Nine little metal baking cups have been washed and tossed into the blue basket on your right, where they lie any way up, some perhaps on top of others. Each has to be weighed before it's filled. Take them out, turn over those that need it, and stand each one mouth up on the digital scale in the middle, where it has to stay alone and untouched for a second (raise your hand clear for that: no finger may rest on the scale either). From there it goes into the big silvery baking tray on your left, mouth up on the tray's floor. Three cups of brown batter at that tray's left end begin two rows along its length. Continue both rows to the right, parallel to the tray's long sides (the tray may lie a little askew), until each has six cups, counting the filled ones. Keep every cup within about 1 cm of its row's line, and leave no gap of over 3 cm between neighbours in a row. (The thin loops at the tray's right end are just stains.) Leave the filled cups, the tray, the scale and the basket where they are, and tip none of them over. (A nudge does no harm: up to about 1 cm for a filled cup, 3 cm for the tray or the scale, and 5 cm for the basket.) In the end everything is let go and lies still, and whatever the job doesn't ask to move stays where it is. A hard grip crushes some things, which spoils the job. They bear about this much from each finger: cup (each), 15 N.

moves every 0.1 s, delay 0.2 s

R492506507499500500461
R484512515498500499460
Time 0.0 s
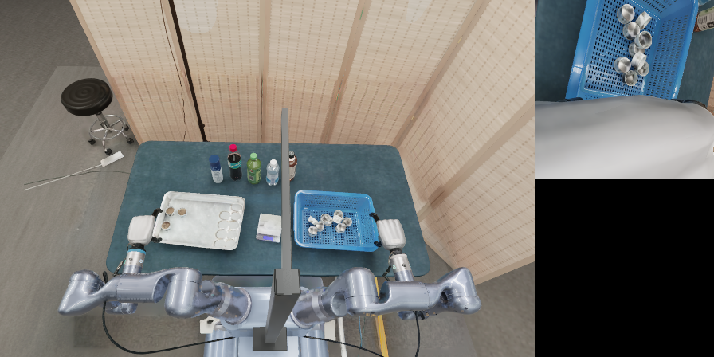C557 R607764371471585543482451585096e626696298 L401769375546578542500452588095e388698301

R468522529490498498484
R458529538483497497500
R450531543480496496500
R448533544478496495500
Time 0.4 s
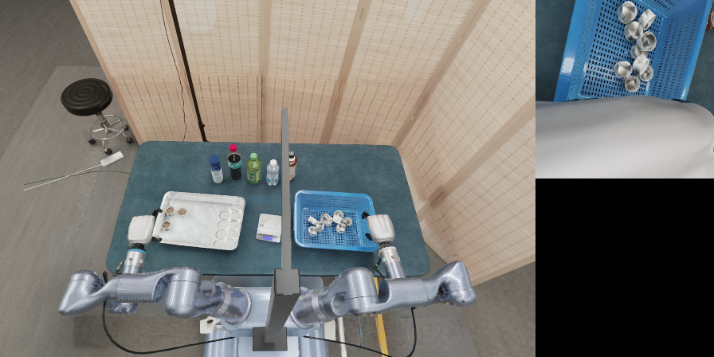C557 R598773382475592531479464591056e624697307 L401769375546578542500452588095e388698301

R447534542478496496500
R448534541480497497500
R463530527488498499500
R477524515495498500500
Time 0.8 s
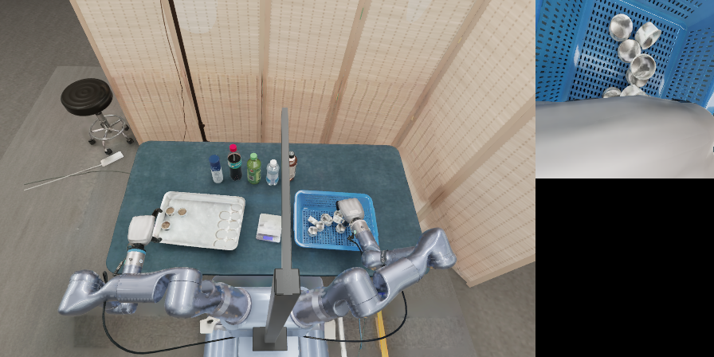C557 R579788399483599500474495596056e618697327 L401769375546578542500452588095e388698301

R493516504
R497505501
hold
hold
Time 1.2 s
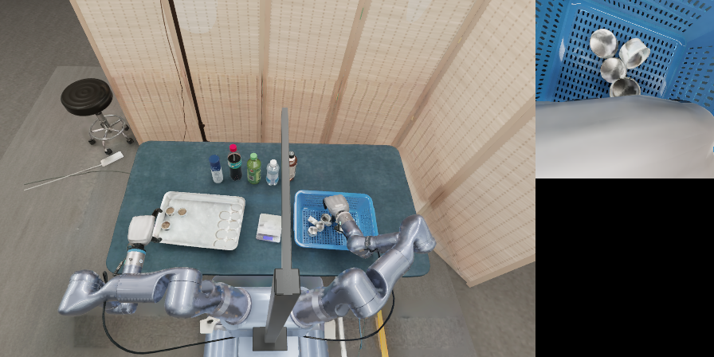C557 R573794402483598496472499596056e612701336 L401769375546578542500452588095e388698301

R498506500
R497513500
R496518499
R497520499
R497517499500501500491
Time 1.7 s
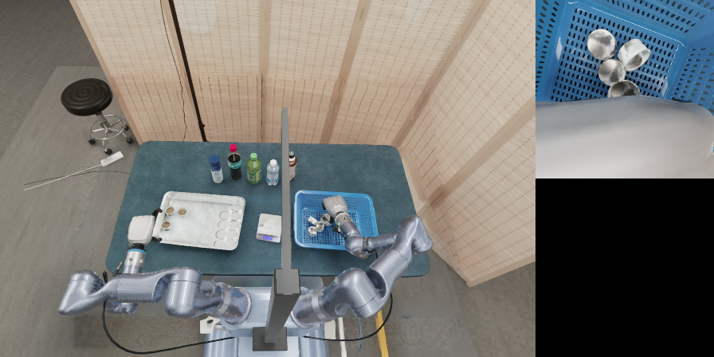C557 R572798402483598496472499596056e611704337 L401769375546578542500452588095e388698301

R498513499500501500491
R499507500500500500483
R501502500500500500488
hold
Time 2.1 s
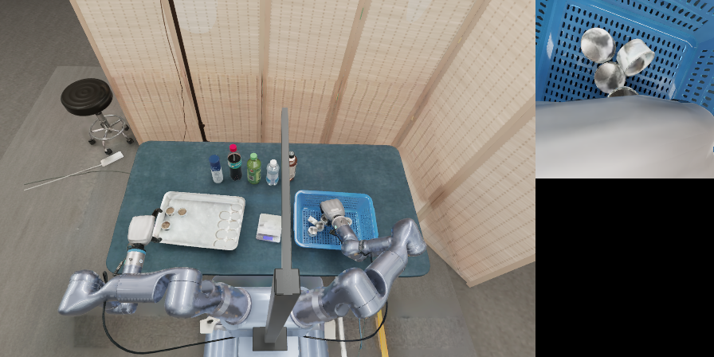C557 R571804402483598496472499596042e610709337 L401769375546578542500452588095e388698301

hold
R502488500
R504475501
R497455502
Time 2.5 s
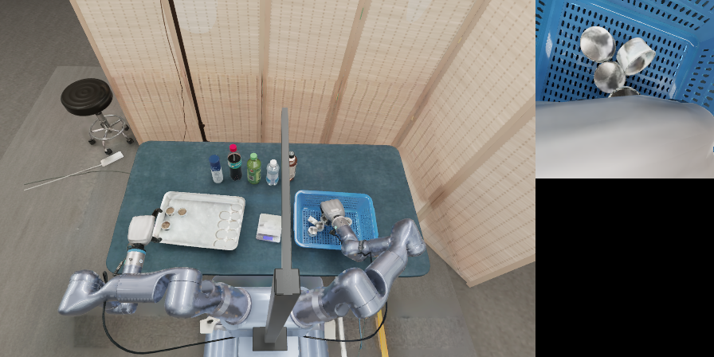C557 R572803402483598495472500596038e610706337 L401769375546578542500452588095e388698301

R488442501500498500500
R468440500501497500500
R455446497500496499500
R439458494500495501500
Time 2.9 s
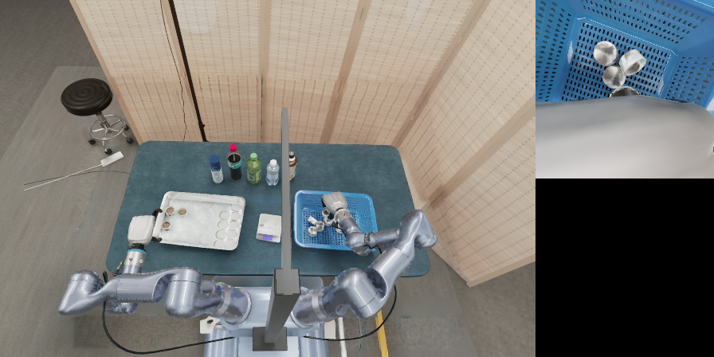C557 R568782402484599496471500596038e608692340 L401769375546578542500452588095e388698301

R436467495500495500500
R433494493499494500500
R432515493500494500500
R439537492499495500500
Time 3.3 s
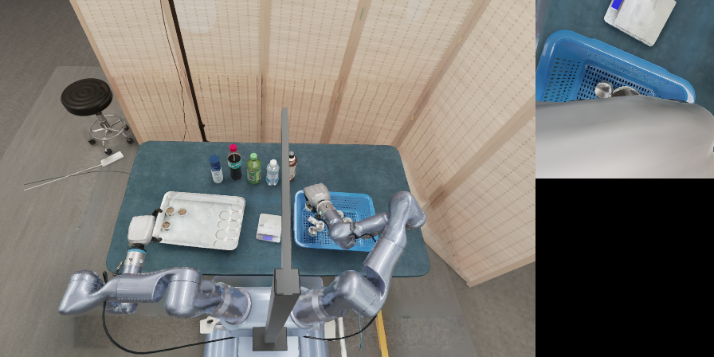C557 R542770400485599494464500593038e595686349 L401769375546578542500452588095e388698301

R444546494500495500500
R452551494500496499500
R455551494500496499500
R466539496
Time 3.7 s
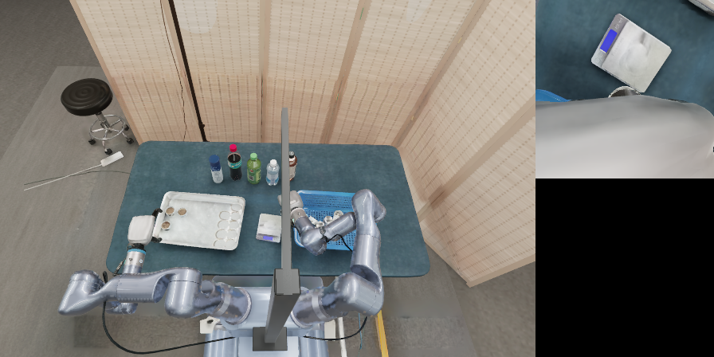C557 R520788397485599492459501591038e577702358 L401769375546578542500452588095e388698301

R475528496
R487513499
R495504499
hold
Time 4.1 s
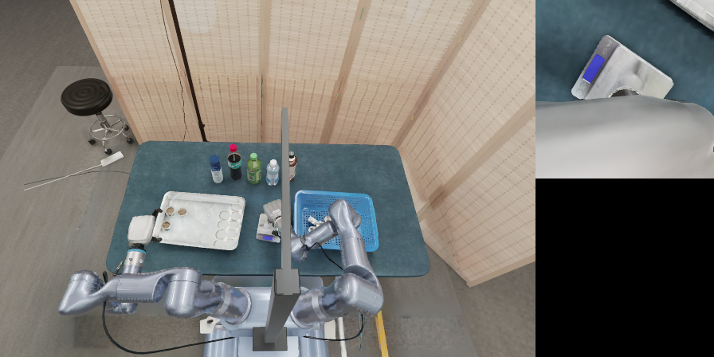C557 R509800396486599492457501590038e567714358 L401769375546578542500452588095e388698301

hold
hold
R500507500 L512503503500500500462
R500514500 L524505506499501500462
R500518498 L545509511497504500486
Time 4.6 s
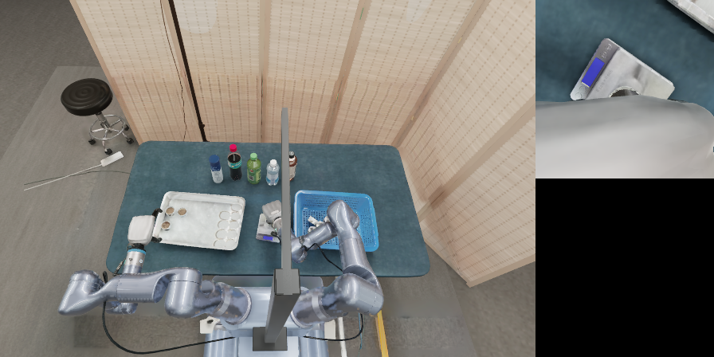C557 R509800397486599493457500590038e566716357 L402770375544579542500452588073e388699302

R500516499 L556512514496506502500
R500509499499500500531 L566513516493509502500
R501503499499500500531 L567513517491511504500
R501488500500500500516 L568513517490512504500
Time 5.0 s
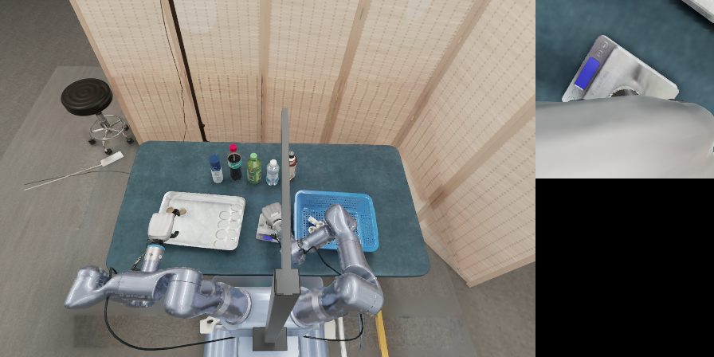C557 R509806396486599492457501590047e565718357 L423775380544583533509459591057e389703308

R502475501500500500505 L569514516490512504500
R507455502500498500500 L569514516490513504500
R513441501500496500500 L569514516489513504500
R535449497500492499500 L569514516489512504500
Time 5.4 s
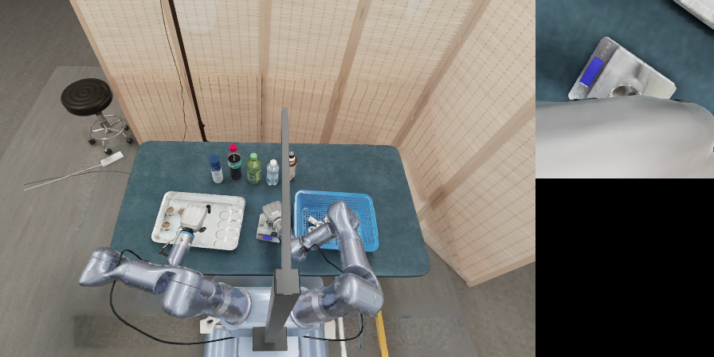C557 R510797396487599491455502589060e571711357 L450780388541590514529473592057e394706324

R554465491499488499500 L570514515490512504500
R571487488497486498500 L570515514490513504500
R574497488497485497500 L569515515490513505500
R577506493497486496500 L567516514491510504500
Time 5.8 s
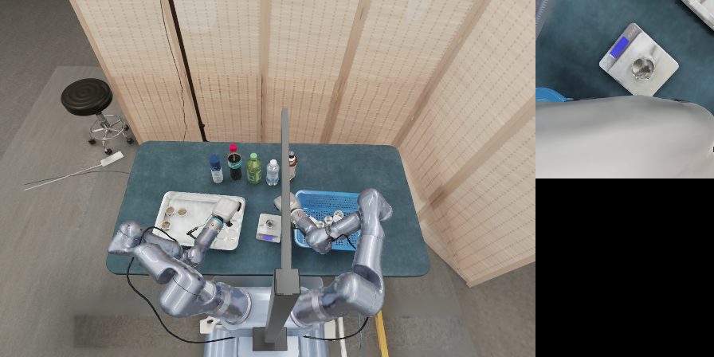C557 R528780394488599489441502581060e591693351 L477787394535594494546489588057e409708344

R568506501499486498500 L565516512493508503500
R551507502500492496500 L539510505496505501500
R534503505501493497500 L522510500
R533505507499493498500 L508509500
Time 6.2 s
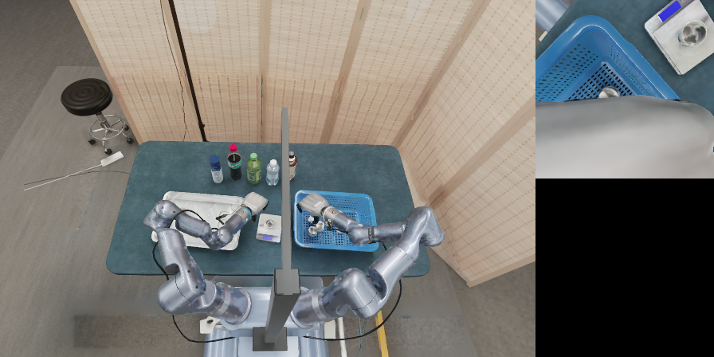C557 R553782393492598484429506570060e613687334 L501792399529594481557499582057e426708357

R532507508501495495500e498492501 L505504498
R547511511501492494500e486482518 L509508500
R534506509500492497500 L508508501
R544509512502489495500 L505504498
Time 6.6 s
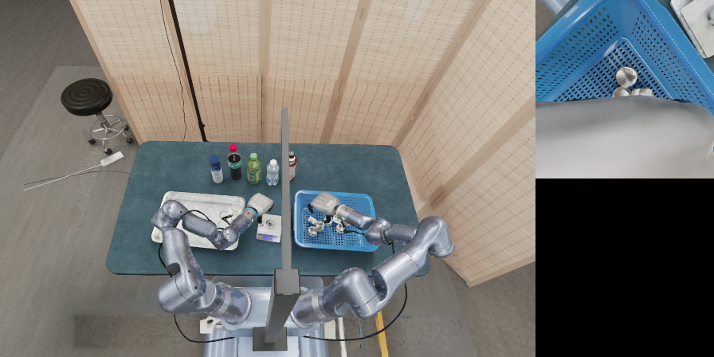C557 R564784396491598481425506566060e615688331 L503795400529594482556499583057e430710358

R550512516500489498500
R546519514500492496500
R523522507501495498500
R504514500
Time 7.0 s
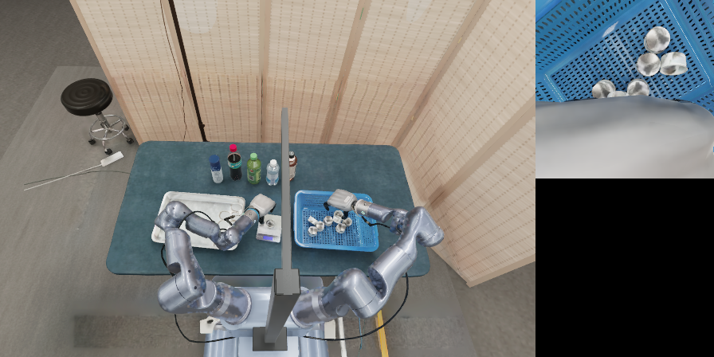C557 R584789402500598481418511556060e611690337 L505796399529594481556499583057e432711359

R502506498
hold
hold
R500507500 L503508498
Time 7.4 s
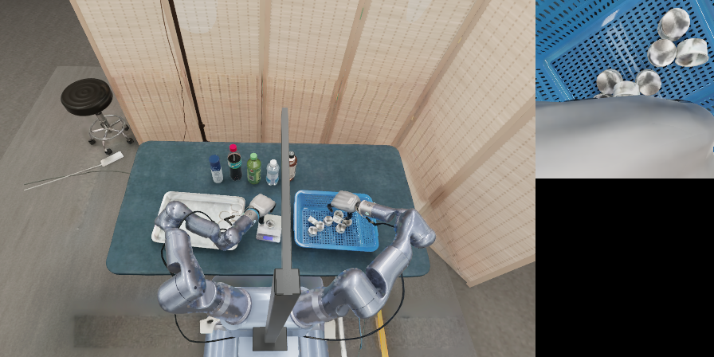C557 R585793402499598481417510555060e610697339 L505796399529594481556499583057e432713358

R500513500 L506515496
R500519498 L509522493
R500522498 L509525493
R500519498499500500485 L507520494500500501491
R501514499499500500485 L505514496500500501491
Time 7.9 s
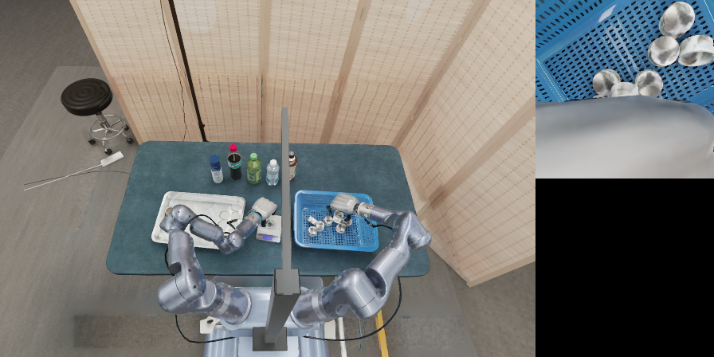C557 R585799402499598481417510555060e609702339 L508804397529594481556499583057e435718358

R501507500500500500481 L503506499500500500483
R500503499500500500487 L502502499500501500486
R500501499500500500495 L500500500500501500495
hold
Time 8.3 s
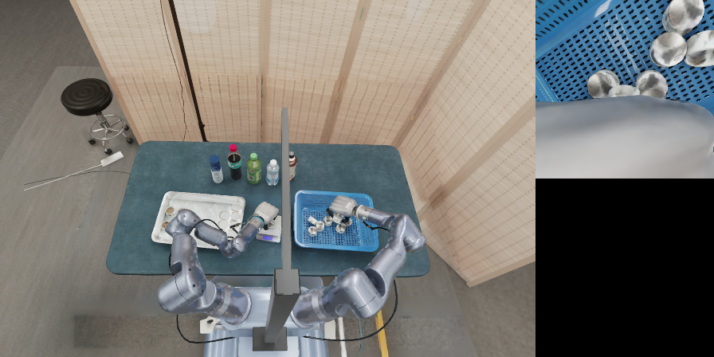C557 R585803402499598481417510555039e609706339 L509808396528594481556500583038e437721357

R500488499 L498488500
R499477500 L497476500
R498457503502500499500 L474475502
R496444503503500499500 L451479500
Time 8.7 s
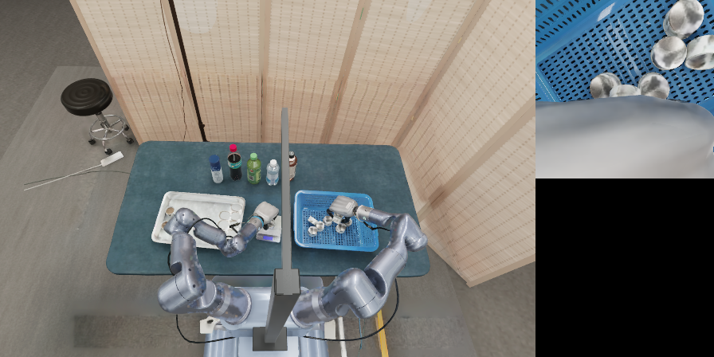C557 R585799401499598480417510555039e610699338 L509803396528594480557500582038e433718356

R489436501507499497500 L433490500500498501500
R482436498511498495500 L432495499500498500500
R464448489512498495500 L430501498500498501500
R452460484513499495500 L430502497
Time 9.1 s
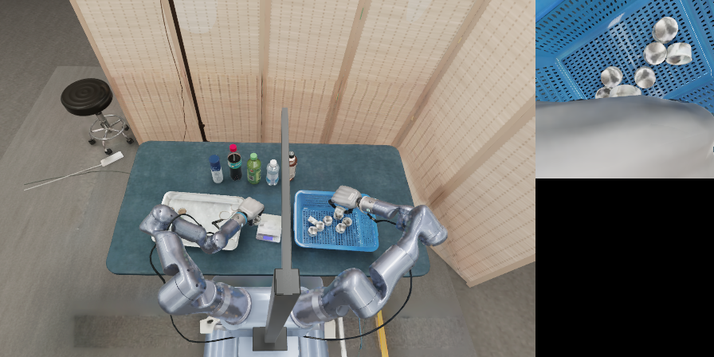C557 R580775401504599490416509554039e612681333 L486798396530594481555500583038e417709351

R446479480511500497500 L430504496500499501500
R464493485505501498500 L456503498
R458499480504501499500e504510501 L457503498501499502500
R446507486510499496500e490520531 L447504498
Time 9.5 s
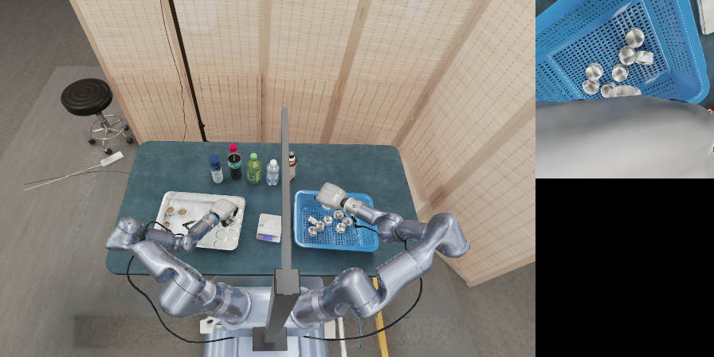C557 R562764396512599508415506553039e614673326 L461799395529594482553500585038e401703338

R428518484511499497500 L425508499500498503500
R429536488512500494500e464567569 L429509497501500504500
R434549491512500492500e452588565 L430510497501500503500
R440555494511500494500e446593545 L433512495
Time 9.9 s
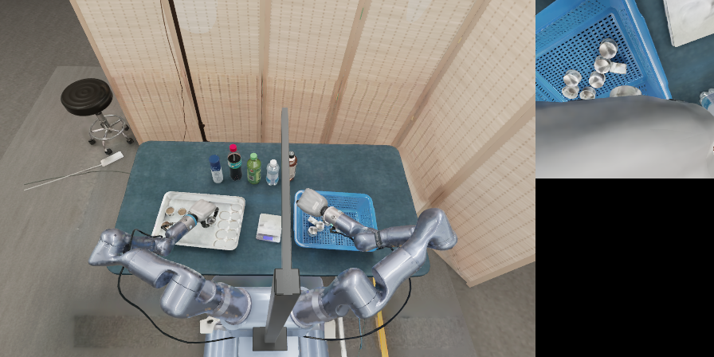C557 R542767395519594529414502551039e608687335 L437801395532593483550499587038e396701330

R446551500511499496500 L437512496501501503500
R453547505510499497500 L453513496
R454545505507499497500 L466513497
R466534504504499498500 L483514498
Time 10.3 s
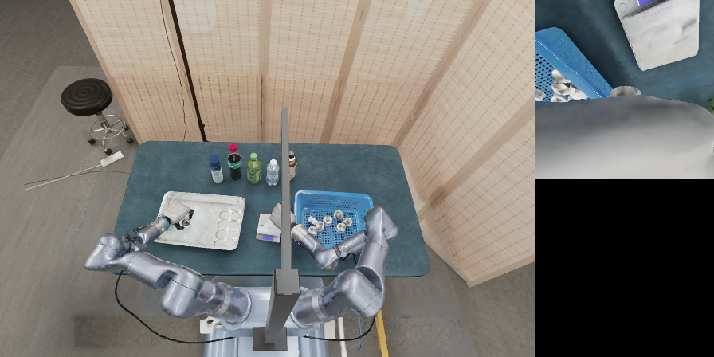C557 R520789395525587543413501550039e590717349 L411805394531594483548500588038e395705328

R474524503 L492515498
R488511503 L499509498
R495503500 L499503498
hold
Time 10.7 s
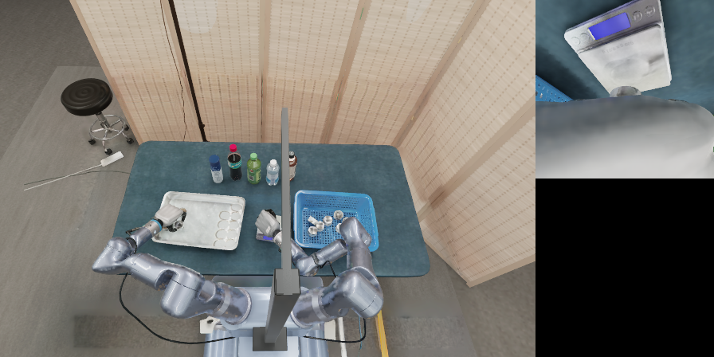C557 R509799396527584546413501549039e578730349 L407810394530594483549500587038e396711328

hold
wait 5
R500508500 L500500500500500500526
R500515500 L500500500500500500526
R500518499 L501488501500500500512
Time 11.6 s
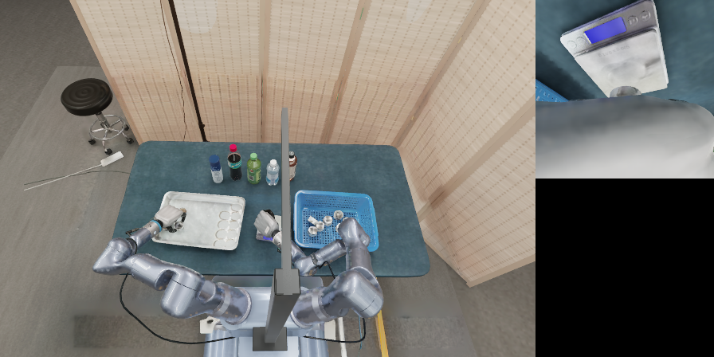C557 R509800396526584547413500549039e577731348 L407810393530594483549500587044e396710328

R500516499 L503475502
R500509499500500499531 L528472507
R501503498500500499531 L554477509501499500500
R499489496500500500516 L571483507499497498509
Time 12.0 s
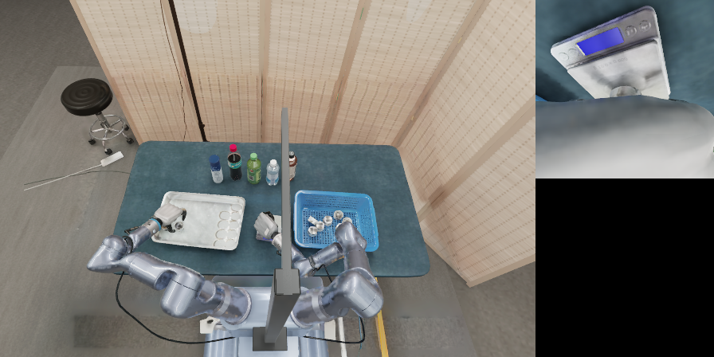C557 R509806396527584547413500549046e575733347 L410803394528595483550500587054e395704327

R498477494500500500505 L570487507499495499509
R507460497499502502500 L573491505498495497506
R518449499498504504500 L575493503497494495500
R538451507495510509500 L577494504498495496500
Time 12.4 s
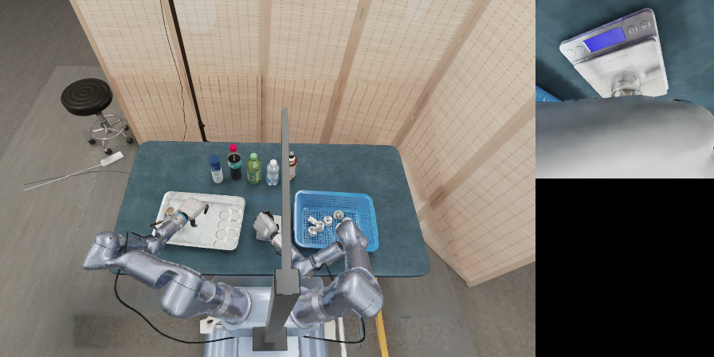C557 R509797394527585546413501550060e580729348 L439798397526595486548500588060e396700331

R552460512492515513500 L576494504498495497500
R563468517491519514500 L575495503498496498500
R563471517491519515500 L575495504499496498500
R565478515490519515500 L573497503499497499500
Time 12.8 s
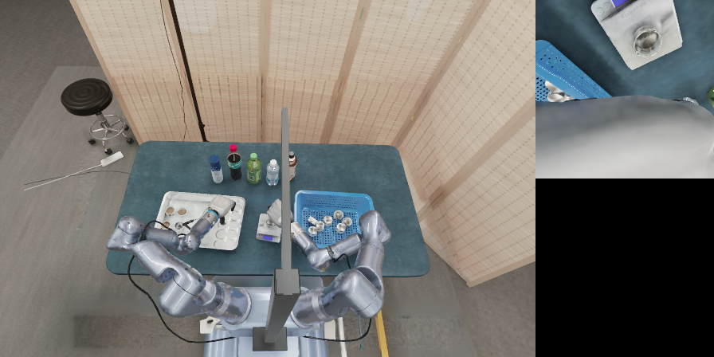C557 R528780399519593532425492566060e595715347 L470795399530594486543500590060e409706345

R567482512490520515500 L572498502499498499500
R570491507490520515500 L554504500
R571497504490519516500 L537510497
R572507500490519515500e524472465 L516508498
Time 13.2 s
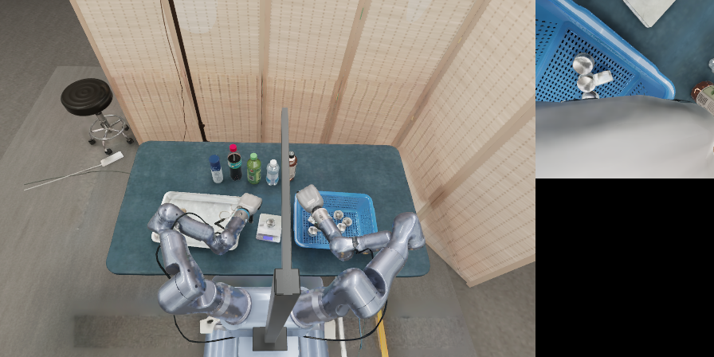C557 R554772404501599515450487586060e611701336 L497794400532594486541500591060e428713357

R572512497490520514500e518477468 L507502499
R569520492490519513500
R568523491490519514500
R558533490491515511500
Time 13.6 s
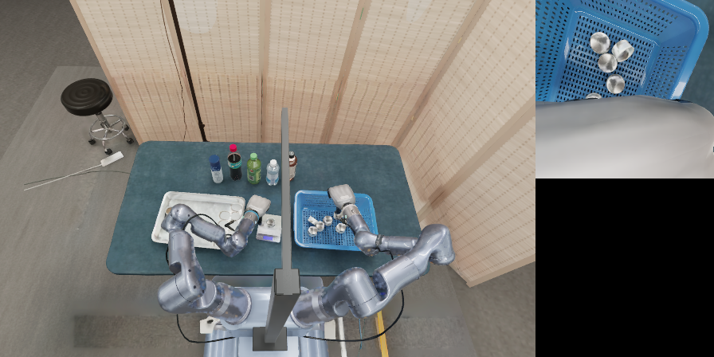C557 R581776404479598503479492597060e620694323 L501797400532594486540500592060e435716358

R550539492494511507500
R523539493496505505500
R506534496498502502500
R495519499
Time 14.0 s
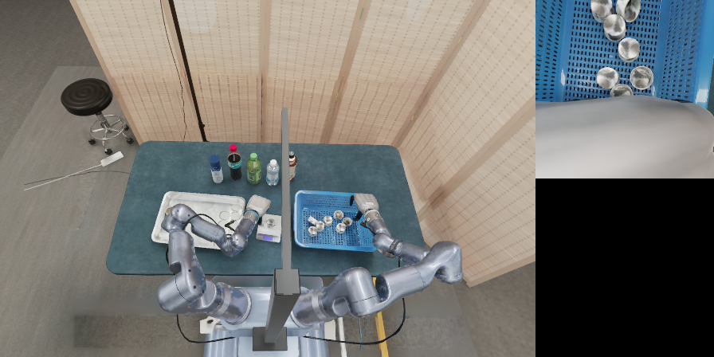C557 R601790401467595499496499600060e623699315 L501797400532594486540500592060e435716358

R499506499e499502504
R501500499e500497503
hold
hold
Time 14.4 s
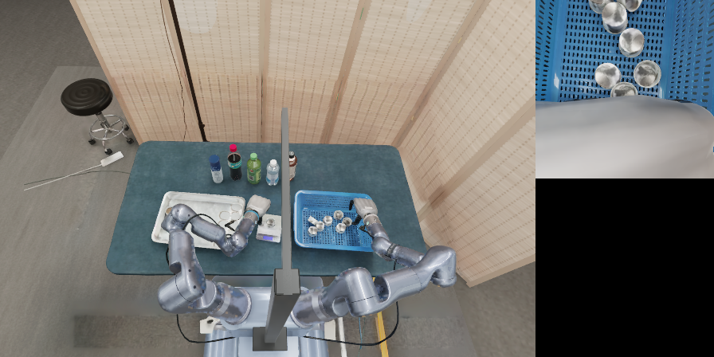C557 R599795401466594499497500600060e623704315 L501797400532594486540500592060e435716358

hold
R498511499 L505507500
R497520499 L511515500500499500500
R495530498 L517521496
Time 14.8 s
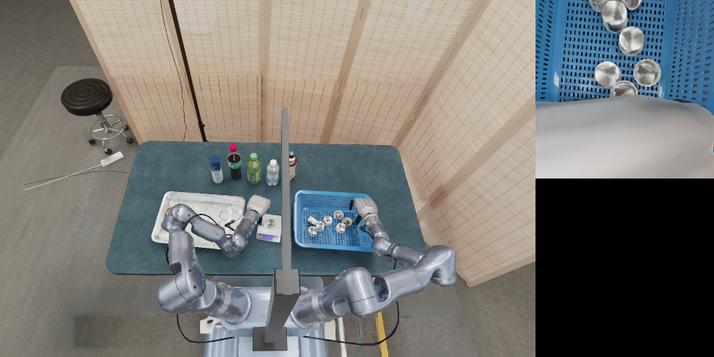C557 R599796401466594499496499600060e622706315 L501798400531594486540500592061e437717358

R495533498 L519524494500499500500
R495528498499500500485 L514519494500499500484
R497520499499500500485 L510513495500500500484
R499510500500500500480 L504506499501500500479
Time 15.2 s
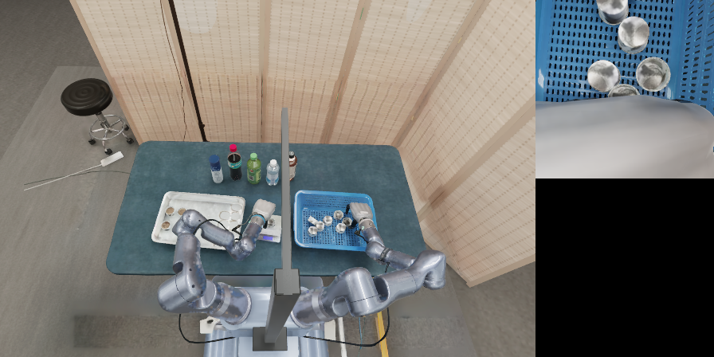C557 R597807401466594499496500600059e620715315 L508806398532594486538501592059e443723357

R498504499500500500488 L502502499501500500488
R500501499500500500495
hold
R502487500 L499488500
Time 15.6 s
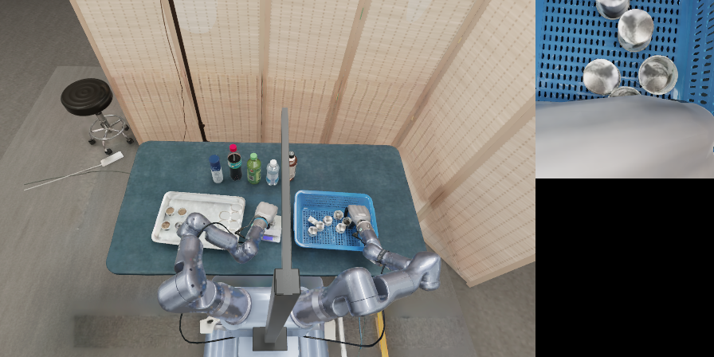C557 R597810401466594499496500600039e620717315 L509808398532594487538500593038e445725356

R504473500 L497476500
R508452501 L474470500
R508438502 L452471499
R498431505501499499500 L434480499
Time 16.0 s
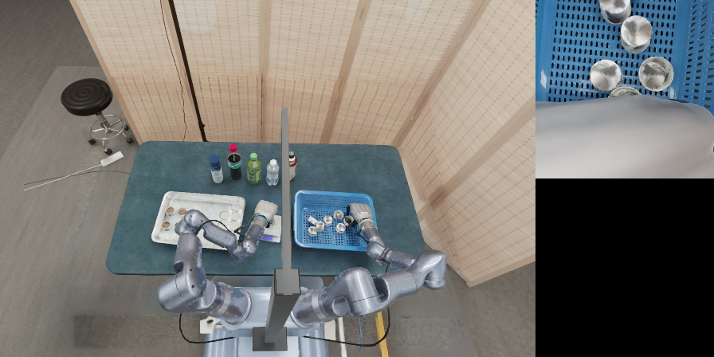C557 R598800400466594498496501600039e621707315 L507800397532594487539500592038e438720356

R485432506500497499500 L431485498500500500500
R465440508500496500500 L428493495e442466477
R453448509500497500500 L428496495500501501500
R440459508500497501500e472459532 L428504494
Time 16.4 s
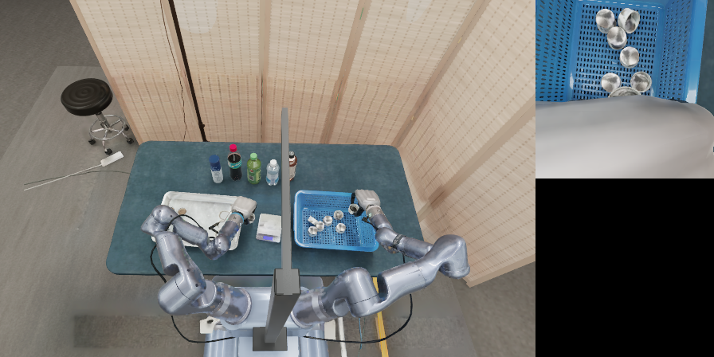C557 R594773403467594498494500600039e620684319 L479793396533594487538499592038e418708351

R437465510501497500500 L429508494500502501500
R432480507500496499500 L429515493
R429491504500497500500 L430519493499502502500
R429511497500497501500 L433523492499502502500
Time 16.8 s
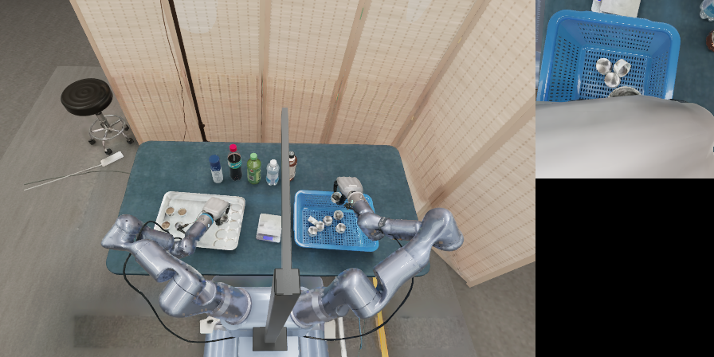C557 R569759406467594497490500600039e609673332 L451795395533593487539498592038e401700338

R432525493500496500500 L436524493500503503500
R438539489499496500500 L451523494500503503500
R443543489500497500500 L465521494500502503500
R448548488500498500500 L483517496
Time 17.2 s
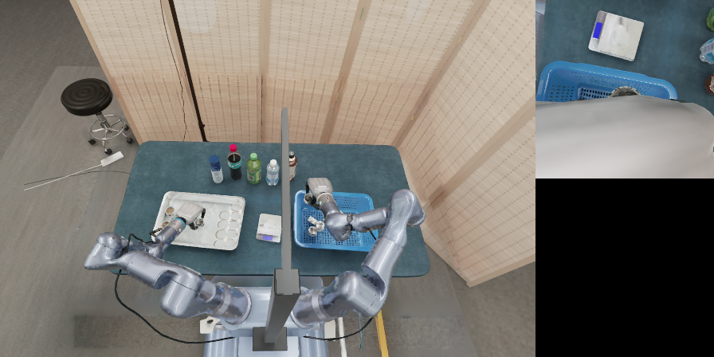C557 R541768404467594495485500599039e594684349 L426804393532594486540500592038e395702327

R448550487500497500500 L491516498
R452550486 L499510499
R453548487 L500504498
R463538489500499500500
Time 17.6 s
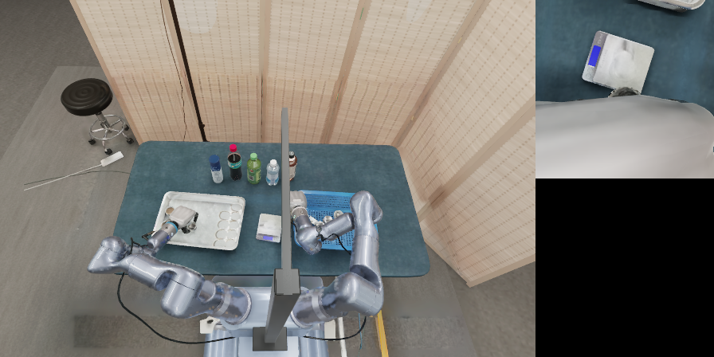C557 R521788399467594494483500599039e576705358 L421810392531594486541500591038e395706327

R472528492
R487514497
R495504498
hold
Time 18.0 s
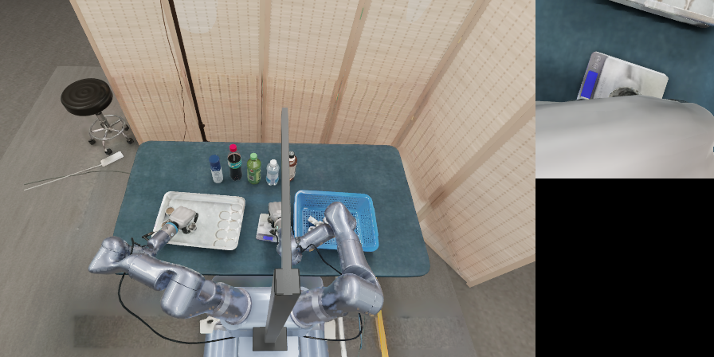C557 R509800396467594493482501598039e564717357 L421810392531594486541500591038e395707327

hold
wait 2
R500507502 L500500500500500500525
R500515501 L500500500500500500525
R500518498 L500489501500500500512
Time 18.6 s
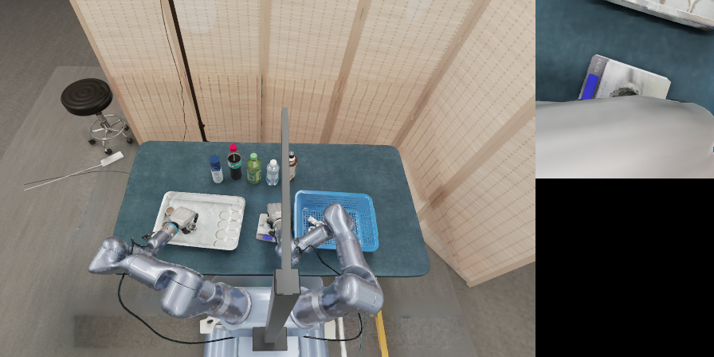C557 R509800397467594494482500598039e563719356 L421810392531594486541500591044e395706327

R500516498 L499478502
R500509500500499500531 L519474506
R500503499499499500531 L542476509
R502489500499500500515 L561481509500500497509
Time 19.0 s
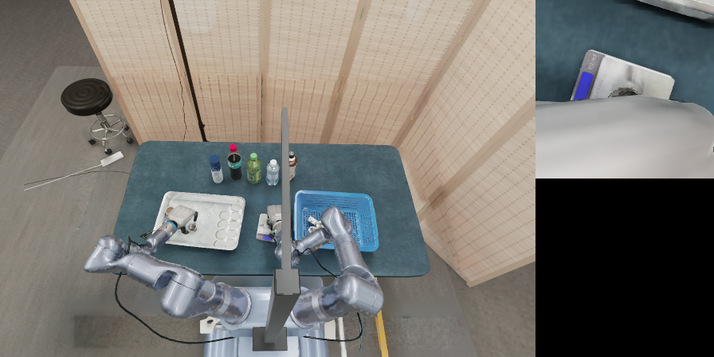C557 R509806396467594494482500598047e562721355 L423804393529595486542501591054e395702328

R504478500500500500505 L562486509499500498509
R507458502501498499500 L567490507499500497506
R510446502501497497500 L567491508499500497500
R524444507504492495500 L567493507
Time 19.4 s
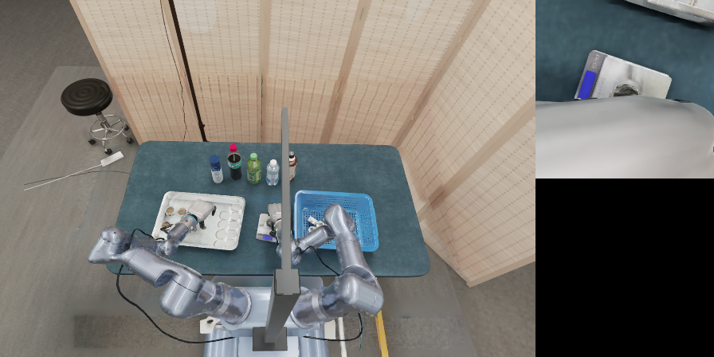C557 R511798396468595493480501598060e566715357 L448798396529595486544500590060e399701335

R537451506506487492500 L567493508499501498500
R556474508506485490500 L568494507
R563493509506484489500 L567494507500501499500
R570509508505485488500 L566496505
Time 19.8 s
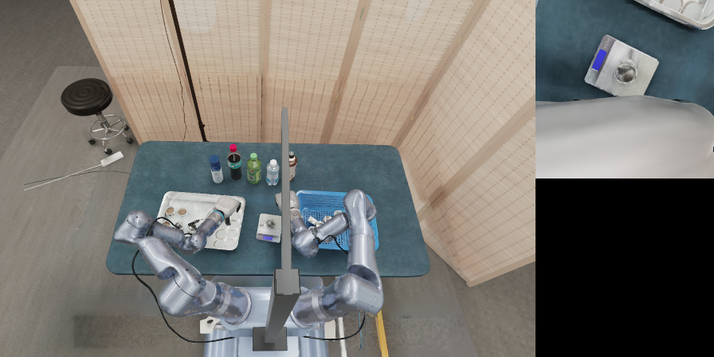C557 R524778400478598497464495593060e580698357 L475795399530594485545500589060e413705349

R567514508506484488500 L561497505500501499500
R569520509506484488500 L545503501
R568522508506484488500 L530509498
R569523508506484486500 L512508498
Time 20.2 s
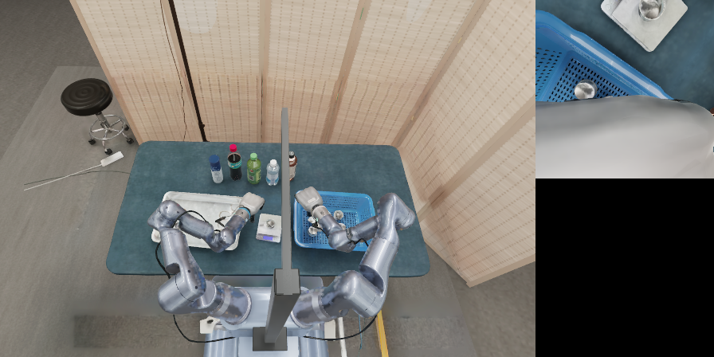C557 R550783404493600503443494582060e600692347 L498794401530594484547499588060e429710358

R568524508506484486500 L505502499
R564524508505487488500
R561525507504489490500
R540523505503493495500
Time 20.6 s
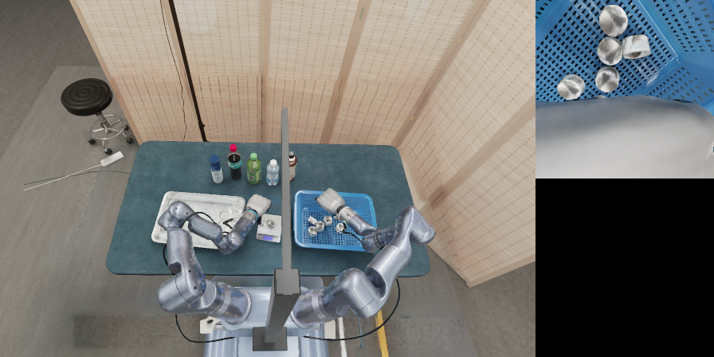C557 R577792408507599510427498568060e609696339 L501797400530594484546500589060e434712359

R522523502502497497500
R506514500
R502505499
hold
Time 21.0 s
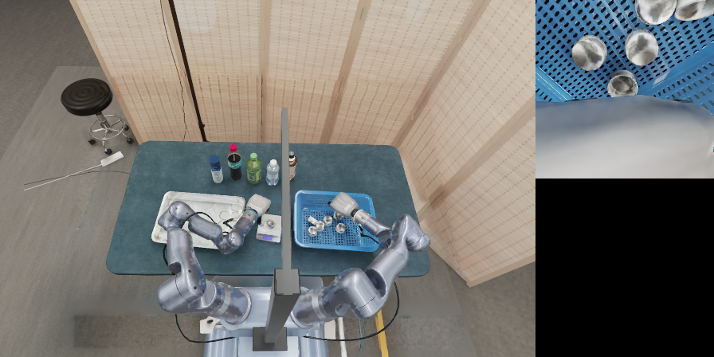C557 R588800409512598514423500563060e610704338 L501797400530594484546500589060e434713359

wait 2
R500507499 L506507498
R500514499 L511514496
R500520499 L516521492
R500522499 L516524491
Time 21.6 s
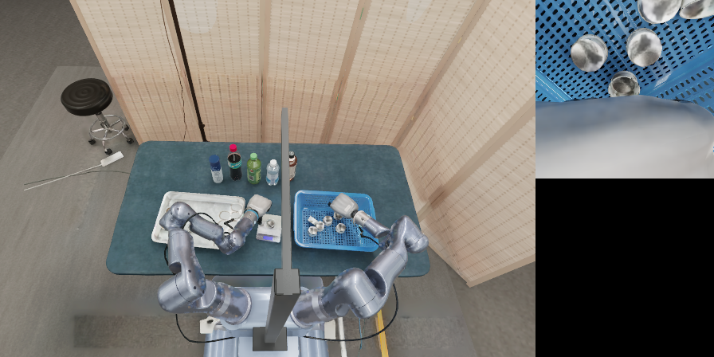C557 R588802409511598514423500563060e609708338 L503799399530594484546500589060e436715359

R500518499500500500485 L514520491500501500484
R499514499500500500485 L510514494500500500484
R500507500500500500479 L504506498500500500480
R500503499499499500487 L502502499500500500488
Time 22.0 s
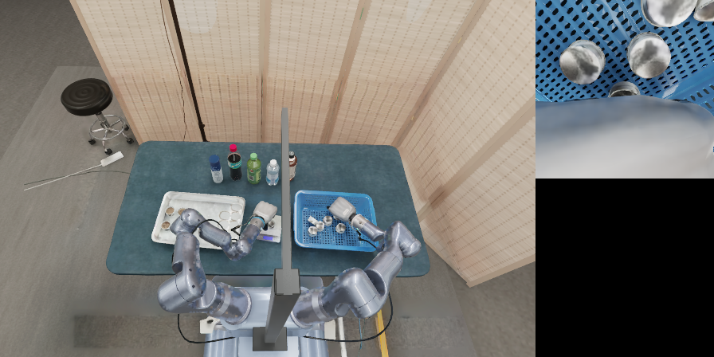C557 R588809409511598514423500563050e607714338 L509807397530594484546500589050e441722357

L500500500500500500495
hold
R500488500 L498488500
R500476500 L497476500
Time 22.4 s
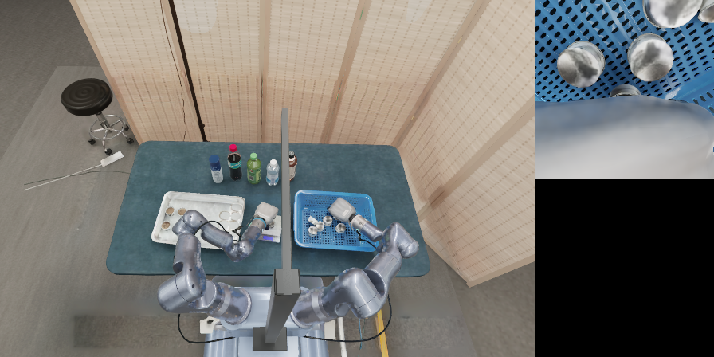C557 R588810409511598514422500563038e608713338 L509808396530594484546500589039e441722357

R498457502 L474470501
R495444502501502500500 L452471498
R480439504 L433479499
R467443504500503500500 L431485497501498500500
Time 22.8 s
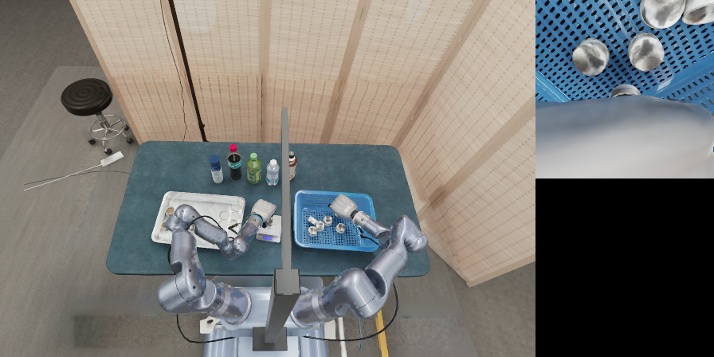C557 R587795409512598514423500563038e609700338 L500797395531594484547500588039e432714357

R453450504499503501500 L428493499
R447456504499504501500 L428498501500499501500
R440467502499504501500 L427504507
R435474499499504502500 L429509511499499502500
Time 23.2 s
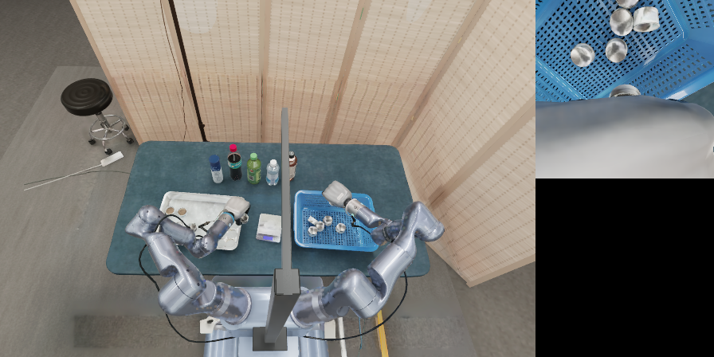C557 R571774411514598514426501567038e606681340 L472792396532594485544499590039e411704348

R433493492498504503500 L430515515
R432507489499504503500 L433519519500499502500
R436525483498504502500 L436522520
R440534481499503501500 L440524519
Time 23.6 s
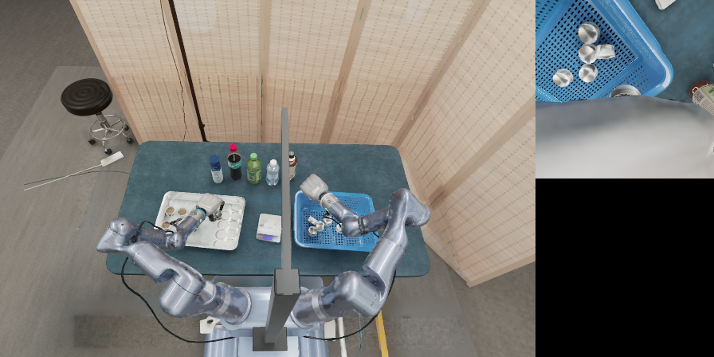C557 R546770410514598513430500571038e594680348 L444797403533593486541499591039e400700337

R446542479499503501500 L454523514500502503500
R449544480499504501500 L466521509500502504500
R454543481500503501500 L484518505
R455542481500502501500 L493516502
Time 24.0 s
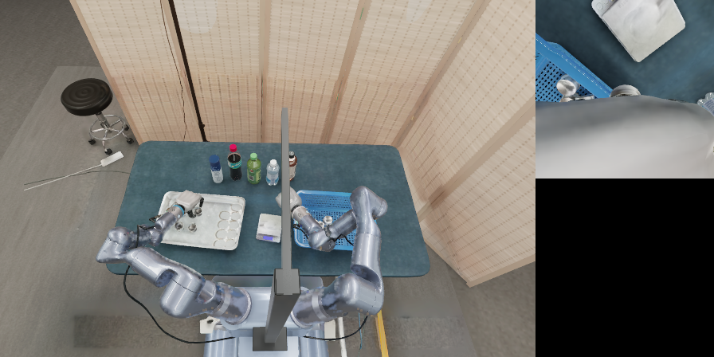C557 R524785402514598512434501575038e575697358 L424806409532594486540500592038e399706334

R466533485 L500510500
R475524489 L501504500
R489511496
R496503499
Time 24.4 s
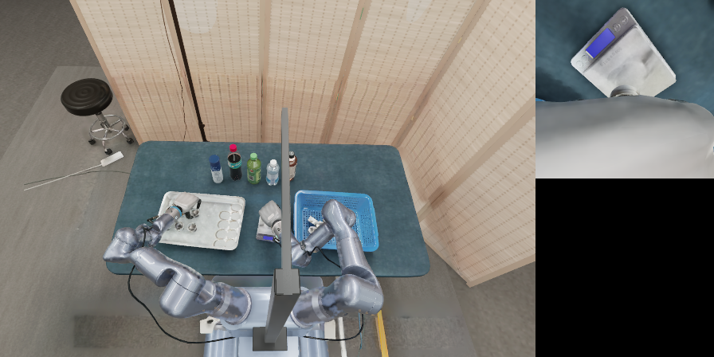C557 R510799396514598511435500576038e562713358 L422810410531594486541500591038e401710335

R500499502
hold
hold
hold
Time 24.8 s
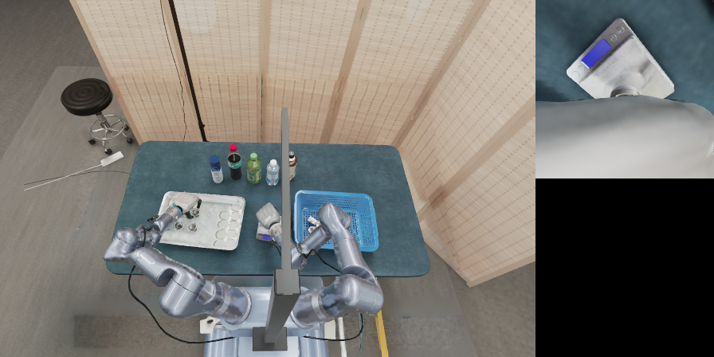C557 R509800396514598511435500576038e560716357 L422810410531594486541500591038e401710335

R500506501 L500500499500500500525
R499514501 L500499500500500500525
R500518498 L501487500500500500514
R500516498 L501475501500500500505
R500509499500500500532 L527472499
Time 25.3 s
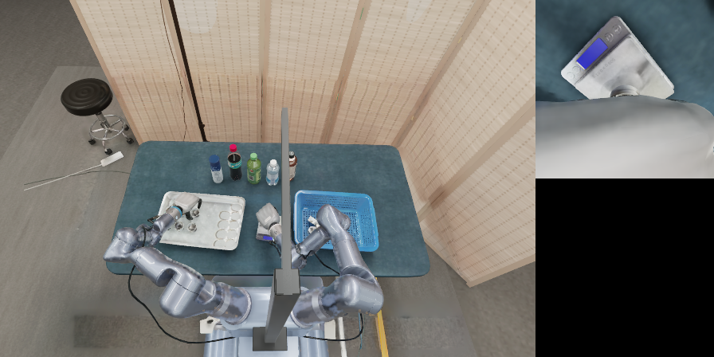C557 R509804396514598512435500576038e559718356 L423809410531594485542501591054e400709335

R500503499500500500532 L552476494501499500500
R500490498499500500517 L572482489499496496509
R500478498499500500505 L570487489498494495509
R511461498 L576490489498494496506
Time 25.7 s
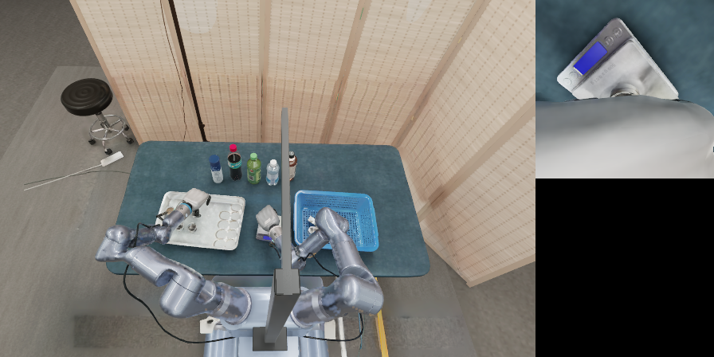C557 R509805396514598511435501576060e560718356 L440799408528595487543500590058e401703337

R524452496499500502500 L576492488498495497500
R539449496498501503500 L572494488498496498500
R547452494497501504500 L572494489499497499500
R557466493497501504500 L572495489
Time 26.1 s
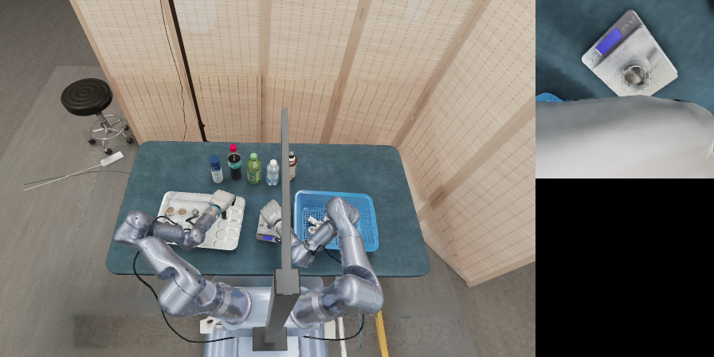C557 R517787394512599510435500576060e570705358 L470795404531594488537500593061e413706349

R564480492496501504500 L571496488499498499500
R566507490495501504500 L553504490
R564525490496501503500 L536510492
R553544490496501502500 L514508496
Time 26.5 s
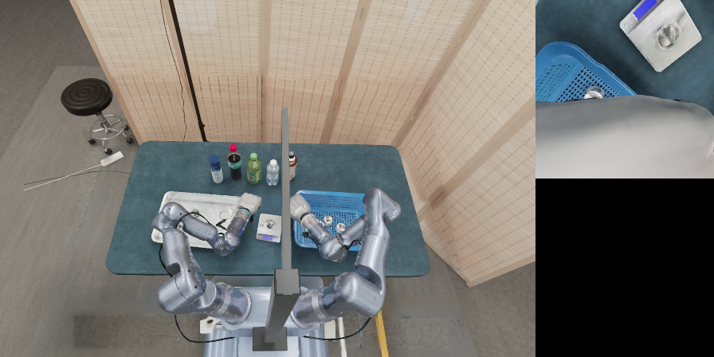C557 R540778392504600505436498577060e592692352 L498794400533594488536500593061e431713358

R540550494497501502500 L505502498
R520544494497500501500
R507533496
R498517498
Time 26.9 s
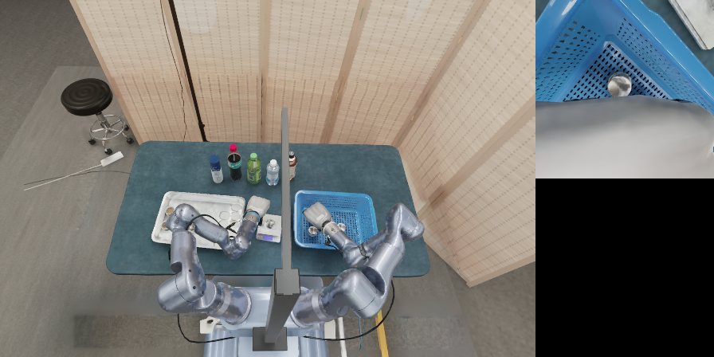C557 R557796390501600501437500578060e605699344 L501796399532594488535500594061e438716359

R500507498
hold
hold
hold
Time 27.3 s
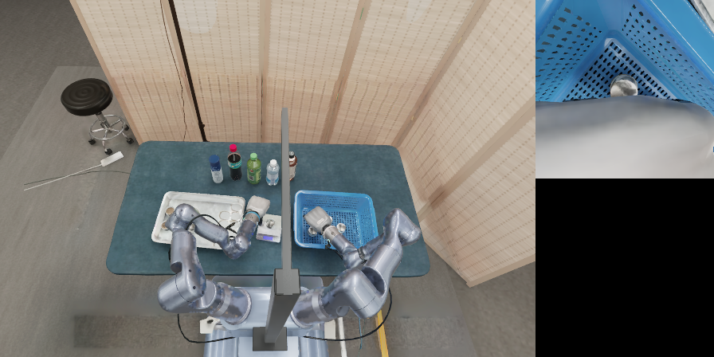C557 R557800390501600501437500577060e605704344 L501796399532594488535500594061e438717359

hold
R500507499 L506507499500499500500
R500514499 L512515498
R500520498 L518521494500499500500
R500522499 L519524493
R499518499500500500484 L516520493500500500484
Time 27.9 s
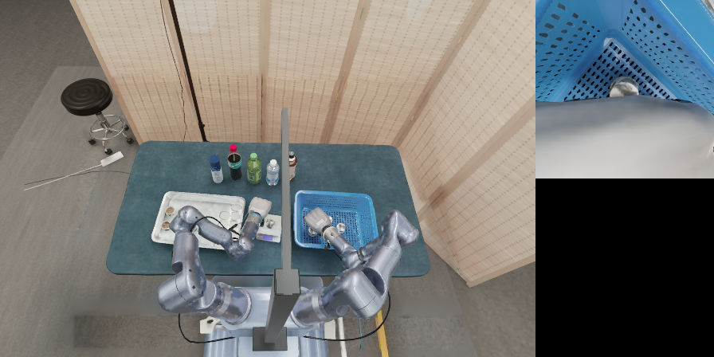C557 R557804390501600501437500577060e604708343 L504801399532594489533500594061e442721358

R499513499500500500484 L512514495500500500484
R500507499500500500479 L507507498500500499479
R501502500500500500487 L503502498500501499487
hold
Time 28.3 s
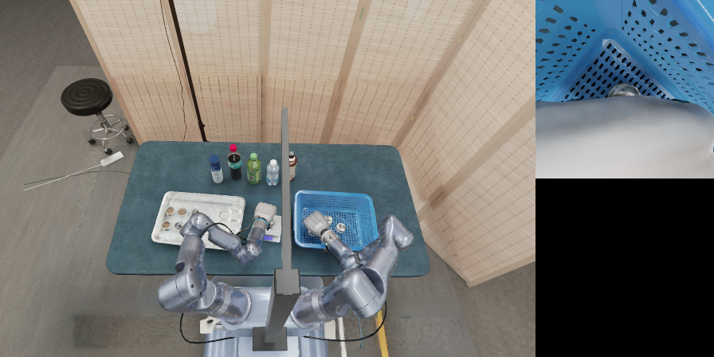C557 R557810389501600501437500577042e603713343 L509808397532594489532500595043e447726356

hold
R500487500 L499489499e501489506
R500475500 L497477499e497482509
R497456502496503507500 L472475499
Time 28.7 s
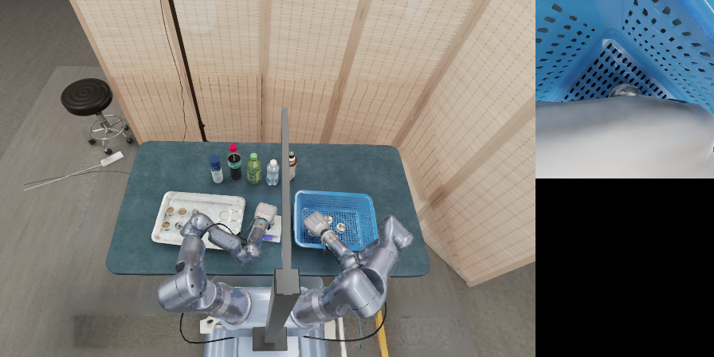C557 R557809389501600500437501577038e604709342 L509806396533594488533500594038e445724356

R494443502492506515500 L448481497
R488446504489509521500 L430490497
R482458503486510524500 L429494496
R475469502485509525500 L428499494
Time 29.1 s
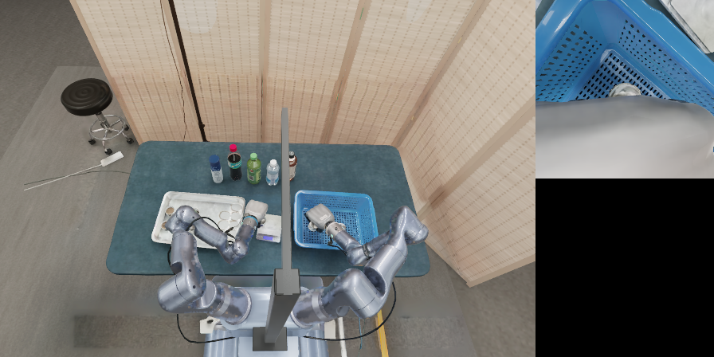C557 R554789389480597490444497583038e608695341 L492798396533594489533499594038e432716356

R471474503486510525500 L428500494
R468480503486510525500 L428502493
R467482503485510526500 L429504493
R465485503485510526500 L431509493
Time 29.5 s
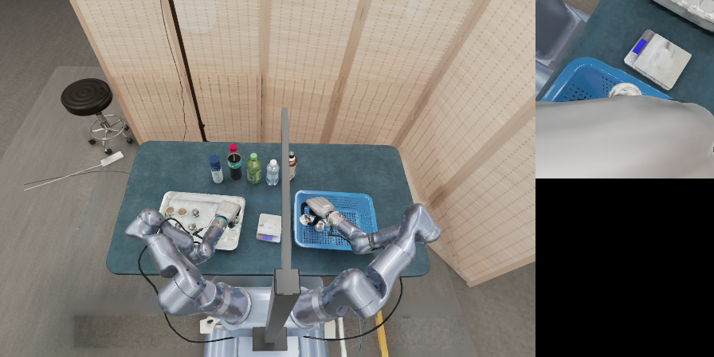C557 R542778390442578476459498591038e610688338 L463797393534593489532499595038e411706347

R464487503485510526500 L433512493
R462490502485511527500 L454520494
R462493502485511526500 L474527495500502502500
R461495502484511527500e493535506 L494525496
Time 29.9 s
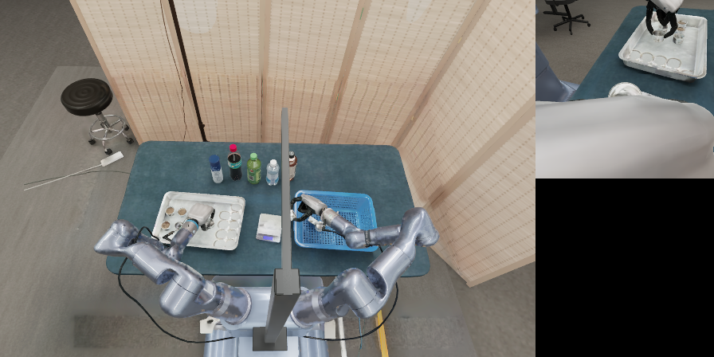C557 R528773392414543474474506596038e610695338 L437802392533594490532499595038e400702336

R460496503484511527500 L498520497
R456498503486510525500 L502510499
R452499503486510525500 L501504498
R458499503491507517500
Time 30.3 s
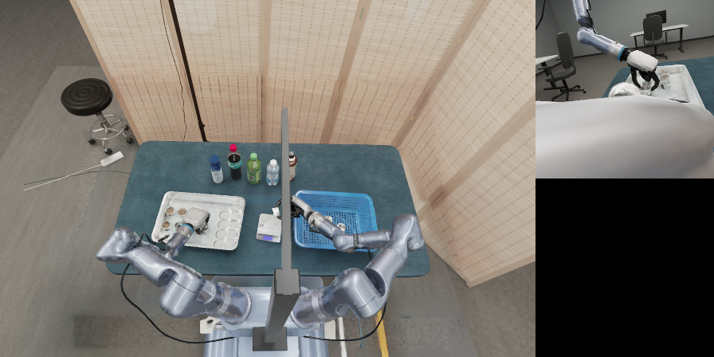C557 R511771393401502483484521597038e606709340 L436810391533594489534500594038e399707334

R466499502496504508500
R481498503499501503500
R493498501
R500499502
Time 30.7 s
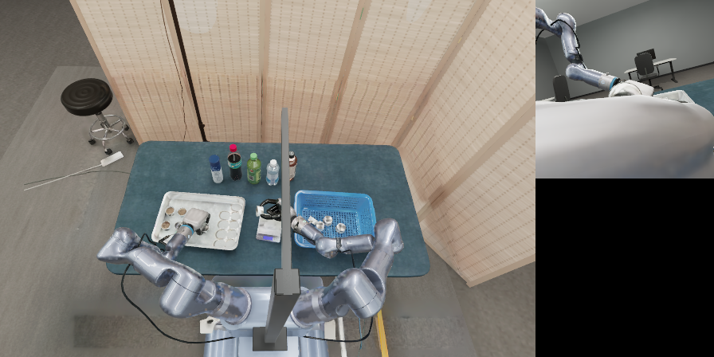C557 R498771393402485490486527595038e599720343 L435810391533594489534500594038e399708334

hold
hold
L500500500500500500525
L500500500500500500525
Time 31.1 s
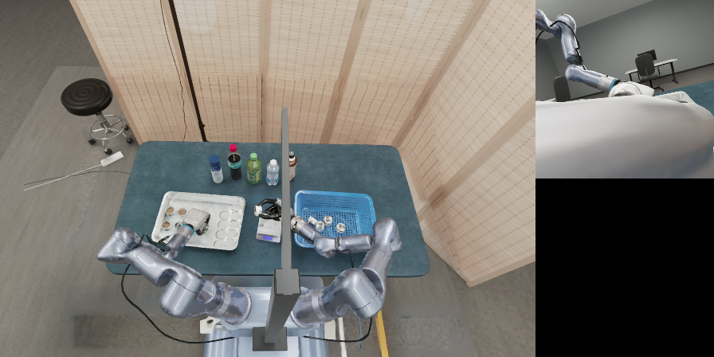C557 R498771393402485490486527595037e599720343 L436810391533594489534500594038e399708334

L500489501500500500514
L499479501500500500505
L512466503502500495500
L527457503505500489500
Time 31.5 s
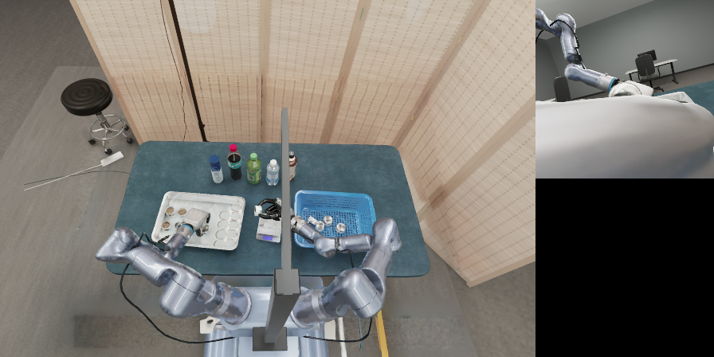C557 R498771394402485490486527595037e599720343 L435806391533594488534500594054e398705334

L536459503508501479509
L536466502510501473509
L535473500511502473506
L539472500512502472500
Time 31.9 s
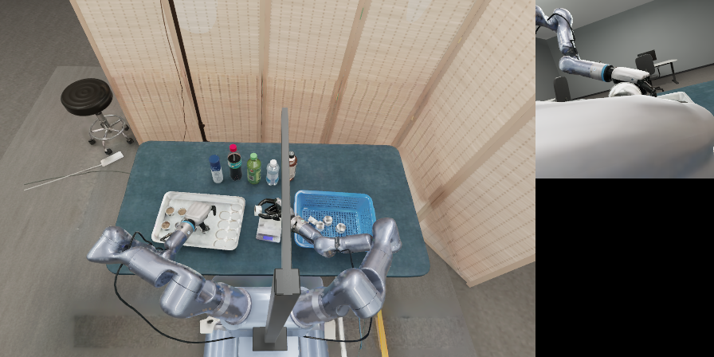C557 R498771394402485490486527595037e599720343 L448791391558581497531482594060e396703330

L539472500512502472500
L539473500512501472500
L540473501512501472500
L541473501511501471500
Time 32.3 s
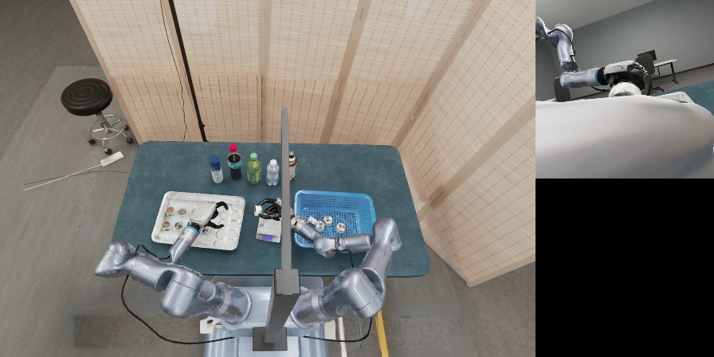C557 R498771394402485490486527595037e599720343 L464780391586550506519457588061e399718326

L546477502509501477500
L551481502507500483500
L546490502504500491500
L535500503502500497500
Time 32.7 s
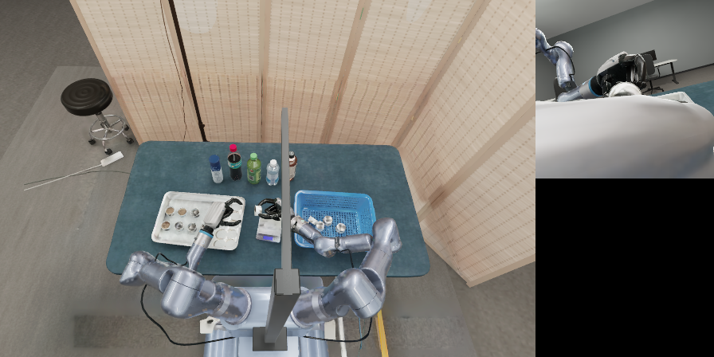C557 R498771394402485490486527595037e599720343 L483771392598518509503442582061e408734326

L523503504500500500484
L518502503500500500484
L509500503500500500479
L503500501500500500488
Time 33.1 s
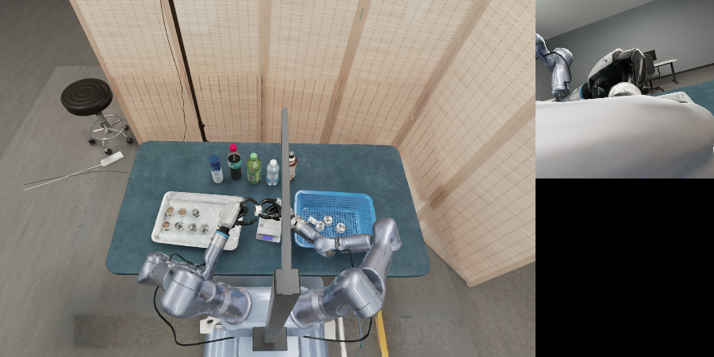C557 R498771394402485490486527595037e599720343 L494771393598516509502441581051e416740328

hold
hold
R501500500500500500532
R501500500500500500532
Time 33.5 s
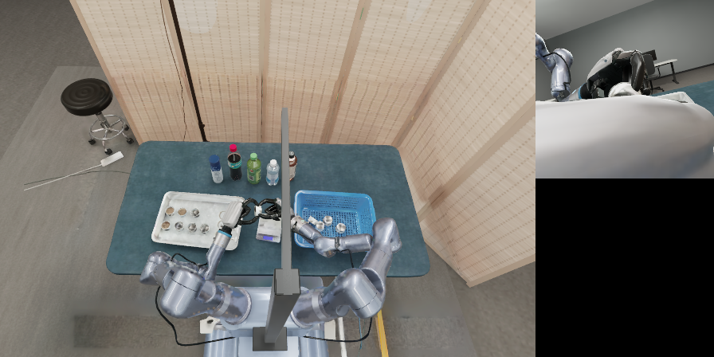C557 R498771393402485490486527595037e599720343 L495771393598516509502441581038e417741328

R513502501500500500517
R524504501500500500505
R546506499501501493500 L503508502501501503500
R560506495502500488500 L507515502501502506500
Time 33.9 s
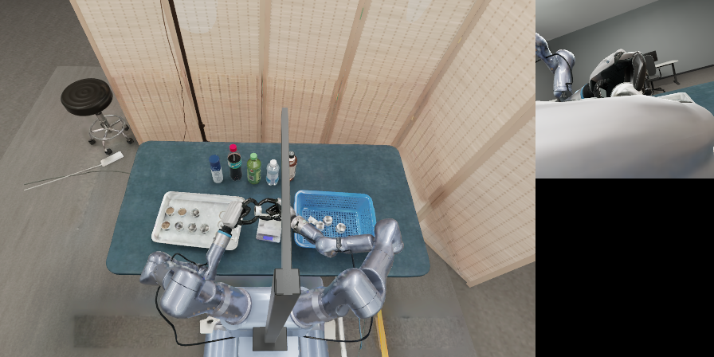C557 R502771394402484490486527595059e603717341 L494771393598516509502441581038e417741328

R564504491503499479500 L511520501502506515500
R561503487504499470500 L512522501504508523500
R557499488505499468500 L510521502505510527500
R555500490505499469500 L511520500505511528500
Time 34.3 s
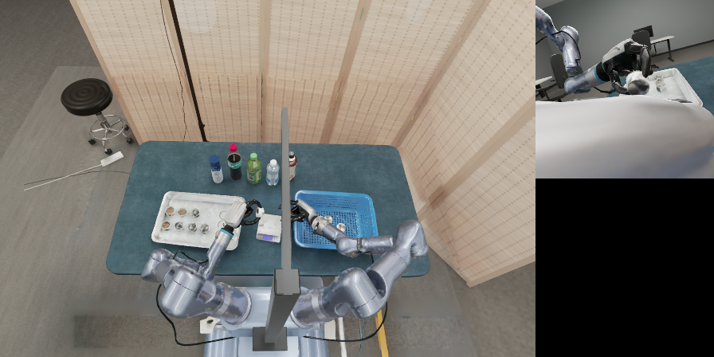C557 R526773390402514488492525596060e611702336 L497778394593536505519440577038e417738332

R554505493504499468500 L511520501505511528500e494476519
R553507495504499468500 L511520500504511528500e497477518
R552510499505500469500 L510520501504510528500
R552514501505500468500 L511520501505510528500
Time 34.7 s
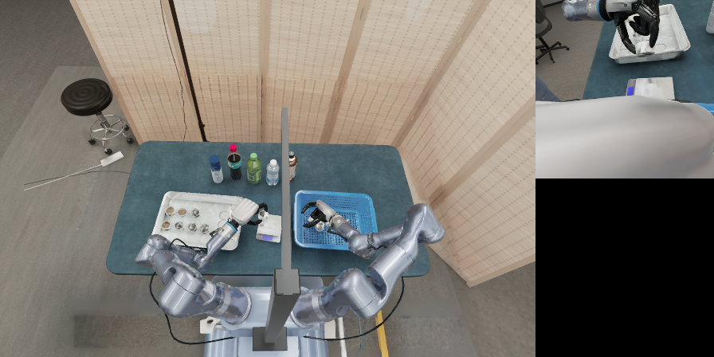C557 R548775387419558488500520598060e608682338 L502787395570571497554449567038e416729341

R550518503505499468500 L511520501504510528500
R547521505505499469500 L511519500504510528500
R546524508505499469500 L511519500503510526500
R546525510505499468500 L511519499502509524500
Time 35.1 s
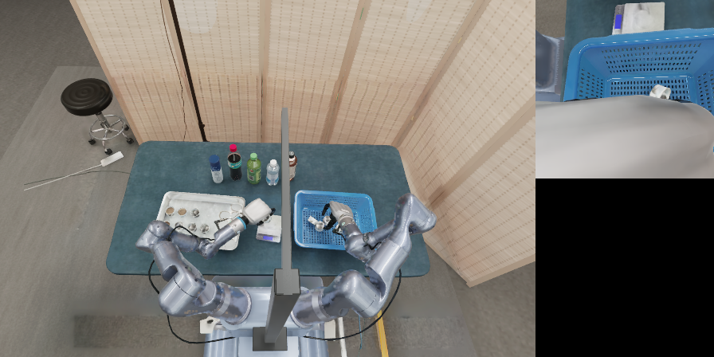C557 R569782388455589493506511599060e601682345 L505795396533594498580473554038e420720349

R548529511504499471500 L508517500502507519500
R549532511504499475500 L507517498501505514500
R534531508503500485500 L504518498501503510500
R515528503501500494500 L503516498500502505500
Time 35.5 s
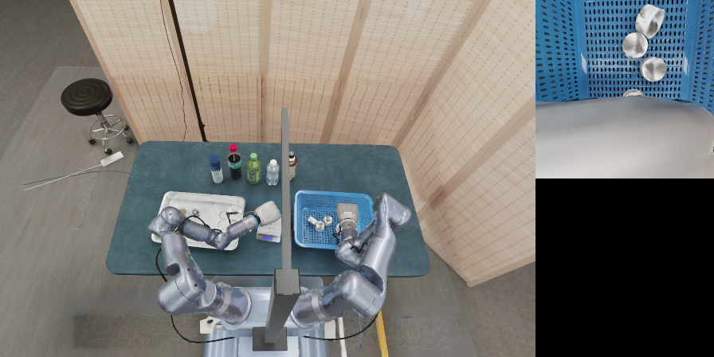C557 R589793393495600499506501600060e594695351 L508802397505600500590496544038e428715356

R504516501 L501510499500501502531
R502506499 L500503498500500501531
L501494498500500500516
L501488499
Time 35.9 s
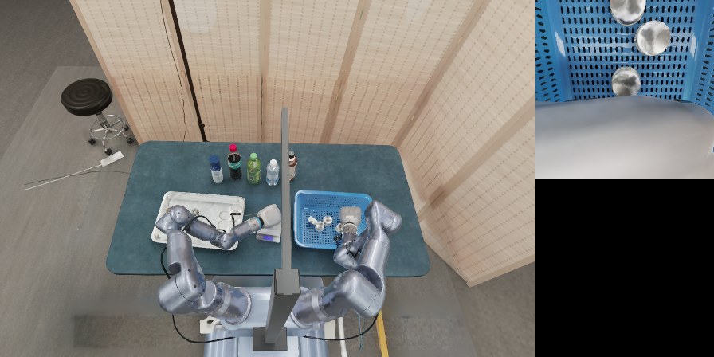C557 R592800393500600500506500600060e593704352 L509806396500600500590500543059e432715358

L496480509500501500500
L493475516
L493481517501502500500
L496489512
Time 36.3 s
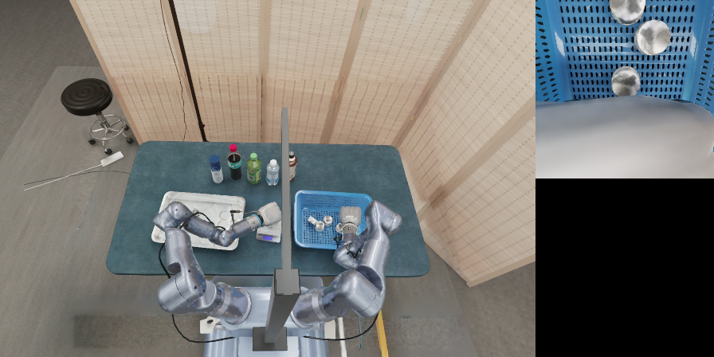C557 R592800393501600500506500600060e593704352 L507799399500600500590500543060e431711358

L497496506
L498499503
hold
hold
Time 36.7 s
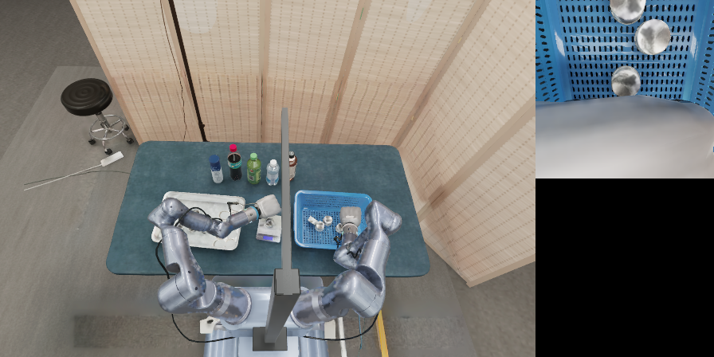C557 R593800393501600500506500600060e593704352 L506796402500600501591499541060e429707359

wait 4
R498506501 L501508497
R495512501 L502516495
R492518500 L503522491
R491520500 L504523489
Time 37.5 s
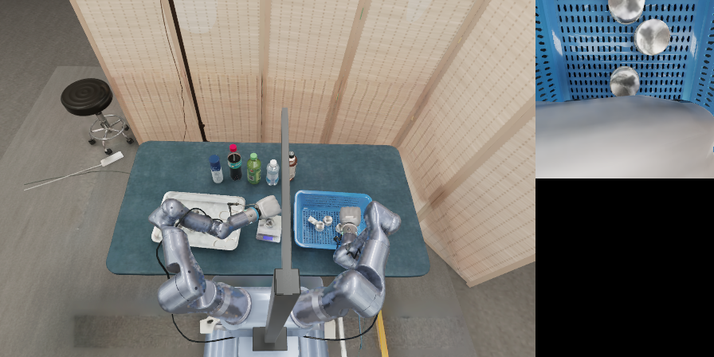C557 R592803394501600500506500600060e592706352 L507799401501600500591499541060e430709358

R493517499499500501485 L504519490499500501484
R495512499500500501485 L503514492500500501484
R497506501500500500478 L501507497501500500480
R498502500500500500486 L500503498500500500488
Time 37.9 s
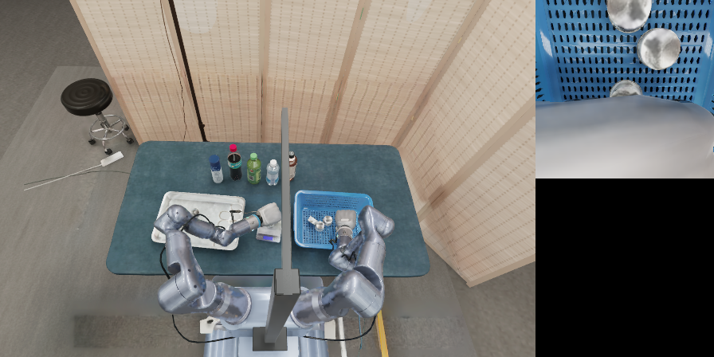C557 R589809393501600500506500600050e590712352 L508807398500600500591500541050e431716357

R499500501500501500495 L499500501500500500495
hold
R502487501 L497488501
R505475500 L495477502
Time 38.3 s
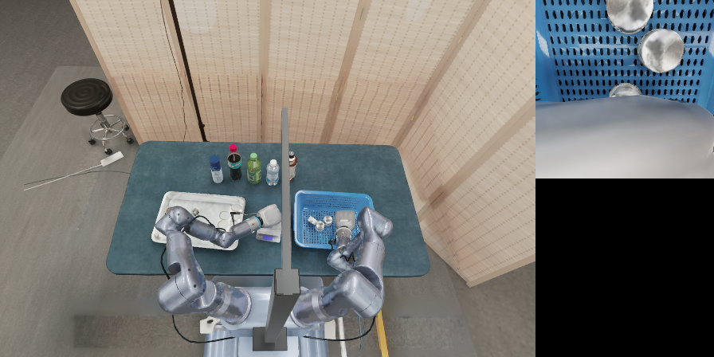C557 R589810393501600499507501600037e590711352 L509808397500600500591500541038e431715357

R487461501500500505500 L473475507
R465455501499500511500 L451479510500499500500
R451456503498501522500 L433489513501497501500
R450461501496502529500 L432495511501497501500
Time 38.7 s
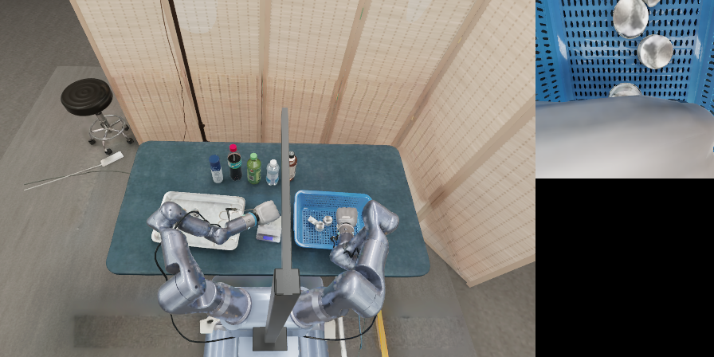C557 R584797393494600498506502600037e593700352 L498799399501600499591499542038e423708355

R452466500495501531500 L430499511501498502500
R451469501495501532500 L429500512502498503500
R451473499495501532500 L428502512503498503500
R450475499495501532500e524493478 L430502511502498501500
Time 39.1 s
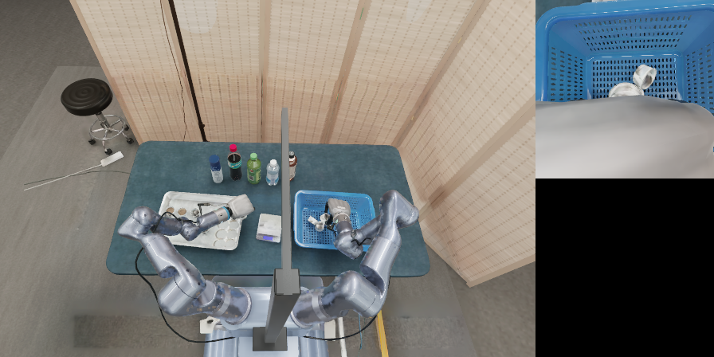C557 R563783394451587493507512599037e599684347 L471798404501600498588500547038e410702348

R449480498495501532500e523507481 L433507510501499501500
R449482500495501533500 L437511509501499502500
R447488500495501532500 L459520504
R446491499495501532500 L479526501
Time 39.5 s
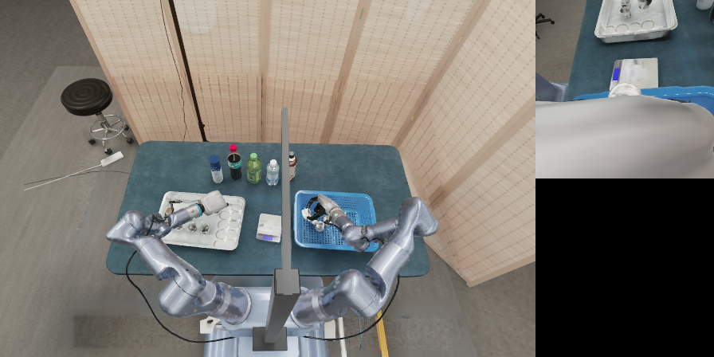C557 R542774394416554490501520598037e607686340 L442800409501600499586500551038e407703344

R444495499495501533500 L496524498
R445497499495501532500 L499519498
R441499499495501528500 L502509499
R437500500496501525500 L501503499
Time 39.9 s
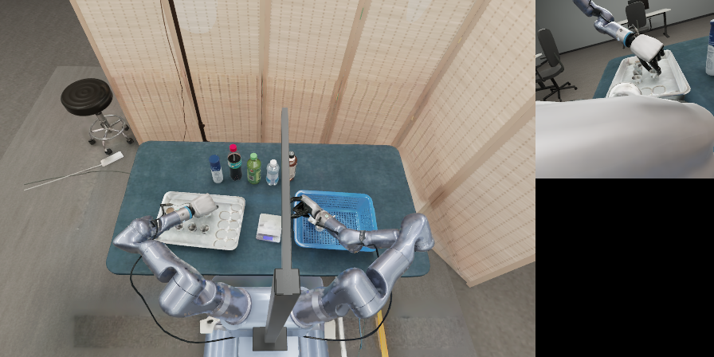C557 R520771394401509489492526596037e610705337 L437809409500600500586500550038e408712343

R448499499498501516500
R462500499499501507500
R482498502
R494499501
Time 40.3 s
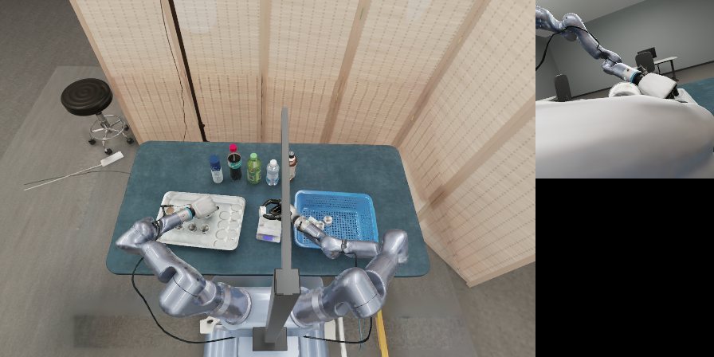C557 R499771393402485491487527595037e603725336 L437810409500600500586500550038e408714343

hold
hold
hold
hold
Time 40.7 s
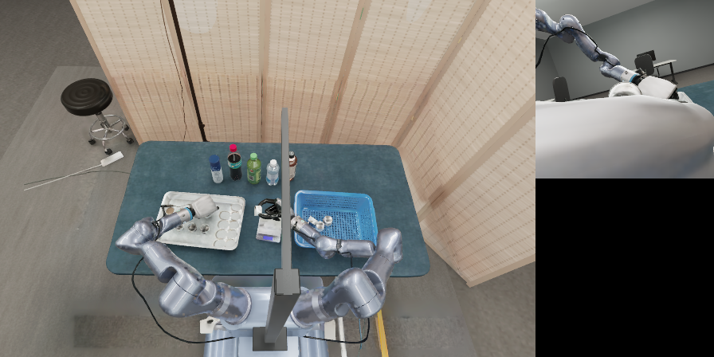C557 R498771393402485491487527595037e601726337 L437810409500600500586500550038e408714343

L500500500500499500525
L500500500500499500525
L500489500500499500512
L500478500500500500505
L514465497500498492500
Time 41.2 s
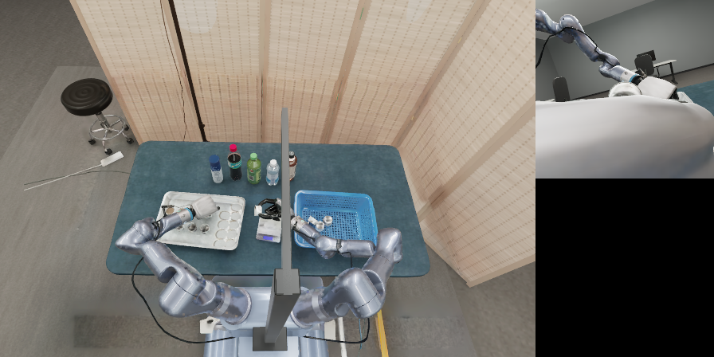C557 R498771393402485491487527595037e601726337 L437809408500600499586501551054e407711343

L527458492500496485500
L531463489499495476509
L527472489498494471509
L527478488497493470505
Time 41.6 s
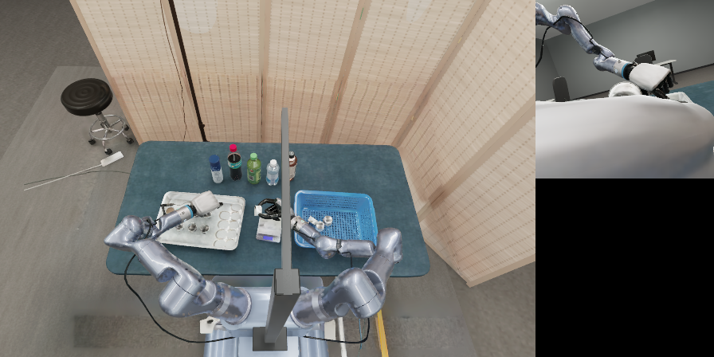C557 R498771394402485491487527595037e601726337 L446794406521598499582483554058e404706341

L529477488498493469500
L529477489498493469500
L529478489498493469500
L530478489498493468500
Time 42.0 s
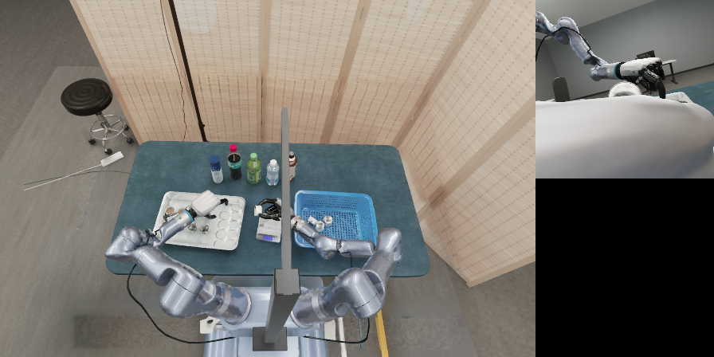C557 R498771394402485491487527595037e601726337 L458785400561579498562453563060e403715335

L530478489498493468500
L530478489498493469500
L529478490497493469500
L537481491497493474500
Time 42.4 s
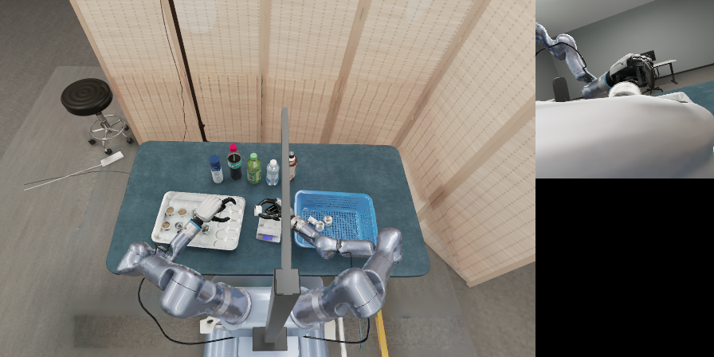C557 R498771394402485491487527595037e601726337 L470776395590544503530434569060e408730330

L545482492498494478500
L543491496499497487500
L534500502500499496500
L524503504500500500484
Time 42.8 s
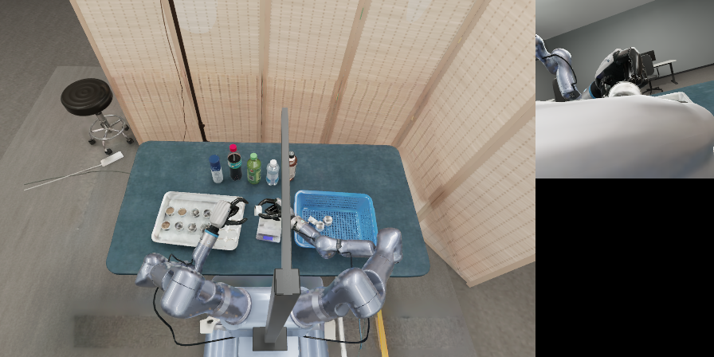C557 R498771394402485491487527595037e601726337 L487770392598516509505431572060e416741326

L518503502499500500484
L509502502499499500480
L504500501500499500488
hold
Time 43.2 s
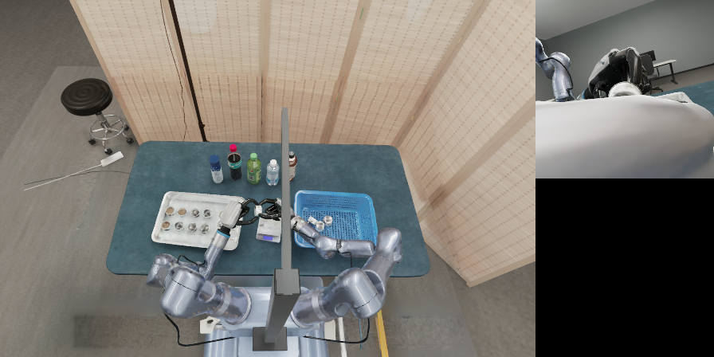C557 R498771394402485491487527595037e601726337 L494771393598516509505431572043e421744327

L500500501
R500500500500500500533
R500500500500500500533
R512501501500500500516
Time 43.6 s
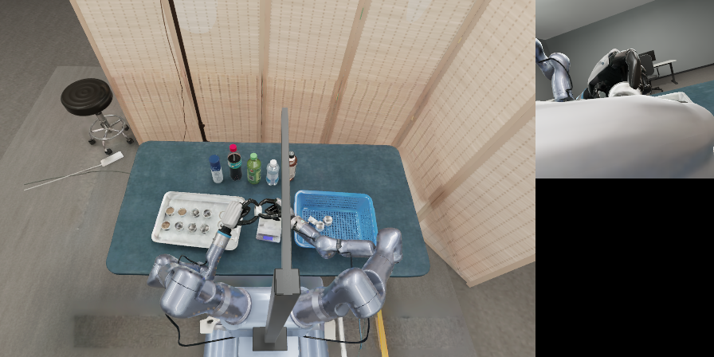C557 R498771394402485491487527595046e602726337 L494771393598516509505431572038e421744327

R524503502500500500505
R542499505502499493500 L505509501500501504500
R553492505504497486500 L509517502501503508500
R554498506507496477500 L511523501502506518500
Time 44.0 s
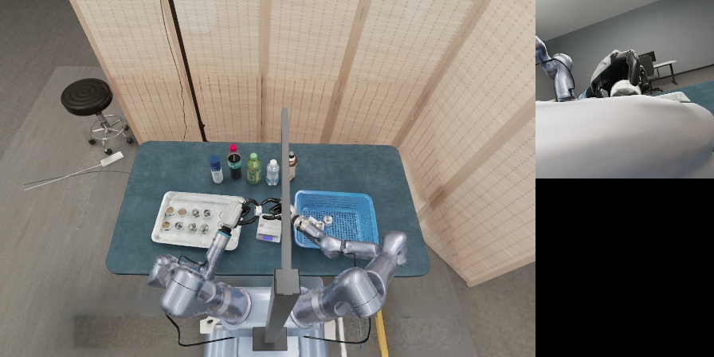C557 R506771394401488490487527595060e606721335 L495772393598518509506431572038e421743328

R549510505508495471500 L512524501503507527500
R544515504508495470500 L511523501504509531500
R543515505509495470500 L511523501503510532500e488466529
R541515504509495470500 L510523501503509532500e493465529
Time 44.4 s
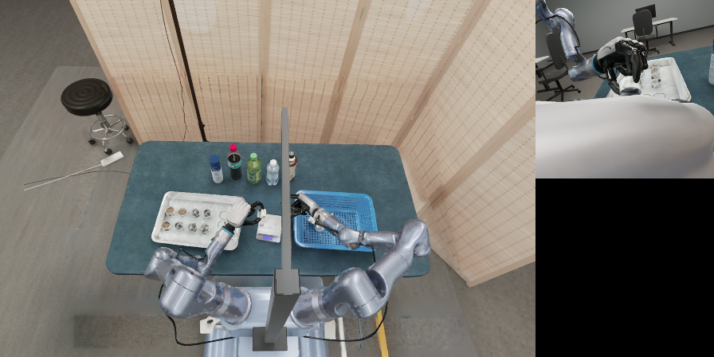C557 R527773397405527484490520597060e611702336 L500782394586550503536435566038e419737334

R541516505508495470500 L511523501503509532500
R541517505508495470500 L510524501503509532500
R541517504509495470500 L510523502503509532500
R540517504509495470500 L511522501502508531500
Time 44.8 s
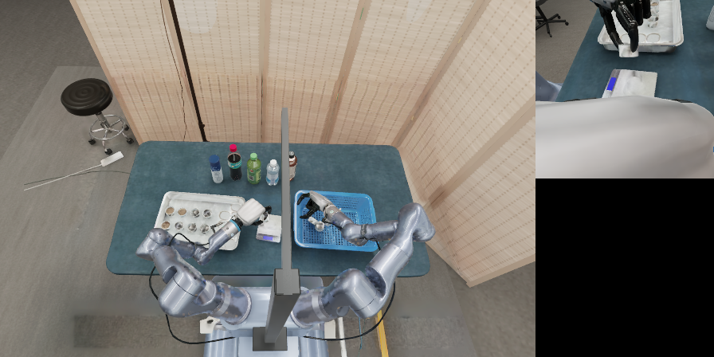C557 R545780400428567484489511599060e606689342 L504791395553585499571457556038e418725345

R540518504508495470500 L511522500502508531500
R539518503508495470500 L510520499500506524500
R539519503508495470500 L508518499499504517500
R542523503508496473500 L504518500500502511500
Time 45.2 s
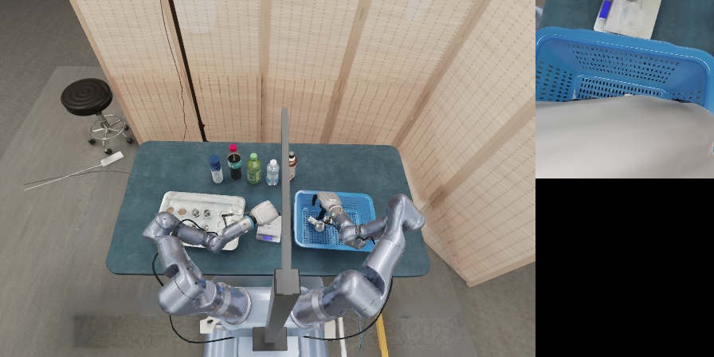C557 R562787402466593491484504599060e600689348 L508800396511599500589490545038e425717353

R546526505508496475500 L502519498500501507500
R533527502504498484500 L500511499500500503531
R516525500501499493500 L500503500500500500531
R505515499 L499492502500500500517
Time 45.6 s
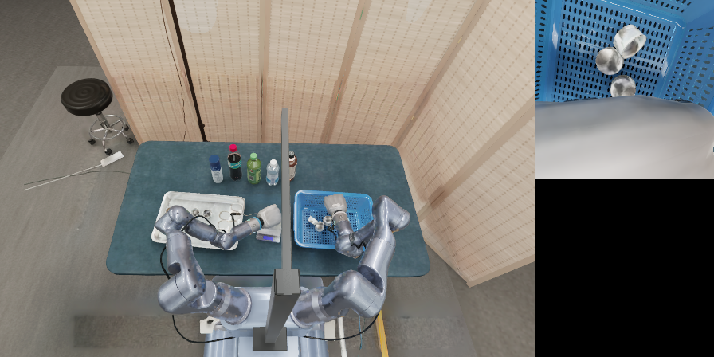C557 R578797404499600500480500598060e595697351 L509806395500600500590500543047e432715357

R503506498 L498484501500500500505
L495481504496492497500
L491484507492484493500
L489488509490478491500
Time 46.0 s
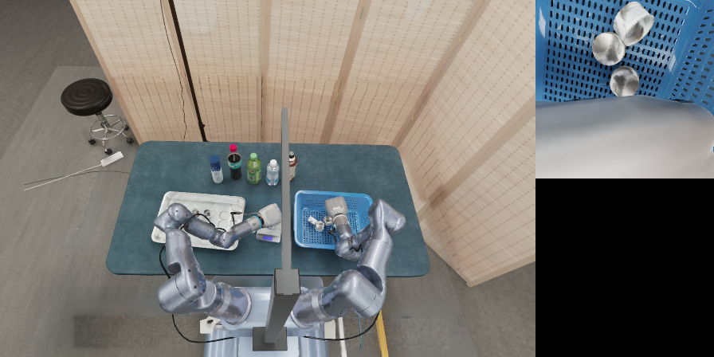C557 R579800404500600500479500598060e595702351 L509802396502600497589500546061e431713358

L489492508488475490500
L489495507488475490500
L489496507489477490500
L491497506492484493500
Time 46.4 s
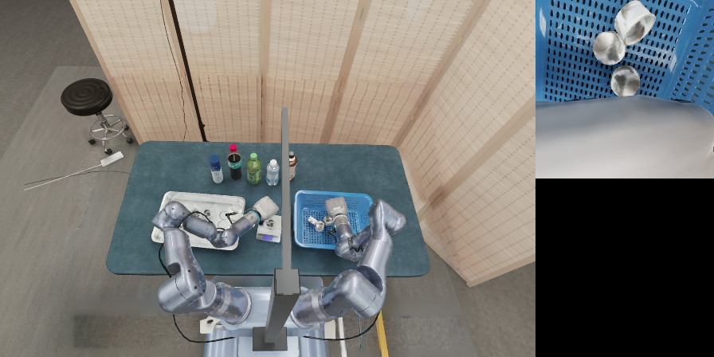C557 R579800403501600500479501598060e595702351 L505797399518597485569498572061e430711358

L492497505495490496500
L495497503497495498500
L497499502
hold
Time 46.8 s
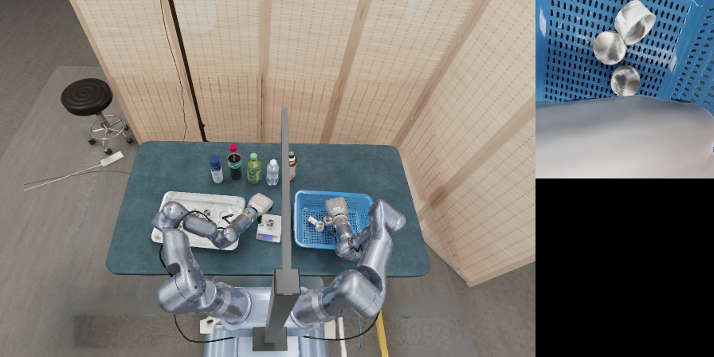C557 R579800403501600500479501598060e595702351 L502796401528594481557500582061e429711358

hold
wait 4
R497506500 L505507497
R495512499 L510515493
R493518498 L515522488
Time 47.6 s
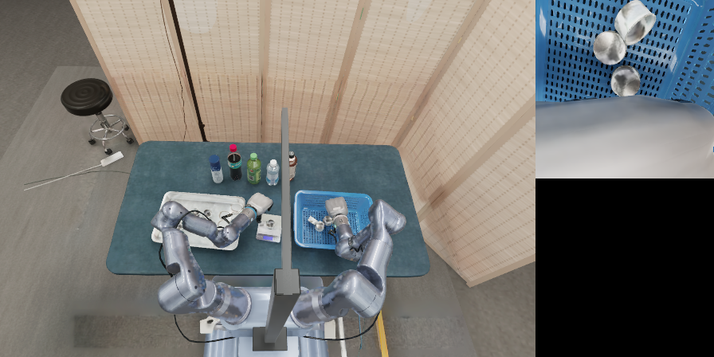C557 R579801404501600500479500598060e594703351 L502797401528594481556500583061e430713358

R493519498 L517524488
R493516498500500501484 L514520490501500500484
R494512499500500501484 L510514493501500500484
R497506500501500500478 L504507497500500500479
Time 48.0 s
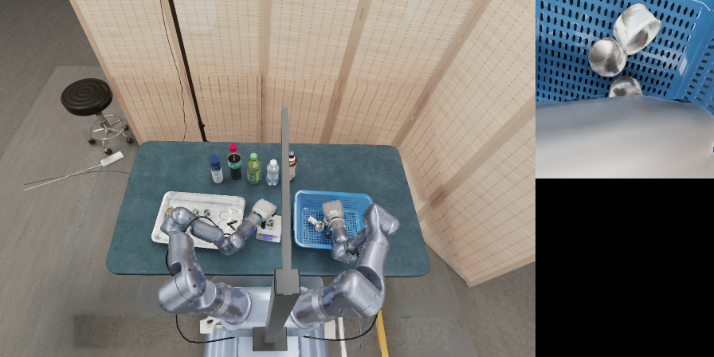C557 R576808403501600499478501598059e593709351 L508806397529594481556500583059e435719357

R498502500500500500487 L501502499500500500488
hold
hold
R503488501 L499488499
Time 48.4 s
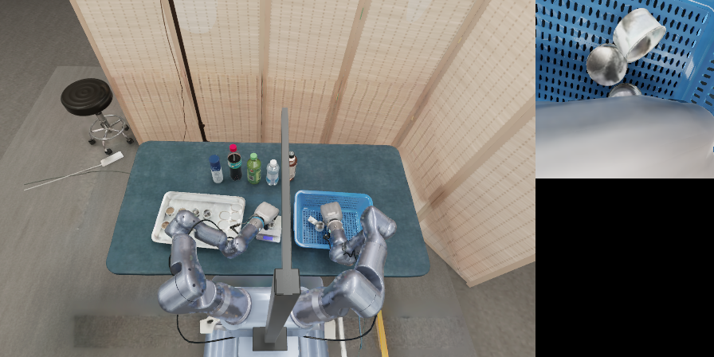C557 R575810402501600500478500598037e592711351 L509807396529594481556500583039e437721356

R506476502 L498476499
R489461496499502506500 L476468500
R470453489497503512500 L455467498
R459457487494503522500 L435478497
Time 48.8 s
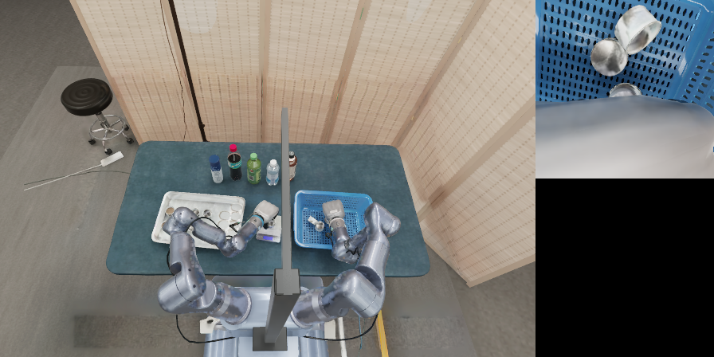C557 R575802402498600498480501598037e594703351 L507799395529594480557500582039e431716356

R460463487492505529500 L430487494
R463469486491505530500 L427502492
R462471486491505530500 L429512492500501501500
R461474487491504530500 L432524491
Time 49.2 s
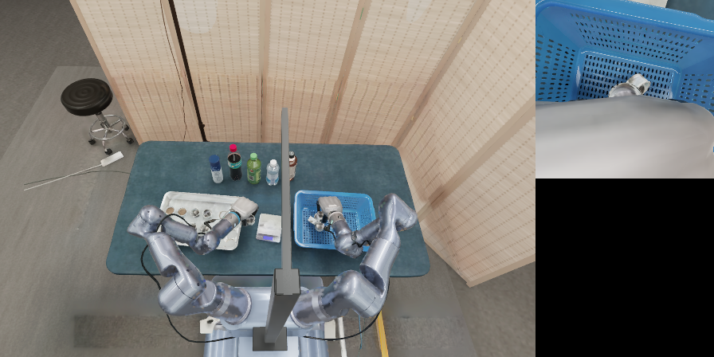C557 R559786396461591490486505599037e600689347 L480793393530594481555499583039e411706347

R459476488491504531500 L435530492500502502500
R458479490491505530500 L451529492500502502500
R456482491491505530500 L464525495501502503500
R453486494491504531500 L484520496
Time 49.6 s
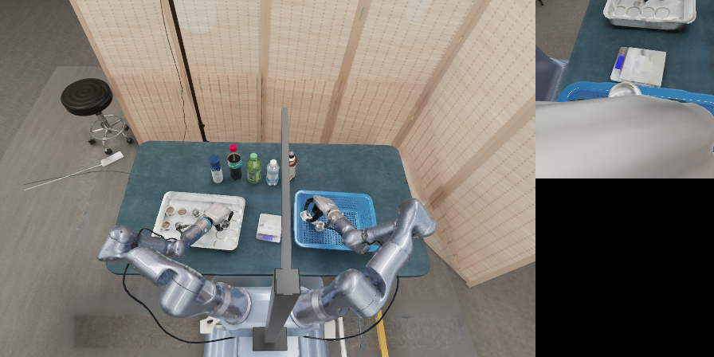C557 R543776392424564485490512599037e607687340 L454803391530593480555500583039e398706333

R453490497491504531500 L493518497
R452493501491505531500 L501510498
R451496502491505531500 L500503499
R447499504492504528500
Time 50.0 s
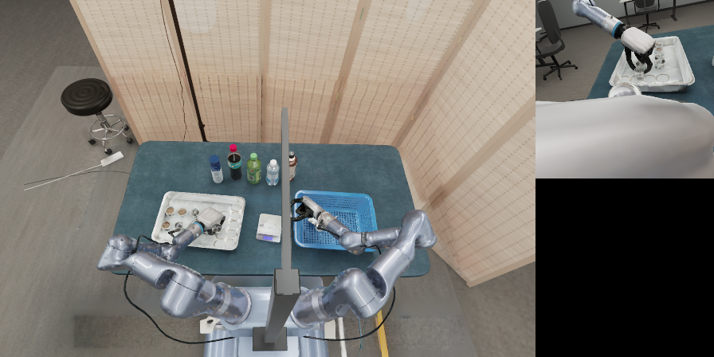C557 R523771391403521485490521597037e610701337 L450810390529594480556500583039e397710330

R443500505492504525500
R452499504495502516500
R464499503498500507500
R482498504
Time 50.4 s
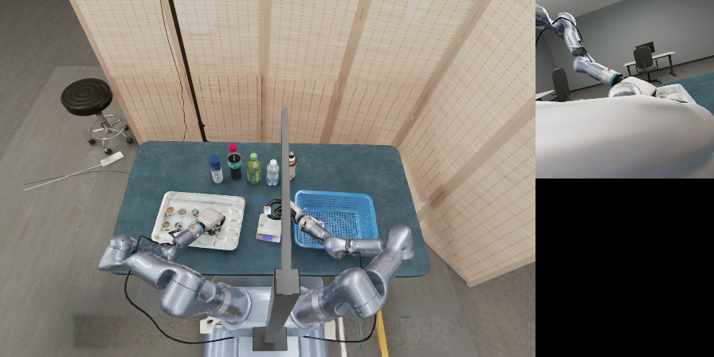C557 R502771392401487490487527595037e605720337 L450810390529594480556500583039e398711330

R493498501
hold
hold
hold
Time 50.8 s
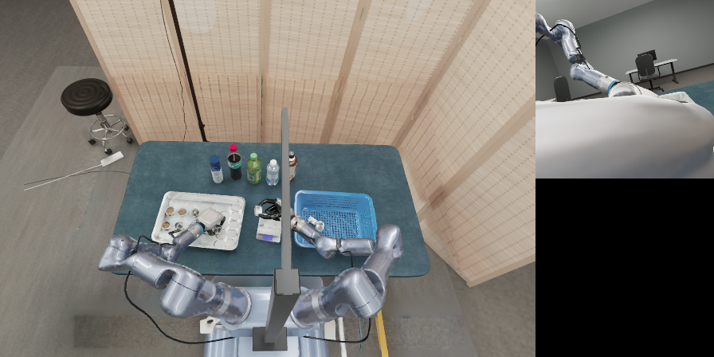C557 R498771393402485490486527595037e601724339 L450810390528594480557500582039e398711330

hold
L500500500500500500525
L500500500500500500525
L500490501500500500512
L499480502
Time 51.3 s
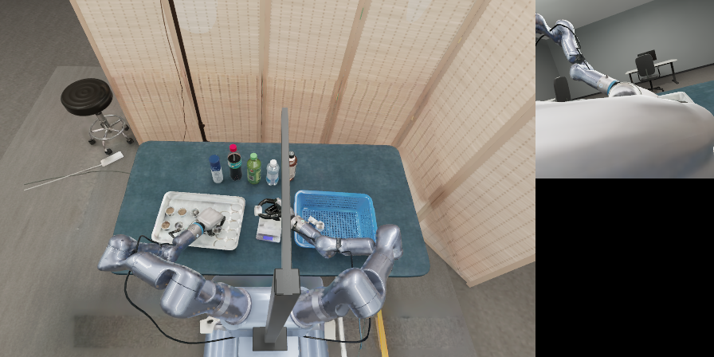C557 R498771393402485490486527595037e601724339 L450810390528594480557500583053e397709330

L508466503503500493500
L519457504505499486500
L523461503508499479509
L524467502509498473509
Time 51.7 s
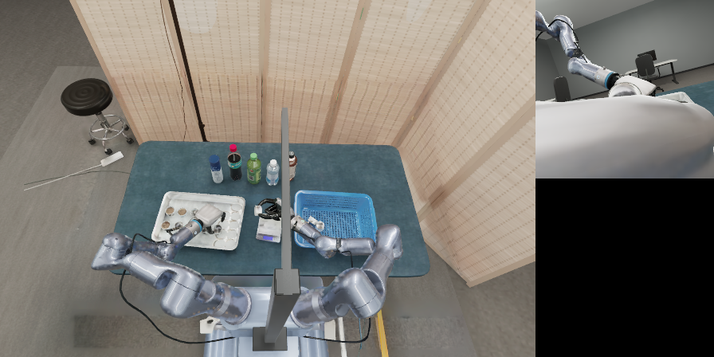C557 R498771393402485490486527595037e601724339 L453798390538591483555492583054e396707328

L524473500510498472506
L527473500511498472500
L528474500510498472500
L528474500510498471500
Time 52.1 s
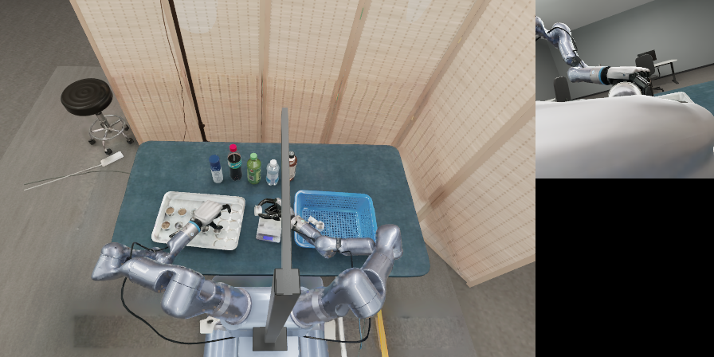C557 R498771393402485490486527595037e600724339 L463785391572569496542461582060e396715323

L528474500510498471500
L530473500510497471500
L537476502509497475500
L544480503507498480500
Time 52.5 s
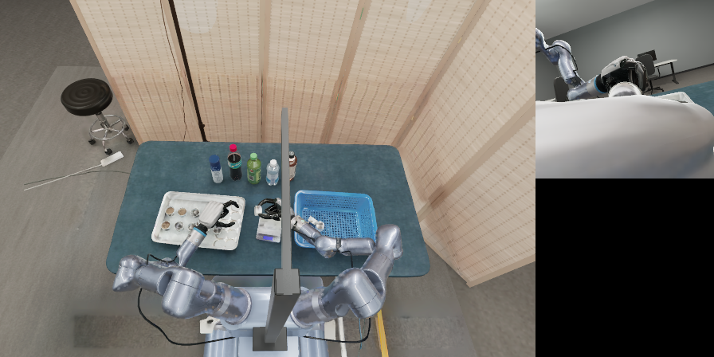C557 R498771393402485490486527595037e600724339 L474774391594533506517437576060e405732321

L541490503504499489500
L534499503501500496500
L523502503500500499484
L518502503500500500484
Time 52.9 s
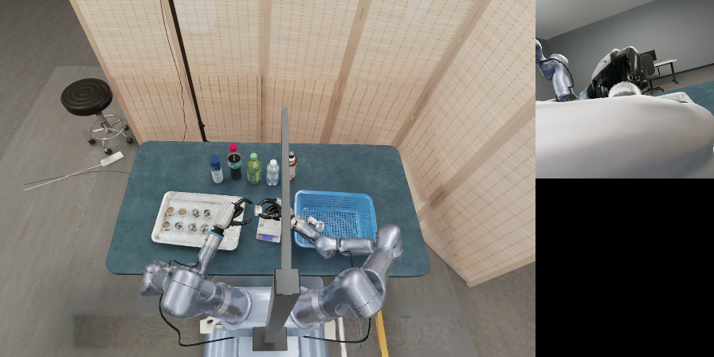C557 R498771393402485490486527595037e600724339 L490770392598516509504431572060e417744321

L509502502500500500481
L504501501500500500488
hold
hold
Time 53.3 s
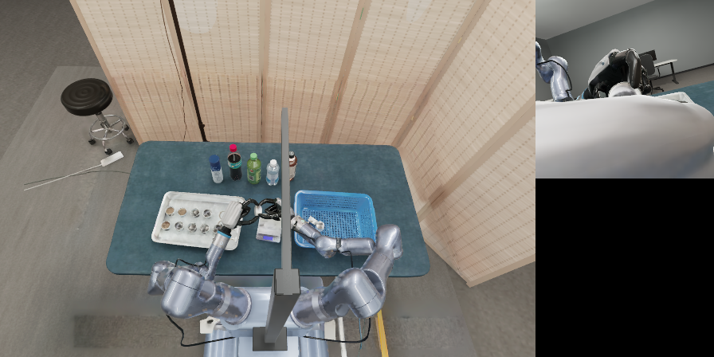C557 R498771393402485490486527595037e600724339 L494771393598515509504431572038e420746322

R501500500500501500532
R501500500500501500532 Le501498506
R511502500500500500517 Le501497506
R522504501500500500505
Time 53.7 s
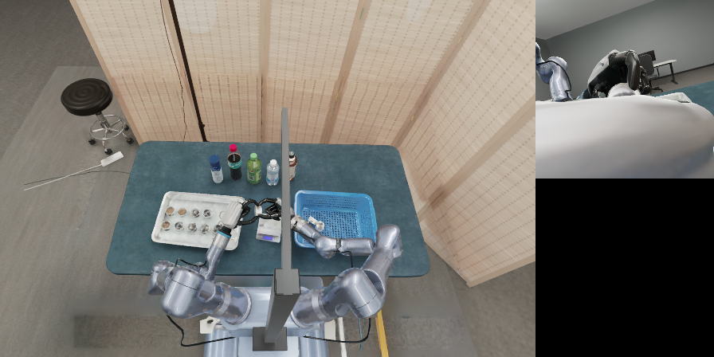C557 R498770394402485491487527596058e602723338 L495771393598516509504431572038e420746323

R541499505501500492500 L504495508500500502500
R552493505503499486500 L509490516500501504500
R551499504505498478500 L516487522502504514500
R546512500506497471500 L521488524503506523500
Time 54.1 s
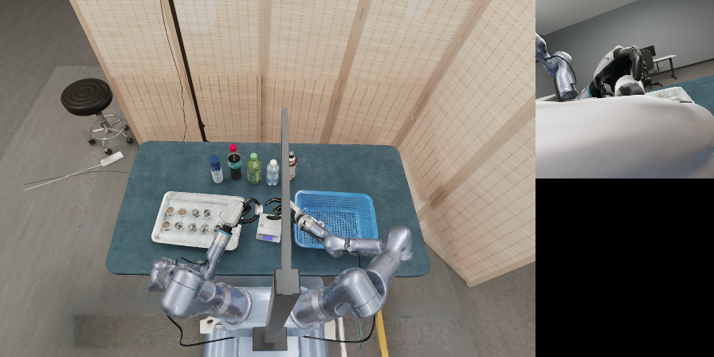C557 R512769395401494489488526596060e607715337 L496769396598518509507431572038e419742327

R541515501506498469500 L522502510503508527500
R540516502506498469500 L521518494502508529500
R538516501506498469500 L516529488502508529500
R539516501506498469500 L512531487502509528500
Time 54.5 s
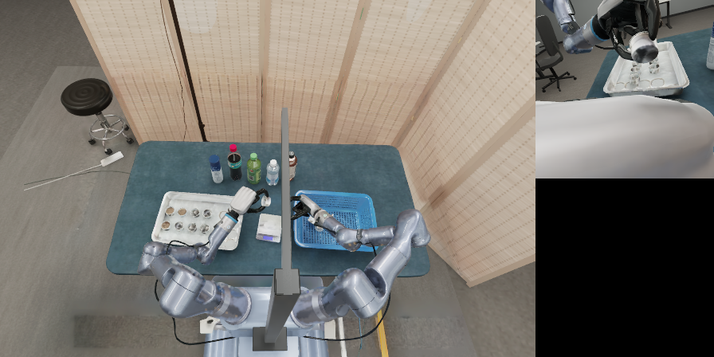C557 R529776395408538486494521598060e607696342 L505770400584554503539436566038e414732335

R538517501506498470500 L507534490502508530500e501478519
R538518502506498470500 L506534492501508530500e505479520
R537518501506498470500 L504535494501508529500
R536518500506497469500 L503535496501508529500
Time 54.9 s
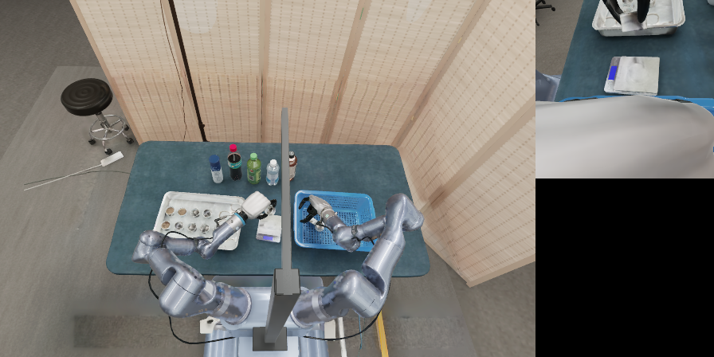C557 R545783396435575489498513599060e598687349 L508783397553585499571457556038e414724342

R536519499506497469500 L502534497501507527500
R536520499506498470500 L503533497500506525500
R540523501506498471500 L501532496499504520500
R543526501506498473500 L501531495499503514500
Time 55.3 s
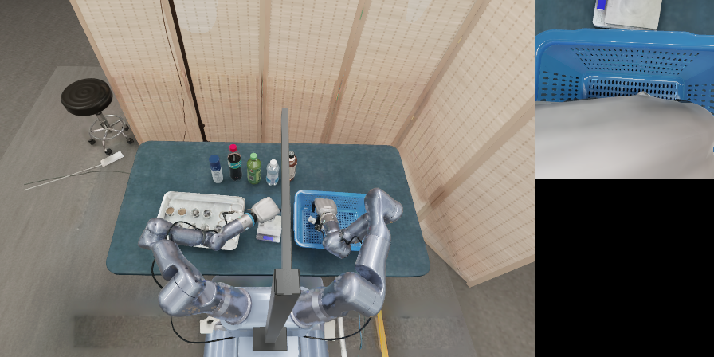C557 R560791395474596494498505600060e587693355 L509796397514599501588487546038e420720350

R528526500504499483500 L498526498500502509500
R512524499502500492500 L499520499500501505500
R504513500 L498511500500500502531
R503504499 L499505498499500501531
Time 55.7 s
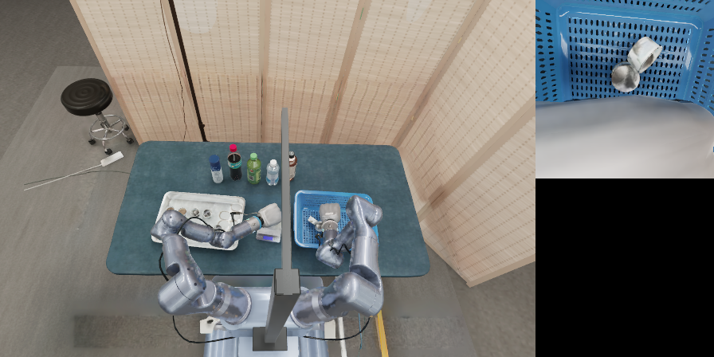C557 R571801396500600500497500600060e580705357 L509805396501600500590499543038e428719354

R502499500 L497492500499499501516
L496481501
L492481505497487498500
L488487507493474495500
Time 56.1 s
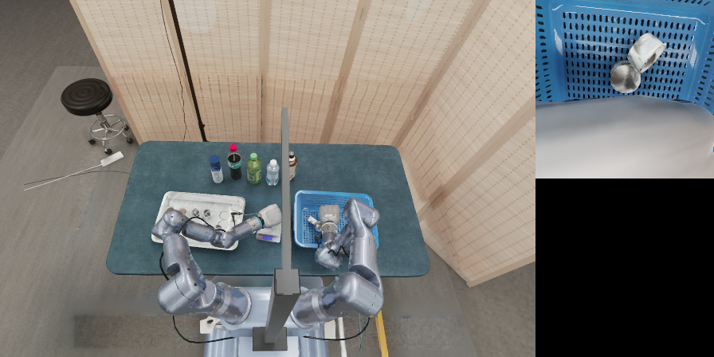C557 R571802396500600500497500600060e579708357 L509802396501600500590500543060e429718355

L486493507491469494500
L487495507491469494500
L488498505494477496500
L489499504496485498500
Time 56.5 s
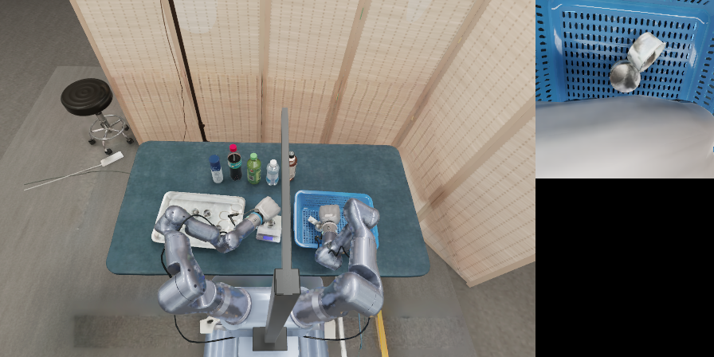C557 R571802396501600500497500600060e579708357 L505797399512599492567498574060e431716357

L492501501497493500500
L496502499
L497502498
L497502499
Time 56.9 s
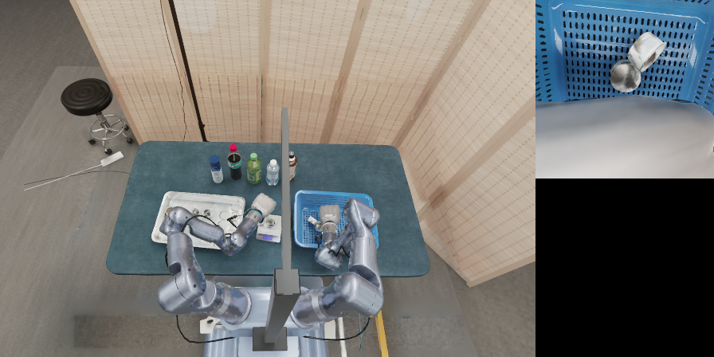C557 R571802396501600500497500600060e579708357 L503796401516598490557499582060e433718357

L497503499
L497503498
L497502499
L498501500
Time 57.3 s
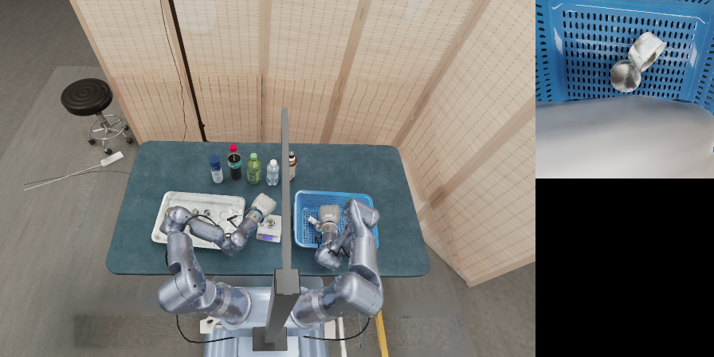C557 R571802396501600500497500600060e579708357 L503796400516598490557499582060e433717357

hold
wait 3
R496506500 L504508498
R492511500 L509515497
R488515501 L515522493
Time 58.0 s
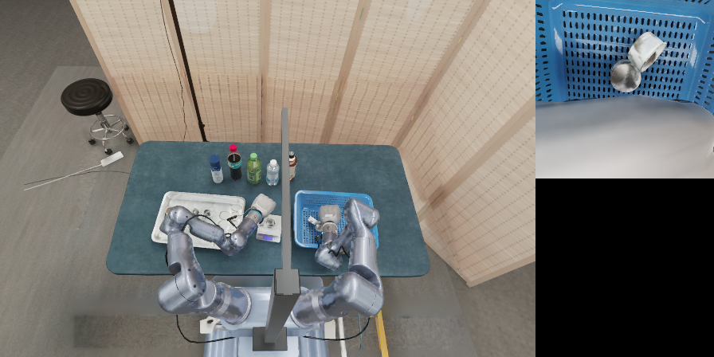C557 R571802395501600500497500600060e578709357 L503797401515598490557500582060e434719357

R486516501 L516524491
R488513500500500501485 L513520491500501500484
R491510500500500501485 L509514494500500500484
R496505501500500500480 L505506497500500500481
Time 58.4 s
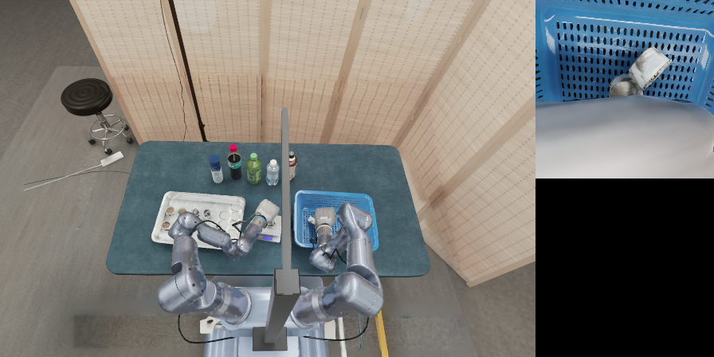C557 R566808395501600500497500600059e575714357 L508806398514598490557500582058e439725355

R498502501500500500486 L503502498500500500488
R499500502
R499499502
R506490502 L500487500
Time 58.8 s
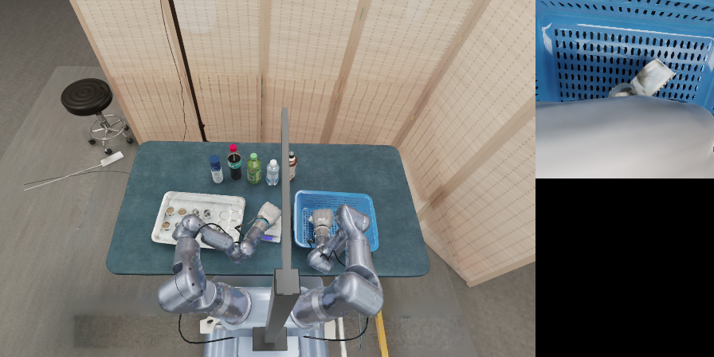C557 R565810395501600500497500600037e575715356 L509808397514598490557500582038e441726355

R514480502 L499475500
R513461502499500506500 L476467498
R508447502498501512500 L453467494
R488449503497502521500 L433478497
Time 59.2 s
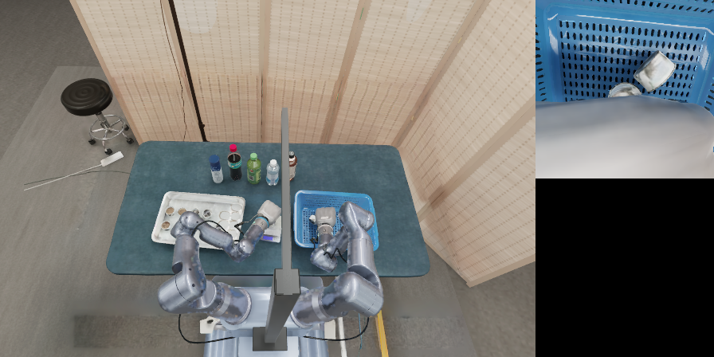C557 R569802395497600498497502600037e579706356 L507799396515598490558500581038e435721355

R467460501495503529500 L429487498e442466482
R457469499494502532500 L428503506e448471475
R460472500494502531500 L431513515
R460475499493502531500 L435524522
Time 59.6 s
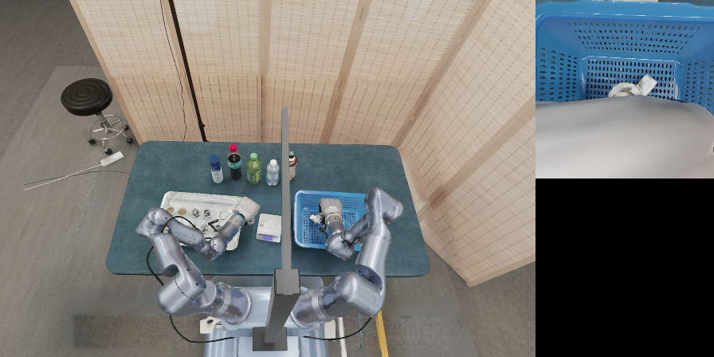C557 R559785395460592493499507600037e591687352 L480793396515598490557499582038e415710350

R458477499494502531500 L440529526
R457480499494502531500e526508482 L456527520
R457483499494503531500 L468523514
R456486500494503531500 L486521506
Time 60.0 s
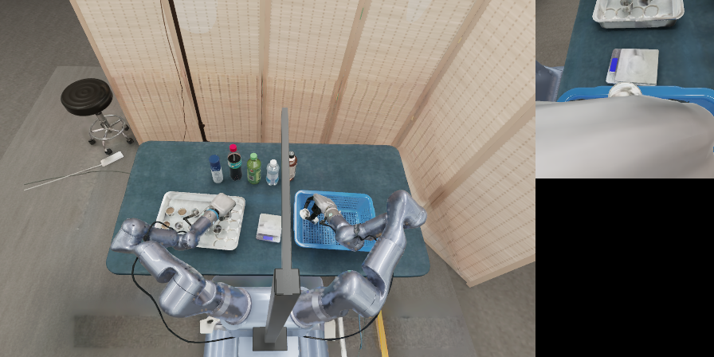C557 R541776395424563487497516599037e601684345 L455803406515598491556500583038e405709341

R454491498494502531500 L493519502
R454495498494502531500 L501511499
R453497498493502531500 L500503499
R448499499494502528500
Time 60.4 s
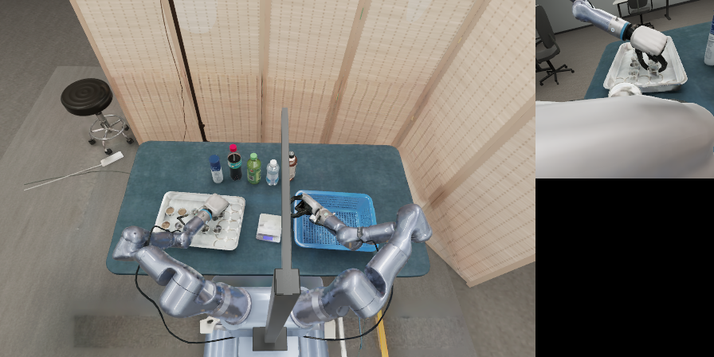C557 R523771394403521487493523597037e607699340 L452810408514599490557500582038e404714338

R444500499495503525500
R453500498497502516500
R465500498499500507500
R484499502
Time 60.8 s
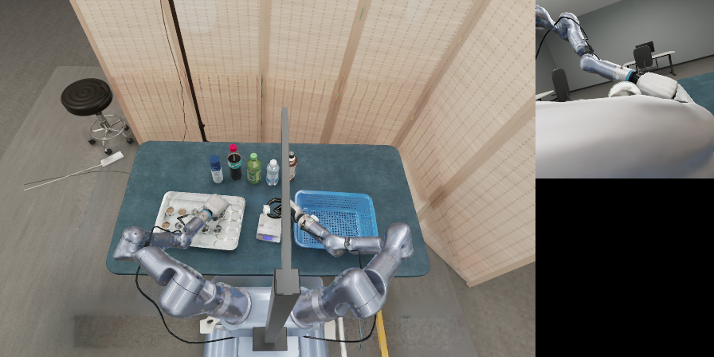C557 R502771393401487490487527595037e604720338 L451810408514599490557500582038e404715338

R495499501
R501500502
hold
hold
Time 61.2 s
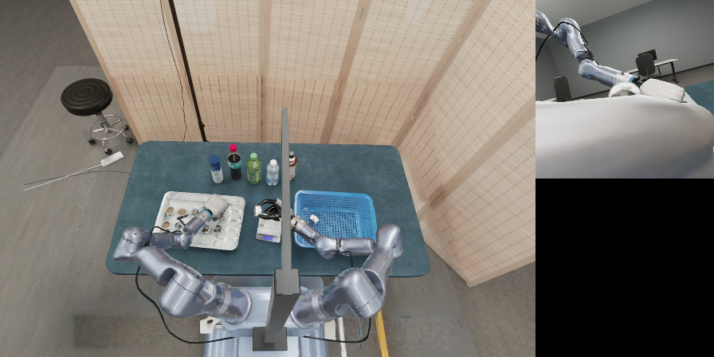C557 R498771393402485490486527595037e600724339 L451810408514599490557500582038e404715338

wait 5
L500500500500500500525
L500500500500500500525
L500489500500500500513
L500478501
L508465497502499491500
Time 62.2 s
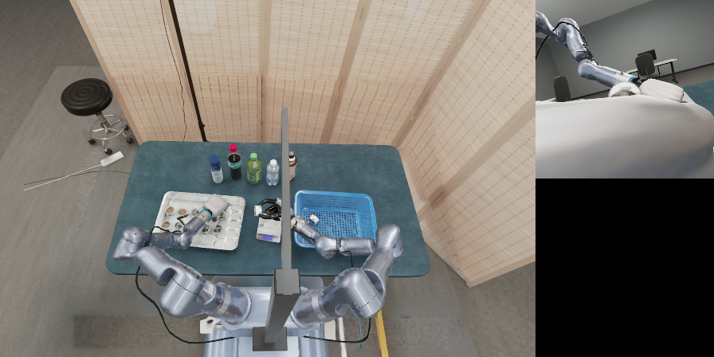C557 R498771393402485490486527595037e600724339 L452809407514598490557500582054e403713337

L519457491504499482500
L520463488506500476510
L519470489508500471510
L518475487509500471506
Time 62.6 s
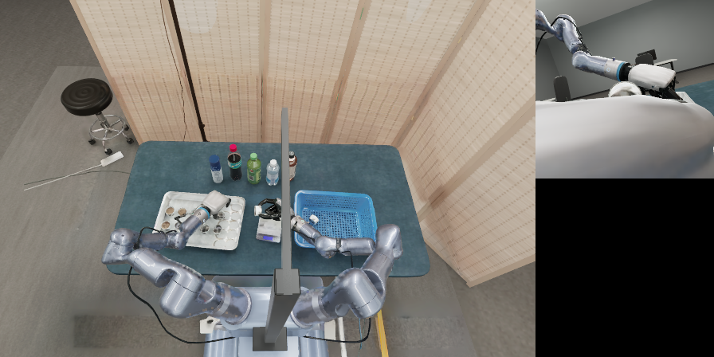C557 R498771393402485490486527595037e600724339 L459793404539592494553483583057e399710332

L522475485509501471500
L524475485508500470500
L524476485508500470500
L524476486508500469500
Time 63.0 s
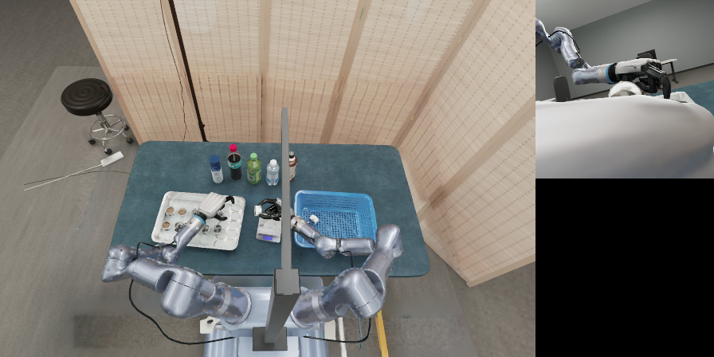C557 R498771393402485490486527595037e600724339 L467782399575566503538453580061e399721324

L525476486508499469500
L534477487507499472500
L541478487506500475500
L541488494504500486500
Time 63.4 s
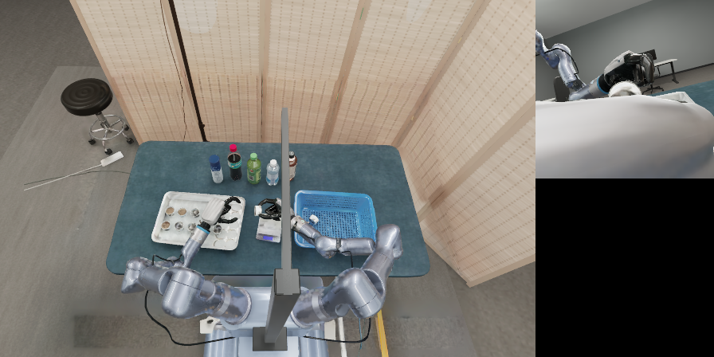C557 R498771393402485490486527595037e600724339 L477773394596528509512434575061e408736321

L536499501502500496500
L526503503500500499484
L519503502500500500484
L510501501500500500479
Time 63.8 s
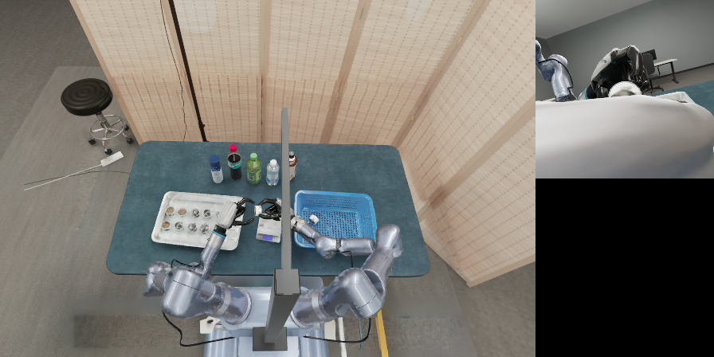C557 R498771393402485490486527595037e600724339 L492771392598515509504431572059e418745321

L504501501500500500488
hold
hold
R500500500500500500532
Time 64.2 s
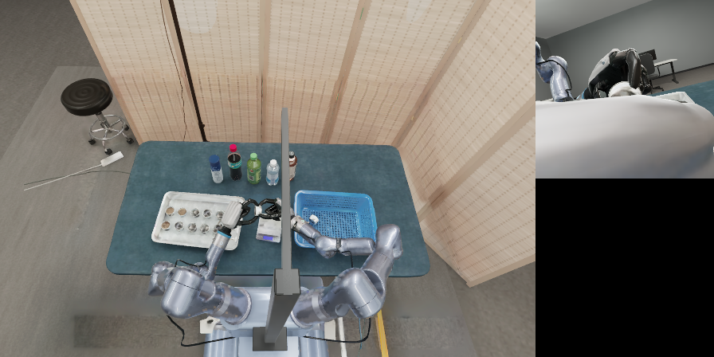C557 R498771393402485490486527595037e600724339 L494771393598515509504431572038e420746322

R500500500500500500532
R511501501500500500516
R522503502500500500505
R543506500504497494500 L505495508500500502500
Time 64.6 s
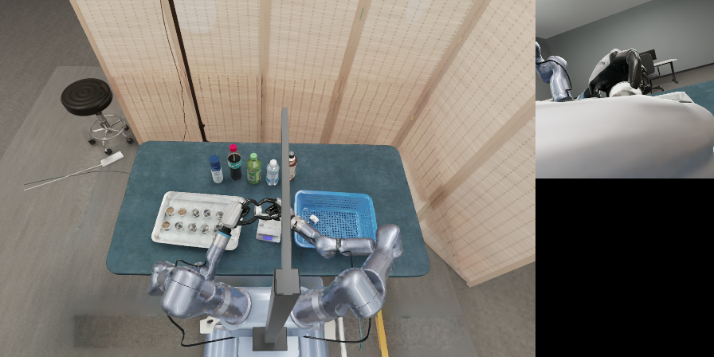C557 R499771393402485490486527595059e603723337 L494771393598515509504431572038e420746323

R556506496508492489500 L510490515501501505500e496488519
R555505494513488482500 L516487521502504514500e487475529
R548506491517485477500 L521488524502507523500
R543505494518484477500 L522501510503508527500
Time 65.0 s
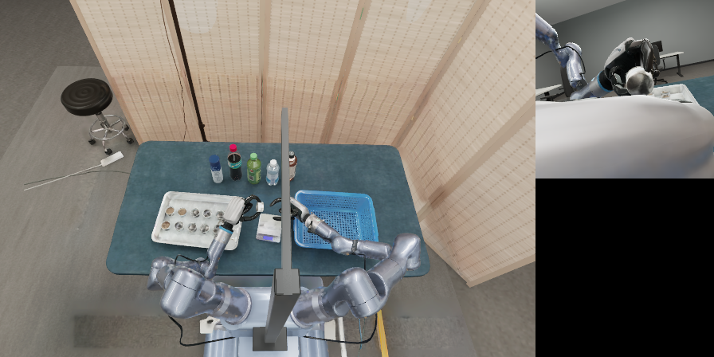C557 R518772392402500479479518596059e612718329 L498768398596526508513431571038e418741328

R544510498518484476500 L520516495503508528500
R542512502519482475500 L516527487502509529500
R540512507519482476500 L512529487503509529500
R538514513519483476500 L508532490502508529500
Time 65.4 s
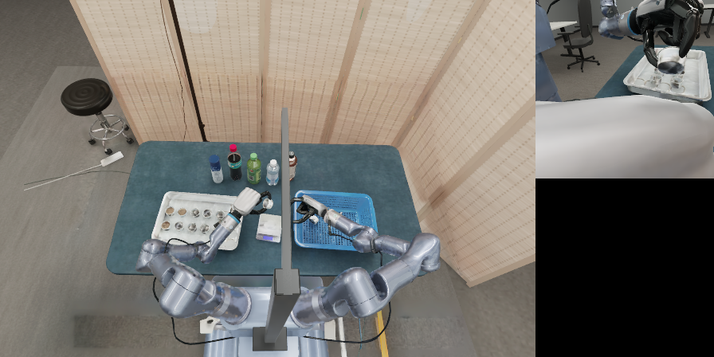C557 R534774391415537462461504592059e617705328 L506773399578563501548440564038e413730337

R536515515518483477500 L506533492502508529500
R533517517518483477500 L503533496502508529500
R532520517518483477500 L503533496502508529500
R527528515516484479500 L503532497501507527500
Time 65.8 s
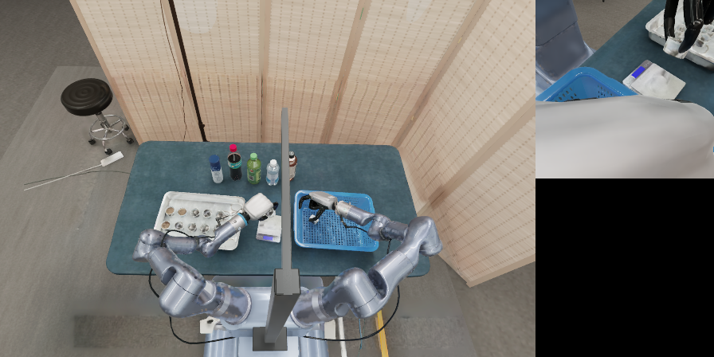C557 R549780397444572459439497579059e614697334 L508787397543590499576464554038e414724343

R523537512515485480500 L503531496500507525500
R512536505509491488500 L502530497500505519500
R503531501503496495500 L501528498500503514500
R500518499 L500523499500502508500
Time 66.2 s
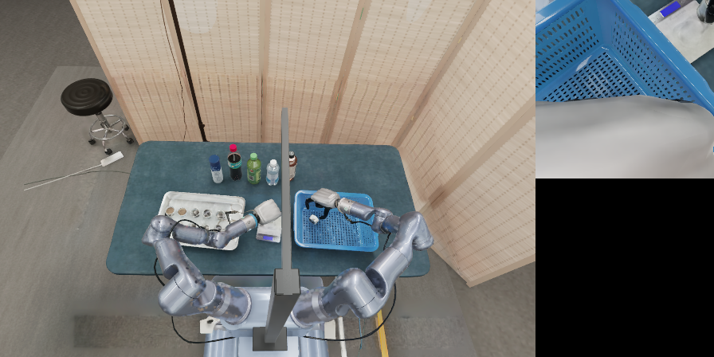C557 R558793402472591468425500566059e610700338 L509799396508600500589493544038e422720351

R500506499 L501517499500501503500
L500509499500500501531
L500503498499500500531
L499492500500500500517
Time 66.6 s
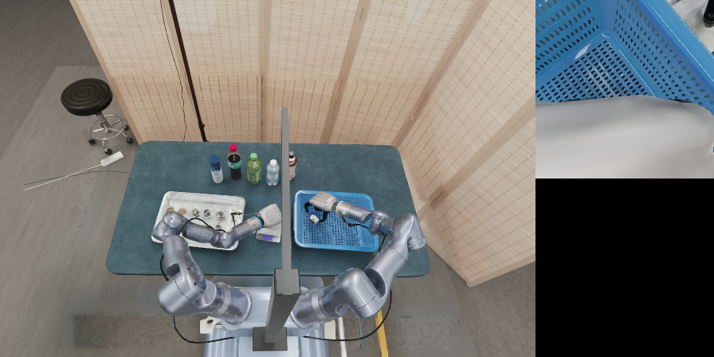C557 R558797402474591468424501565059e609705339 L509806396500600500590500543047e428720354

L498484500500500500505
L495482504496492496500
L491484507492484493500
L490488508489478491500
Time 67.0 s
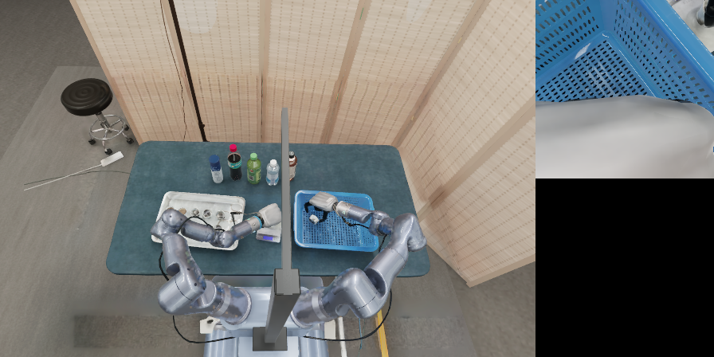C557 R558797402474591468424501565059e609705339 L509802396502600497589499546061e427717355

L490491507488475490500
L490494507488476490500
L491495506489478490500
L492496505492484493500
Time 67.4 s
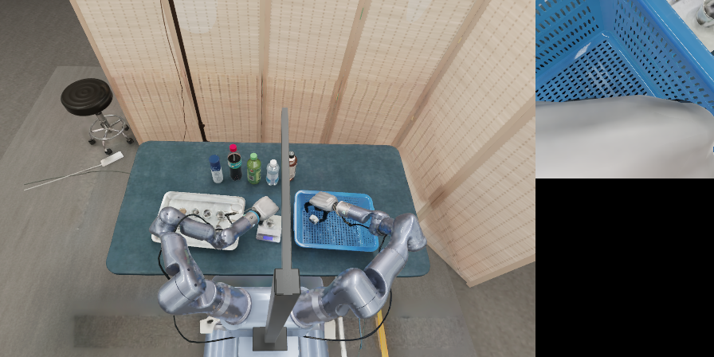C557 R558797402474591468424501565060e609705339 L504798399519597485569498573061e427715355

L493496504495489496500
L496497503498495498500
L498499502
L500500500
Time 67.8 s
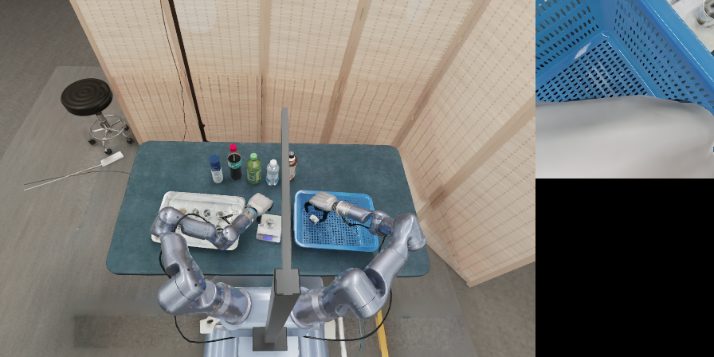C557 R558797402474591468424501565060e609705339 L502797401528594481556500583061e426715355

hold
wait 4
R504502502501500501500
R507503505502500503500
R505503502
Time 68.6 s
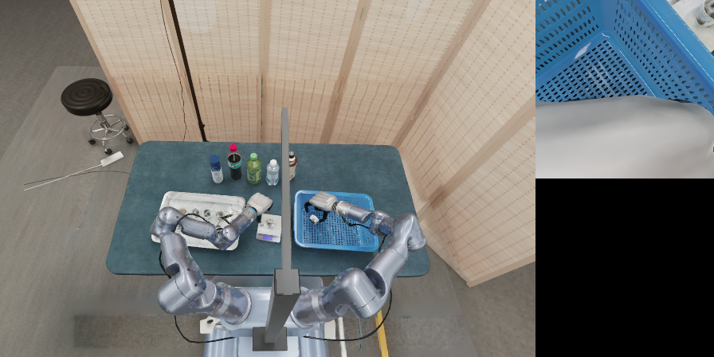C557 R558797403474591469424500565060e609705339 L502796401528594481556500583061e426715355

R501502499
hold
hold
hold
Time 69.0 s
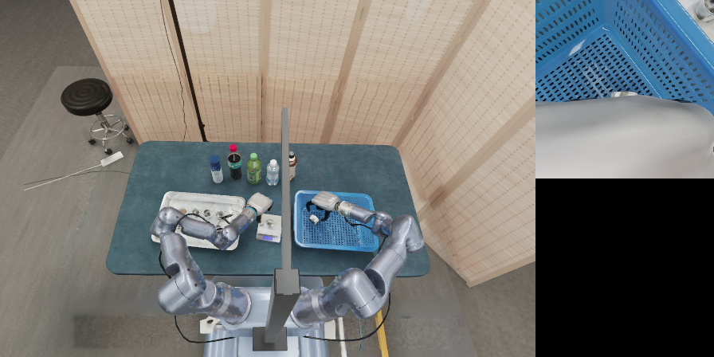C557 R560798403472591470424498565060e608708339 L502796401528594481556500583061e427716355

R499507499 L504507498
R499514499 L509515496
R500519499 L513522492
R500521500 L516524491
R499518499500500500485 L513520492500500500484
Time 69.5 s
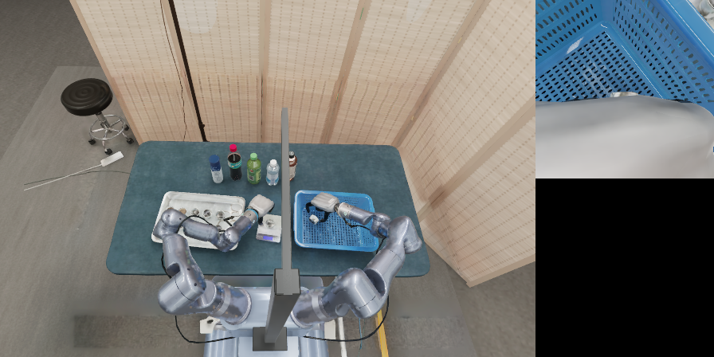C557 R560802403472591470424498565060e607711340 L505802400529594481555500583061e429720354

R498514499500500500485 L510514494500500500484
R500507500500500500480 L504506497500500500480
R500502500500500500487 L502502499500501500487
hold
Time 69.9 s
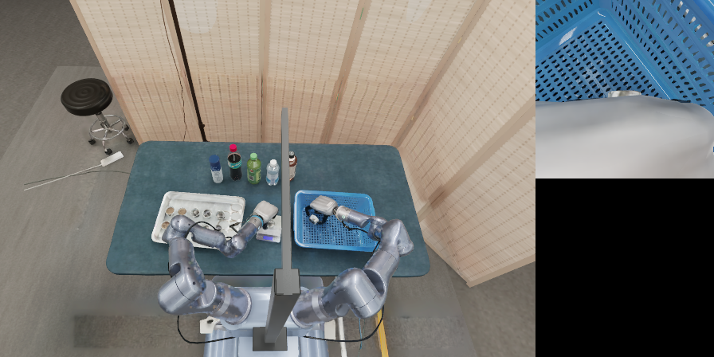C557 R560808403472591470424498565042e604717340 L509808397529594481555500583042e433726353

hold
R499488499 L499489500
R500477499 L498477500
R501458502506498497500 L480467498
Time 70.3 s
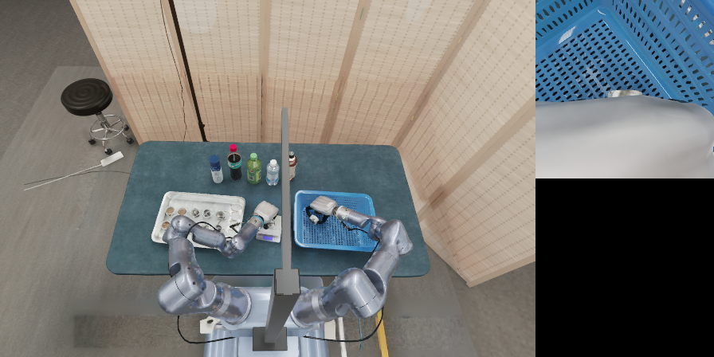C557 R559807403472591469424498564038e606713339 L509806397529594480556500583038e431723353

R500446502513495493500 L462464495500498500500
R496445500519494489500 L442473493500496501500
R496451498523493486500 L435481490500497501500
R484458495524493487500 L430491488500497501500
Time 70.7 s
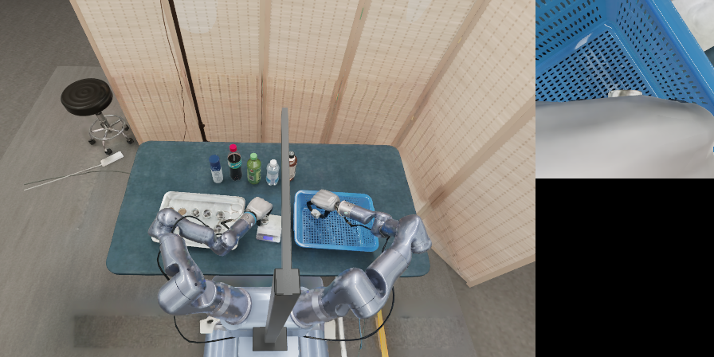C557 R559788404485598486419496558038e613702334 L496793394530594481554499584038e420713351

R476463496524493487500 L431496488501498501500
R463478492523493487500 L445520489500498501500
R457491493523493487500 L459539491500498501500
R453506491522493488500 L481543492
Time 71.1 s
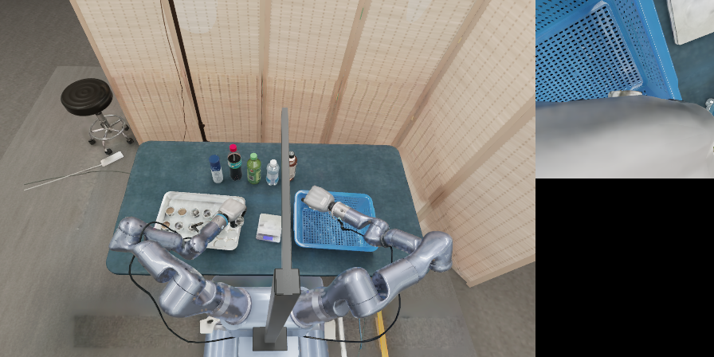C557 R550774403508596525411496544038e618707320 L470793391530594484550499586038e403708339

R453512494524492487500 L494537496
R449526493515495492500 L502526498
R446537493507498497500 L500520498
R450544493 L501510499
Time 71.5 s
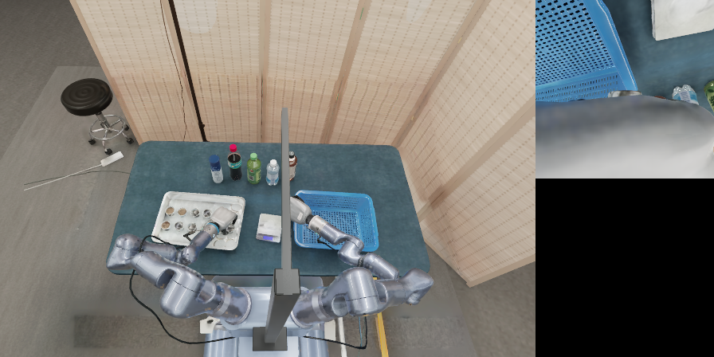C557 R531779400520582554406500534038e608738307 L464808389530594483550499587038e401716332

R452543493 L501503499
R465532496
R475523497
R488511499
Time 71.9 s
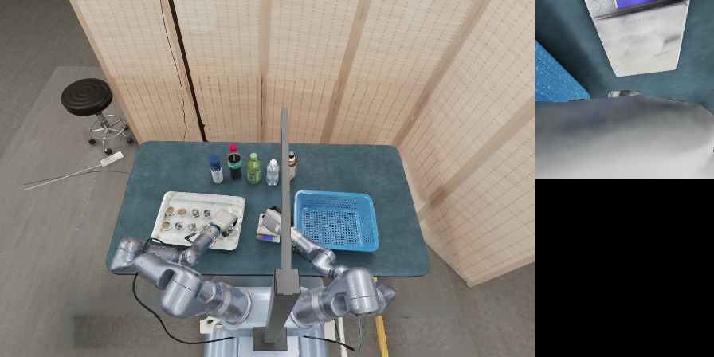C557 R512795397520581556406501534038e590753304 L465810389530594483550499587038e401719331

R495503499
hold
hold
hold
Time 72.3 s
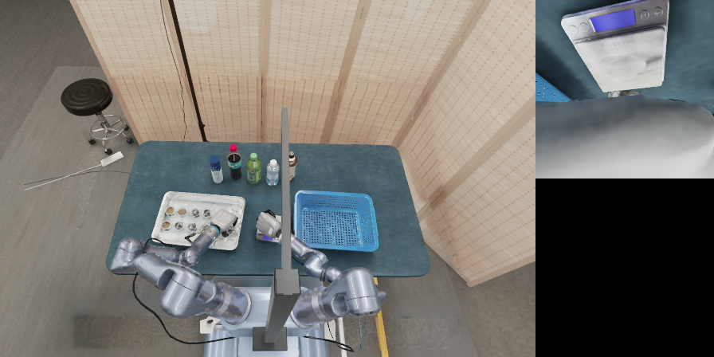C557 R509798397520581555406500534038e585755304 L465810389530594483550500587038e401719331

R500507501
R500514500
R499517499
R498514500
R499507500500499500532 L500500500500499500525
R499502499500500500532 L500500500500499500525
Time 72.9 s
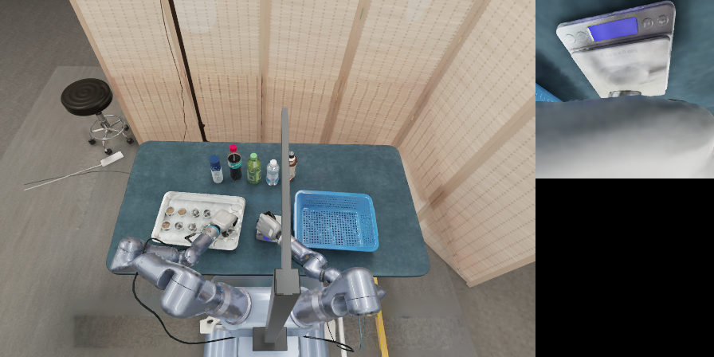C557 R510804397520581556406500534038e585755305 L465810389530594483550500587038e401719331

R499488497500500501517 L499489501500500500514
R498477495500500501505 L498478502500500500505
R513465505496505505500 L515467508499497498500
R528460515491510509500 L533461513498495496500
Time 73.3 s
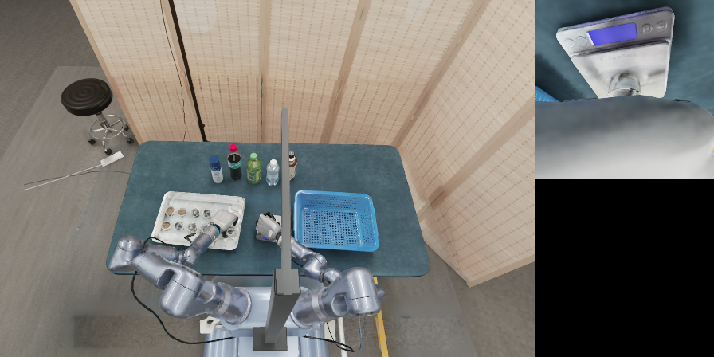C557 R509800396519581556406500533060e586755304 L464806388530594483550500587054e402716334

R535463521486515514500 L554467516497493493509
R533472521482518517500 L561478517497490492509
R535477518481519518500 L566491513496491491505
R536477515482519519500 L563499513496491492500
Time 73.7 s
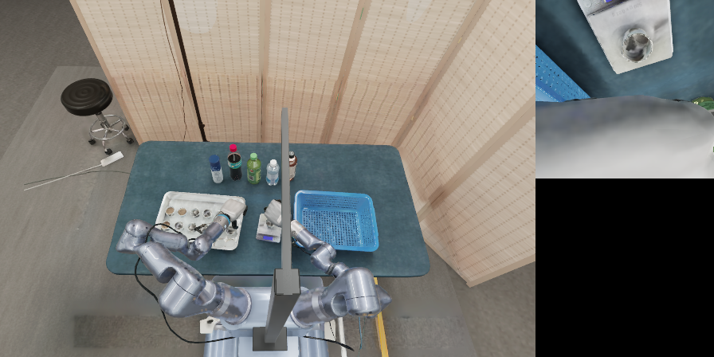C557 R521786403512593535415491552060e587755303 L483793395539590483541499591060e411713345

R539481504482519518500e506497508 L543509507497494496500
R540485495482518517500e514494505 L527515500499498498500
R541491486482518516500 L509512499
R539494479482519517500 L503504499
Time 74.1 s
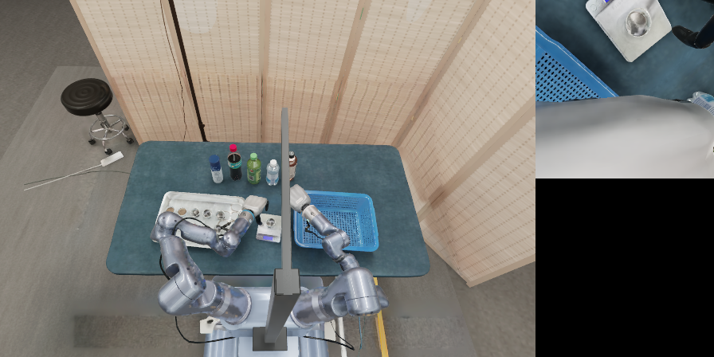C557 R536779405490599507437488576060e586755304 L502795398548586484534499594060e426720353

R539498472482518517500e523490485
R539499468483517516500e533484481
R535501472489510508500
R526500478495504503500
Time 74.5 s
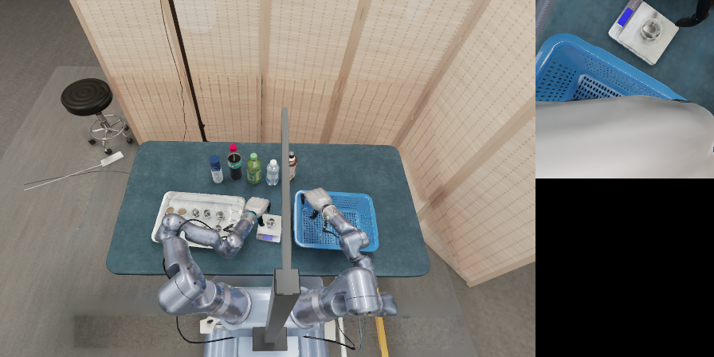C557 R552777395464592488461497592060e592752299 L503796398548586484534499594060e428722353

R513500488
R505500497e509493495
Re507495499
hold
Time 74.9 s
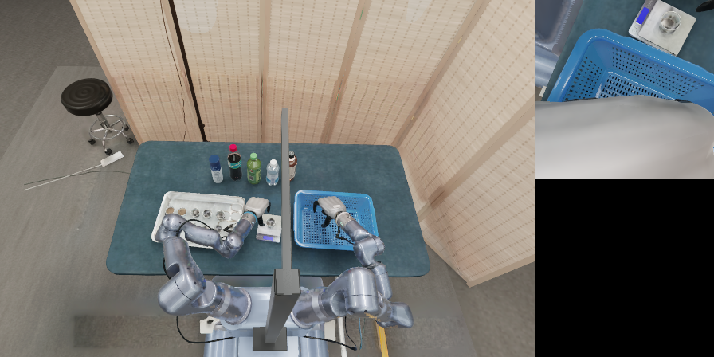C557 R558777390460591485465500594060e598749294 L503796398548586484534499594060e428722353

hold
hold
L504508501
L509515501
L513521497
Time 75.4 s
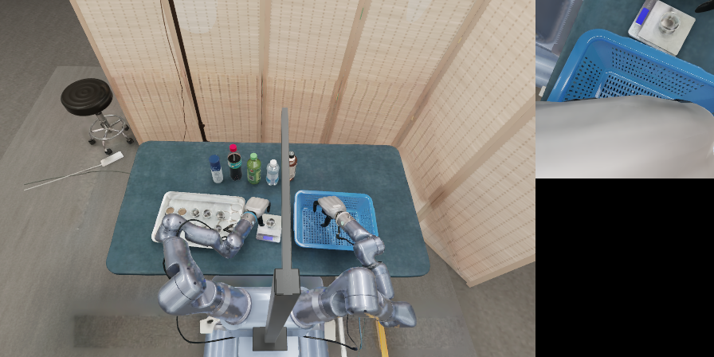C557 R558777390461591485465500594060e600748294 L503798399548587484533499594060e429724353

L515523496
L512519496499500500484
L509514496499500500484
L505507498500501500480
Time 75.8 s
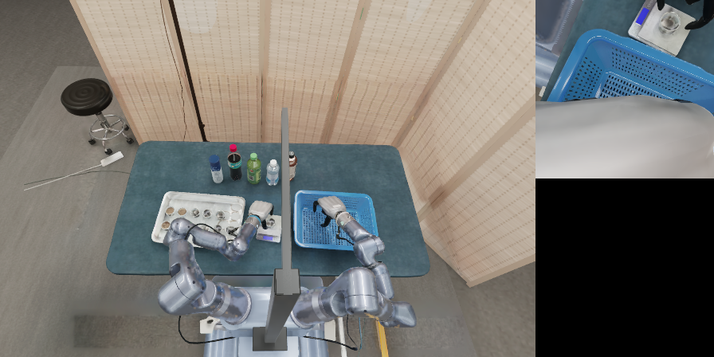C557 R558777390461591485465500594060e600748294 L508806398548586484533500594059e434728352

L502502499500501500488
hold
hold
L500488500
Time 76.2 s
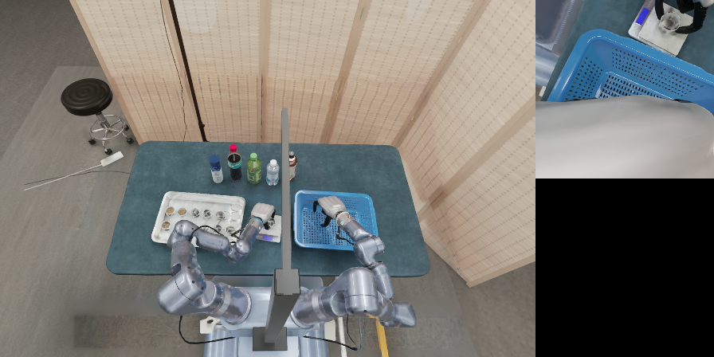C557 R558777390461591485465500594060e600748294 L509808397547586483533500594039e436730351

L499477501
L481467506
L462464510
L443472515
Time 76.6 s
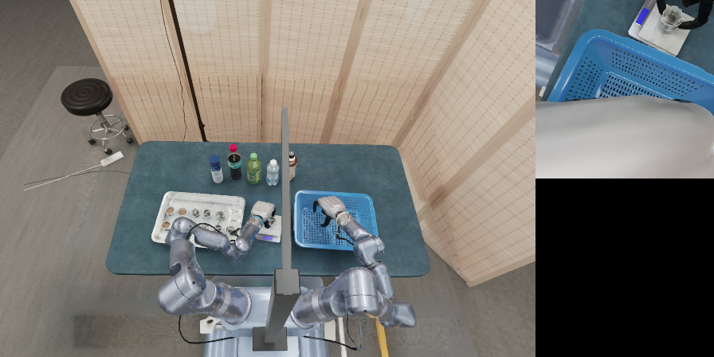C557 R558777390461591485465500594060e600748294 L508800397548586482534500594038e430724352

L436480514
L431491514
L432496513
L445519509
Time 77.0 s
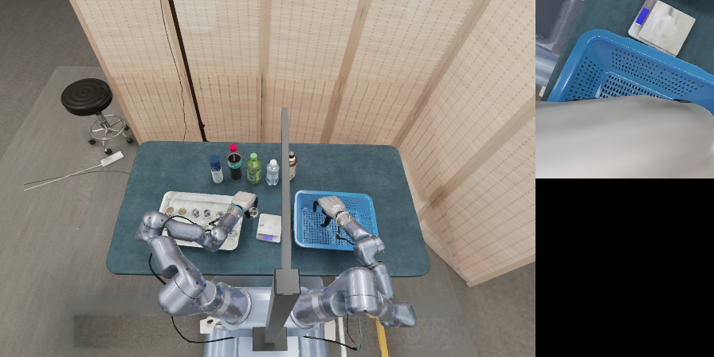C557 R558777390461591485465500594060e600748294 L483791403548586484533499594038e413713348

L459539507
L482543500
L495536499
L503525499
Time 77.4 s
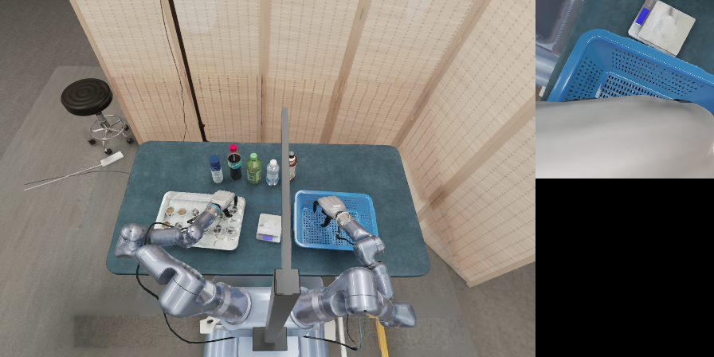C557 R558777390461591485465500594060e600748294 L465802407547587484532500595038e405714338

L501519499
L500509500
L500503499
hold
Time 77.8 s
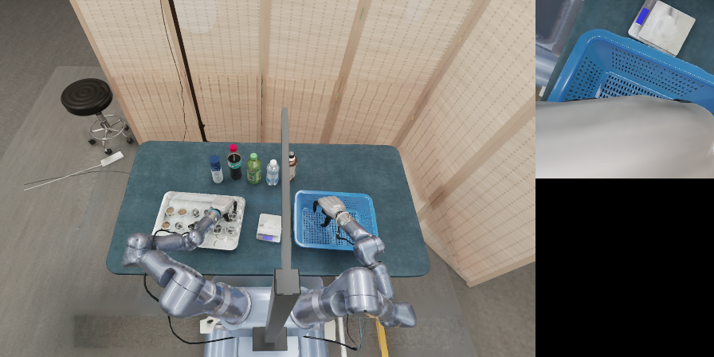C557 R558777390461591485465500594060e600748294 L466810407547587483533500594038e406722336

hold
hold
L500500500500500500525
L500499500500500500525
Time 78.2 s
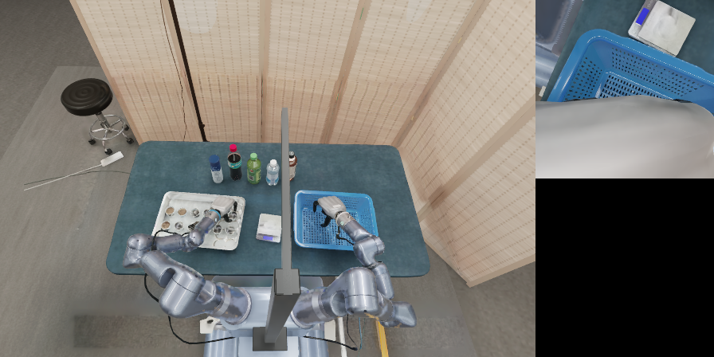C557 R558777390461591485465500594060e600748294 L466810407547587483533500594038e406722336

L498489500500500500514
L495479501
L482470489501500501500
L471465475501501502500
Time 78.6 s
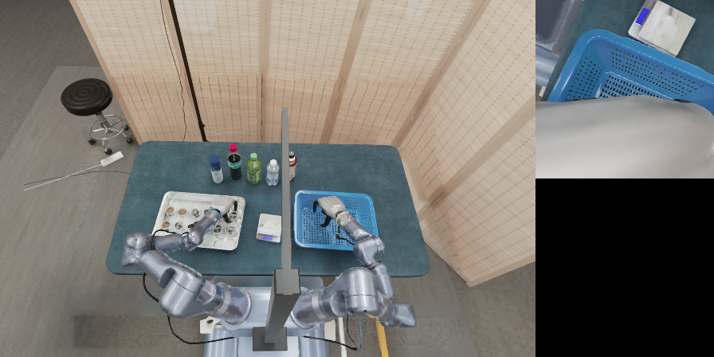C557 R558777390461591485465500594060e600748294 L465806407548586483533500594055e403718334

L461470463501501504500
L458473458502502506500
L456478454502503506500
L454479455502503506500
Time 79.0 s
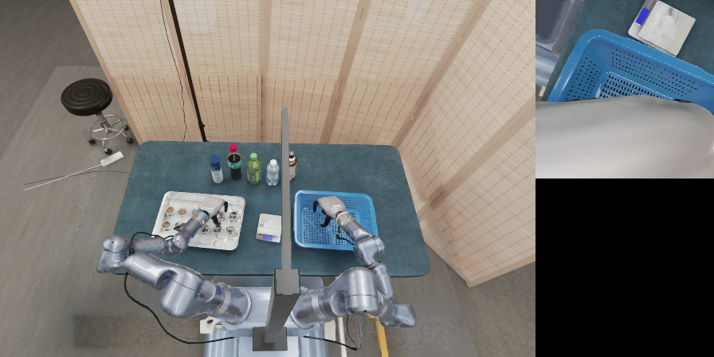C557 R558777390461591485465500594060e600748294 L452793393544588484536499593055e394704323

L449484459502503507500
L445488462503503508500
L442495468503504508500
L443499474502504507500
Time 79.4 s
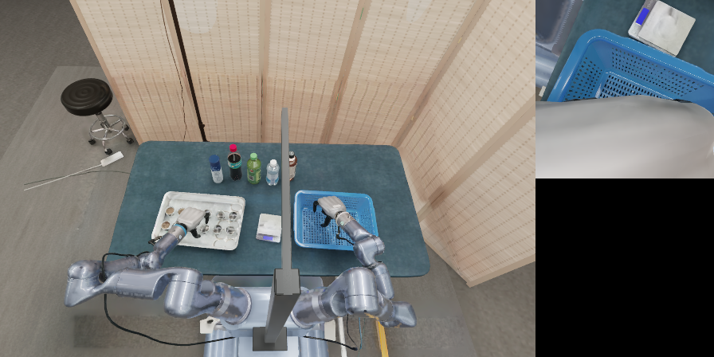C557 R558777390461591485465500594060e600748294 L433786376538591485538499593055e388692304

L457500482502504506500
L471499487501503504500
L487499494
L495500498
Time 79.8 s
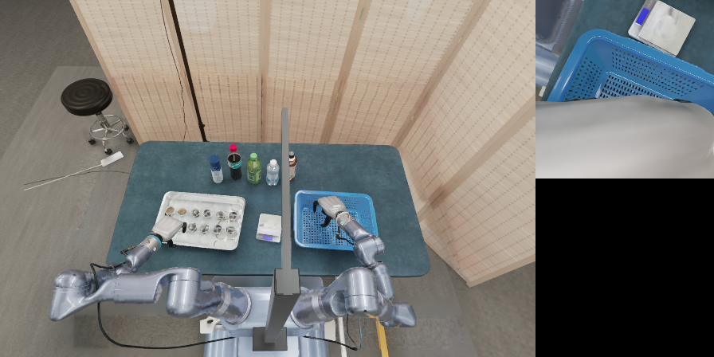C557 R558777390461591485465500594060e600748294 L415785368532594486541500591055e389685297

hold
hold
hold
hold
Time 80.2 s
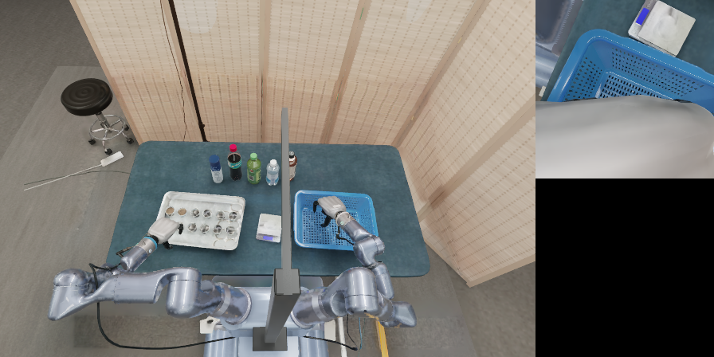C557 R558777390461591485465500594060e600748294 L413785367531594486541500591055e389684298

hold
hold
hold
hold
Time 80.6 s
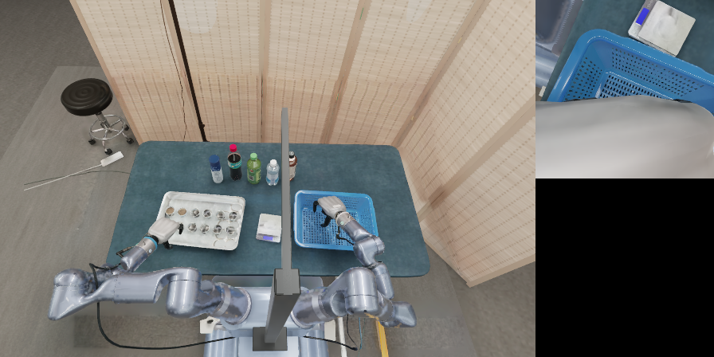C557 R558777390461591485465500594060e600748294 L413785367531594486542500591055e389684298

hold
hold
hold
hold
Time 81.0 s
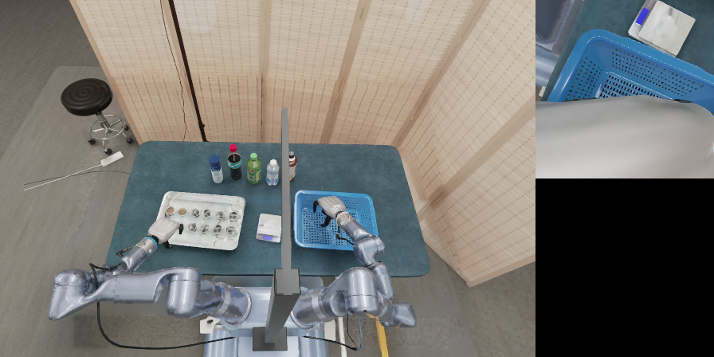C557 R558777390461591485465500594060e600748294 L413785367531594486542500591055e389684298

hold
hold
hold
hold
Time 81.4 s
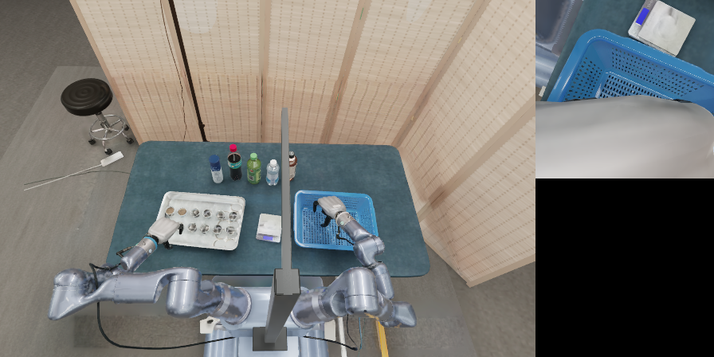C557 R558777390461591485465500594061e600748294 L413785367531594486542500591055e389684298

done
